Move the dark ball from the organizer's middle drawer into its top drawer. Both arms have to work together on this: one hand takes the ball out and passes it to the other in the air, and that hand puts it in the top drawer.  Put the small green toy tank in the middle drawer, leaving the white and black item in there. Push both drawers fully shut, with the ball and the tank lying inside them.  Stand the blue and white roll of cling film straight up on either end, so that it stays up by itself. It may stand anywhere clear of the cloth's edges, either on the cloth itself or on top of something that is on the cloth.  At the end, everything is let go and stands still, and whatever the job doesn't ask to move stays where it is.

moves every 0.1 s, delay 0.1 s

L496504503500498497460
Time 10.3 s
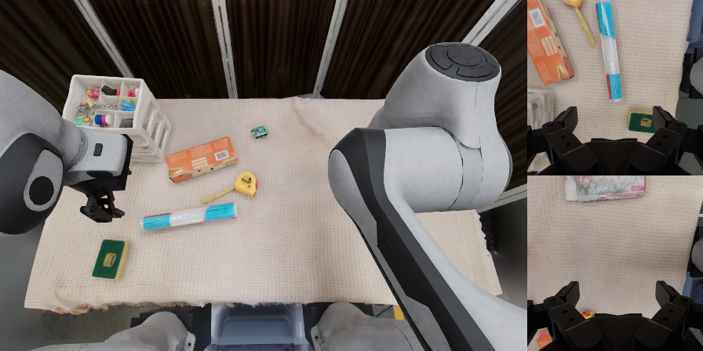C568 R549637300501600499506499400085e554553183 L423637295500600499503499400085e428553178

L493508506500496494460
L483519514501491486460
L475530521501487479460
L467539527501484474467
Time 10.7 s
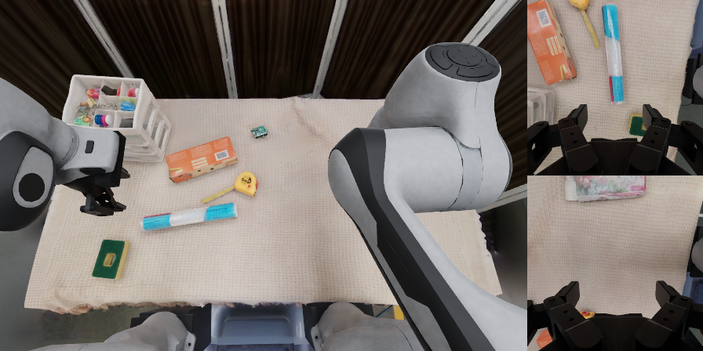C568 R549637300501600499506499400085e554553183 L420639298510599501510500401054e426551181

L463545530500482472476
L463546531501480474485
L465544532502479477494
L467539532503477481500
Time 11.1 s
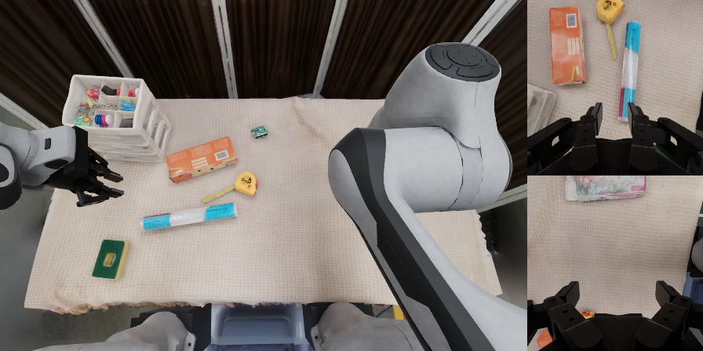C568 R549637300501600499506499400085e554553183 L410651306537592509531497405030e421547194

L469536532504476484500
L471533530505474488500
L472532529506472490500
L474531527506471493500
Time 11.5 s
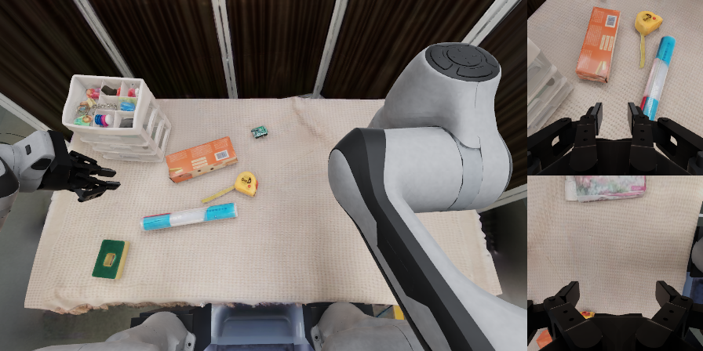C568 R549637300501600499506499400085e554553183 L400661314546585527556496417030e418545208

L475531524506470494500
L477532521506469496500
L478532518506468498500
L478532516505468499500
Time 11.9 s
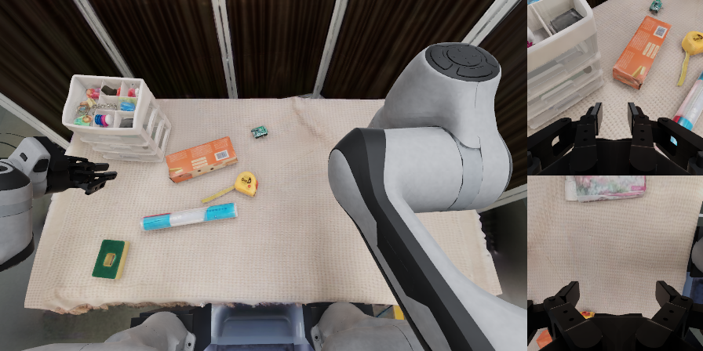C568 R549637300501600499506499400085e554553183 L393667322540579546577497437030e417545216

L478532515505467500500
L479531513504469500500
L478529513504471500500
L479524514503476501500
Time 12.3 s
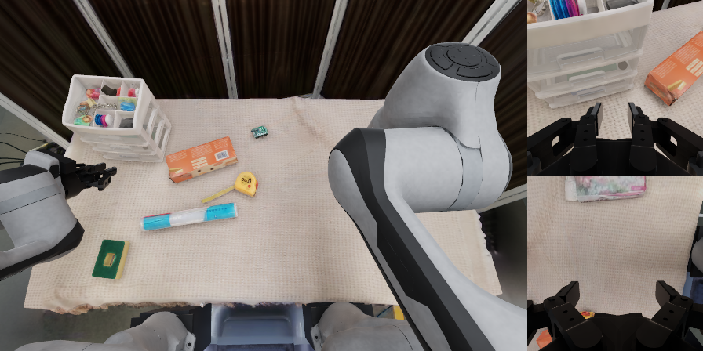C568 R549637300501600499506499400085e554553183 L386676327521574564596498471030e418546226

L480520514502480501500
L484516512501486502500
L488512509500490502500
L493509505499494502500
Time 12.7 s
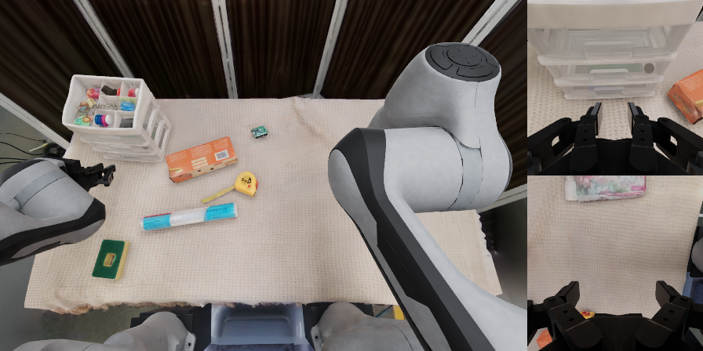C568 R549637300501600499506499400085e554553183 L381680330509571570599498488030e419547234

L496506503499497502500
L498504502
L499503501
L500503501
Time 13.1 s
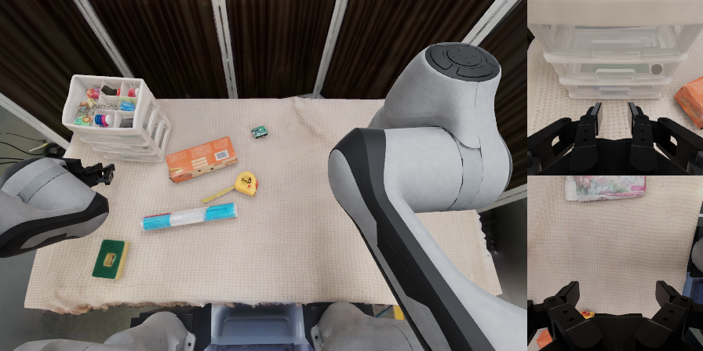C568 R549637300501600499506499400085e554553183 L380680331507571570600499491030e419548236

L500503501
L500503501
L500502500
hold
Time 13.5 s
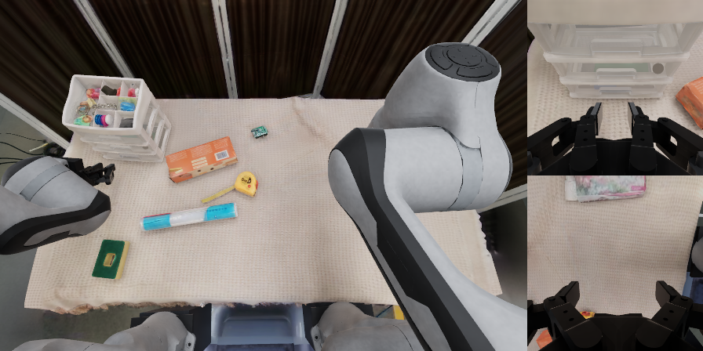C568 R549637300501600499506499400085e554553183 L381681331506572569600500491030e419548237

hold
hold
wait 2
L501505507
L502511513
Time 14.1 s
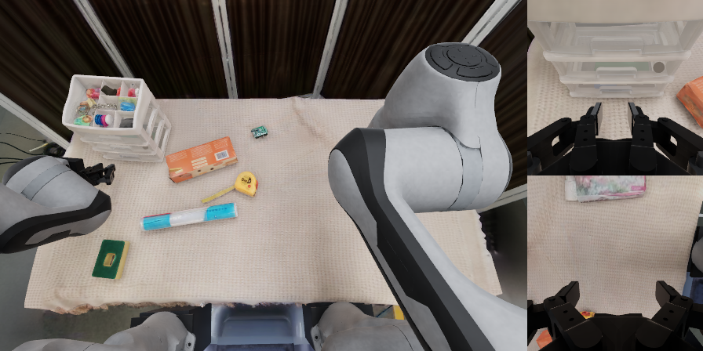C568 R549637300501600499506499400085e554553183 L380681331506572569600500491030e420549239

L503521523
L505529532
L505530535
L503528535
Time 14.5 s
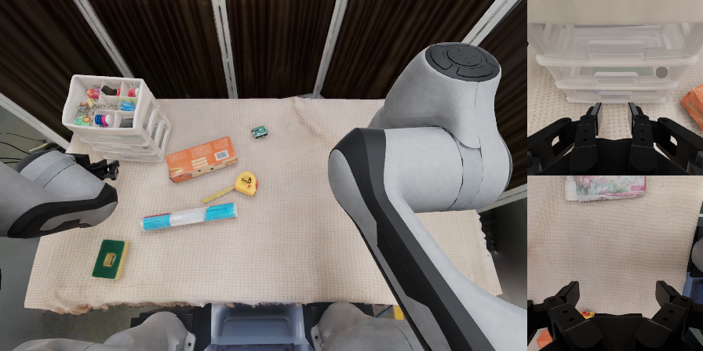C568 R549637300501600499506499400085e554553183 L382686338505572569600500492030e421551245

L501521531
L500514527
L499508523
L500504519
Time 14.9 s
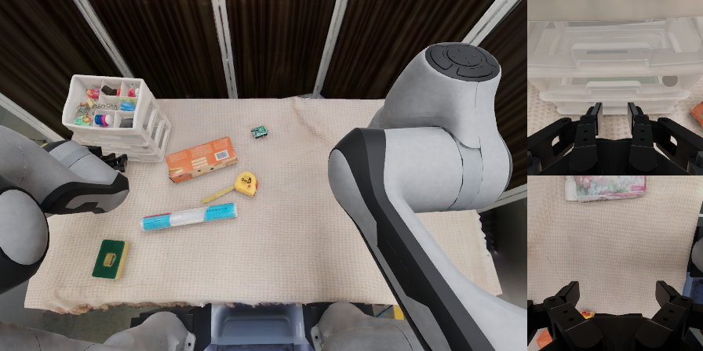C568 R549637300501600499506499400085e554553183 L383691345505573568599502490030e423555255

L500502514
L501501511
L501501507
L501501504
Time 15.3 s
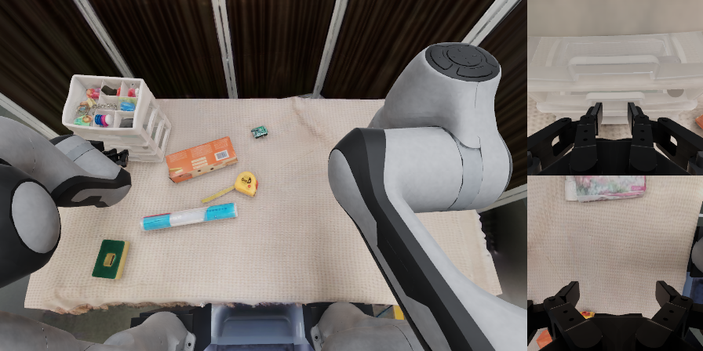C568 R549637300501600499506499400085e554553183 L382691349505572569599502490030e424557257

L501501503
L501501502
L501501502500500498524
L501501502500500498524
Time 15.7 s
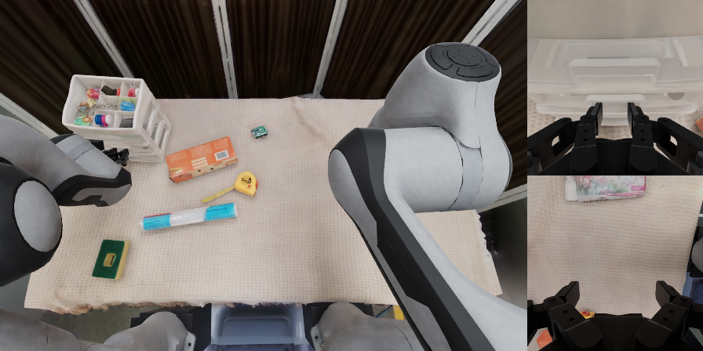C568 R549637300501600499506499400085e554553183 L383691349505572569600501491033e424557257

L500501501500501499520
L500501500500501499511
hold
hold
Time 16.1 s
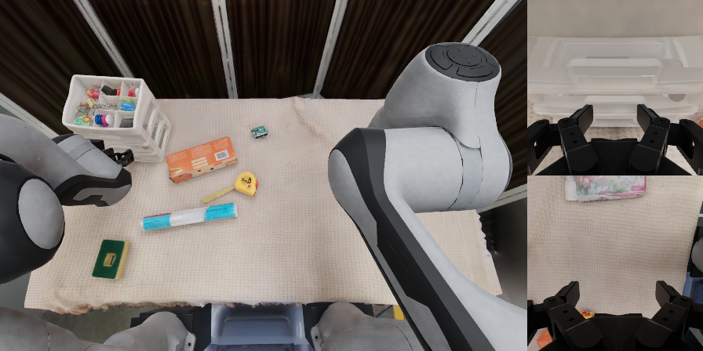C568 R549637300501600499506499400085e554553183 L383692349506572569600500491053e424557258

hold
hold
hold
hold
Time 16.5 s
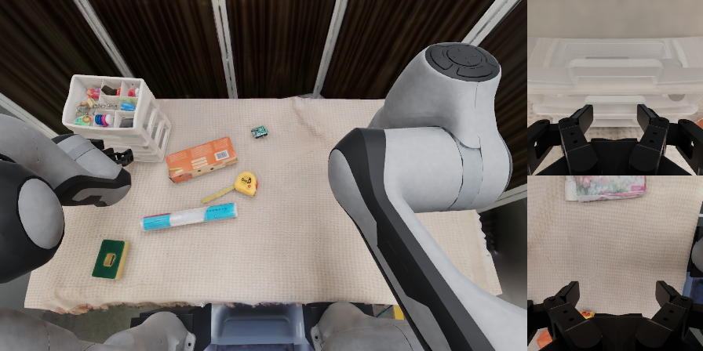C568 R549637300501600499506499400085e554553183 L383692350507572569600500491053e424557258

hold
hold
L499499496
L499500493
L498500485
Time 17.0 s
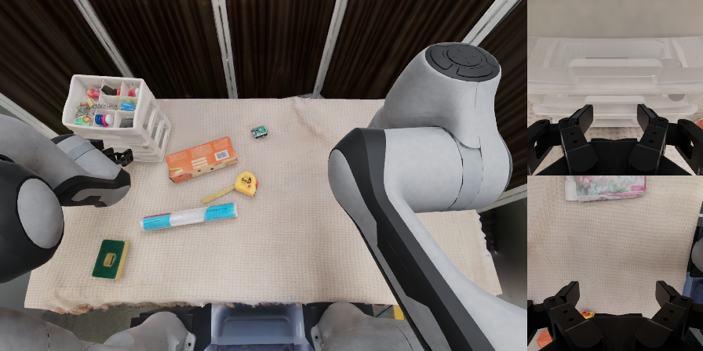C568 R549637300501600499506499400085e554553183 L383692350507572569600499490053e423557258

L498500476
L497501466
L496501458
L496501454
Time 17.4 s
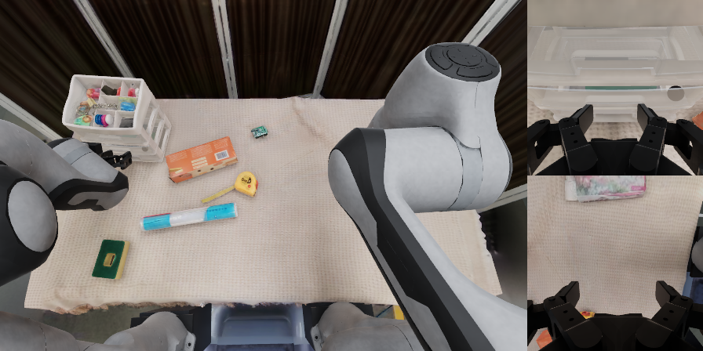C568 R549637300501600499506499400085e554553183 L382692345508572569599499490053e423556255

L496501452
L496501453
L496501457
L496501463
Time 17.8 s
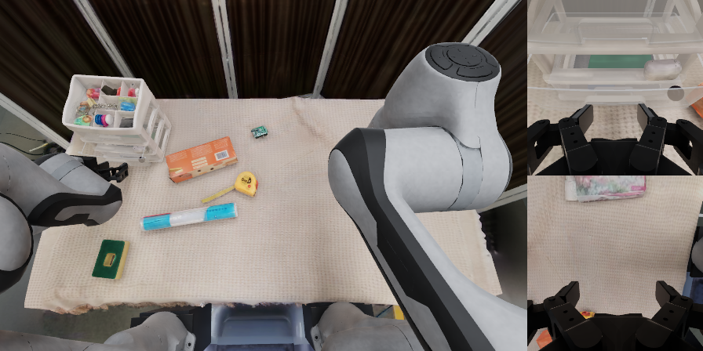C568 R549637300501600499506499400085e554553183 L381692335508571569599499490053e421553250

L497501468
L497501472
L497502475
L498502477
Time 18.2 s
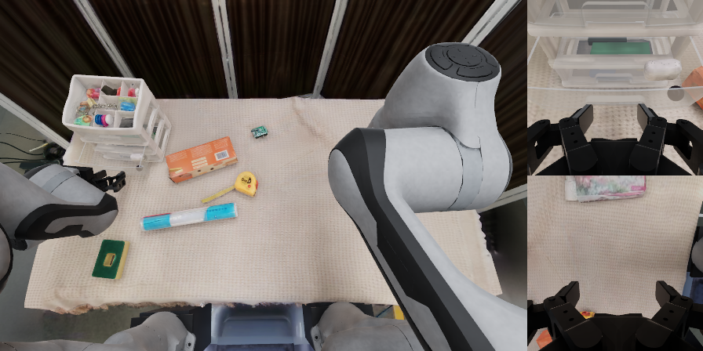C568 R549637300501600499506499400085e554553183 L381692329508571570600499490053e419551246

L498502478
L498502482
L498502482
L498502481
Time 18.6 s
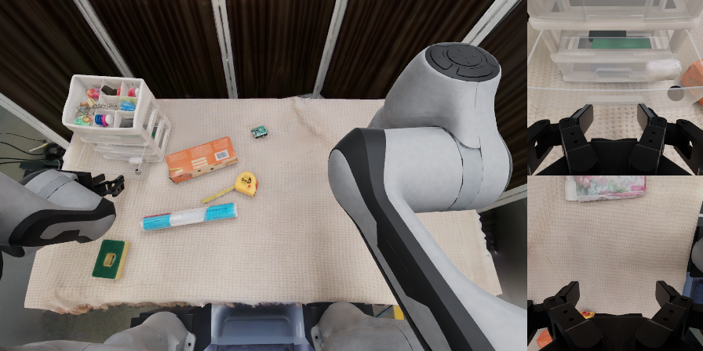C568 R549637300501600499506499400085e554553183 L381692326508571570600499490053e419551244

L498502483
L498502485
L498502487
L499502488
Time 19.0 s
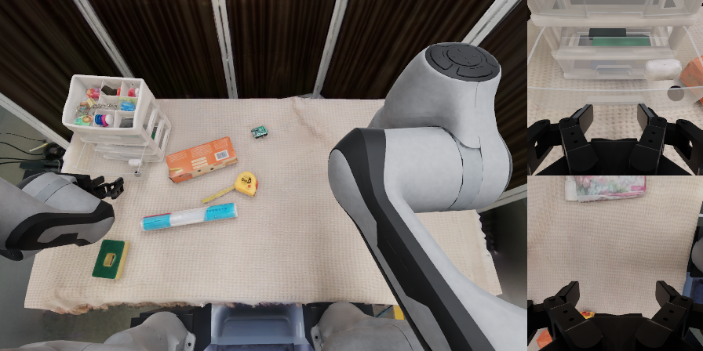C568 R549637300501600499506499400085e554553183 L380692325508571570600499490053e418550243

L499501490
L499501493
L499500496
hold
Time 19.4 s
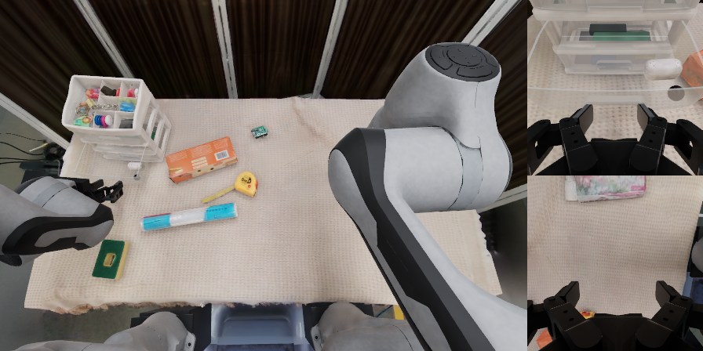C568 R549637300501600499506499400085e554553183 L380692322507572569600499490053e418550242

hold
hold
hold
L500500501499500501491
L500500501499500501491
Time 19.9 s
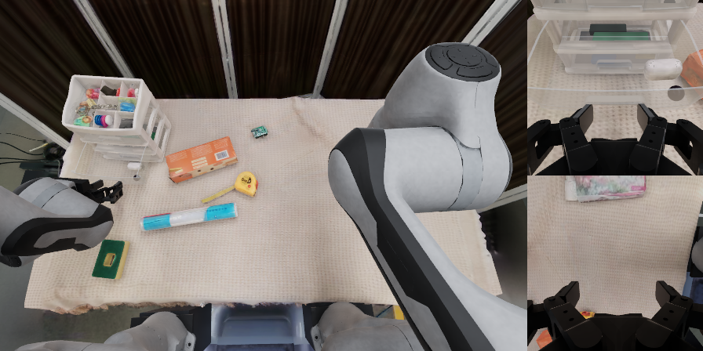C568 R549637300501600499506499400085e554553183 L380692322507572569600500491050e418550242

L500500502499500501494
L502499504
L502499504
L500500500
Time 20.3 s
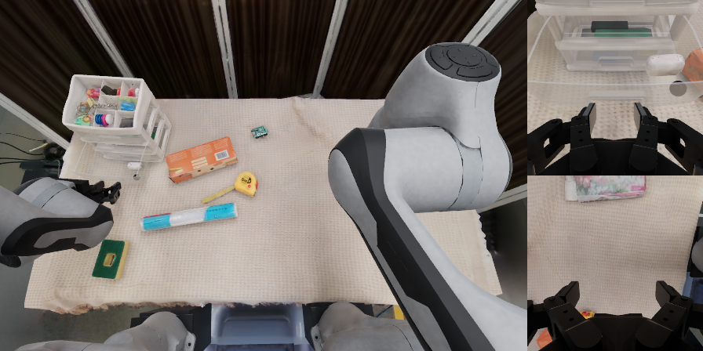C568 R549637300501600499506499400085e554553183 L380692321506573568600500491044e418550242

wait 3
R495504506500499500467 L500499496498500499500
R489508512500499499467 L499499492496500498500
R475519530501497498470 L499495484491500495500
R461529545500495497478 L500490478488500492500
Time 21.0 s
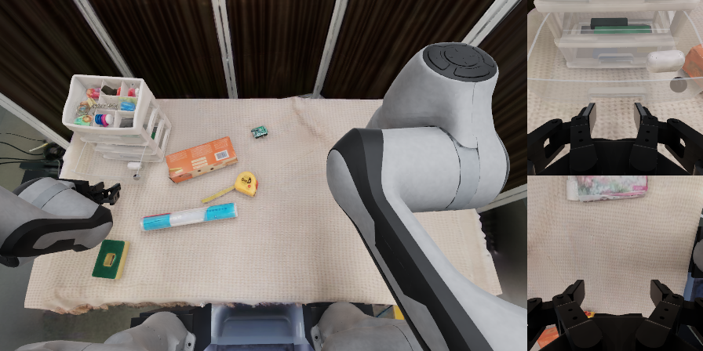C568 R548638302501600501507500400065e553551187 L379693319507576565599499490044e418549241

R449539557499495497487 L501478481486500488500
R443545564498495497500 L502468486486500485500
R441548569497495497500 L504461492486500484500
R442548571497495497500 L506458495485499483500
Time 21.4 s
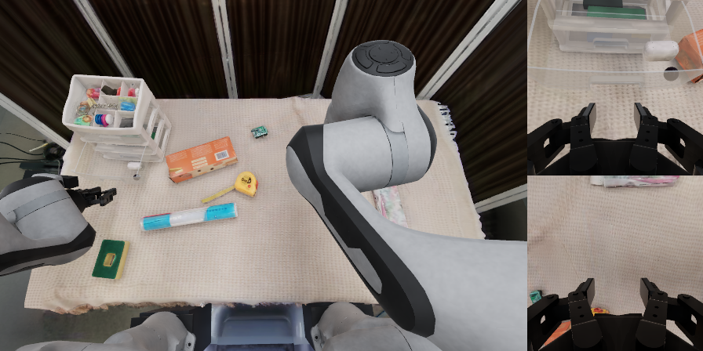C568 R533648317505600503514502401052e551547205 L378688315518584551598487487044e417548234

R443548573498495496500 L513460499483501484483
R444547574499494495500 L521463503481504485483
R444547574499494495500 L530469513478508490487
R443547573500494495500 L535475522475511495500
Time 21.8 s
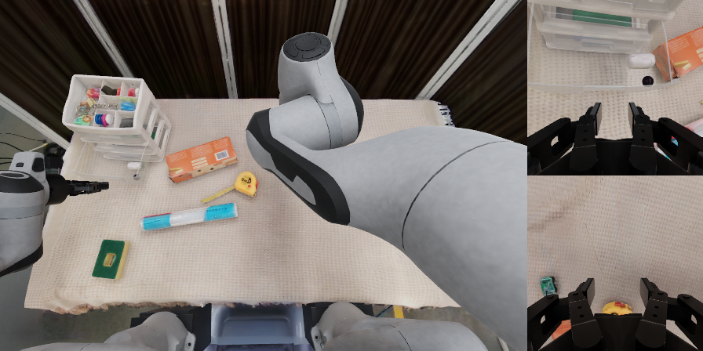C568 R517660336509600503522501402052e546546232 L383677316531589534595473485027e416546226

R443548574500495496500 L536485528474512498500
R443548574500495496500 L533494530474512499500
R446547572500495496500 L522508528476510498500
R449545569501496496500 L512518526478507497500
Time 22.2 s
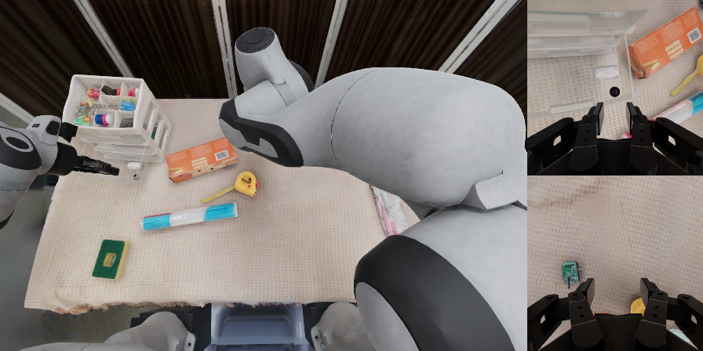C568 R501672355512599505529501404052e540555256 L395670325536593510592467478027e418547230

R457539559500497496500 L502522520482504498500
R465533550500498495500 L497521514485502499500
R476523538500499496500 L496515508489501499500
R484516529500499496500 L498508503492500499500
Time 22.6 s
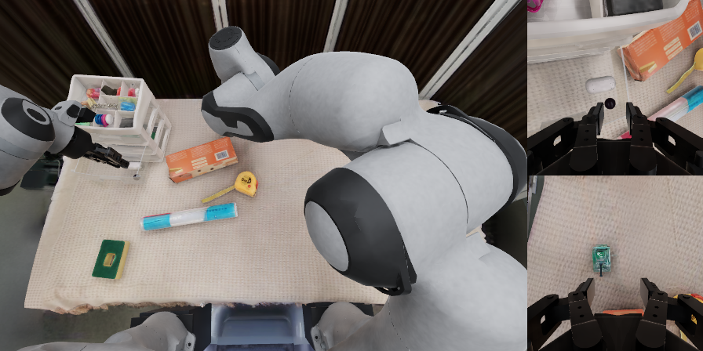C568 R489682369513599506533501406052e534566271 L396675330537593497590463478027e419550242

R492509519500500496500 L499503501494499499500
R497505512500501497500 L500500499495499499500
R500503507500501497500 L500500498496499499500
R502502505500501497500 L500500498496499499500
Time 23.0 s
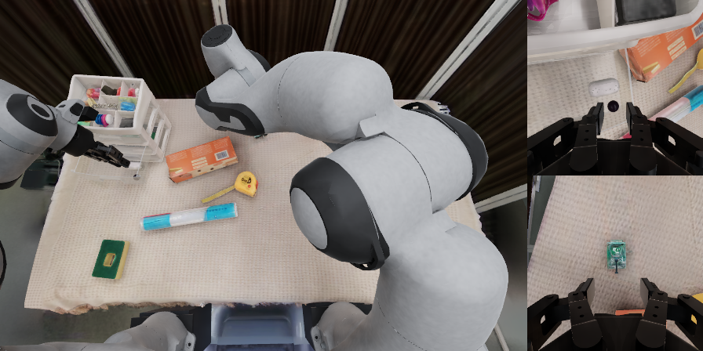C568 R487683373514599506534501406052e532570276 L396676331538593495590462478027e419551246

R502503503500501497500 L499501498496499500500
R502503503 L498502498
R501504502 L498502499
R500503502 L498502499
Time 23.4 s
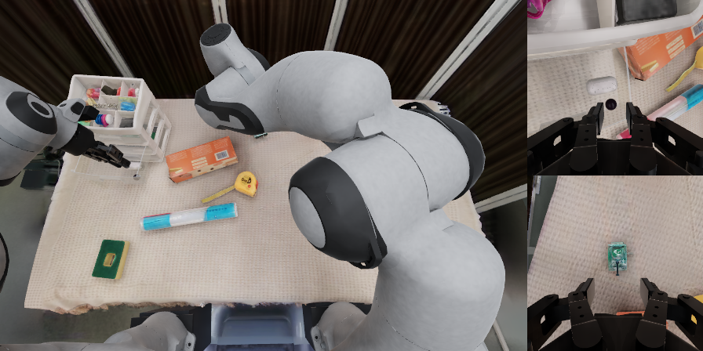C568 R487683373516599506533500406052e532571276 L396676330538592493590462480027e419551246

R500502501
hold
hold
hold
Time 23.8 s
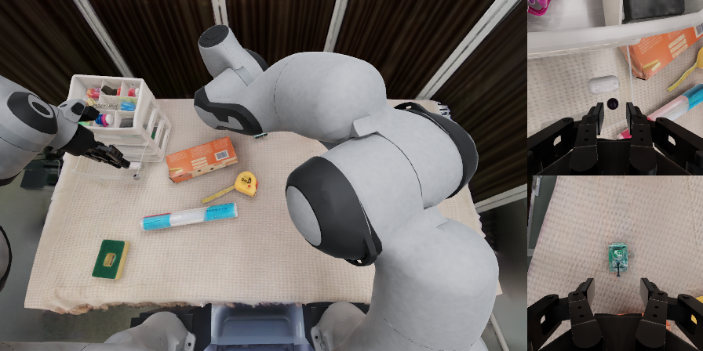C568 R487684374516598506533500406052e531572277 L395676330538592492590462481027e419552247

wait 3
R503510499 L501504500
R506521500 L501510499
R508535501 L500518499
R509546502 L500525499
R506539502 L500523500
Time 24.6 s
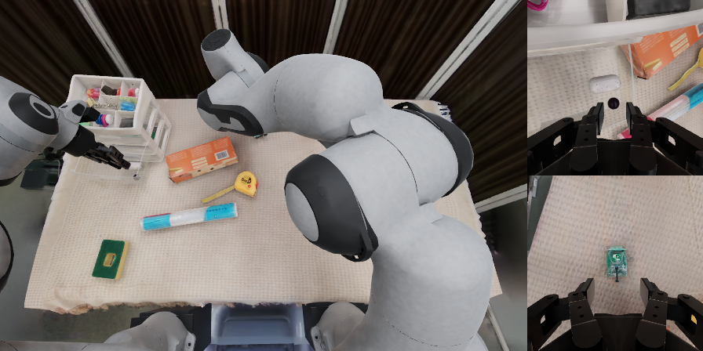C568 R489689374518598505533499405052e531573278 L395678330538592491590461481027e419552248

R505538501 L501521502
R504536502 L501518503503500499500
R503531502 L502512504504500499500
R502528502 L501509504504500499500
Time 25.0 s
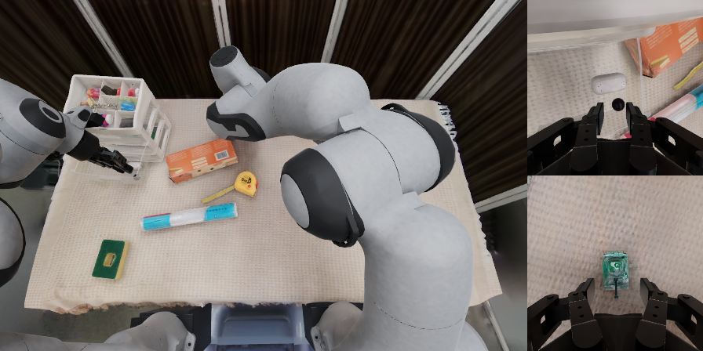C568 R492702374518598504533498405052e530579282 L395683329538592490590461481027e419554251

R501521502 L502507504504500499500
R499514502 L503508503504499500500
R498508502 L505510501503499500500
R498503503 L506512500503499500500
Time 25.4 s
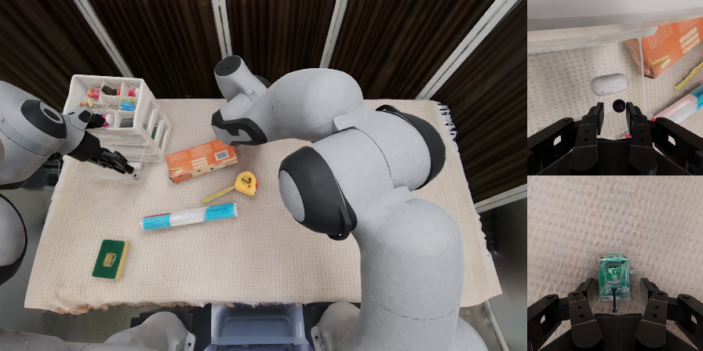C568 R493707374518598504533498405052e530581284 L395683329538592490590461481027e419554252

R497501503 L508514498503499500500
R498501503 L508515497503499500500
R498501503502500502460 L507515497503500500500
R498501503502501502460 L506514497504500500500
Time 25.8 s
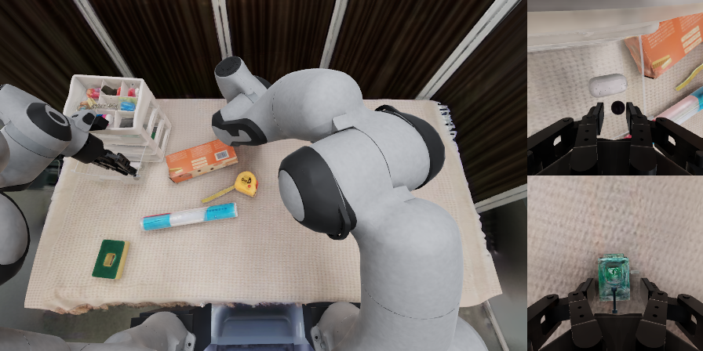C568 R492707374518598504533498405049e530581284 L397686328538592489590460481027e419554252

R498502501501501501460 L505513499504500500500
R499502500501500501460 L504513500504499500500
R499502499500500501468 L503511501503499500500
R500502498500500500469 L502510501503499500500
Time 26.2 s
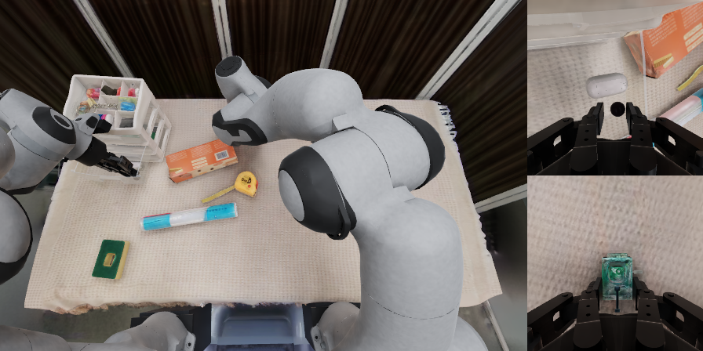C568 R492707375517598506532500405031e530581284 L398688327538592490590460481027e420555253

R500502498500500500469 L502509501503500500500
R500502498 L502507502504500500500
R500502498 L501507502504500500500
R500502498 L500506502504499500500
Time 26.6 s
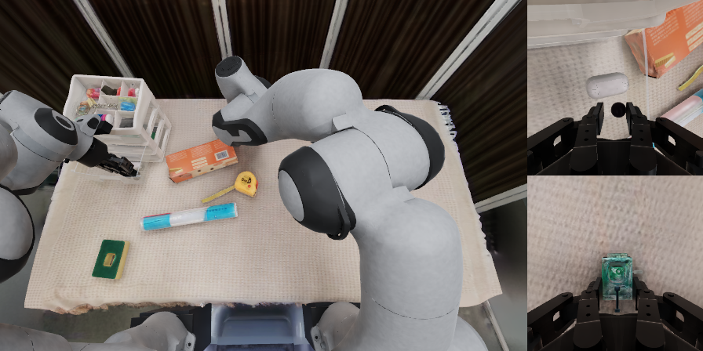C568 R492707375517598506532500405031e530581284 L398689327539592490590460481027e420555253

R500502498 L498506502503499500500
R500502498 L496505500
R500502498 L495505500
R500502498 L494505501
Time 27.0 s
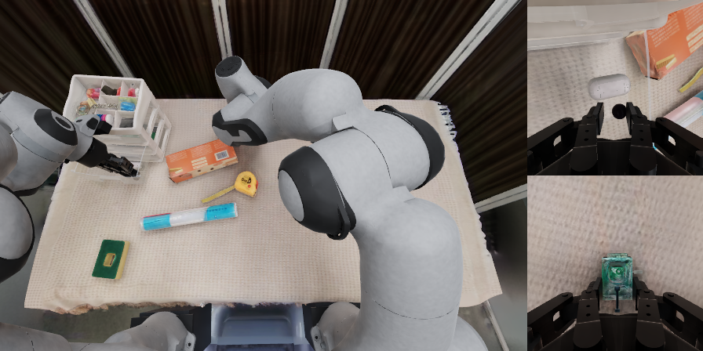C568 R492707375517598506532500405031e530581284 L397689328539592491590460481027e419555253

R500502498 L495505501
R500502498 L495505502
R500502498 L497505502
R500502498 L497505502
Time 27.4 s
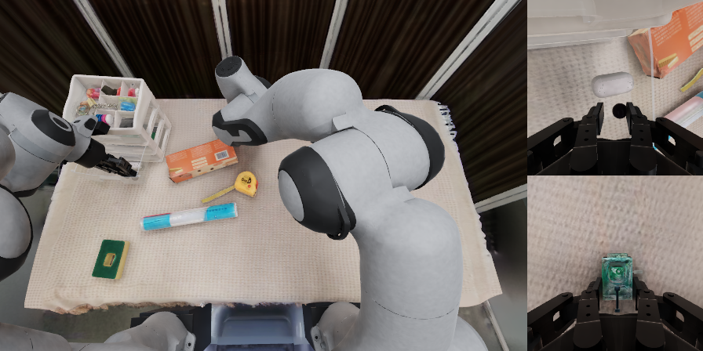C568 R492707375517598506532500405031e530581284 L396689327539592491590460481027e419555253

R500502498 L498502502
R500502498 L498499502
R500502498 L499495502
R500502498 L499492502
R500502498 L500490502
R500502498 L503489501502500502500
R500502498 L505488500
R500502498 L506488499502500503500
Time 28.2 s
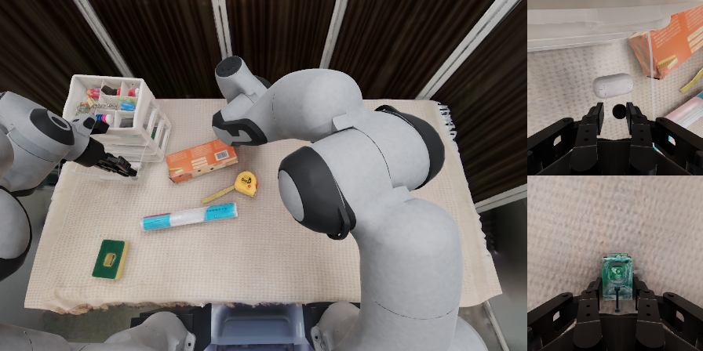C568 R492707375517598506532500405031e530581284 L396688328539592492590461481027e419555253

R500502498 L507490498501500503500
R500502498 L508491496501500503500
R500502498 L508493495
R500502498 L506495494
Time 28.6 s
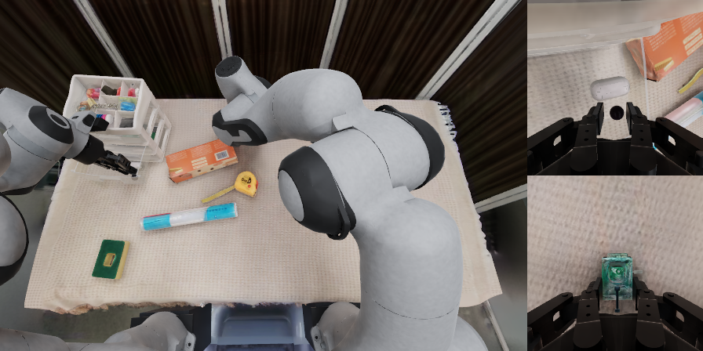C568 R492707375517598506532500405031e530581284 L397686329538592493590462479027e419554252

R500502498 L505496494
R500502498 L504496494
R500502498 L504496495
R500502498 L505496496
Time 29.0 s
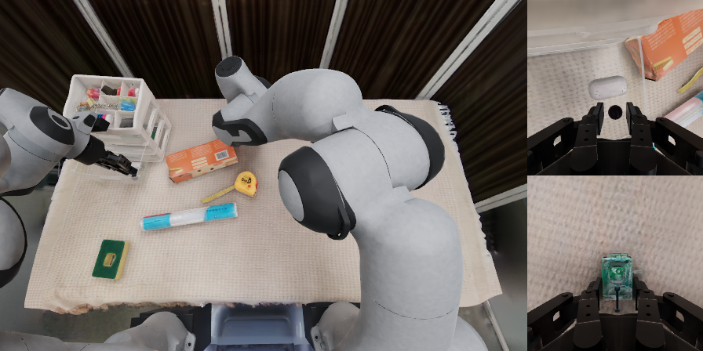C568 R492707375517598506532500405031e530581284 L397686328537593493590463479027e420553251

R500502498 L504496497
R500502498 L502497498
R500502498
R500502498
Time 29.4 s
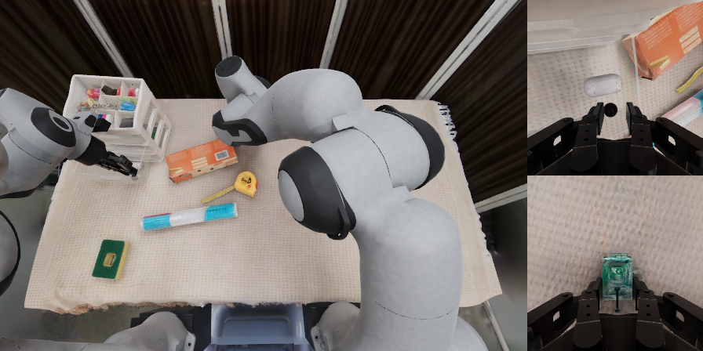C568 R492707375517598506532500405031e530581284 L398685328536593494591464480027e420553249

R500502498
R500502498
R500502498
R500502498
R500502498
R500502498
R500502498
R500502498
R500502498
R500502498
R500502498
R500502498
R500502498 L499504500
R500502497 L499506500
R500502497 L499509500
R500502497 L499510501
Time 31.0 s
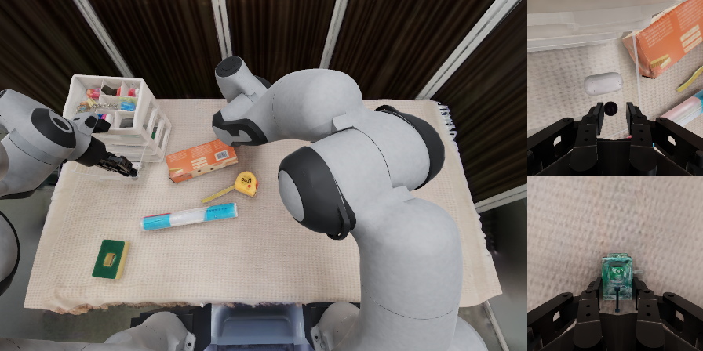C568 R492707375517598506532500405031e530581284 L398686327536593493591464480027e420553249

R500502497 L499509502
R500502497 L499509503
R500502497 L499509504
R500502498 L500509505502500500494
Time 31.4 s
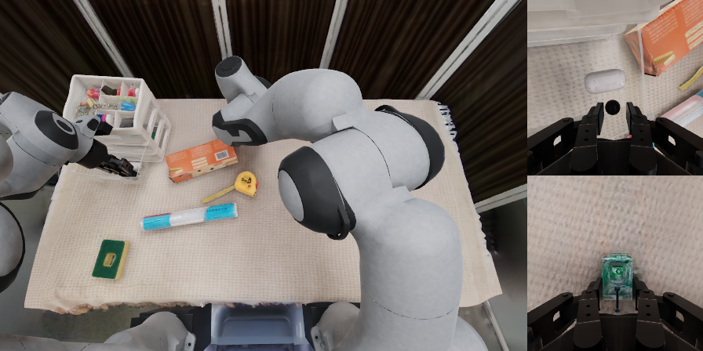C568 R492707375517598506532500405031e530581284 L398688326536593492591463481027e420553250

R500502497 L500510506502500500494
R500502497 L500510506
R500502497 L500509506
R500502497 L500506507503501500500
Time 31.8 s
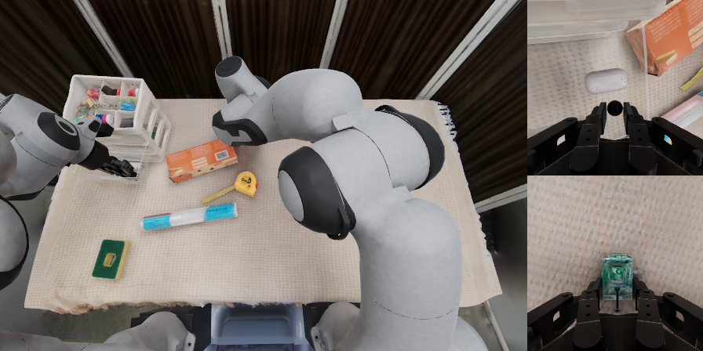C568 R492707375517598506532500405031e530581284 L398689325536593491591463482021e420554251

R500502497 L500500500500500500500
R500502497 L500500500
R500502497
R500502497
R500502497 L500500501
R500502497 L500501503
R500502497 L500501504
R500502497 L500501505
R500502497 L500501505
R500502497 L500501505
R500502497 L500501505
R500502497 L500501505
R500502497 L500501505500500500479
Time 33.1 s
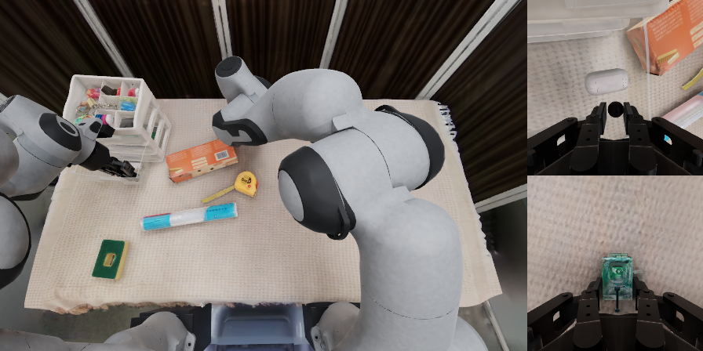C568 R492707375517598506532500405031e530581284 L398690325536593491591463482021e420554252

R500502497 L501501504500500500479
R500502497 L501501503500500500482
R500502497 L501501502500500500483
R500502497 L501501501500500500483
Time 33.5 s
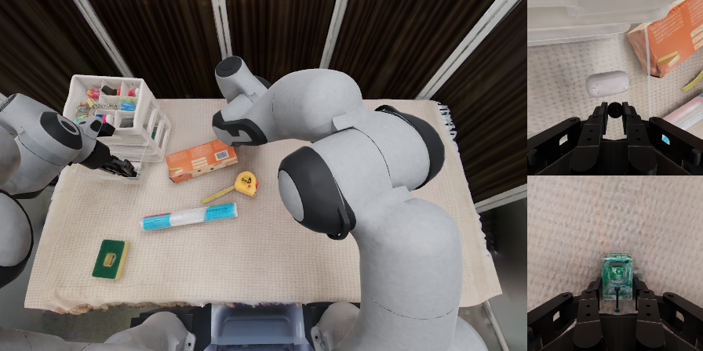C568 R492707375517598506532500405031e530581284 L398690327536593491591463481017e420554252

R500502497
R500502497
R500502497
R500502497
R500502497
R500502497
R500502497
R500502497
R500502497
R500502497
R500502497
R500502497
R500495497 L499498499
R500489497 L499496499
R500470497 L497490499
R499451497 L495483499
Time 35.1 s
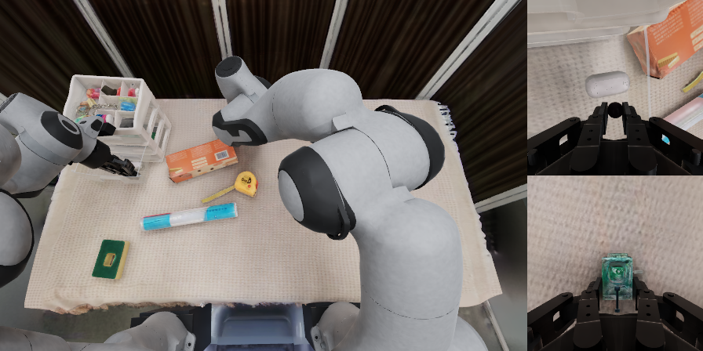C568 R492707375517598506532500405031e530580283 L398690327536593491591463482017e420554252

R498432496 L491466500
R498419492 L486450500
R489421485497497501490 L484432497
R480429478497493501490 L483421492
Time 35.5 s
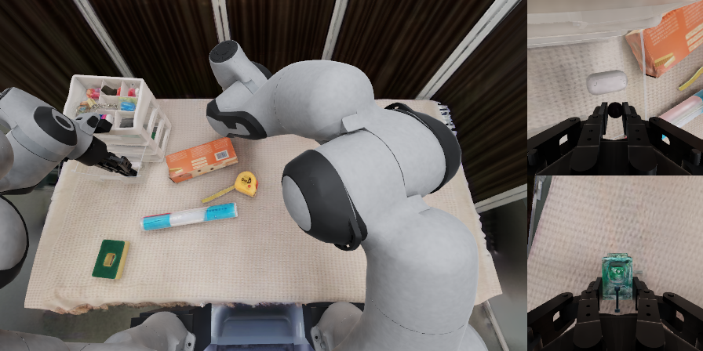C568 R490692377517598509532503405031e531575280 L397685327536593489591463482017e419553250

R461449467497486502490 L473432473
R446465458497481502490 L464448455
R434478451497477502490 L453469439
R429482450498475502490 L448485428
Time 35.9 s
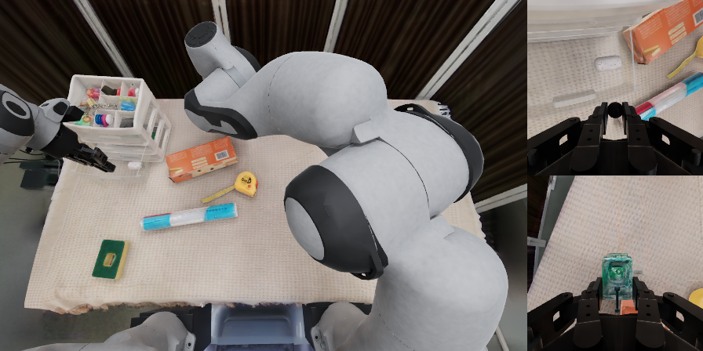C568 R474678369513598512545505411031e529569273 L386667321535593490592464483017e417549238

R428483453499474502490 L447494424
R429481457500474502490 L449496424
R431480461501474502490 L454496431502502499490
R432479463502473502490 L459494437502503499490
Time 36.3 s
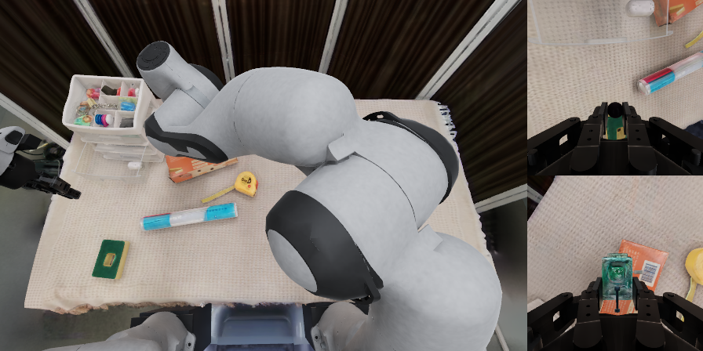C568 R449676355507599514565506424031e523568269 L368668300535593490592463485017e414547230

R431479466503473502490 L468493448503503499490
R429479468503473502490 L474493457503503499490
R427480469503473502490 L484493469502503499490
R424482471502473502490 L491494477502503499490
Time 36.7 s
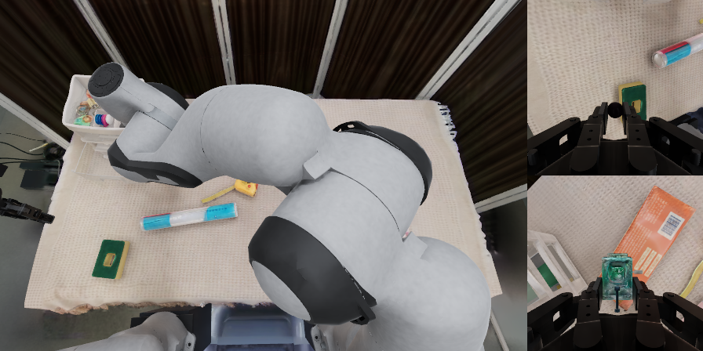C568 R427672342500598518582510443031e517568265 L357668287536593491592463485017e412547226

R422484472502473502490 L497494485502504500490
R421486473502474502490 L501493490502504500490
R421487474502474502490 L502493491502503500490
R421487474502474502490 L503493492502503500490
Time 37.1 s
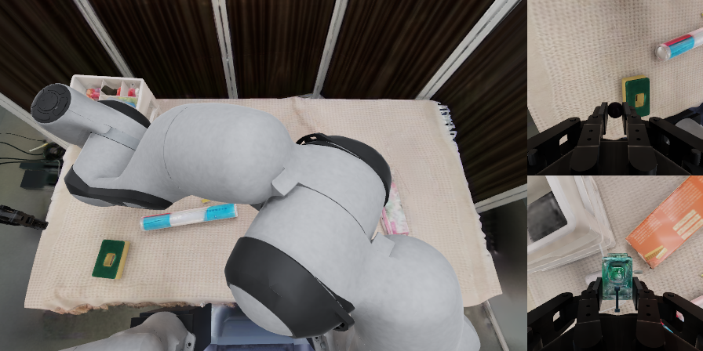C568 R404668330491598520593515466031e510572264 L355668285536593490592463485017e412547225

R429490481501476501490 L503493492502503500490
R438493489501479500490 L503493492502503500490
R459502508500485499490 L503494493
R477510523500491499490 L503495495
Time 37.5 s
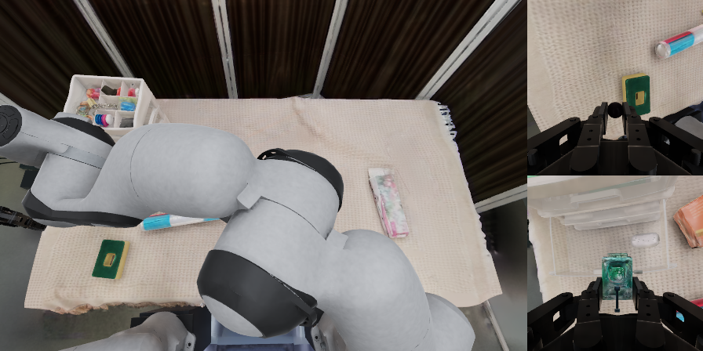C568 R384667321484597520597518487031e502580264 L355667284535593490591463482017e412546223

R491511530499495499490 L503497498
R498508529499497498490 L502499500
R499501522500497498490 L501501502
R499494514500497498490 L500502502
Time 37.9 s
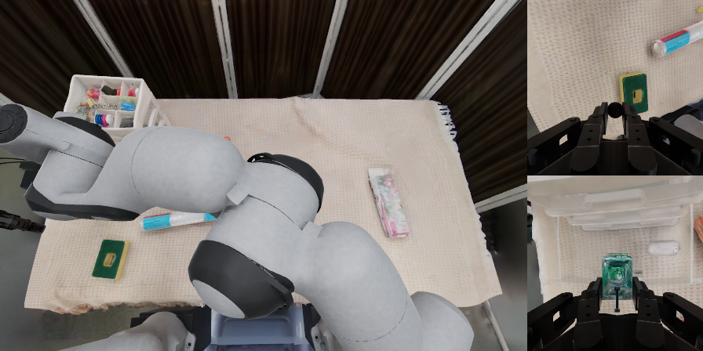C568 R382673327484597519598519489031e498587267 L356666283536593492591463481017e412546221

R500491509500497498490 L499502501
R500489506500497498490 L498502501
R501489505500498498490 L497502500
R501490505500498498490 L497502500
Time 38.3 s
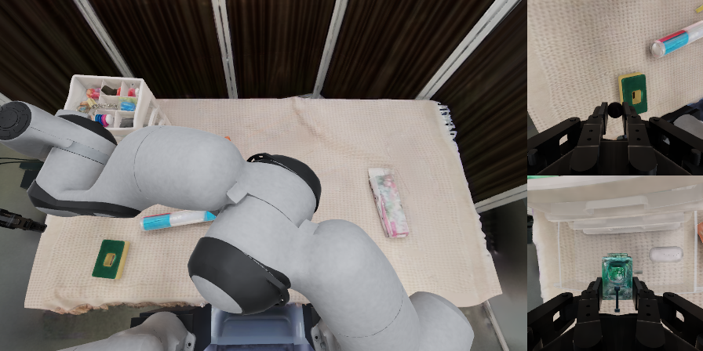C568 R382673329484597519598518490031e498588267 L357666283536593492591463481017e412546221

R501492504 L497502500
R500495502 L497501501
L498501501
L498500502
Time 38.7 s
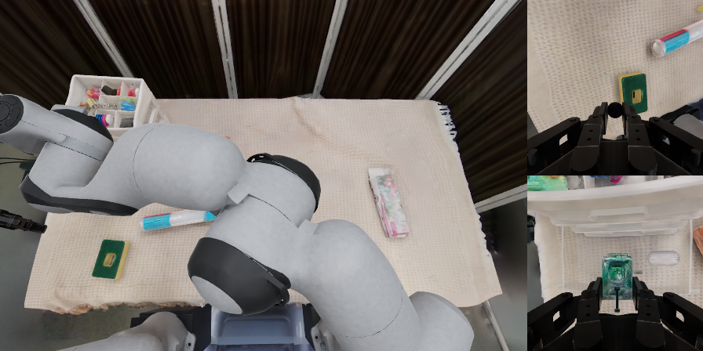C568 R382670330485597519598517491031e498588267 L357667283536593491591463481017e412546221

R500503500 L497499502
R501502500 L497499502
L498499502
L499499501
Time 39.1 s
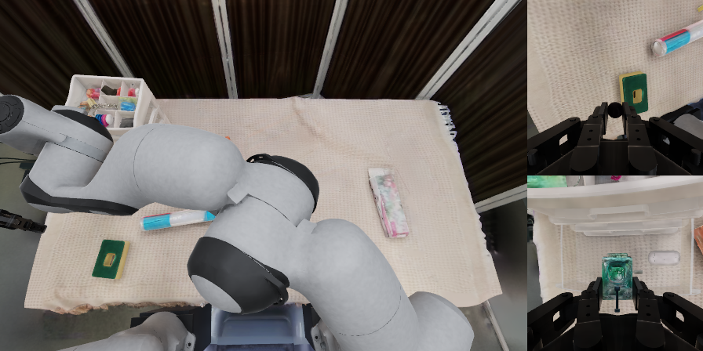C568 R382671330485597519598517491031e497589267 L356667283536593491591463481017e412546221

R500498501
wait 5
R500505502
R500511506
R499521510
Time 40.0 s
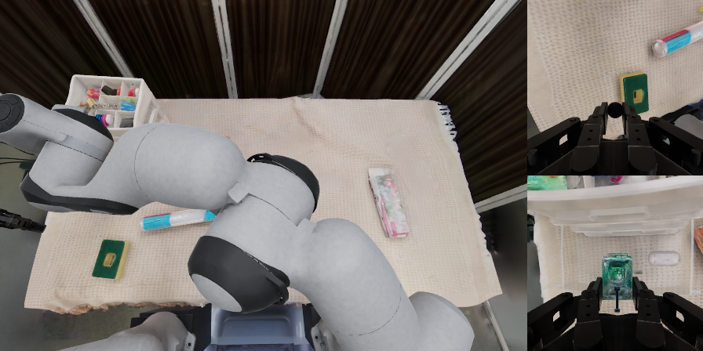C568 R382671330485597519598517491031e497589268 L356666283536593491591463481017e412546221

R498529514
R496525513
R494525512
R492523510
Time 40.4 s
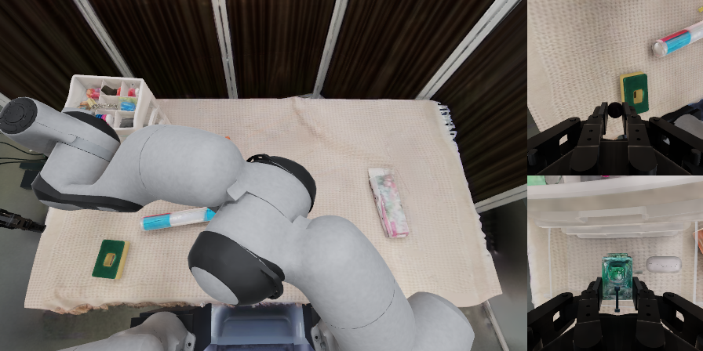C568 R383679332486597518598516491031e496593269 L356666283536593491591463481017e412546221

R492518509
R491517508
R491515507
R491513506
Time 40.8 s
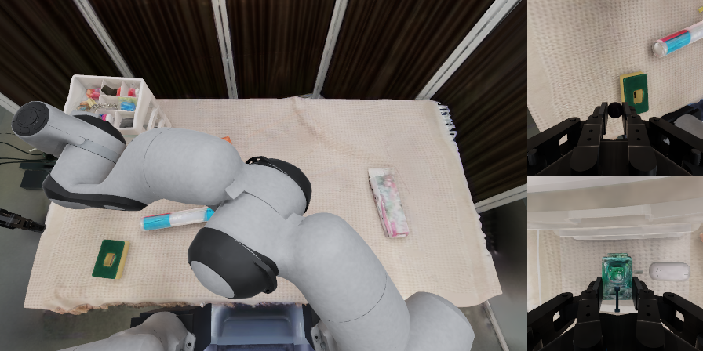C568 R382684334486598517598516491031e495597270 L356666283536593491591463481017e412546221

R491512505
R492508504
R493508505
R493509505
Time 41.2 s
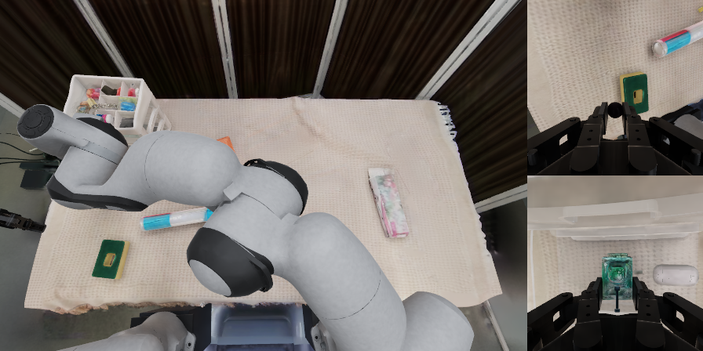C568 R382687334486598517598516491031e494600271 L356666283536593491591463481017e412546221

R493508505
R493507504
R493506504
R494504504
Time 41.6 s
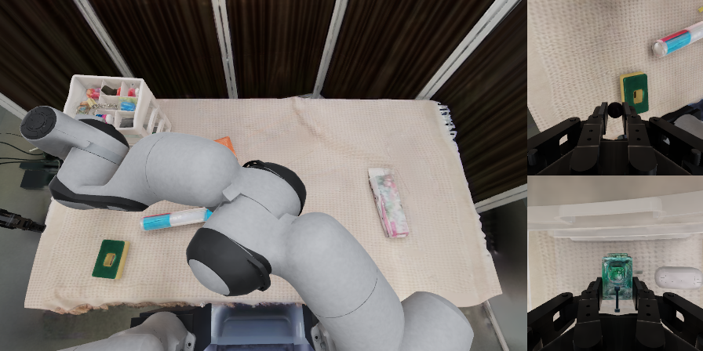C568 R381688335486598517598516490031e494601271 L356666283536593491591463482017e412546221

R494503503
R494502503
R495502503
R495502503502500501515
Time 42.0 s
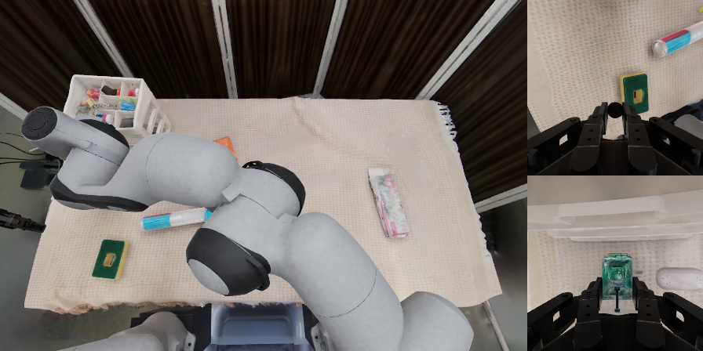C568 R381689335486597518598516491031e493602271 L356666283536593491591463482017e412546221

R496502502501500501515
R497502501501500501515
R498501500500500501509
hold
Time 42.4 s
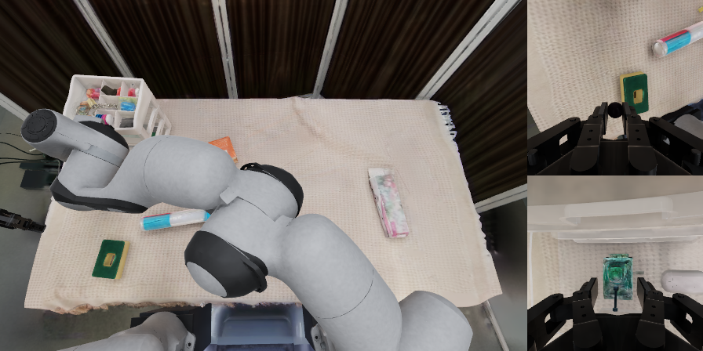C568 R380689336485597519598517491046e493602270 L356666283536593491591463482017e412546221

hold
hold
hold
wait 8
R502494499
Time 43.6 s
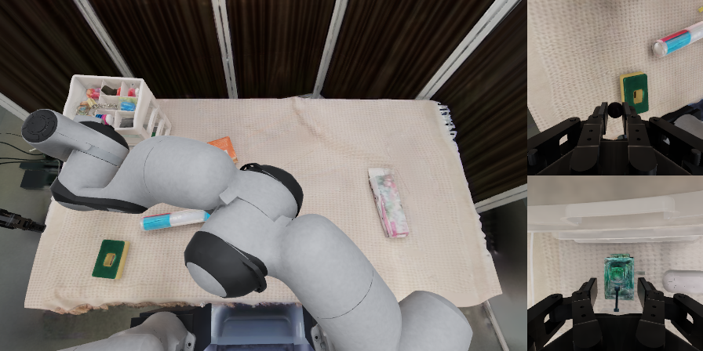C568 R380689336484597519598518491046e493602270 L356666283536593491591463482017e412546221

R503487498
R506470494 L504499503499500496490
R508453490 L507498506499500493490
R511438482 L515495515498499485490
R516430474 L520493524496500479490
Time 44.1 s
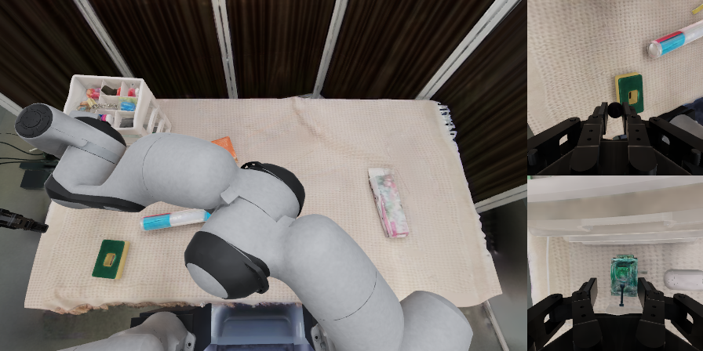C568 R378680336481596519597521490046e494597269 L360665283542590491589457483017e412547224

R524440469503493497487 L523492532495501474490
R530453467506486498487 L523494536494501471490
R539473469510478499490 L522496539493502469490
R544486474513473501500 L521498539493502469490
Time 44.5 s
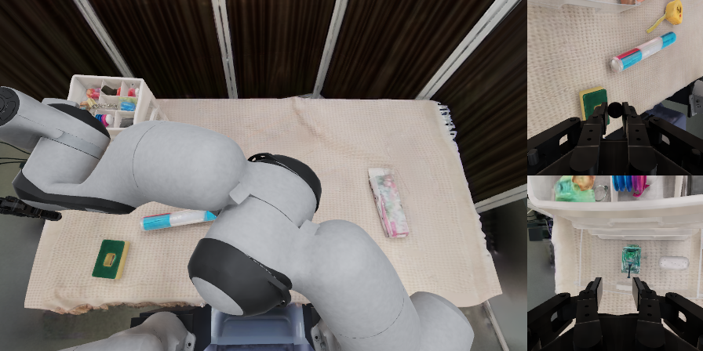C568 R379663329477595521597523502033e501584267 L372660291567573489572432487017e409550236

R550495478515470502500 L520499539494502468490
R553498479517469502500 L520499539494501468490
R554497478518468503500 L521498538494501468490
R552495476518467503500 L521497538495501468490
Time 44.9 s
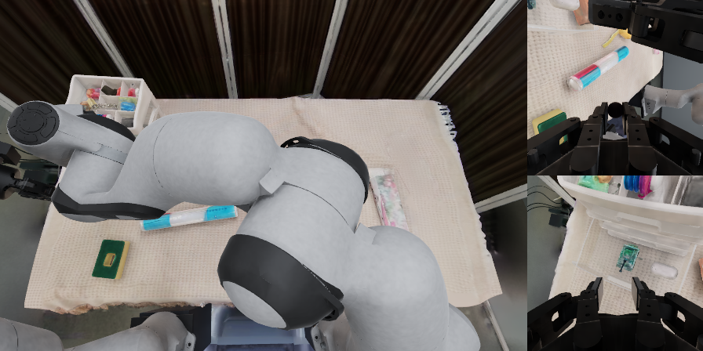C568 R388661326463589526590527534033e512572265 L382657301588545486545411493017e402559253

R551494474518467503500 L519497536496501470490
R549493474518466503500 L517497534496501473490
R548493474519466503500 L513499529496501477490
R546494475519467503500 L510499525496501481490
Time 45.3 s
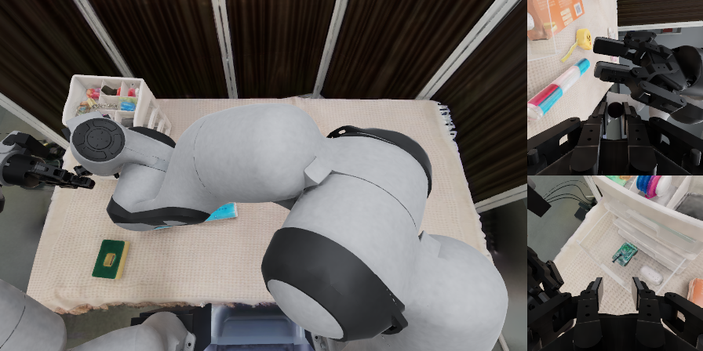C568 R398659322448582526572525565033e524564265 L391654310597516484516401496017e396569264

R545496475519467503500 L504501519497500487490
R543497474518467503500 L501501515497500491490
R539497474518466503500 L497502511498500495490
R536497475517466504500 L495502508
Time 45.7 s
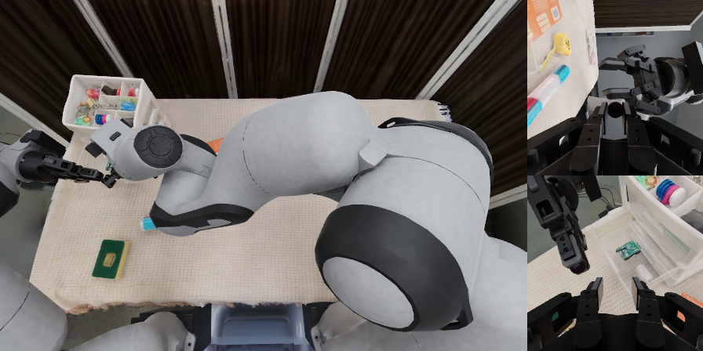C568 R409657318437575522546513588033e536562267 L394654313599504484504400499017e394575268

R523498478515469505500 L494503507
R512499480512472505500 L495503507
R492501484507480505500 L495504507
R476501486504486504500 L496504505
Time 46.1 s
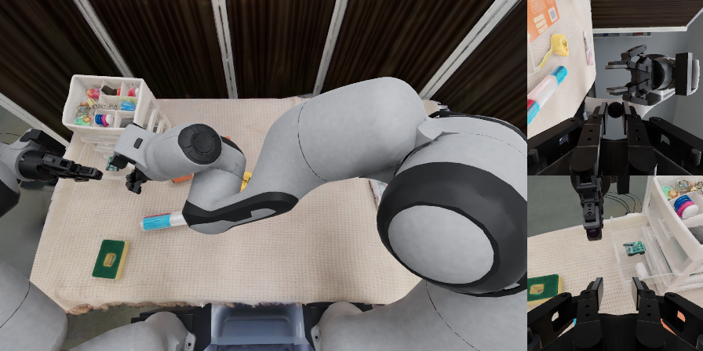C568 R416655316430570515523501597033e547564272 L393653314599503484503400499017e393576269

R471501488502490502500 L498504503
R471500490501493501500 L499503502
R480503493501495500500
R489506496501497499500
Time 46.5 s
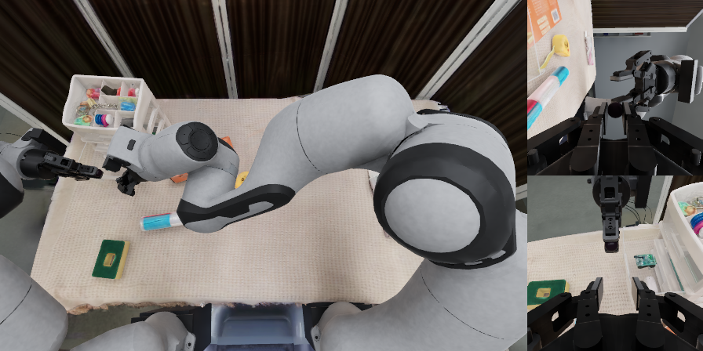C568 R409654314427567511517502599033e547568277 L393655315599503484503400500017e392578270

R496507497501497498500
R498507497502497498500 L500498499
R498507496502497498500
R498507495502497498500
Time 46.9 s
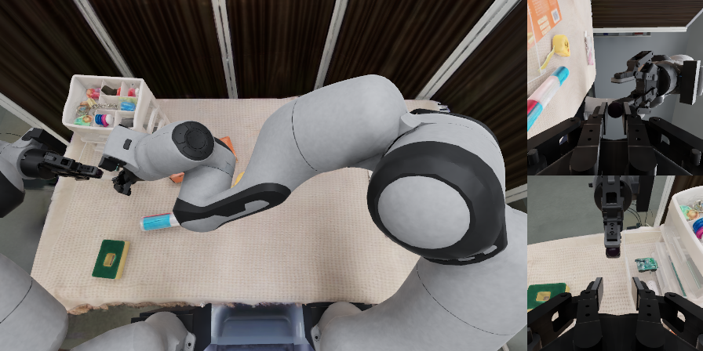C568 R408654315427567511516501599033e546569277 L392655315599503484503400500017e392578270

R498506496501498498500
R498504497
R499501499
hold
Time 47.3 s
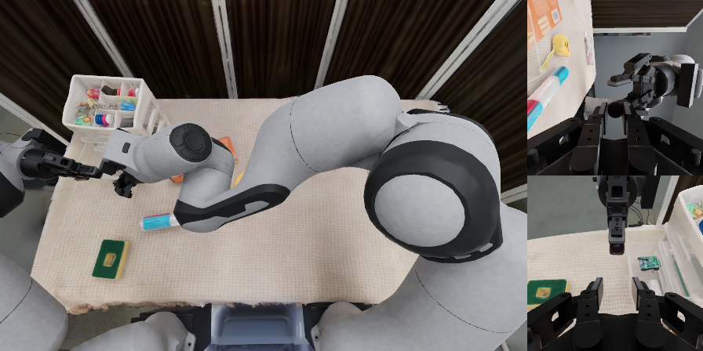C568 R407656313428568510514500599033e546569278 L392654315599503484503400500017e392578270

hold
hold
hold
hold
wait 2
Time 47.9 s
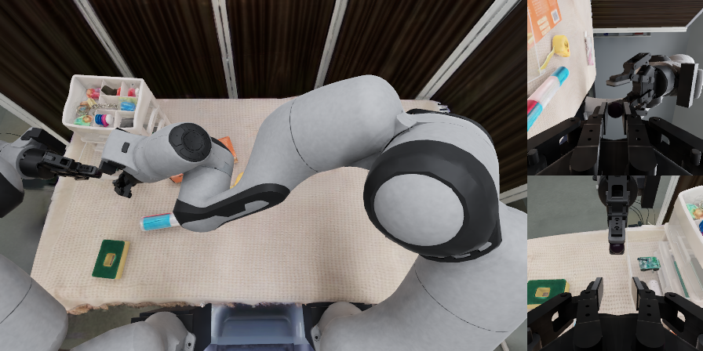C568 R407655314428568511514500599033e546570278 L392654315599503484503400499017e392578270

hold
L501501499
hold
hold
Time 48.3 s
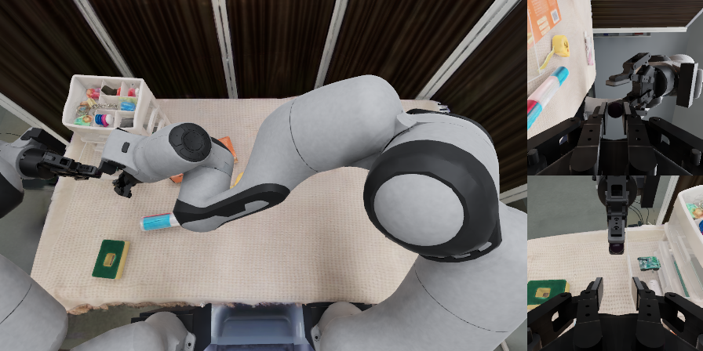C568 R407655314428568511514500599033e546570278 L392654315599503484503400500017e392578269

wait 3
R496499500
R491499500
R484498501
R479497502
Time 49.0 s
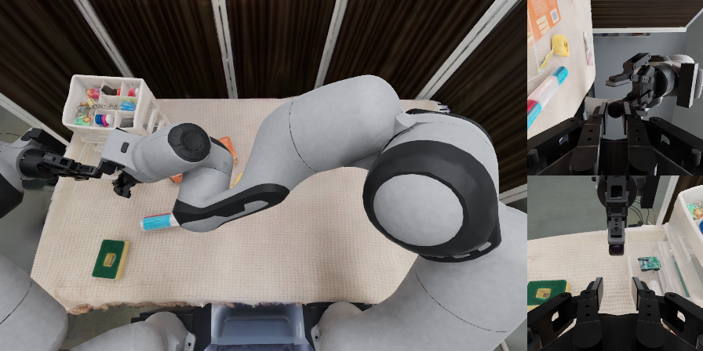C568 R406655313428568511514500599033e545570278 L392654315599503484503400500017e392577269

R482498503
R482499504
R484501505
R486502505
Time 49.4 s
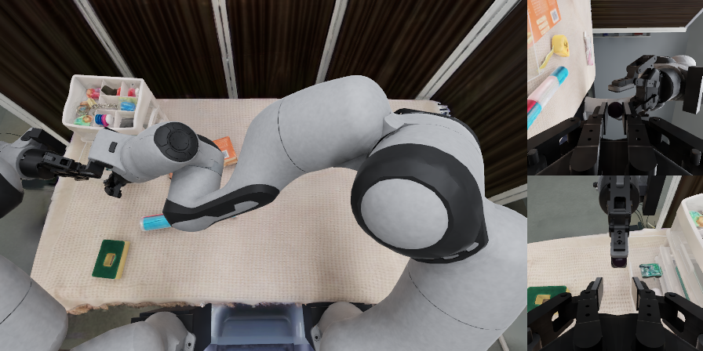C568 R402654313428569511514499599033e542570278 L392654315599503484503400500017e392577269

R486502504
R486502504
R488502503
R488502503
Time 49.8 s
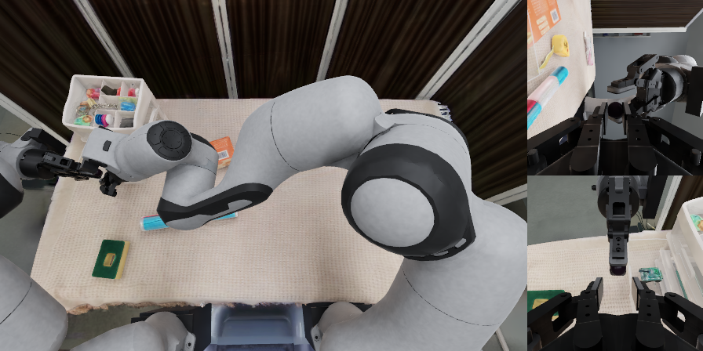C568 R399654314428569511514499599033e540571279 L392654315599503484503400500017e392577269

R489501503
R490501503
R491501503
R493501502
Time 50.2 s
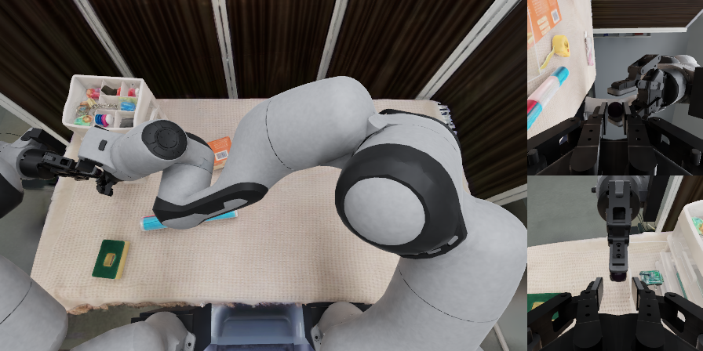C568 R397654314428568511514499599033e539572279 L392654315599503484503400500017e392577269

R494502502
R495502502
R496502502
R496501501
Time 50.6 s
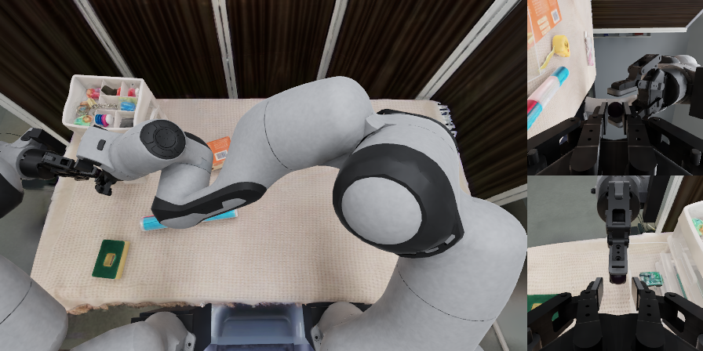C568 R397654315428568511514499599033e538573280 L392654315599503484503400500017e392577269

R496501501
R497501500499500500467
R498500500499500500467
R500500500500500500469
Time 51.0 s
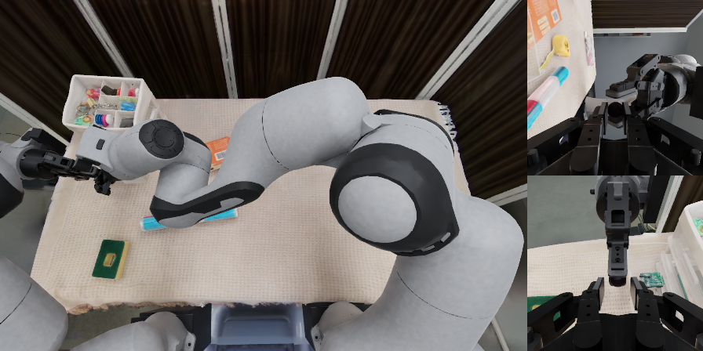C568 R396655315428568511515500599022e538573280 L392654315599503484503400500017e392577269

R500500500500499500478
R500499500501499500483
R500499500501499500483
R500499500501499500483
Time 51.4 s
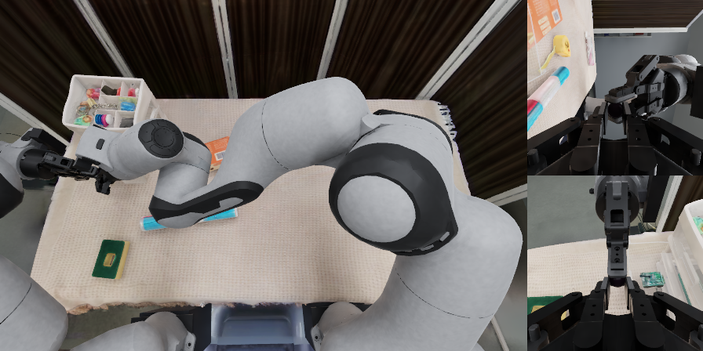C568 R396655315428569511515501599017e538573280 L392654315599503484503400500017e392577269

hold
hold
hold
hold
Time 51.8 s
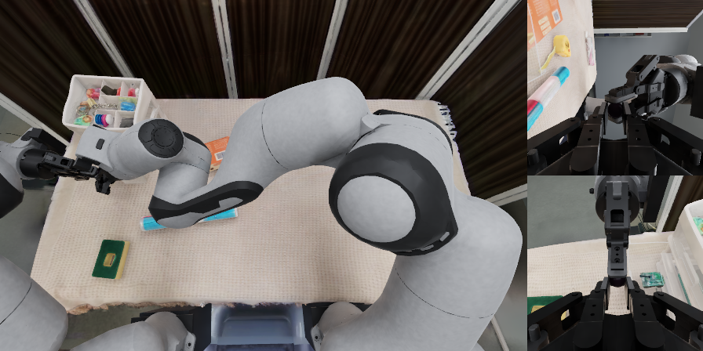C568 R396655315428569511515500599017e537573280 L392654315599503484503400500017e392577269

hold
hold
hold
hold
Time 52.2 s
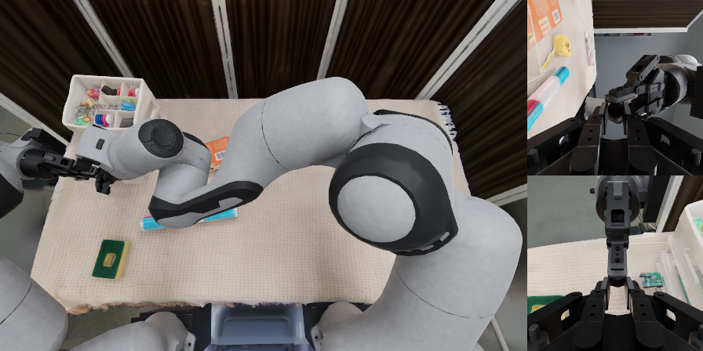C568 R396655315428569511514500599017e537573280 L392654315599503484503400500017e392577269

L501499499500500500523
L501499499500500500523
L501499499500500500523
L500499500500500500515
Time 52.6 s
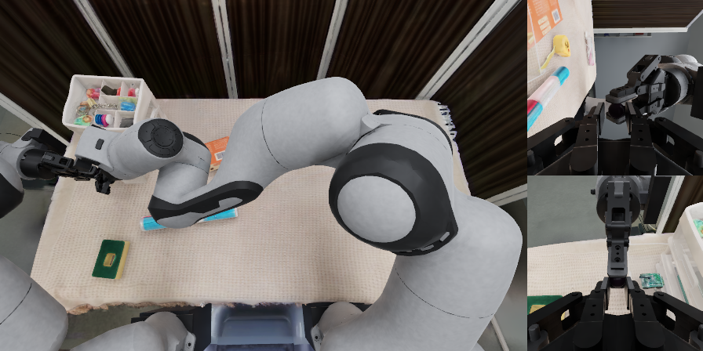C568 R395654315428568511514499599017e537573280 L393654315599503484503400500034e392577269

L499499500500500500506
hold
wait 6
L494500500
L489500501
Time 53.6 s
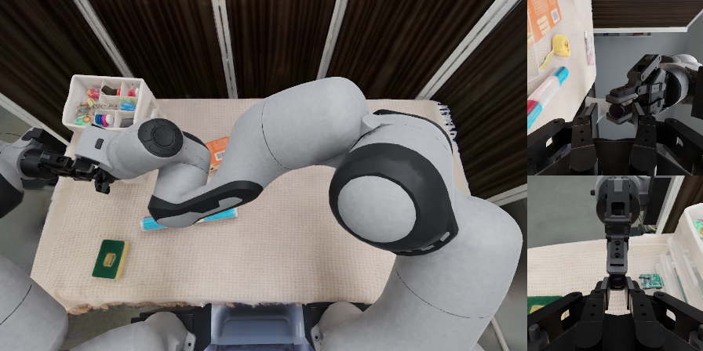C568 R395654315428568511514499599017e538573280 L393654315599503484503400500040e392577269

L475499503
L463499505
R509501498 L459503506501500505500
R517501497 L460509505503499510500
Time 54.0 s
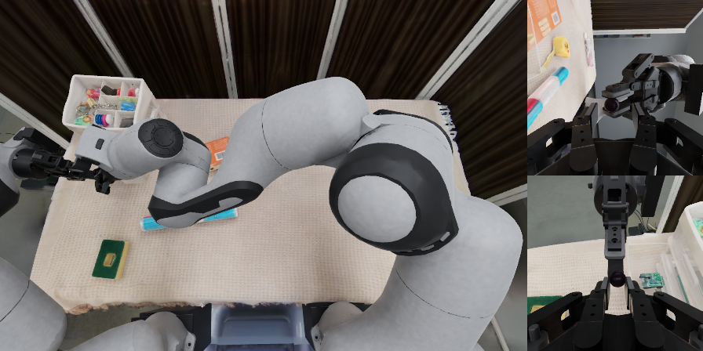C568 R396655315428569510514500599017e538573280 L386652315599504486504400498040e390578268

R528501498498505499490 L470514503505497516500
R537499499496509499490 L480518502507495522500
R538498501494517498490 L489519499510494527500
R537497503492522496490 L498517496512493530500
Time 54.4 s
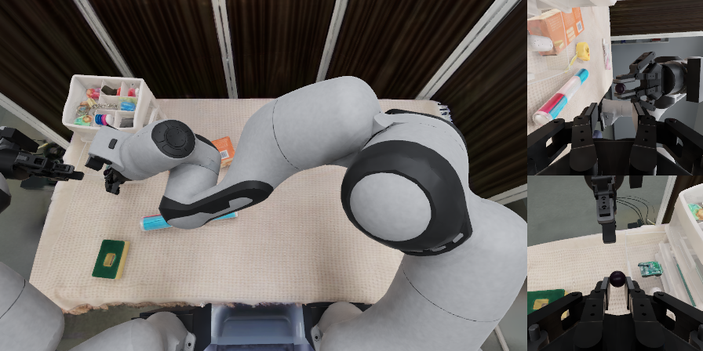C568 R403657316429570511521506597017e541570278 L377657316597523491522403494040e391575265

R533497504491527494490 L505514493513492531500
R530495506491529493490 L510512490514491532500
R528494508491531493490 L512512488514491532500
R527493509491531493490 L513512486515490531500
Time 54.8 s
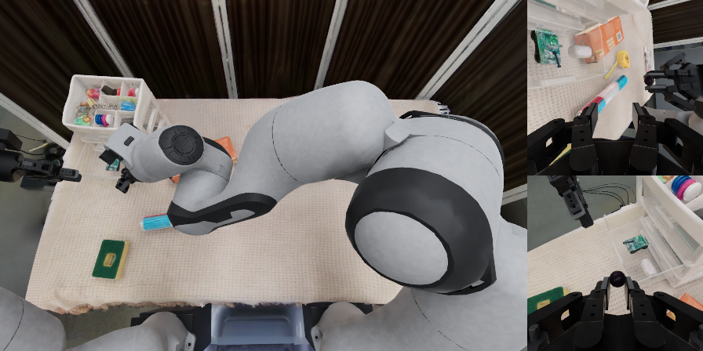C568 R412659317437575519547518586017e539563269 L376662315584554503554417486040e401562255

R527494510490531493490 L513512485515490531500
R527495510490532493490 L513512484515490531500
R527495510489532493490 L512511485515491531500
R526495510489531493490 L512510486515491530500
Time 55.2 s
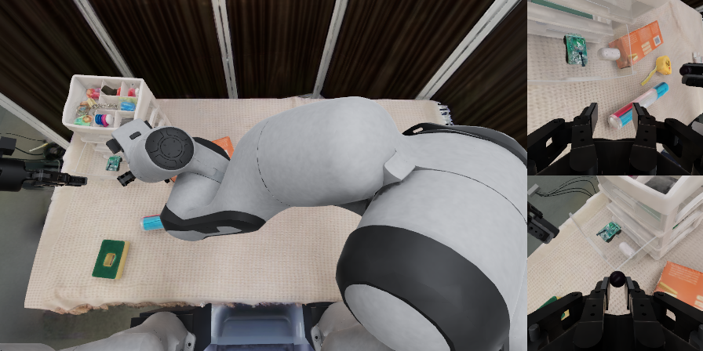C568 R419661320450583526573525564017e536557259 L376668313561577518579441483040e410550237

R525495509489531493490 L511510487514491529500
R524495510489531493490 L511510489514491529500
R523494511489531494490 L510511491513491528500
R520493511489531494490 L509511492512491527500
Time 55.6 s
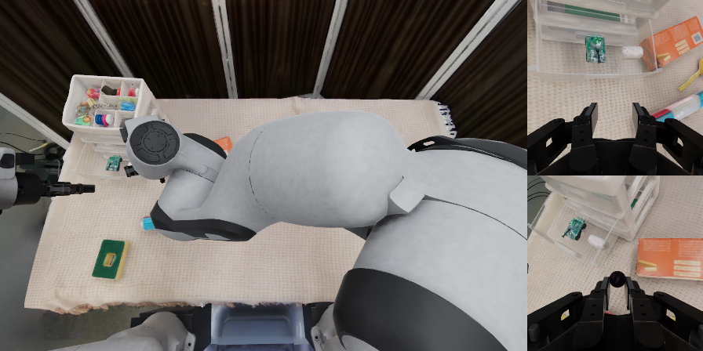C568 R427663322465590526590526534017e534554254 L377672310533588533594471484040e416545219

R517492511490529495490 L508513495511491524500
R515492511491526496490 L506515497511493522500
R511491509493522497490 L504520502507495516500
R509491508494518497490 L502524506504497511500
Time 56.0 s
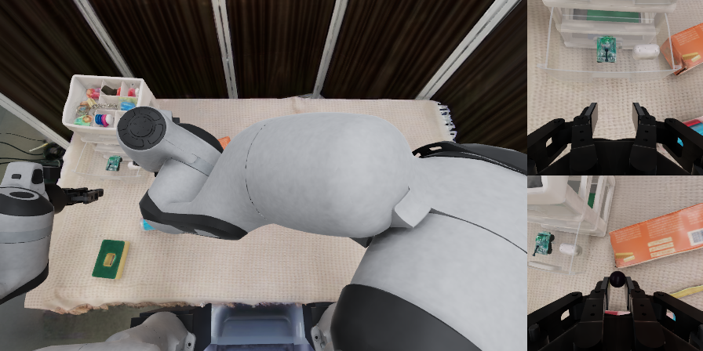C568 R433664324475594524597523508017e533553252 L380676309512589544599492489040e417545213

R505491507496514498490 L497523509501498507500
R502490505498510498490 L491523512499499506500
R499490504499506499490 L487517513499499505500
R497490503500503499490 L485513513499499504500
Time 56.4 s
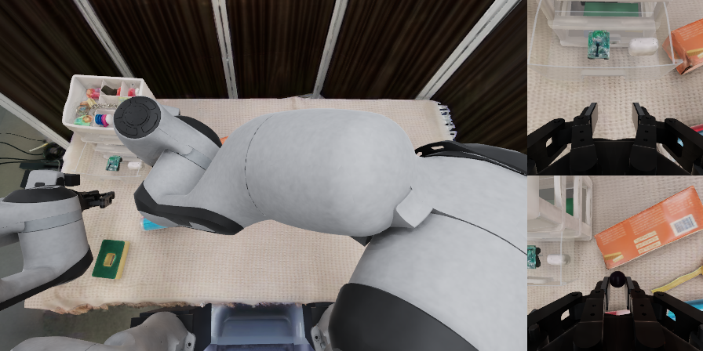C568 R436664326481596521598521492017e533554252 L383683310507588547599497490040e417545221

R496490503 L487508511499499503500
R496490503 L489505509
R496491503 L492503513503499501500
R496492502 L494502516507499501500
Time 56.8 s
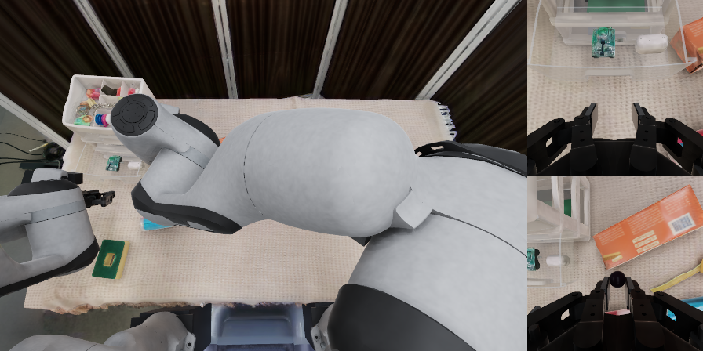C568 R435663326482596521598520491017e533554252 L381685311505588547600499491040e418546226

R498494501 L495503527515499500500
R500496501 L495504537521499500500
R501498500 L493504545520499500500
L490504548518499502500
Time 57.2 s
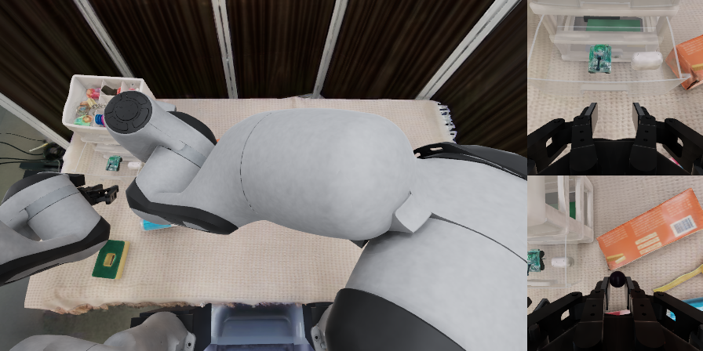C568 R434662326482596522598520491017e533553252 L384685318508578562600497491040e418547231

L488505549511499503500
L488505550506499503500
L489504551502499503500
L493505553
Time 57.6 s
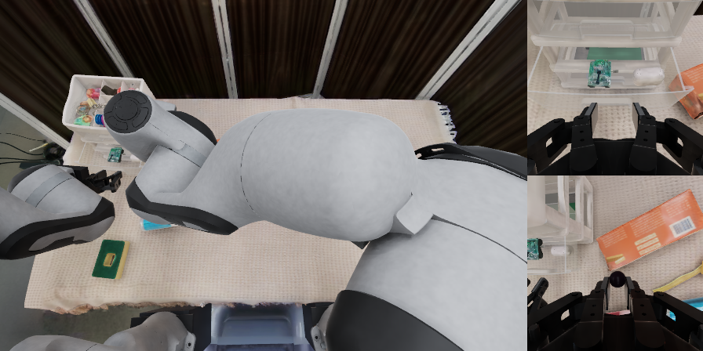C568 R435662326482596522598520491017e533553251 L383684330508572569599499490040e420549239

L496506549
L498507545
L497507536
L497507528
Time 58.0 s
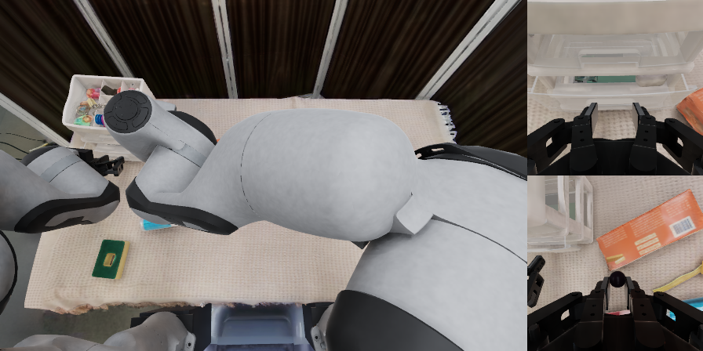C568 R435662326482596522598520491017e533553251 L384684341508572569599500489040e422551246

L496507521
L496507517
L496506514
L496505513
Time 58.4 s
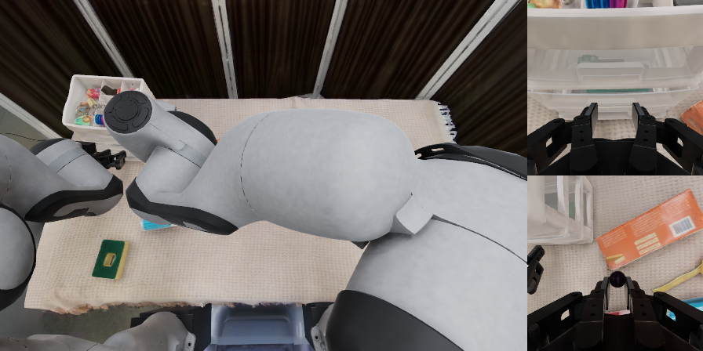C568 R435662326482596522598520491017e533553251 L384685344508572569599500489040e423552249

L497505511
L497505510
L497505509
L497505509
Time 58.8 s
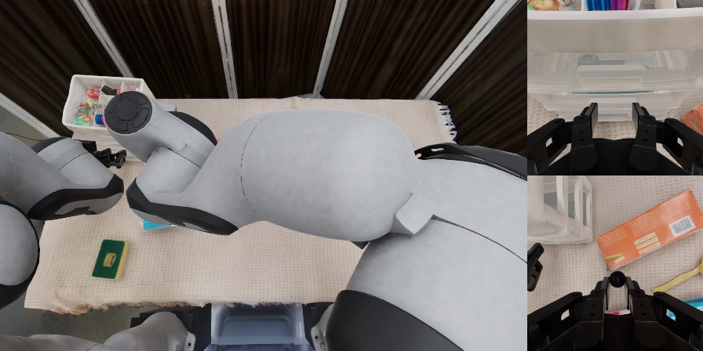C568 R435662326482596522598520491017e533553251 L383685345508572569599500490040e424553250

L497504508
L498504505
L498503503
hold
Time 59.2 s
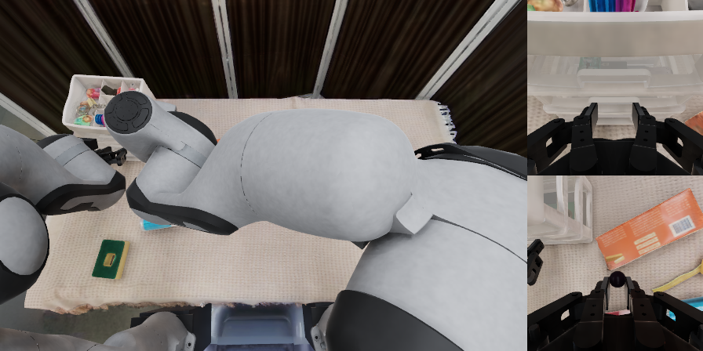C568 R435662326482596522598520491017e533553251 L383686347507572569600500491040e424554252

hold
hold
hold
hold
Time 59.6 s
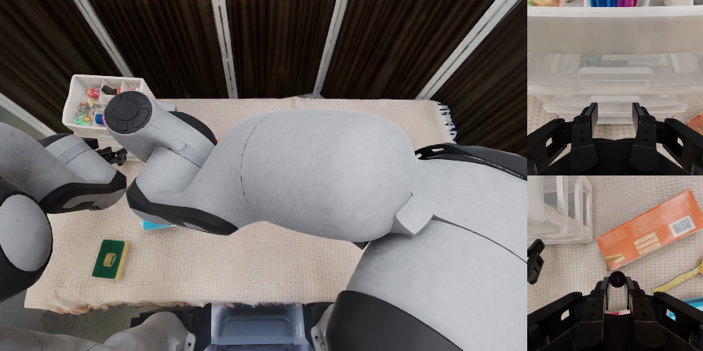C568 R435662326482596522598520491017e533553251 L383686347506572569600500491040e425554253

L500496493500500500490
L499493486500500500490
L499483482501500500493
L500473479
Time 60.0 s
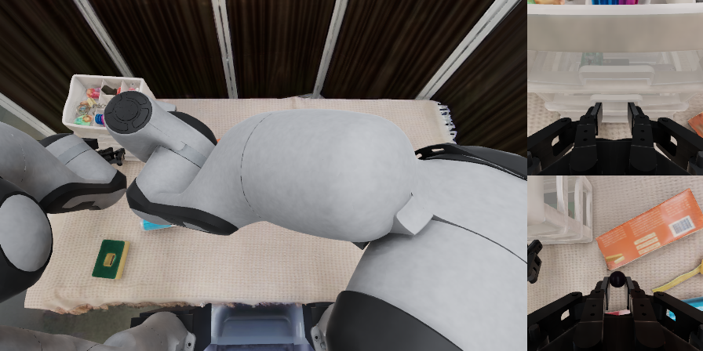C568 R435662326482596522598520491017e533553251 L382686346505573568600501492030e424554251

L503467483
L505464489
L507472497501502498500
L508482503501502498500
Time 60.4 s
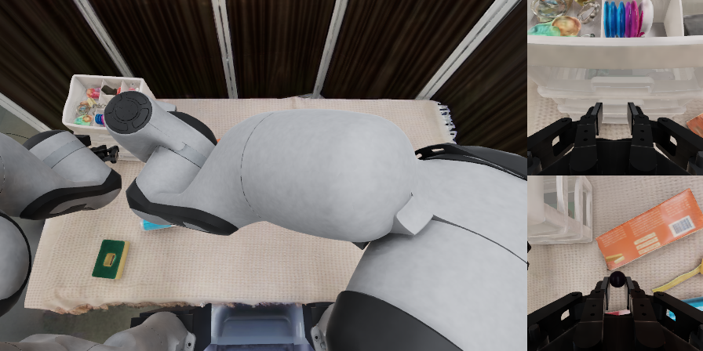C568 R435662326482596522598520491017e533553251 L381679346503572569600502493030e423552247

L509492504500502498500
L508498506
L505500504
L502501503
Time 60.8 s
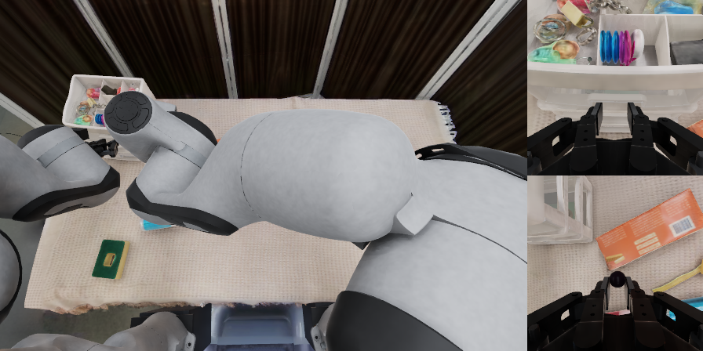C568 R435662326482596522598520491017e533553251 L383675349505571570600500493030e423551245

L500502500
L500502498
L500502497
L500502497
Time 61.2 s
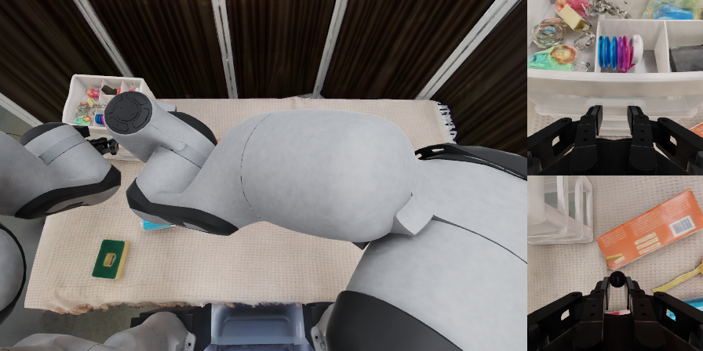C568 R435662326482596522598520491017e533553251 L383675350505571570600500493030e424551246

L500502497499502501525
L500502497499502501525
L500502497499502500521
L500501497499501500513
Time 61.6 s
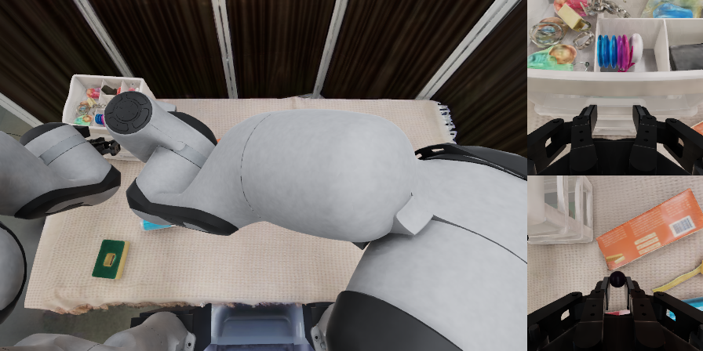C568 R435662326482596522598520491017e533553251 L383676350505572569600500492050e424551246

L501500498
L501499498
L501499498
L501499498
L501499498
L501499498
L501499498
L501499498
L500500494
L500500491
L499500482
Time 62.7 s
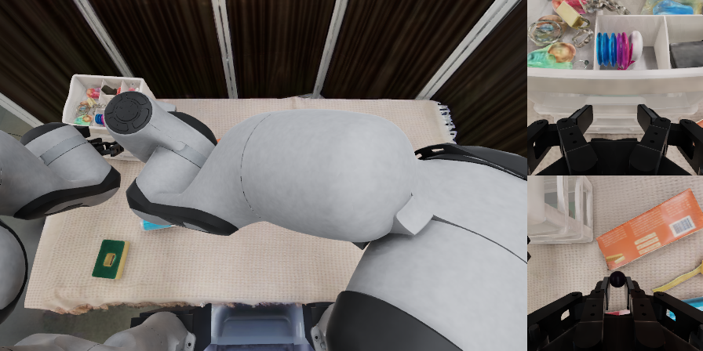C568 R435662326482596522598520491017e533553251 L383676349506572569600500492054e423551245

L499501473
L498501465
L498501463
L498501466
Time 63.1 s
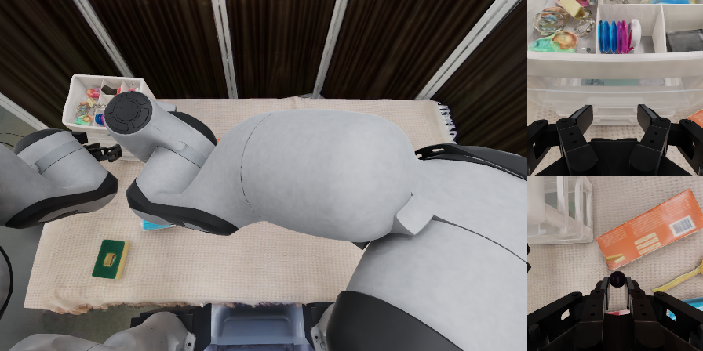C568 R435662326482596522598520491017e533553251 L382676344506573569600500492054e422550242

L499501470
L499501475
L499501479
L500501482
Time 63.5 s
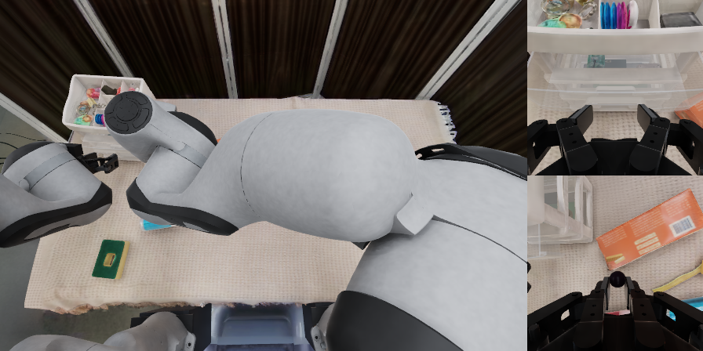C568 R435662326482596522598520491017e533553251 L382676336506572569600500491054e420548236

L500501484
L500501486
L500501487
L500501486
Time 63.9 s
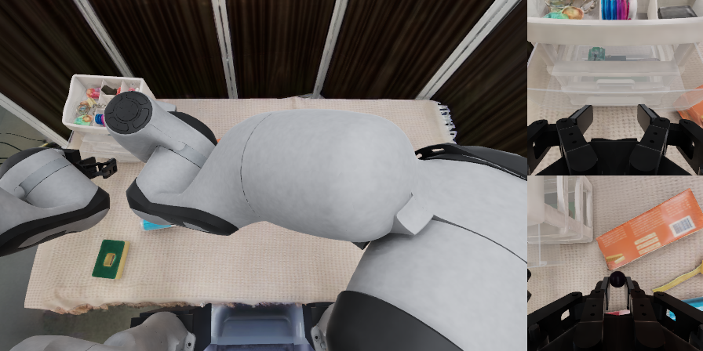C568 R435662326482596522598520491017e533553251 L381676333506572569600500491054e420547234

L500501487
L500501489
L500501492
L501501494
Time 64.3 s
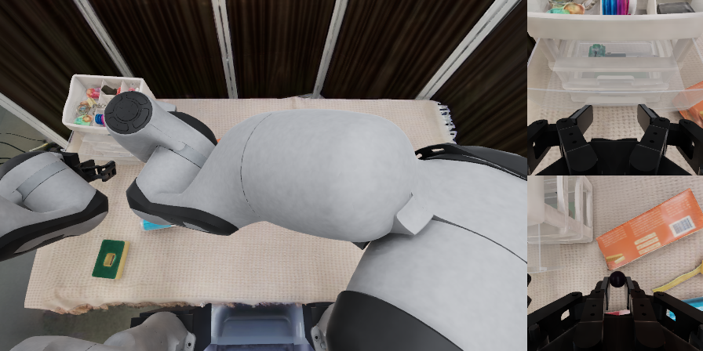C568 R435662326482596522598520491017e533553251 L381676332506572569600500492054e419547232

L501501495
L501501495
L501501496
L501501498
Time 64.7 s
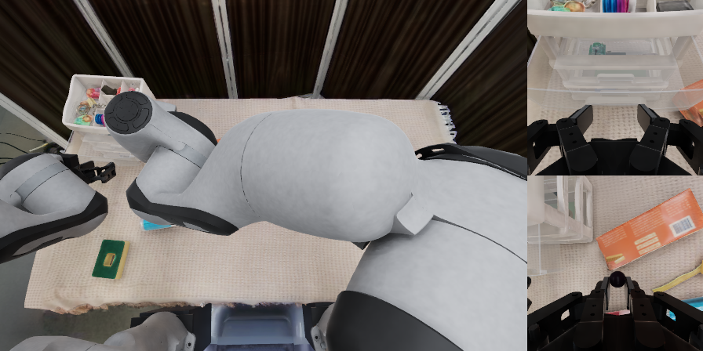C568 R435662326482596522598520491017e533553251 L381676330506572569600500492054e419547231

hold
hold
hold
hold
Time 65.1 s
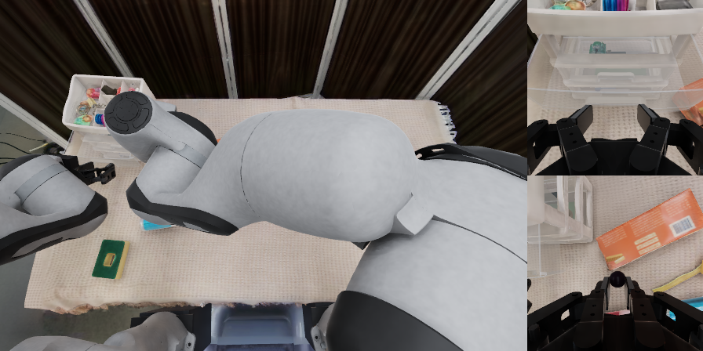C568 R435662326482596522598520491017e533553251 L381676330506572569600500492054e419547231

hold
hold
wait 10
L501501501500501500490
L501501501500501500490
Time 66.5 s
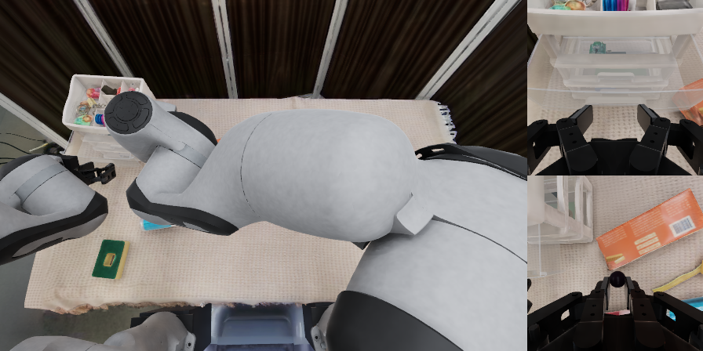C568 R435662326482596522598520491017e533553251 L381676330506572569600500492051e419547231

L500500501500500500493
L496498501
L495497501
L495497501
L495497501
L495497501
L495497501
L495497501
L495497502
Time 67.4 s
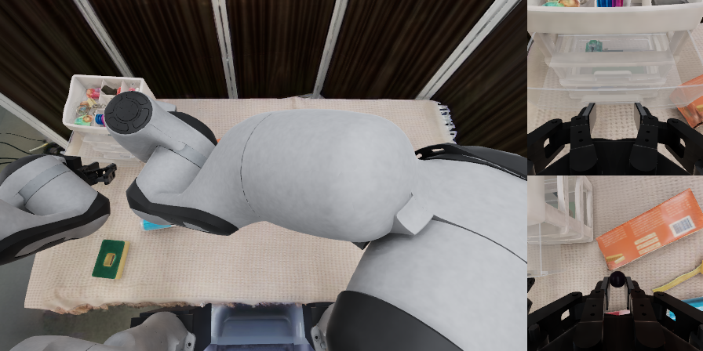C568 R435662326482596522598520491017e533553251 L382677330506573569600500491044e419547231

L497497502
L498498501
hold
hold
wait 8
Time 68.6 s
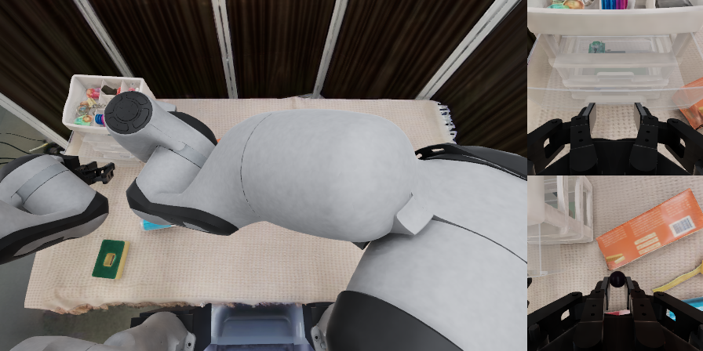C568 R435662326482596522598520491017e533553251 L381676330506572569600500492044e419547231

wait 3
R491498501 L501499496498500499500
R482495501 L500498491496501498500
R458489503 L500494482490501495500
R436484505 L501490474485502492500
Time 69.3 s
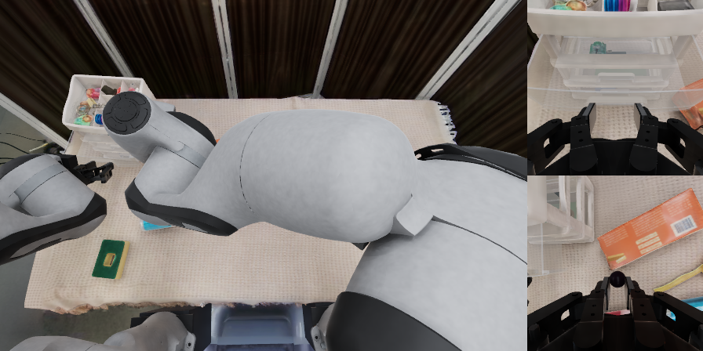C568 R432660326481596523597521491017e531554252 L380676330508574567600498491044e418546229

R418482508 L504480474482502488500
R410483511 L505471478482502485500
R413489517 L503465479483502484500e494496449
R419495522 L502463480484502482500e497498456
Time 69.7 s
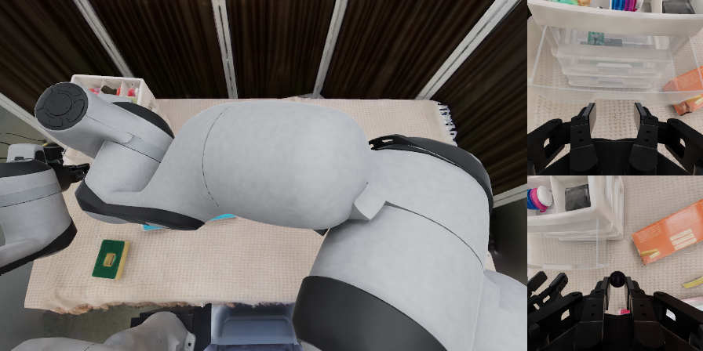C568 R409651324480595523597522493017e523560257 L379669326518582554598485490044e417545221

R442510532 L487472471490501489540
R462522538 L470482466497500497540
R480526537 L454498459506499505537
R490524532 L445509454511500510529
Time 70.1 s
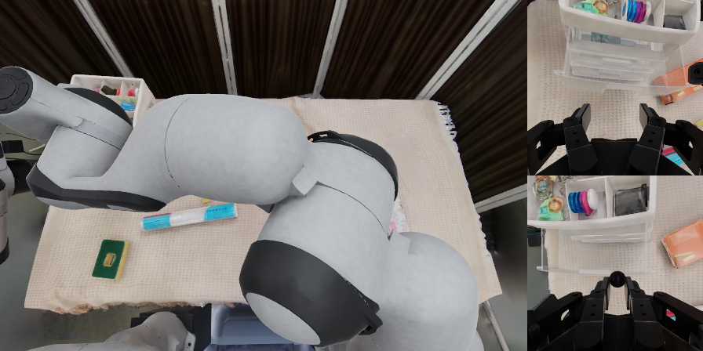C568 R396653331480595522597523491017e514570265 L368661319522583551597478493065e415545211

R493516522 L444515452513500512520
R494508513 L445516453514500514512
R495503507501498497490 L456514462512501513500
R496502504501498497490 L464512471510501512500
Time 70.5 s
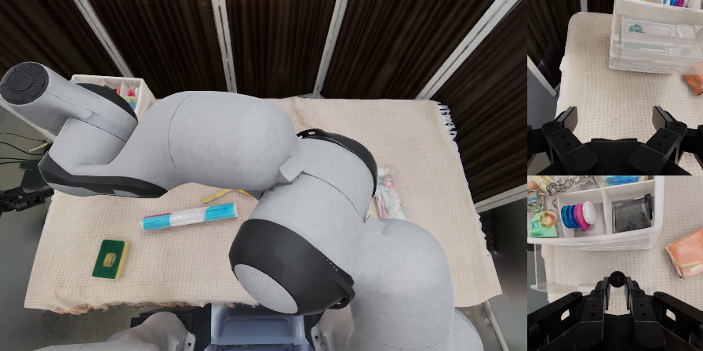C568 R395657336480596521597523489017e512574268 L347663304511576564599491493085e412546207

R497503504501498497490 L479510483507502509500
R497504504501498498490 L488508492504502507500
R498504504 L497506499501503504500
R499503504 L501505503500503503500
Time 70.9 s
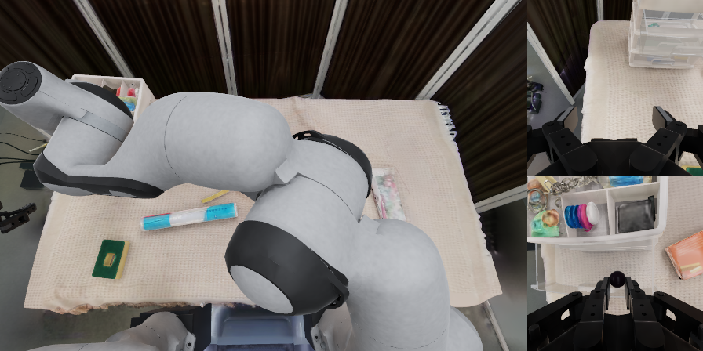C568 R395657336481596522597521491017e510575268 L340665298505571570600498494085e410546205

R500501502 L503505505499503502500
L504505505499503502500
L504505504499503501500
R500498499 L504506503
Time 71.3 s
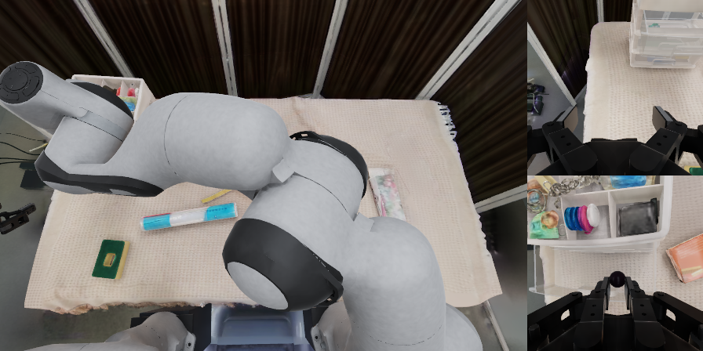C568 R394658337481596522597521491017e510576269 L340665298506571570600499493085e410546206

L503505503
L502504502
L500502501
hold
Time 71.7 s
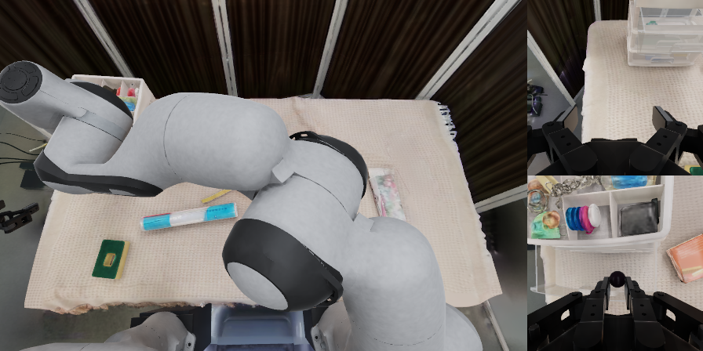C568 R394657337481596522597521491017e510576269 L341666299506572569600500491085e410546207

hold
hold
hold
hold
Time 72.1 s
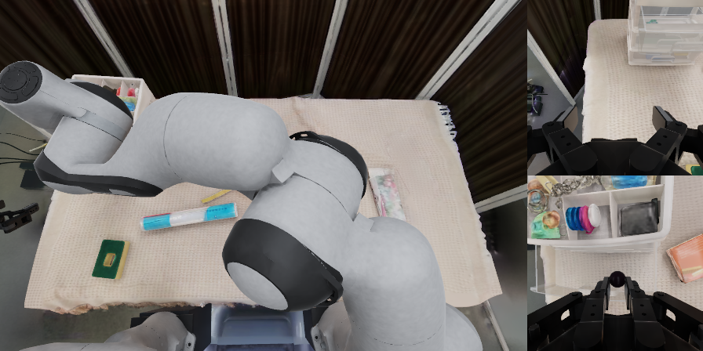C568 R394657337481596522597521491017e510576269 L341666299506572569600500491085e410546207

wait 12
R499508503
R498514507500501500490
R495524511
R493531514500502500490
R490530514
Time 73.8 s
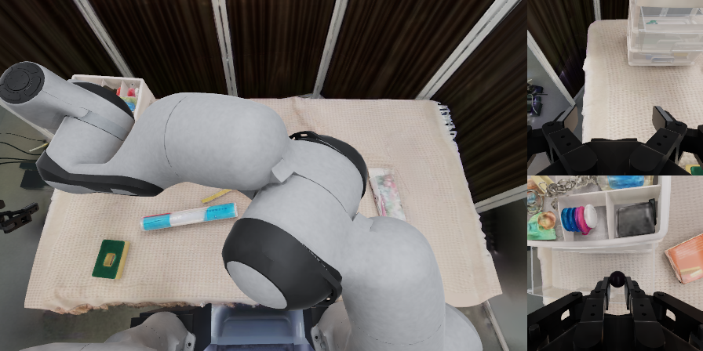C568 R396661338483596522598519491017e509577269 L341666299506572569600500491085e410546207

R486528514
R484523513501501503490
R483520512502501503490
R484518512502501503490
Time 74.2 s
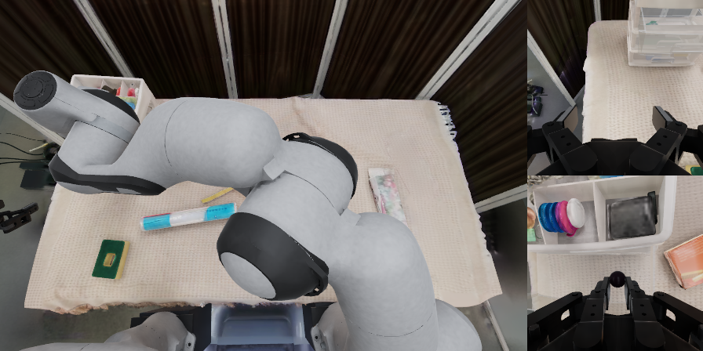C568 R395667339484597521598518490017e508581271 L341666299506572569600500491085e410546207

R485514511502501503490
R486513511502502503490
R486513511501502503490
R486514511501502503490
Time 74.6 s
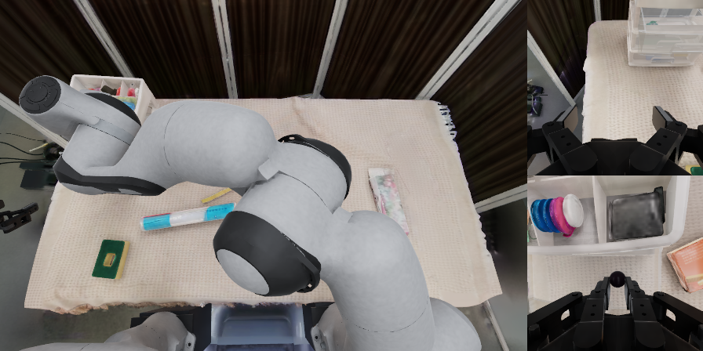C568 R394670340485597521598518491017e506583272 L341666299506572569600500491085e410546207

R486513510501502503490
R487513510502501503490
R487510509502501503490
R488508508502501503490
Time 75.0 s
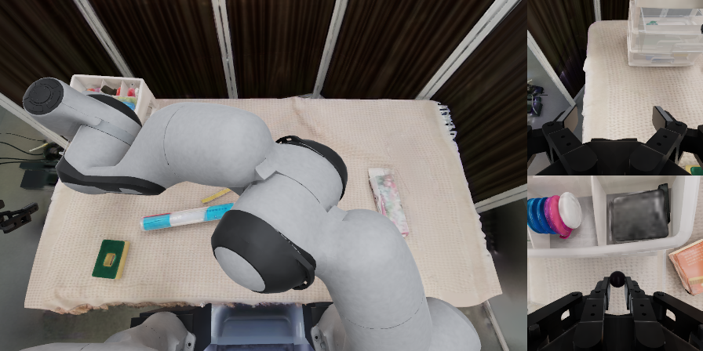C568 R394672340485597521598518491017e506584272 L341666299506572569600500491085e410546207

R488506508502502503490
R489505508502502503490
R489505508502502503517
R489506508502502503517
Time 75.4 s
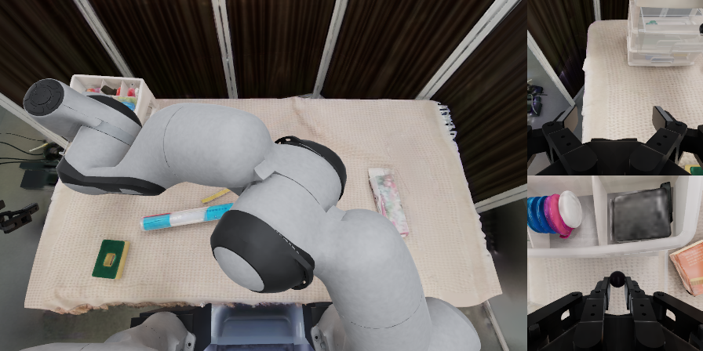C568 R393672341484596521598518490017e505585272 L341666299507572569600500491085e410546207

R491506507501501503517
R493505505500501502510
R497504503
R500503502
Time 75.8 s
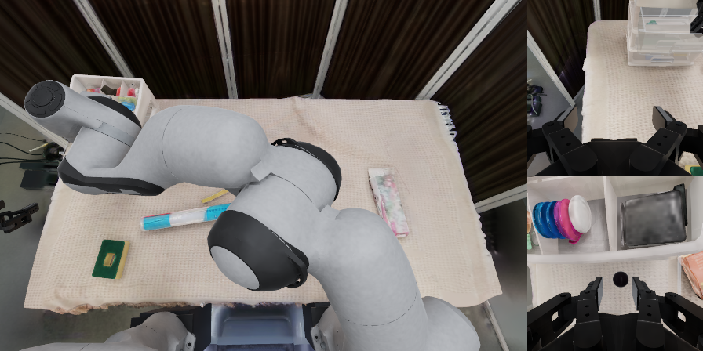C568 R391673342482596522597521490034e504587273 L341666299507572569600500491085e410546207

hold
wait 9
R501488498501500500500
R501475497502500500500
R500454495504501500500
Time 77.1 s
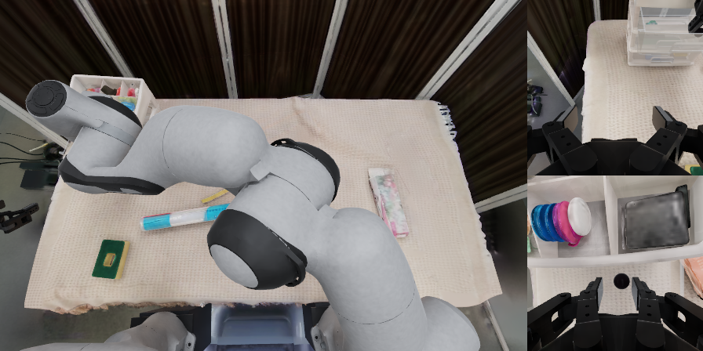C568 R391673343482596523597521489034e504586272 L341666299507572569600500491085e410546207

R501435493505501500500
R501438479507502499500
R502449465509502498500
R503471453509502498500
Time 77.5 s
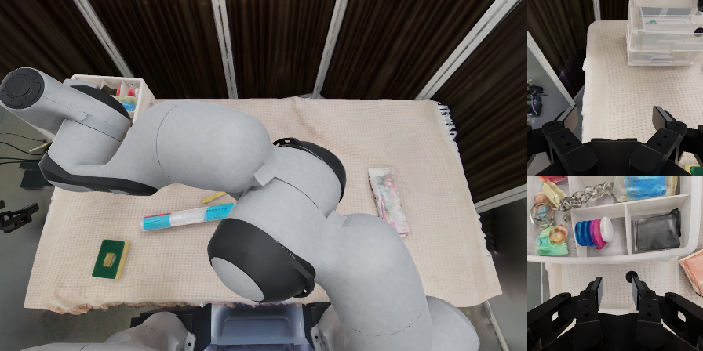C568 R388657341480594529596524489034e505581268 L341666299507572569600500491085e410546207

R506489446509502497500
R509498453508502498500
R510504458509502499500
R510506462510502500500
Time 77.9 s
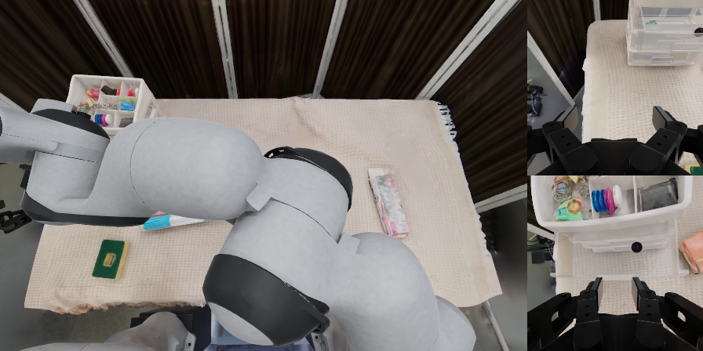C568 R386656326482591537597523489034e504574261 L341666299507572569600500491085e410546207

R511513473509502500500
R511520482508502500500
R511524493507502501500
R511526501507501501500
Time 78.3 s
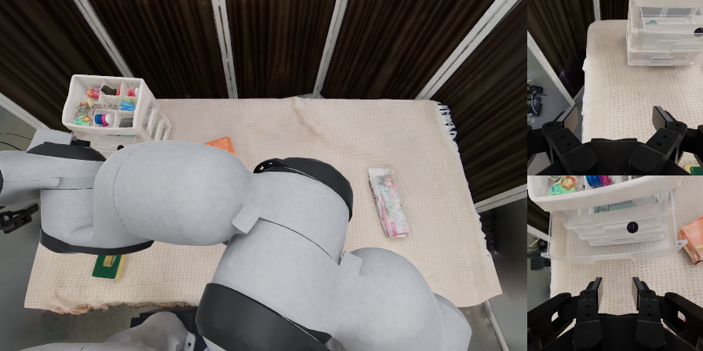C568 R386662320484588544597523489034e503572257 L341666299507572569600500491085e410546207

R508520503505501501500
R505515502503500501500
R502507500
hold
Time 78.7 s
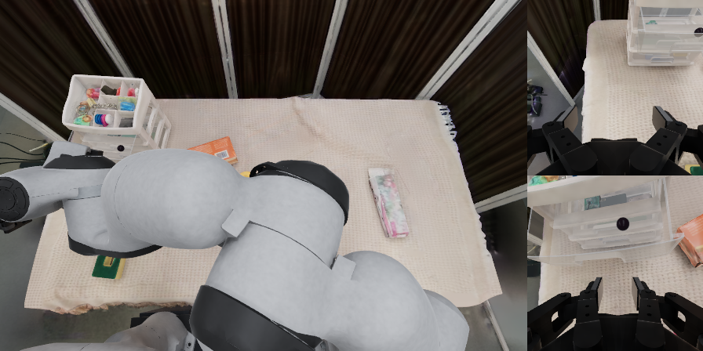C568 R388670321484586548597524489034e502573257 L341666299507572569600500491085e410546207

R501497505502500501500
R501496512503500501500
R503497523505501500500
R503497532506501500500
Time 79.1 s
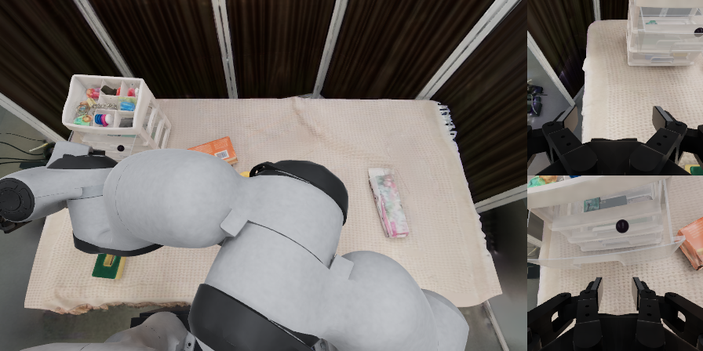C568 R389670323485585550597524489034e502574257 L341666299507572569600500491085e410546207

R501497538505501501500
R498498539504501501500
R496499530
R496499528
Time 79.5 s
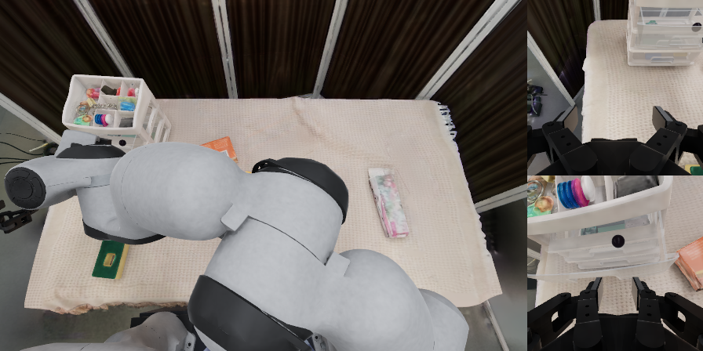C568 R391670333486583555596524488034e502575259 L341666299507572569600500491085e410546207

R496499526
R496499526
R496499523
R496499520
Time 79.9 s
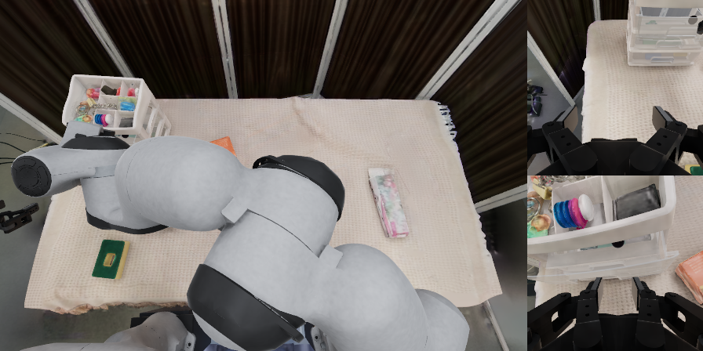C568 R392670339486582555596525487034e501577261 L341666299507572569600500491085e410546207

R496499517
R496499515499497500500
R495499512499497500500
R496499512
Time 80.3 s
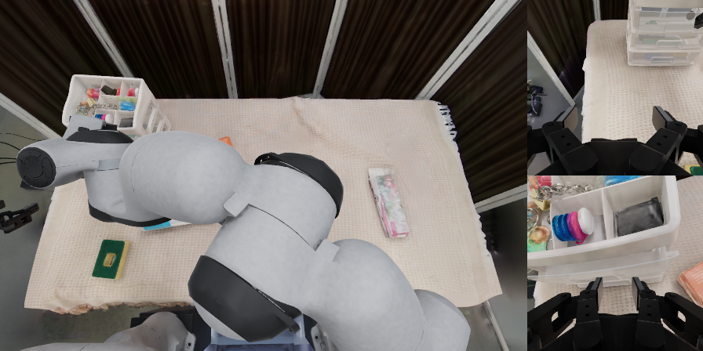C568 R392670342486582556596525488034e501579262 L341666299507572569600500491085e410546207

R496499512
R496499510
R496499509
R496499508
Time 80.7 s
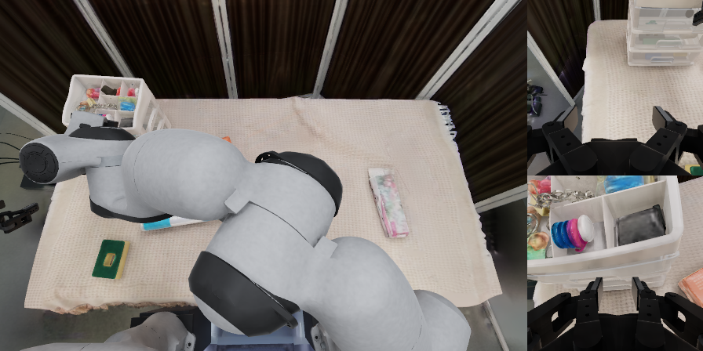C568 R392670345486582556596525488034e501580263 L341666299507572569600500491085e410546207

R496498506
R496498505
R496498504
R495498504
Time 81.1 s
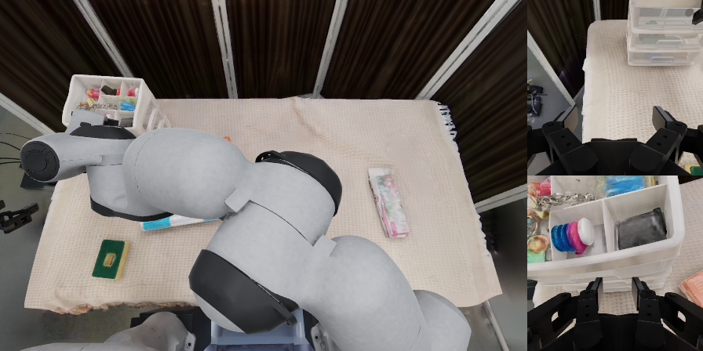C568 R392670346486582556596525488034e501580264 L341666299507572569600500491085e410546207

R496499504
R496499503
R497500502
R498500501
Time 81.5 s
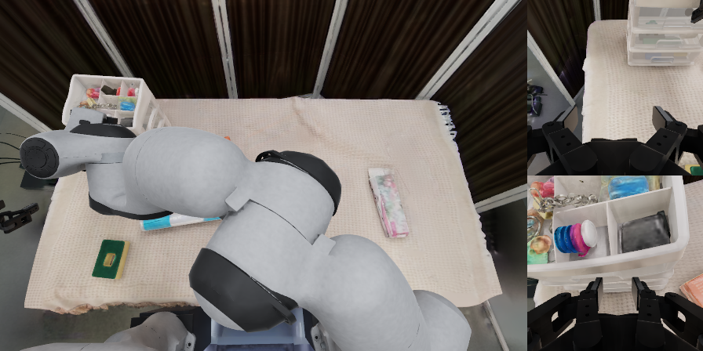C568 R392670346485582555596525490034e501581264 L341666299507572569600500491085e410546207

hold
hold
hold
hold
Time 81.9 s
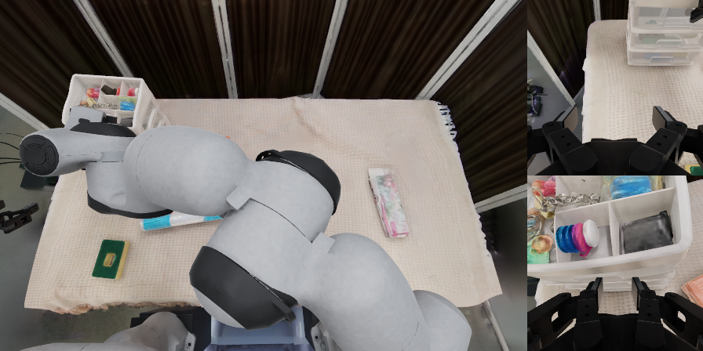C568 R391670346484582555596525490034e501581264 L341666299507572569600500491085e410546207

hold
R500499492
R499497484
R500496468499497498538
R503494454498494496538
R511496450496487491536
R522497452494482487527
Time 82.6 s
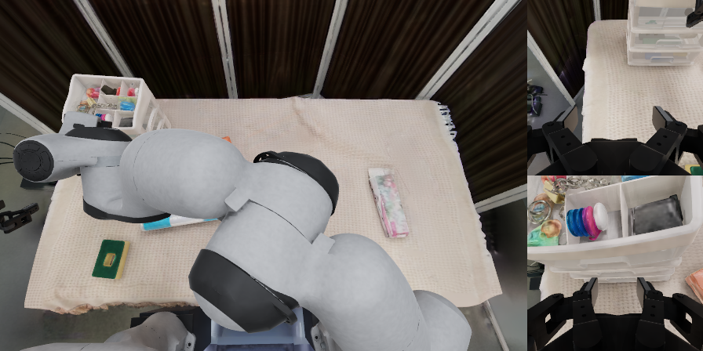C568 R388670339482584552597524496053e501580264 L341666299507572569600500491085e410546207

R532499459493477483519
R539501466492475481511
R542504469492473480500
R542505468491472479500
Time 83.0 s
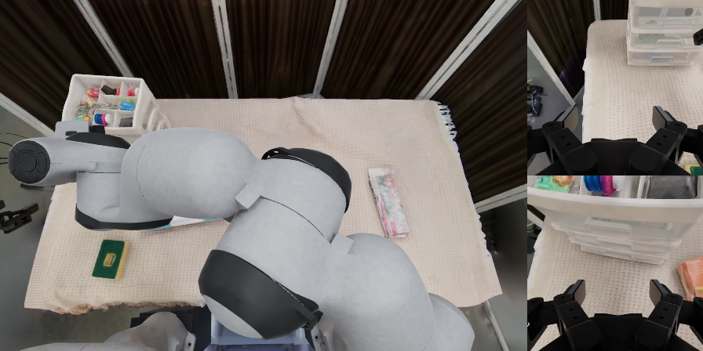C568 R392671330482590540598511519072e505576264 L341666299507572569600500491085e410546207

R541506466491472479500
R540506465491471479500
R539506465491471479500
R539506465491471479500
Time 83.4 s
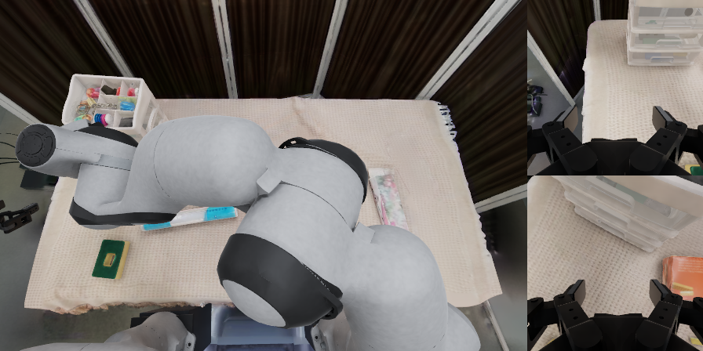C568 R399673324489596526588498547072e509574266 L341666299507572569600500491085e410546207

R538506466492471479500
R538506466492471479500
R537507466491471480500
R537508467491471480500
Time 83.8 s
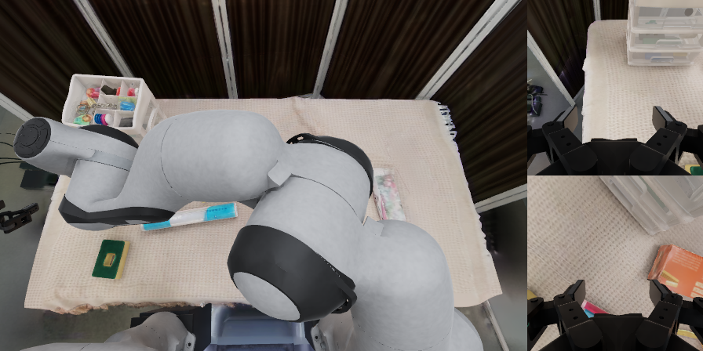C568 R406675317500599515569489572072e511574267 L341666299507572569600500491085e410546207

R536509468491470480500
R535510469491470479500
R534510469490471479500
R533510470490471479500
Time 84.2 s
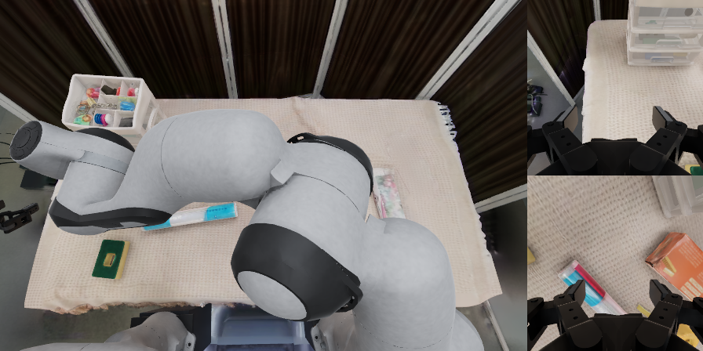C568 R414678310514599508541487590072e511574267 L341666299507572569600500491085e410546207

R531509472490471480500
R529508473491471480500
R527507476492473481500
R525507478493474482500
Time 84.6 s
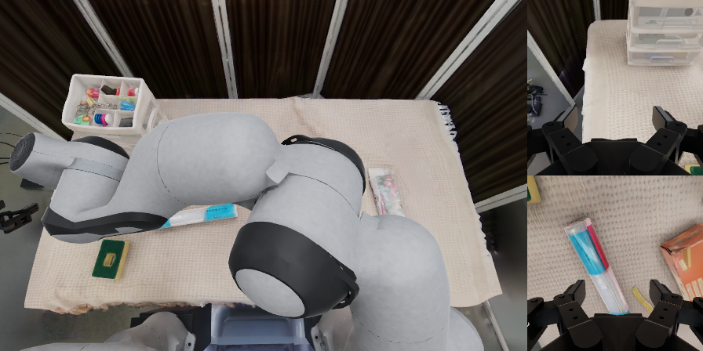C568 R421680303528596503511494599072e510575268 L341666299507572569600500491085e410546207

R522505483496478484500
R520504487498481485500
R517502492500486488500
R514500495501490490500
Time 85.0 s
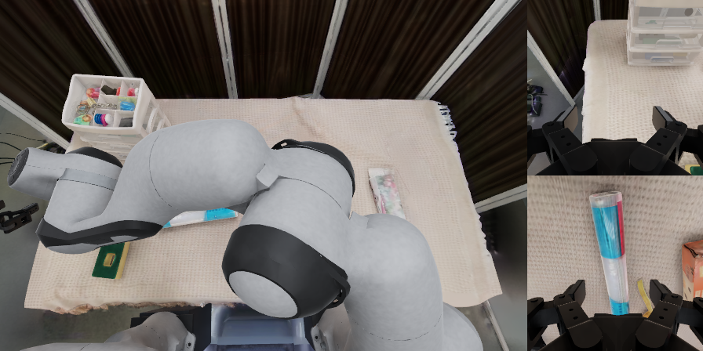C568 R425683297538593502491502600072e508577267 L341666299507572569600500491085e410546207

R512498498503493492500
R510497500504496494500
R509497501504497495500
R509497501504498495500
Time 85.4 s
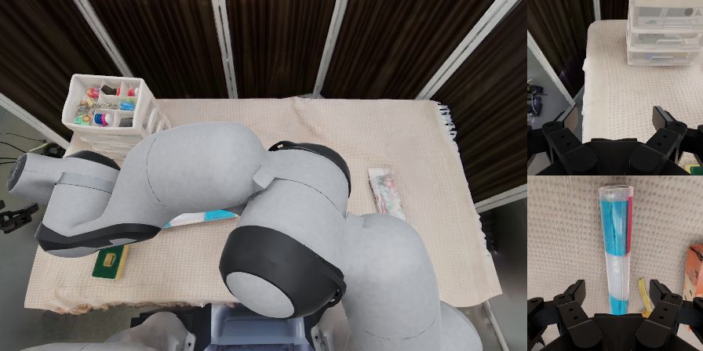C568 R426683297539592502487503599072e507577267 L341666299507572569600500491085e410546207

R509497500504498495500
R507498499504498496500
R505499499503499497500
R503499499502500498500
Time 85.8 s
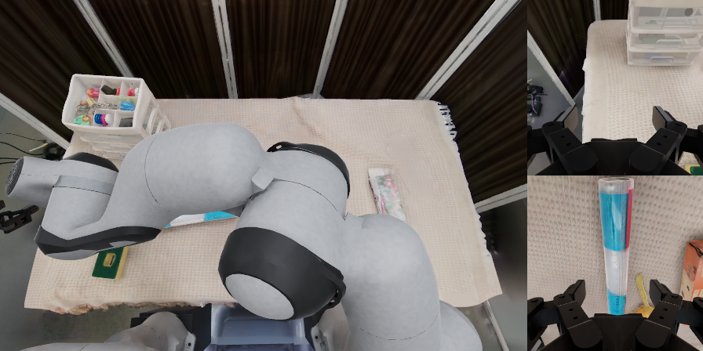C568 R427682297543590505484501599072e507577267 L341666299507572569600500491085e410546207

R503500499
R502500500
hold
hold
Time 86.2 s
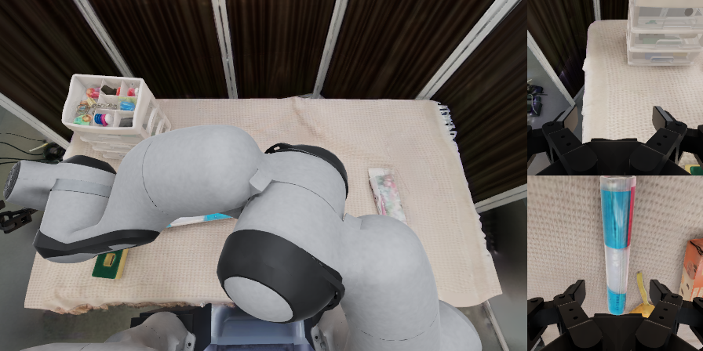C568 R427682297544590506485501599072e507577267 L341666299507572569600500491085e410546207

hold
hold
hold
R506509501
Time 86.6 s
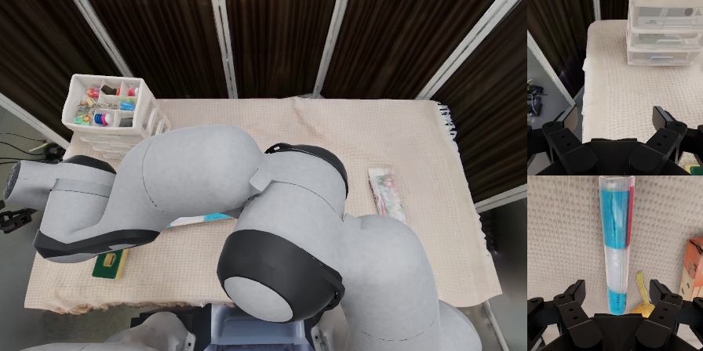C568 R428682297544590506485501599072e507577267 L341666299507572569600500491085e410546207

R510518502
R516530502
R519540503
R515535502
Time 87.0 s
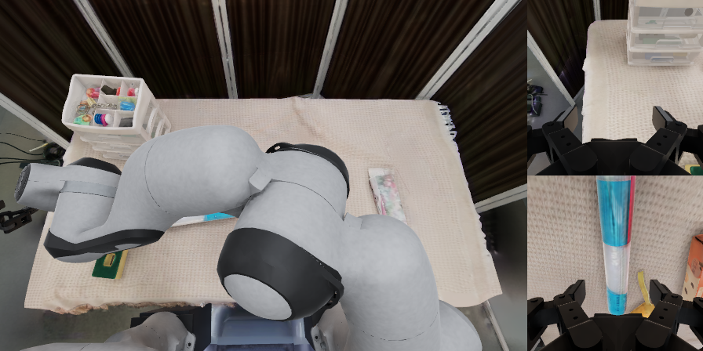C568 R432688298545589507485500599072e507578268 L341666299507572569600500491085e410546207

R514536502
R511533501
R507526501
R506524500
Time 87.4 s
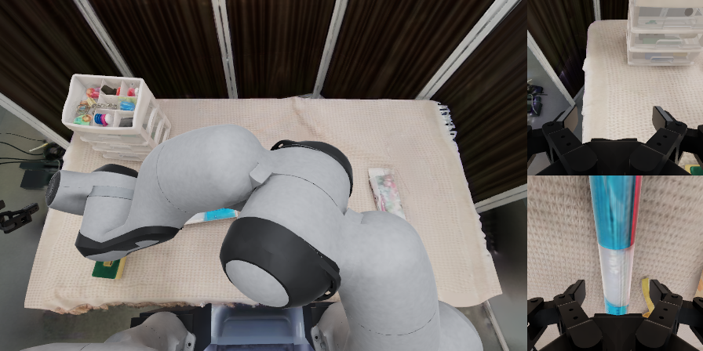C568 R437697298546589506485501599072e508579270 L341666299507572569600500491085e410546207

R505521500
R504520500500500503500
R504518501
R501514501
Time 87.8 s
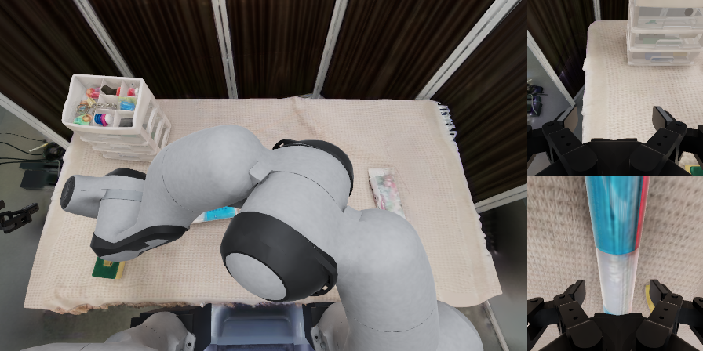C568 R439702298546589507485500599072e508580271 L341666299507572569600500491085e410546207

R500512501
R500512500
R500513500
R500513500
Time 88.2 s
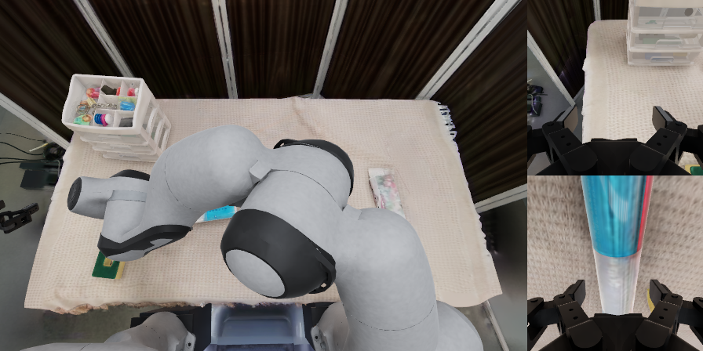C568 R441705299546589507485500599072e508581271 L341666299507572569600500491085e410546207

R500512500
R500511501
R498509501
R497507501
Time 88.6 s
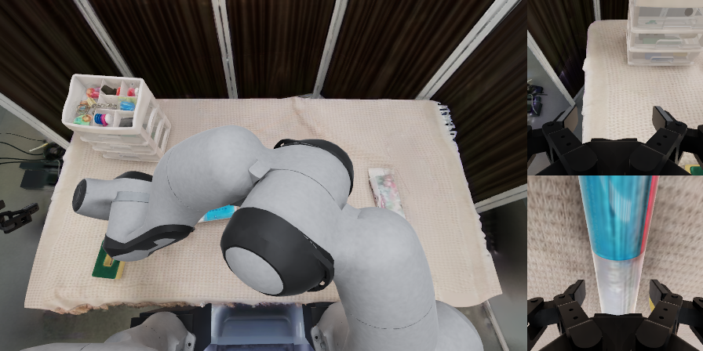C568 R442706299546589507485500599072e508581272 L341666299507572569600500491085e410546207

R497506500500500503460
R496505500500500503460
R497505500499500503460
R498504500499500502460
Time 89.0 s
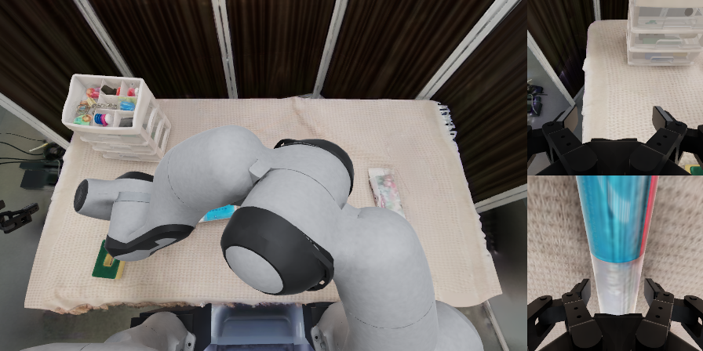C568 R441707299545589507485500599052e508581272 L341666299507572569600500491085e410546207

R499503500499500501460
R499502500500500501460
R499502499500500501460
R499502499500500501460
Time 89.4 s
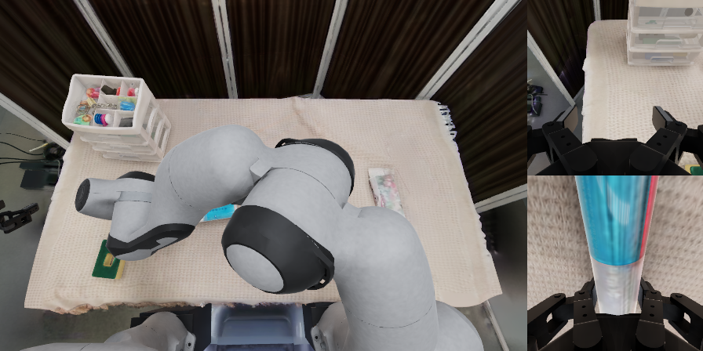C568 R441708299544589507485500599042e509581272 L341666299507572569600500491085e410546207

R499502499500500501460
R499502499
R499502499
R499502499
R499502499
R499502499
R499502499
R499502499
R499502499
R499502499
R499502499
R499502499
R499502499
R499497499
R499492499
R498478499499500502490
R498464499499500503490
R496448499498500512490
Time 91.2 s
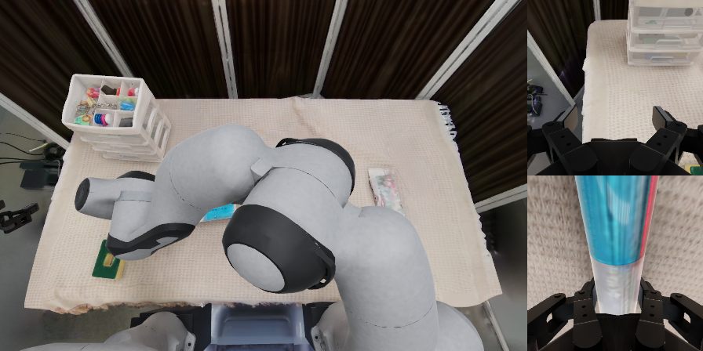C568 R440706299543590506486500599042e511579272 L341666299507572569600500491085e410546207

R495437497497500519490
R495432495495499526490
R499432494495498529490
R499439493495498531490
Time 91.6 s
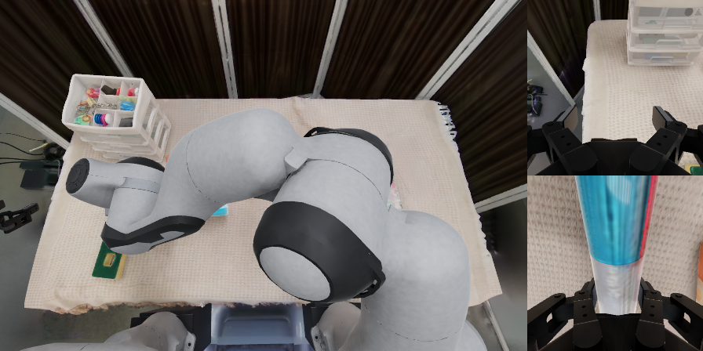C568 R433690300518598502488500599042e521569269 L341666299507572569600500491085e410546207

R499446492496498532490
R497455491496498532490
R494461491496498532490
R492467492497498532490
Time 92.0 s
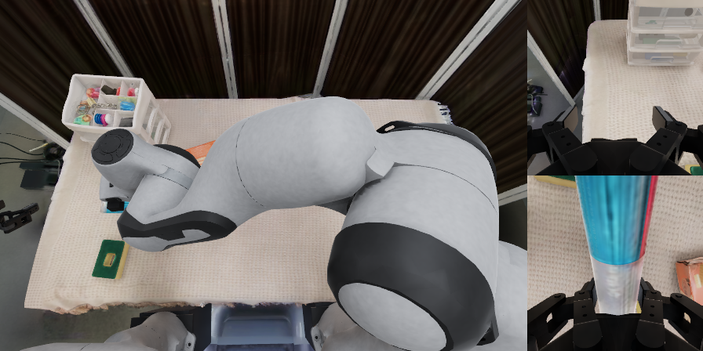C568 R429676299482598496488502599042e536559263 L341666299507572569600500491085e410546207

R489471493497498532490
R486477493497498532490
R483481493496498534490
R479486492494497536490
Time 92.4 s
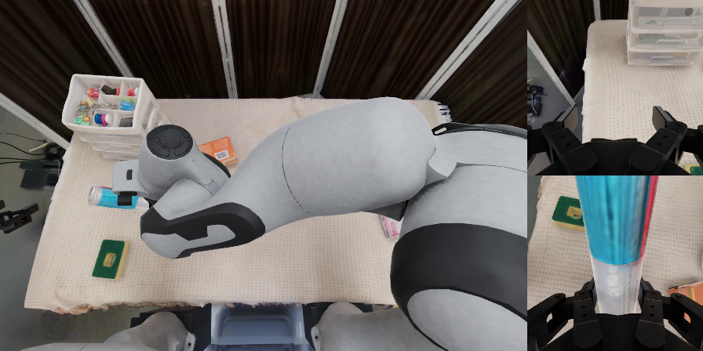C568 R425668298451587496488498599042e547559265 L341666299507572569600500491085e410546207

R478490492492497538490
R479495492491497537490
R480498493491497536490
R482500494492496532490
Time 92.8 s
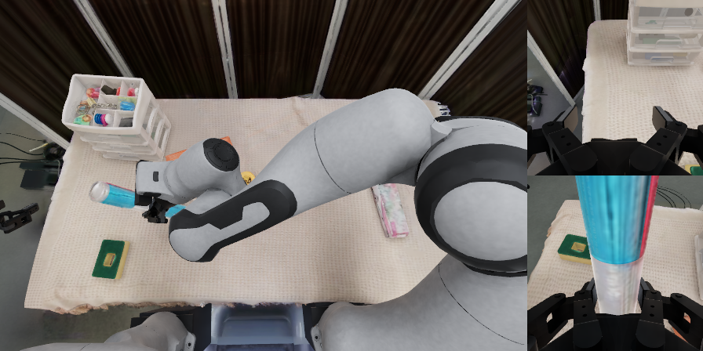C568 R421666297426567492488498599042e558572279 L341666299507572569600500491085e410546207

R484502495494497528490
R486501497495497522490
R489500498497498516490
R491498499498498511490
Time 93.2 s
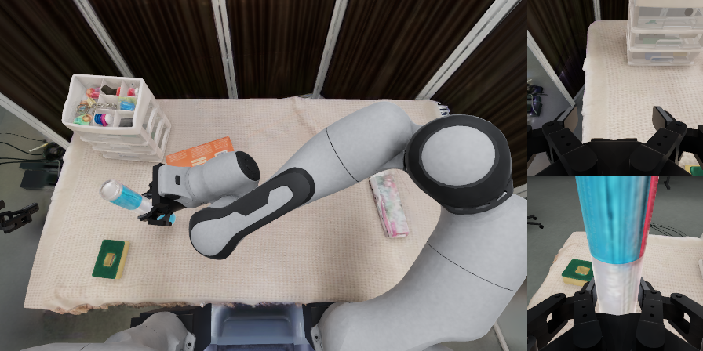C568 R419668295414549488487501599042e566590291 L341666299507572569600500491085e410546207

R493498502500498507490
R495499503501499504490
R496499504502499502490
R496500503
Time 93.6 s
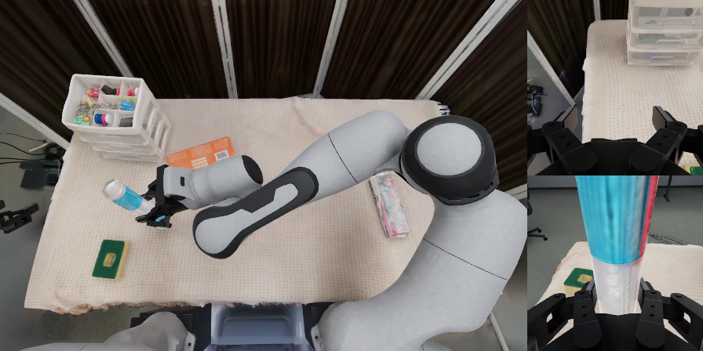C568 R418667295411545487487502599042e568597294 L341666299507572569600500491085e410546207

R497500503
R497500501
R497501500
R497501499
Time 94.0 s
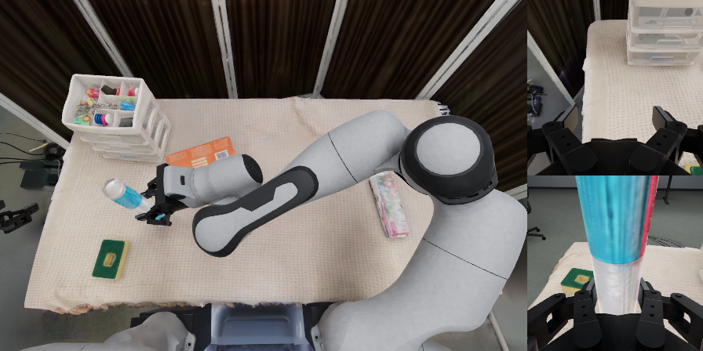C568 R417667296411544488486500599042e568598294 L341666299507572569600500491085e410546207

R498501498
hold
hold
hold
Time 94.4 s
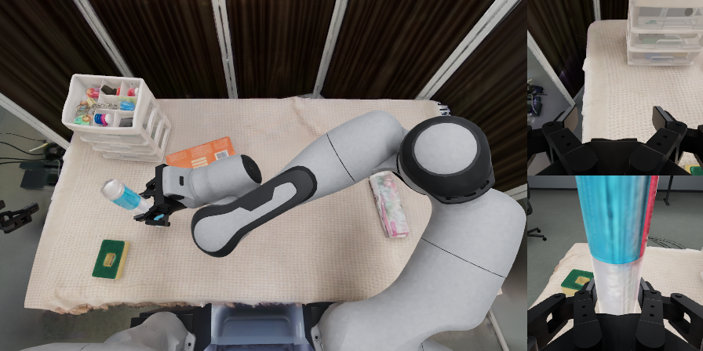C568 R417667295411544487486500599042e568599295 L341666299507572569600500491085e410546207

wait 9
R501504501
R501508501
R501513501
R499515500
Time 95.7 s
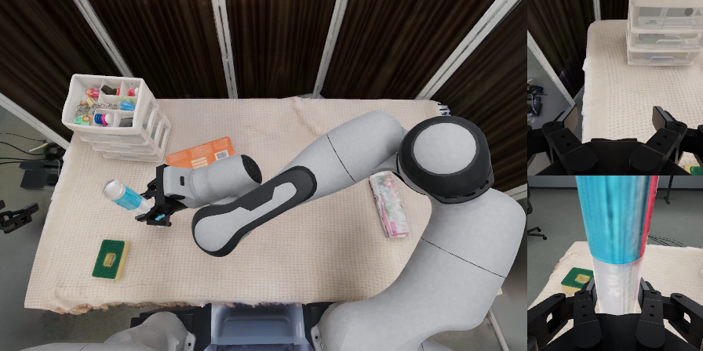C568 R417669296411545487486501599042e568599295 L341666299507572569600500491085e410546207

R498514499
R496510499
R495508499
R495507499501500503490
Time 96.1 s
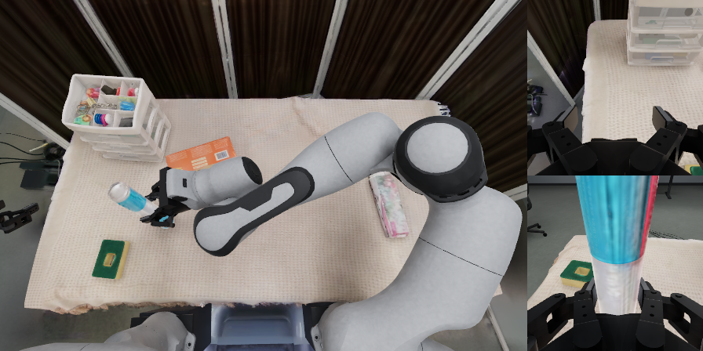C568 R418673295412546487486501599042e567600295 L341666299507572569600500491085e410546207

R496504500501500503490
R496503500501500503490
R496503500501500503490
R496503500501500503490
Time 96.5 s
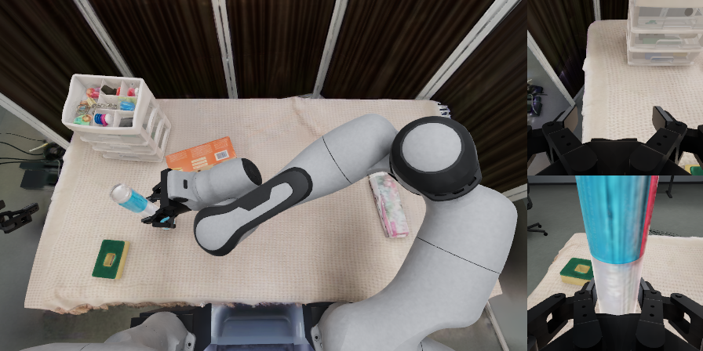C568 R418675295413546486485502599042e567602296 L341666299507572569600500491085e410546207

R496502500501500503490
R496502500502500503490
R497502500502500503490
R497502499501500503490
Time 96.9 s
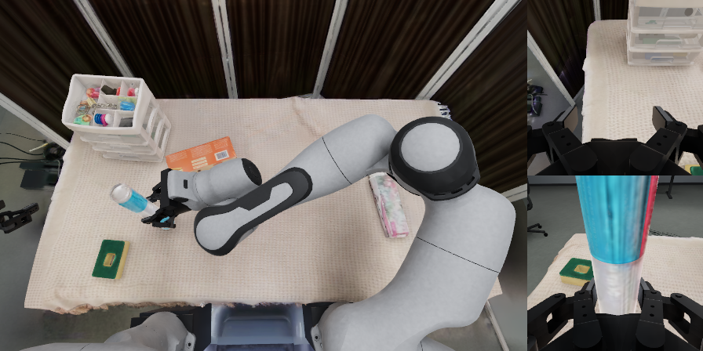C568 R418675295412546486485502599042e567602296 L341666299507572569600500491085e410546207

R497502500
R497502500501501502540
R498502500501501502540
R498502500501501502540
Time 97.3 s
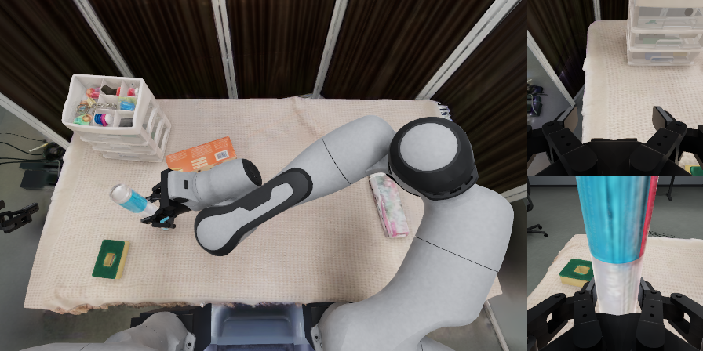C568 R417676295412545486485501599045e567603296 L341666299507572569600500491085e410546207

R498501500501500502536
R499500500500500501528
R500499501500500501520
R500499501500500500512
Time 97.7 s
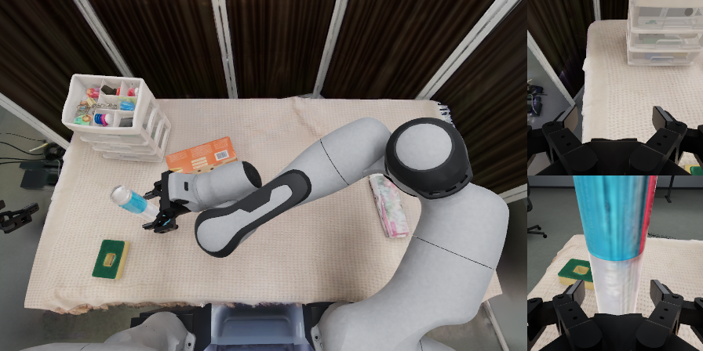C568 R417676295411544487485500599081e566605297 L341666299507572569600500491085e410546207

hold
hold
hold
hold
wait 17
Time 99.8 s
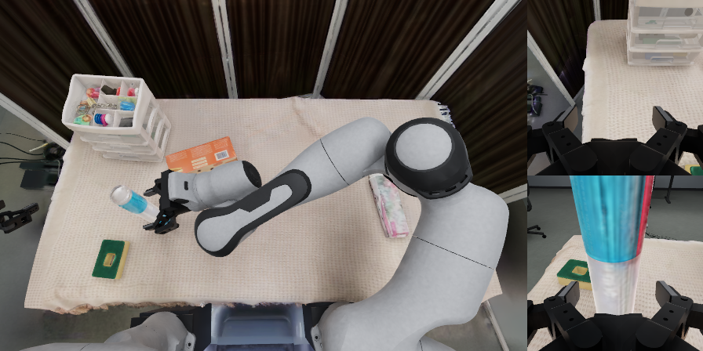C568 R417676296411544487485500599085e568605296 L341666299507572569600500491085e410546207

hold
R507498500
R513497501
R526493503
R538490505
R547485506
R552481506
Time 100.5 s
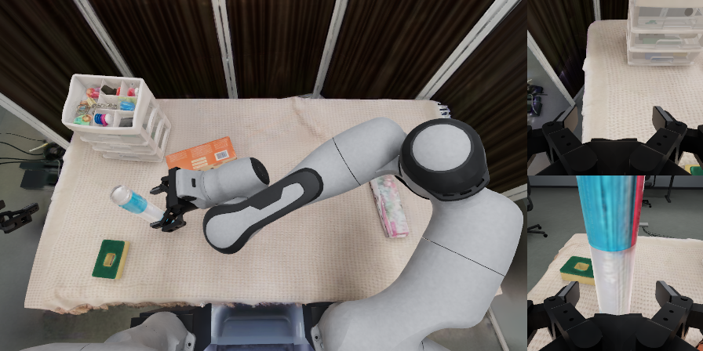C568 R425674297411544486485500599085e576604294 L341666299507572569600500491085e410546207

R549478504
R544477502
R531482499
R521486498
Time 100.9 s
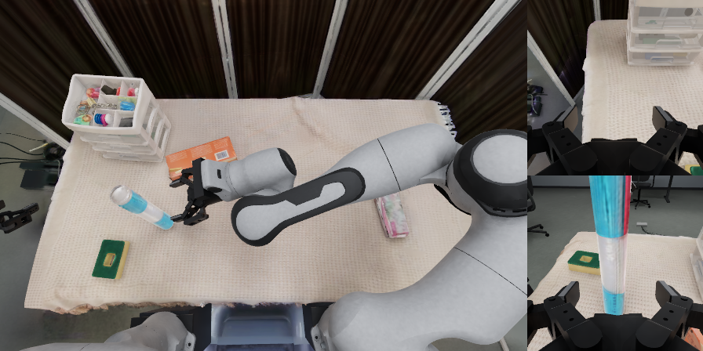C568 R438669300411544487485500599085e590602287 L341666299507572569600500491085e410546207

R509492497
R502495497
R498497498
R498497499
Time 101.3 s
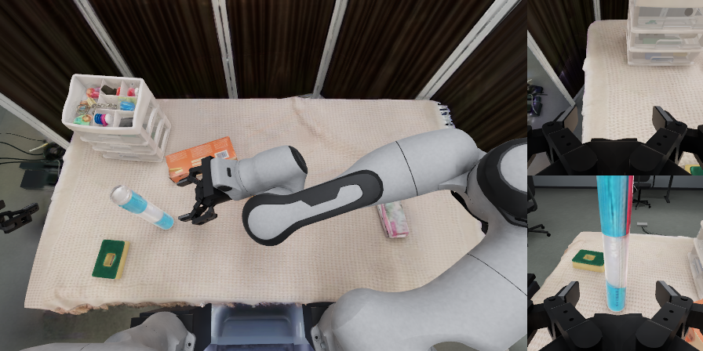C568 R442667299411544486485500599085e596601284 L341666299507572569600500491085e410546207

R498497500
R498497501
R498498501
R499499501
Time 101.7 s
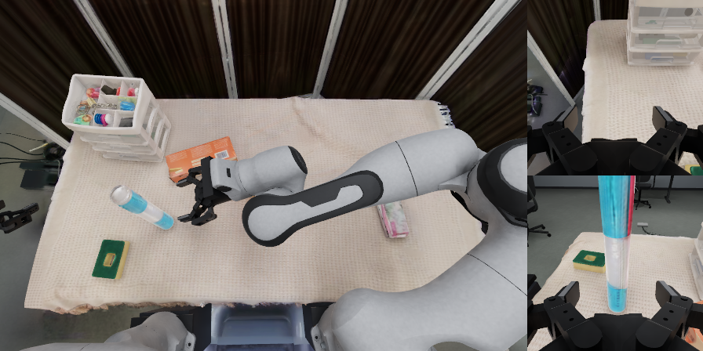C568 R442666299411544486485500599085e595601284 L341666299507572569600500491085e410546207

hold
hold
hold
hold
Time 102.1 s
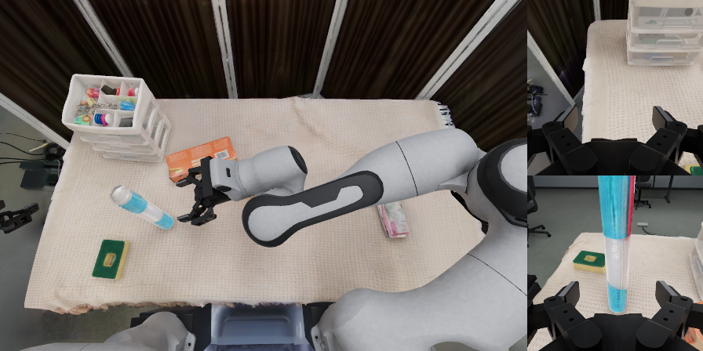C568 R442666299411544486485501599085e595601284 L341666299507572569600500491085e410546207

hold
hold
hold
hold
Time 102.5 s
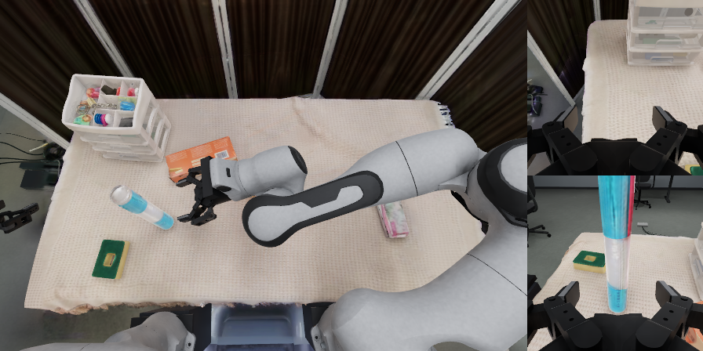C568 R442666299411544486485501599085e595601284 L341666299507572569600500491085e410546207

hold
hold
hold
hold
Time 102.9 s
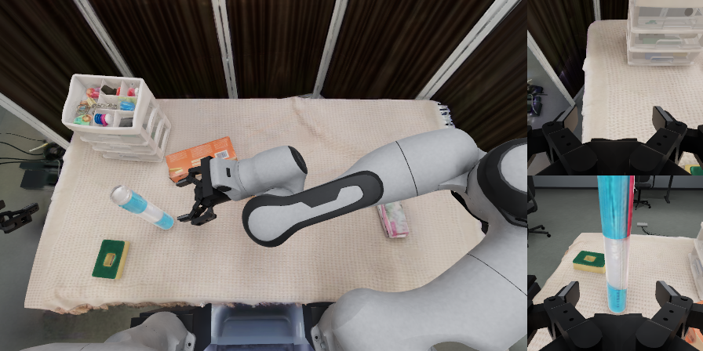C568 R442666299411544486485501599085e595601284 L341666299507572569600500491085e410546207

hold
hold
hold
hold
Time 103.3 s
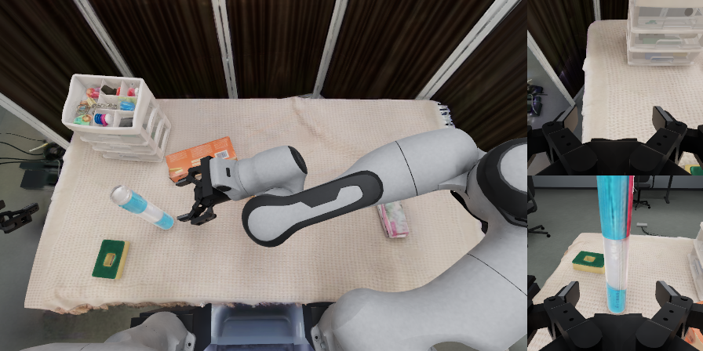C568 R442666299411544486485500599085e595601284 L341666299507572569600500491085e410546207

done
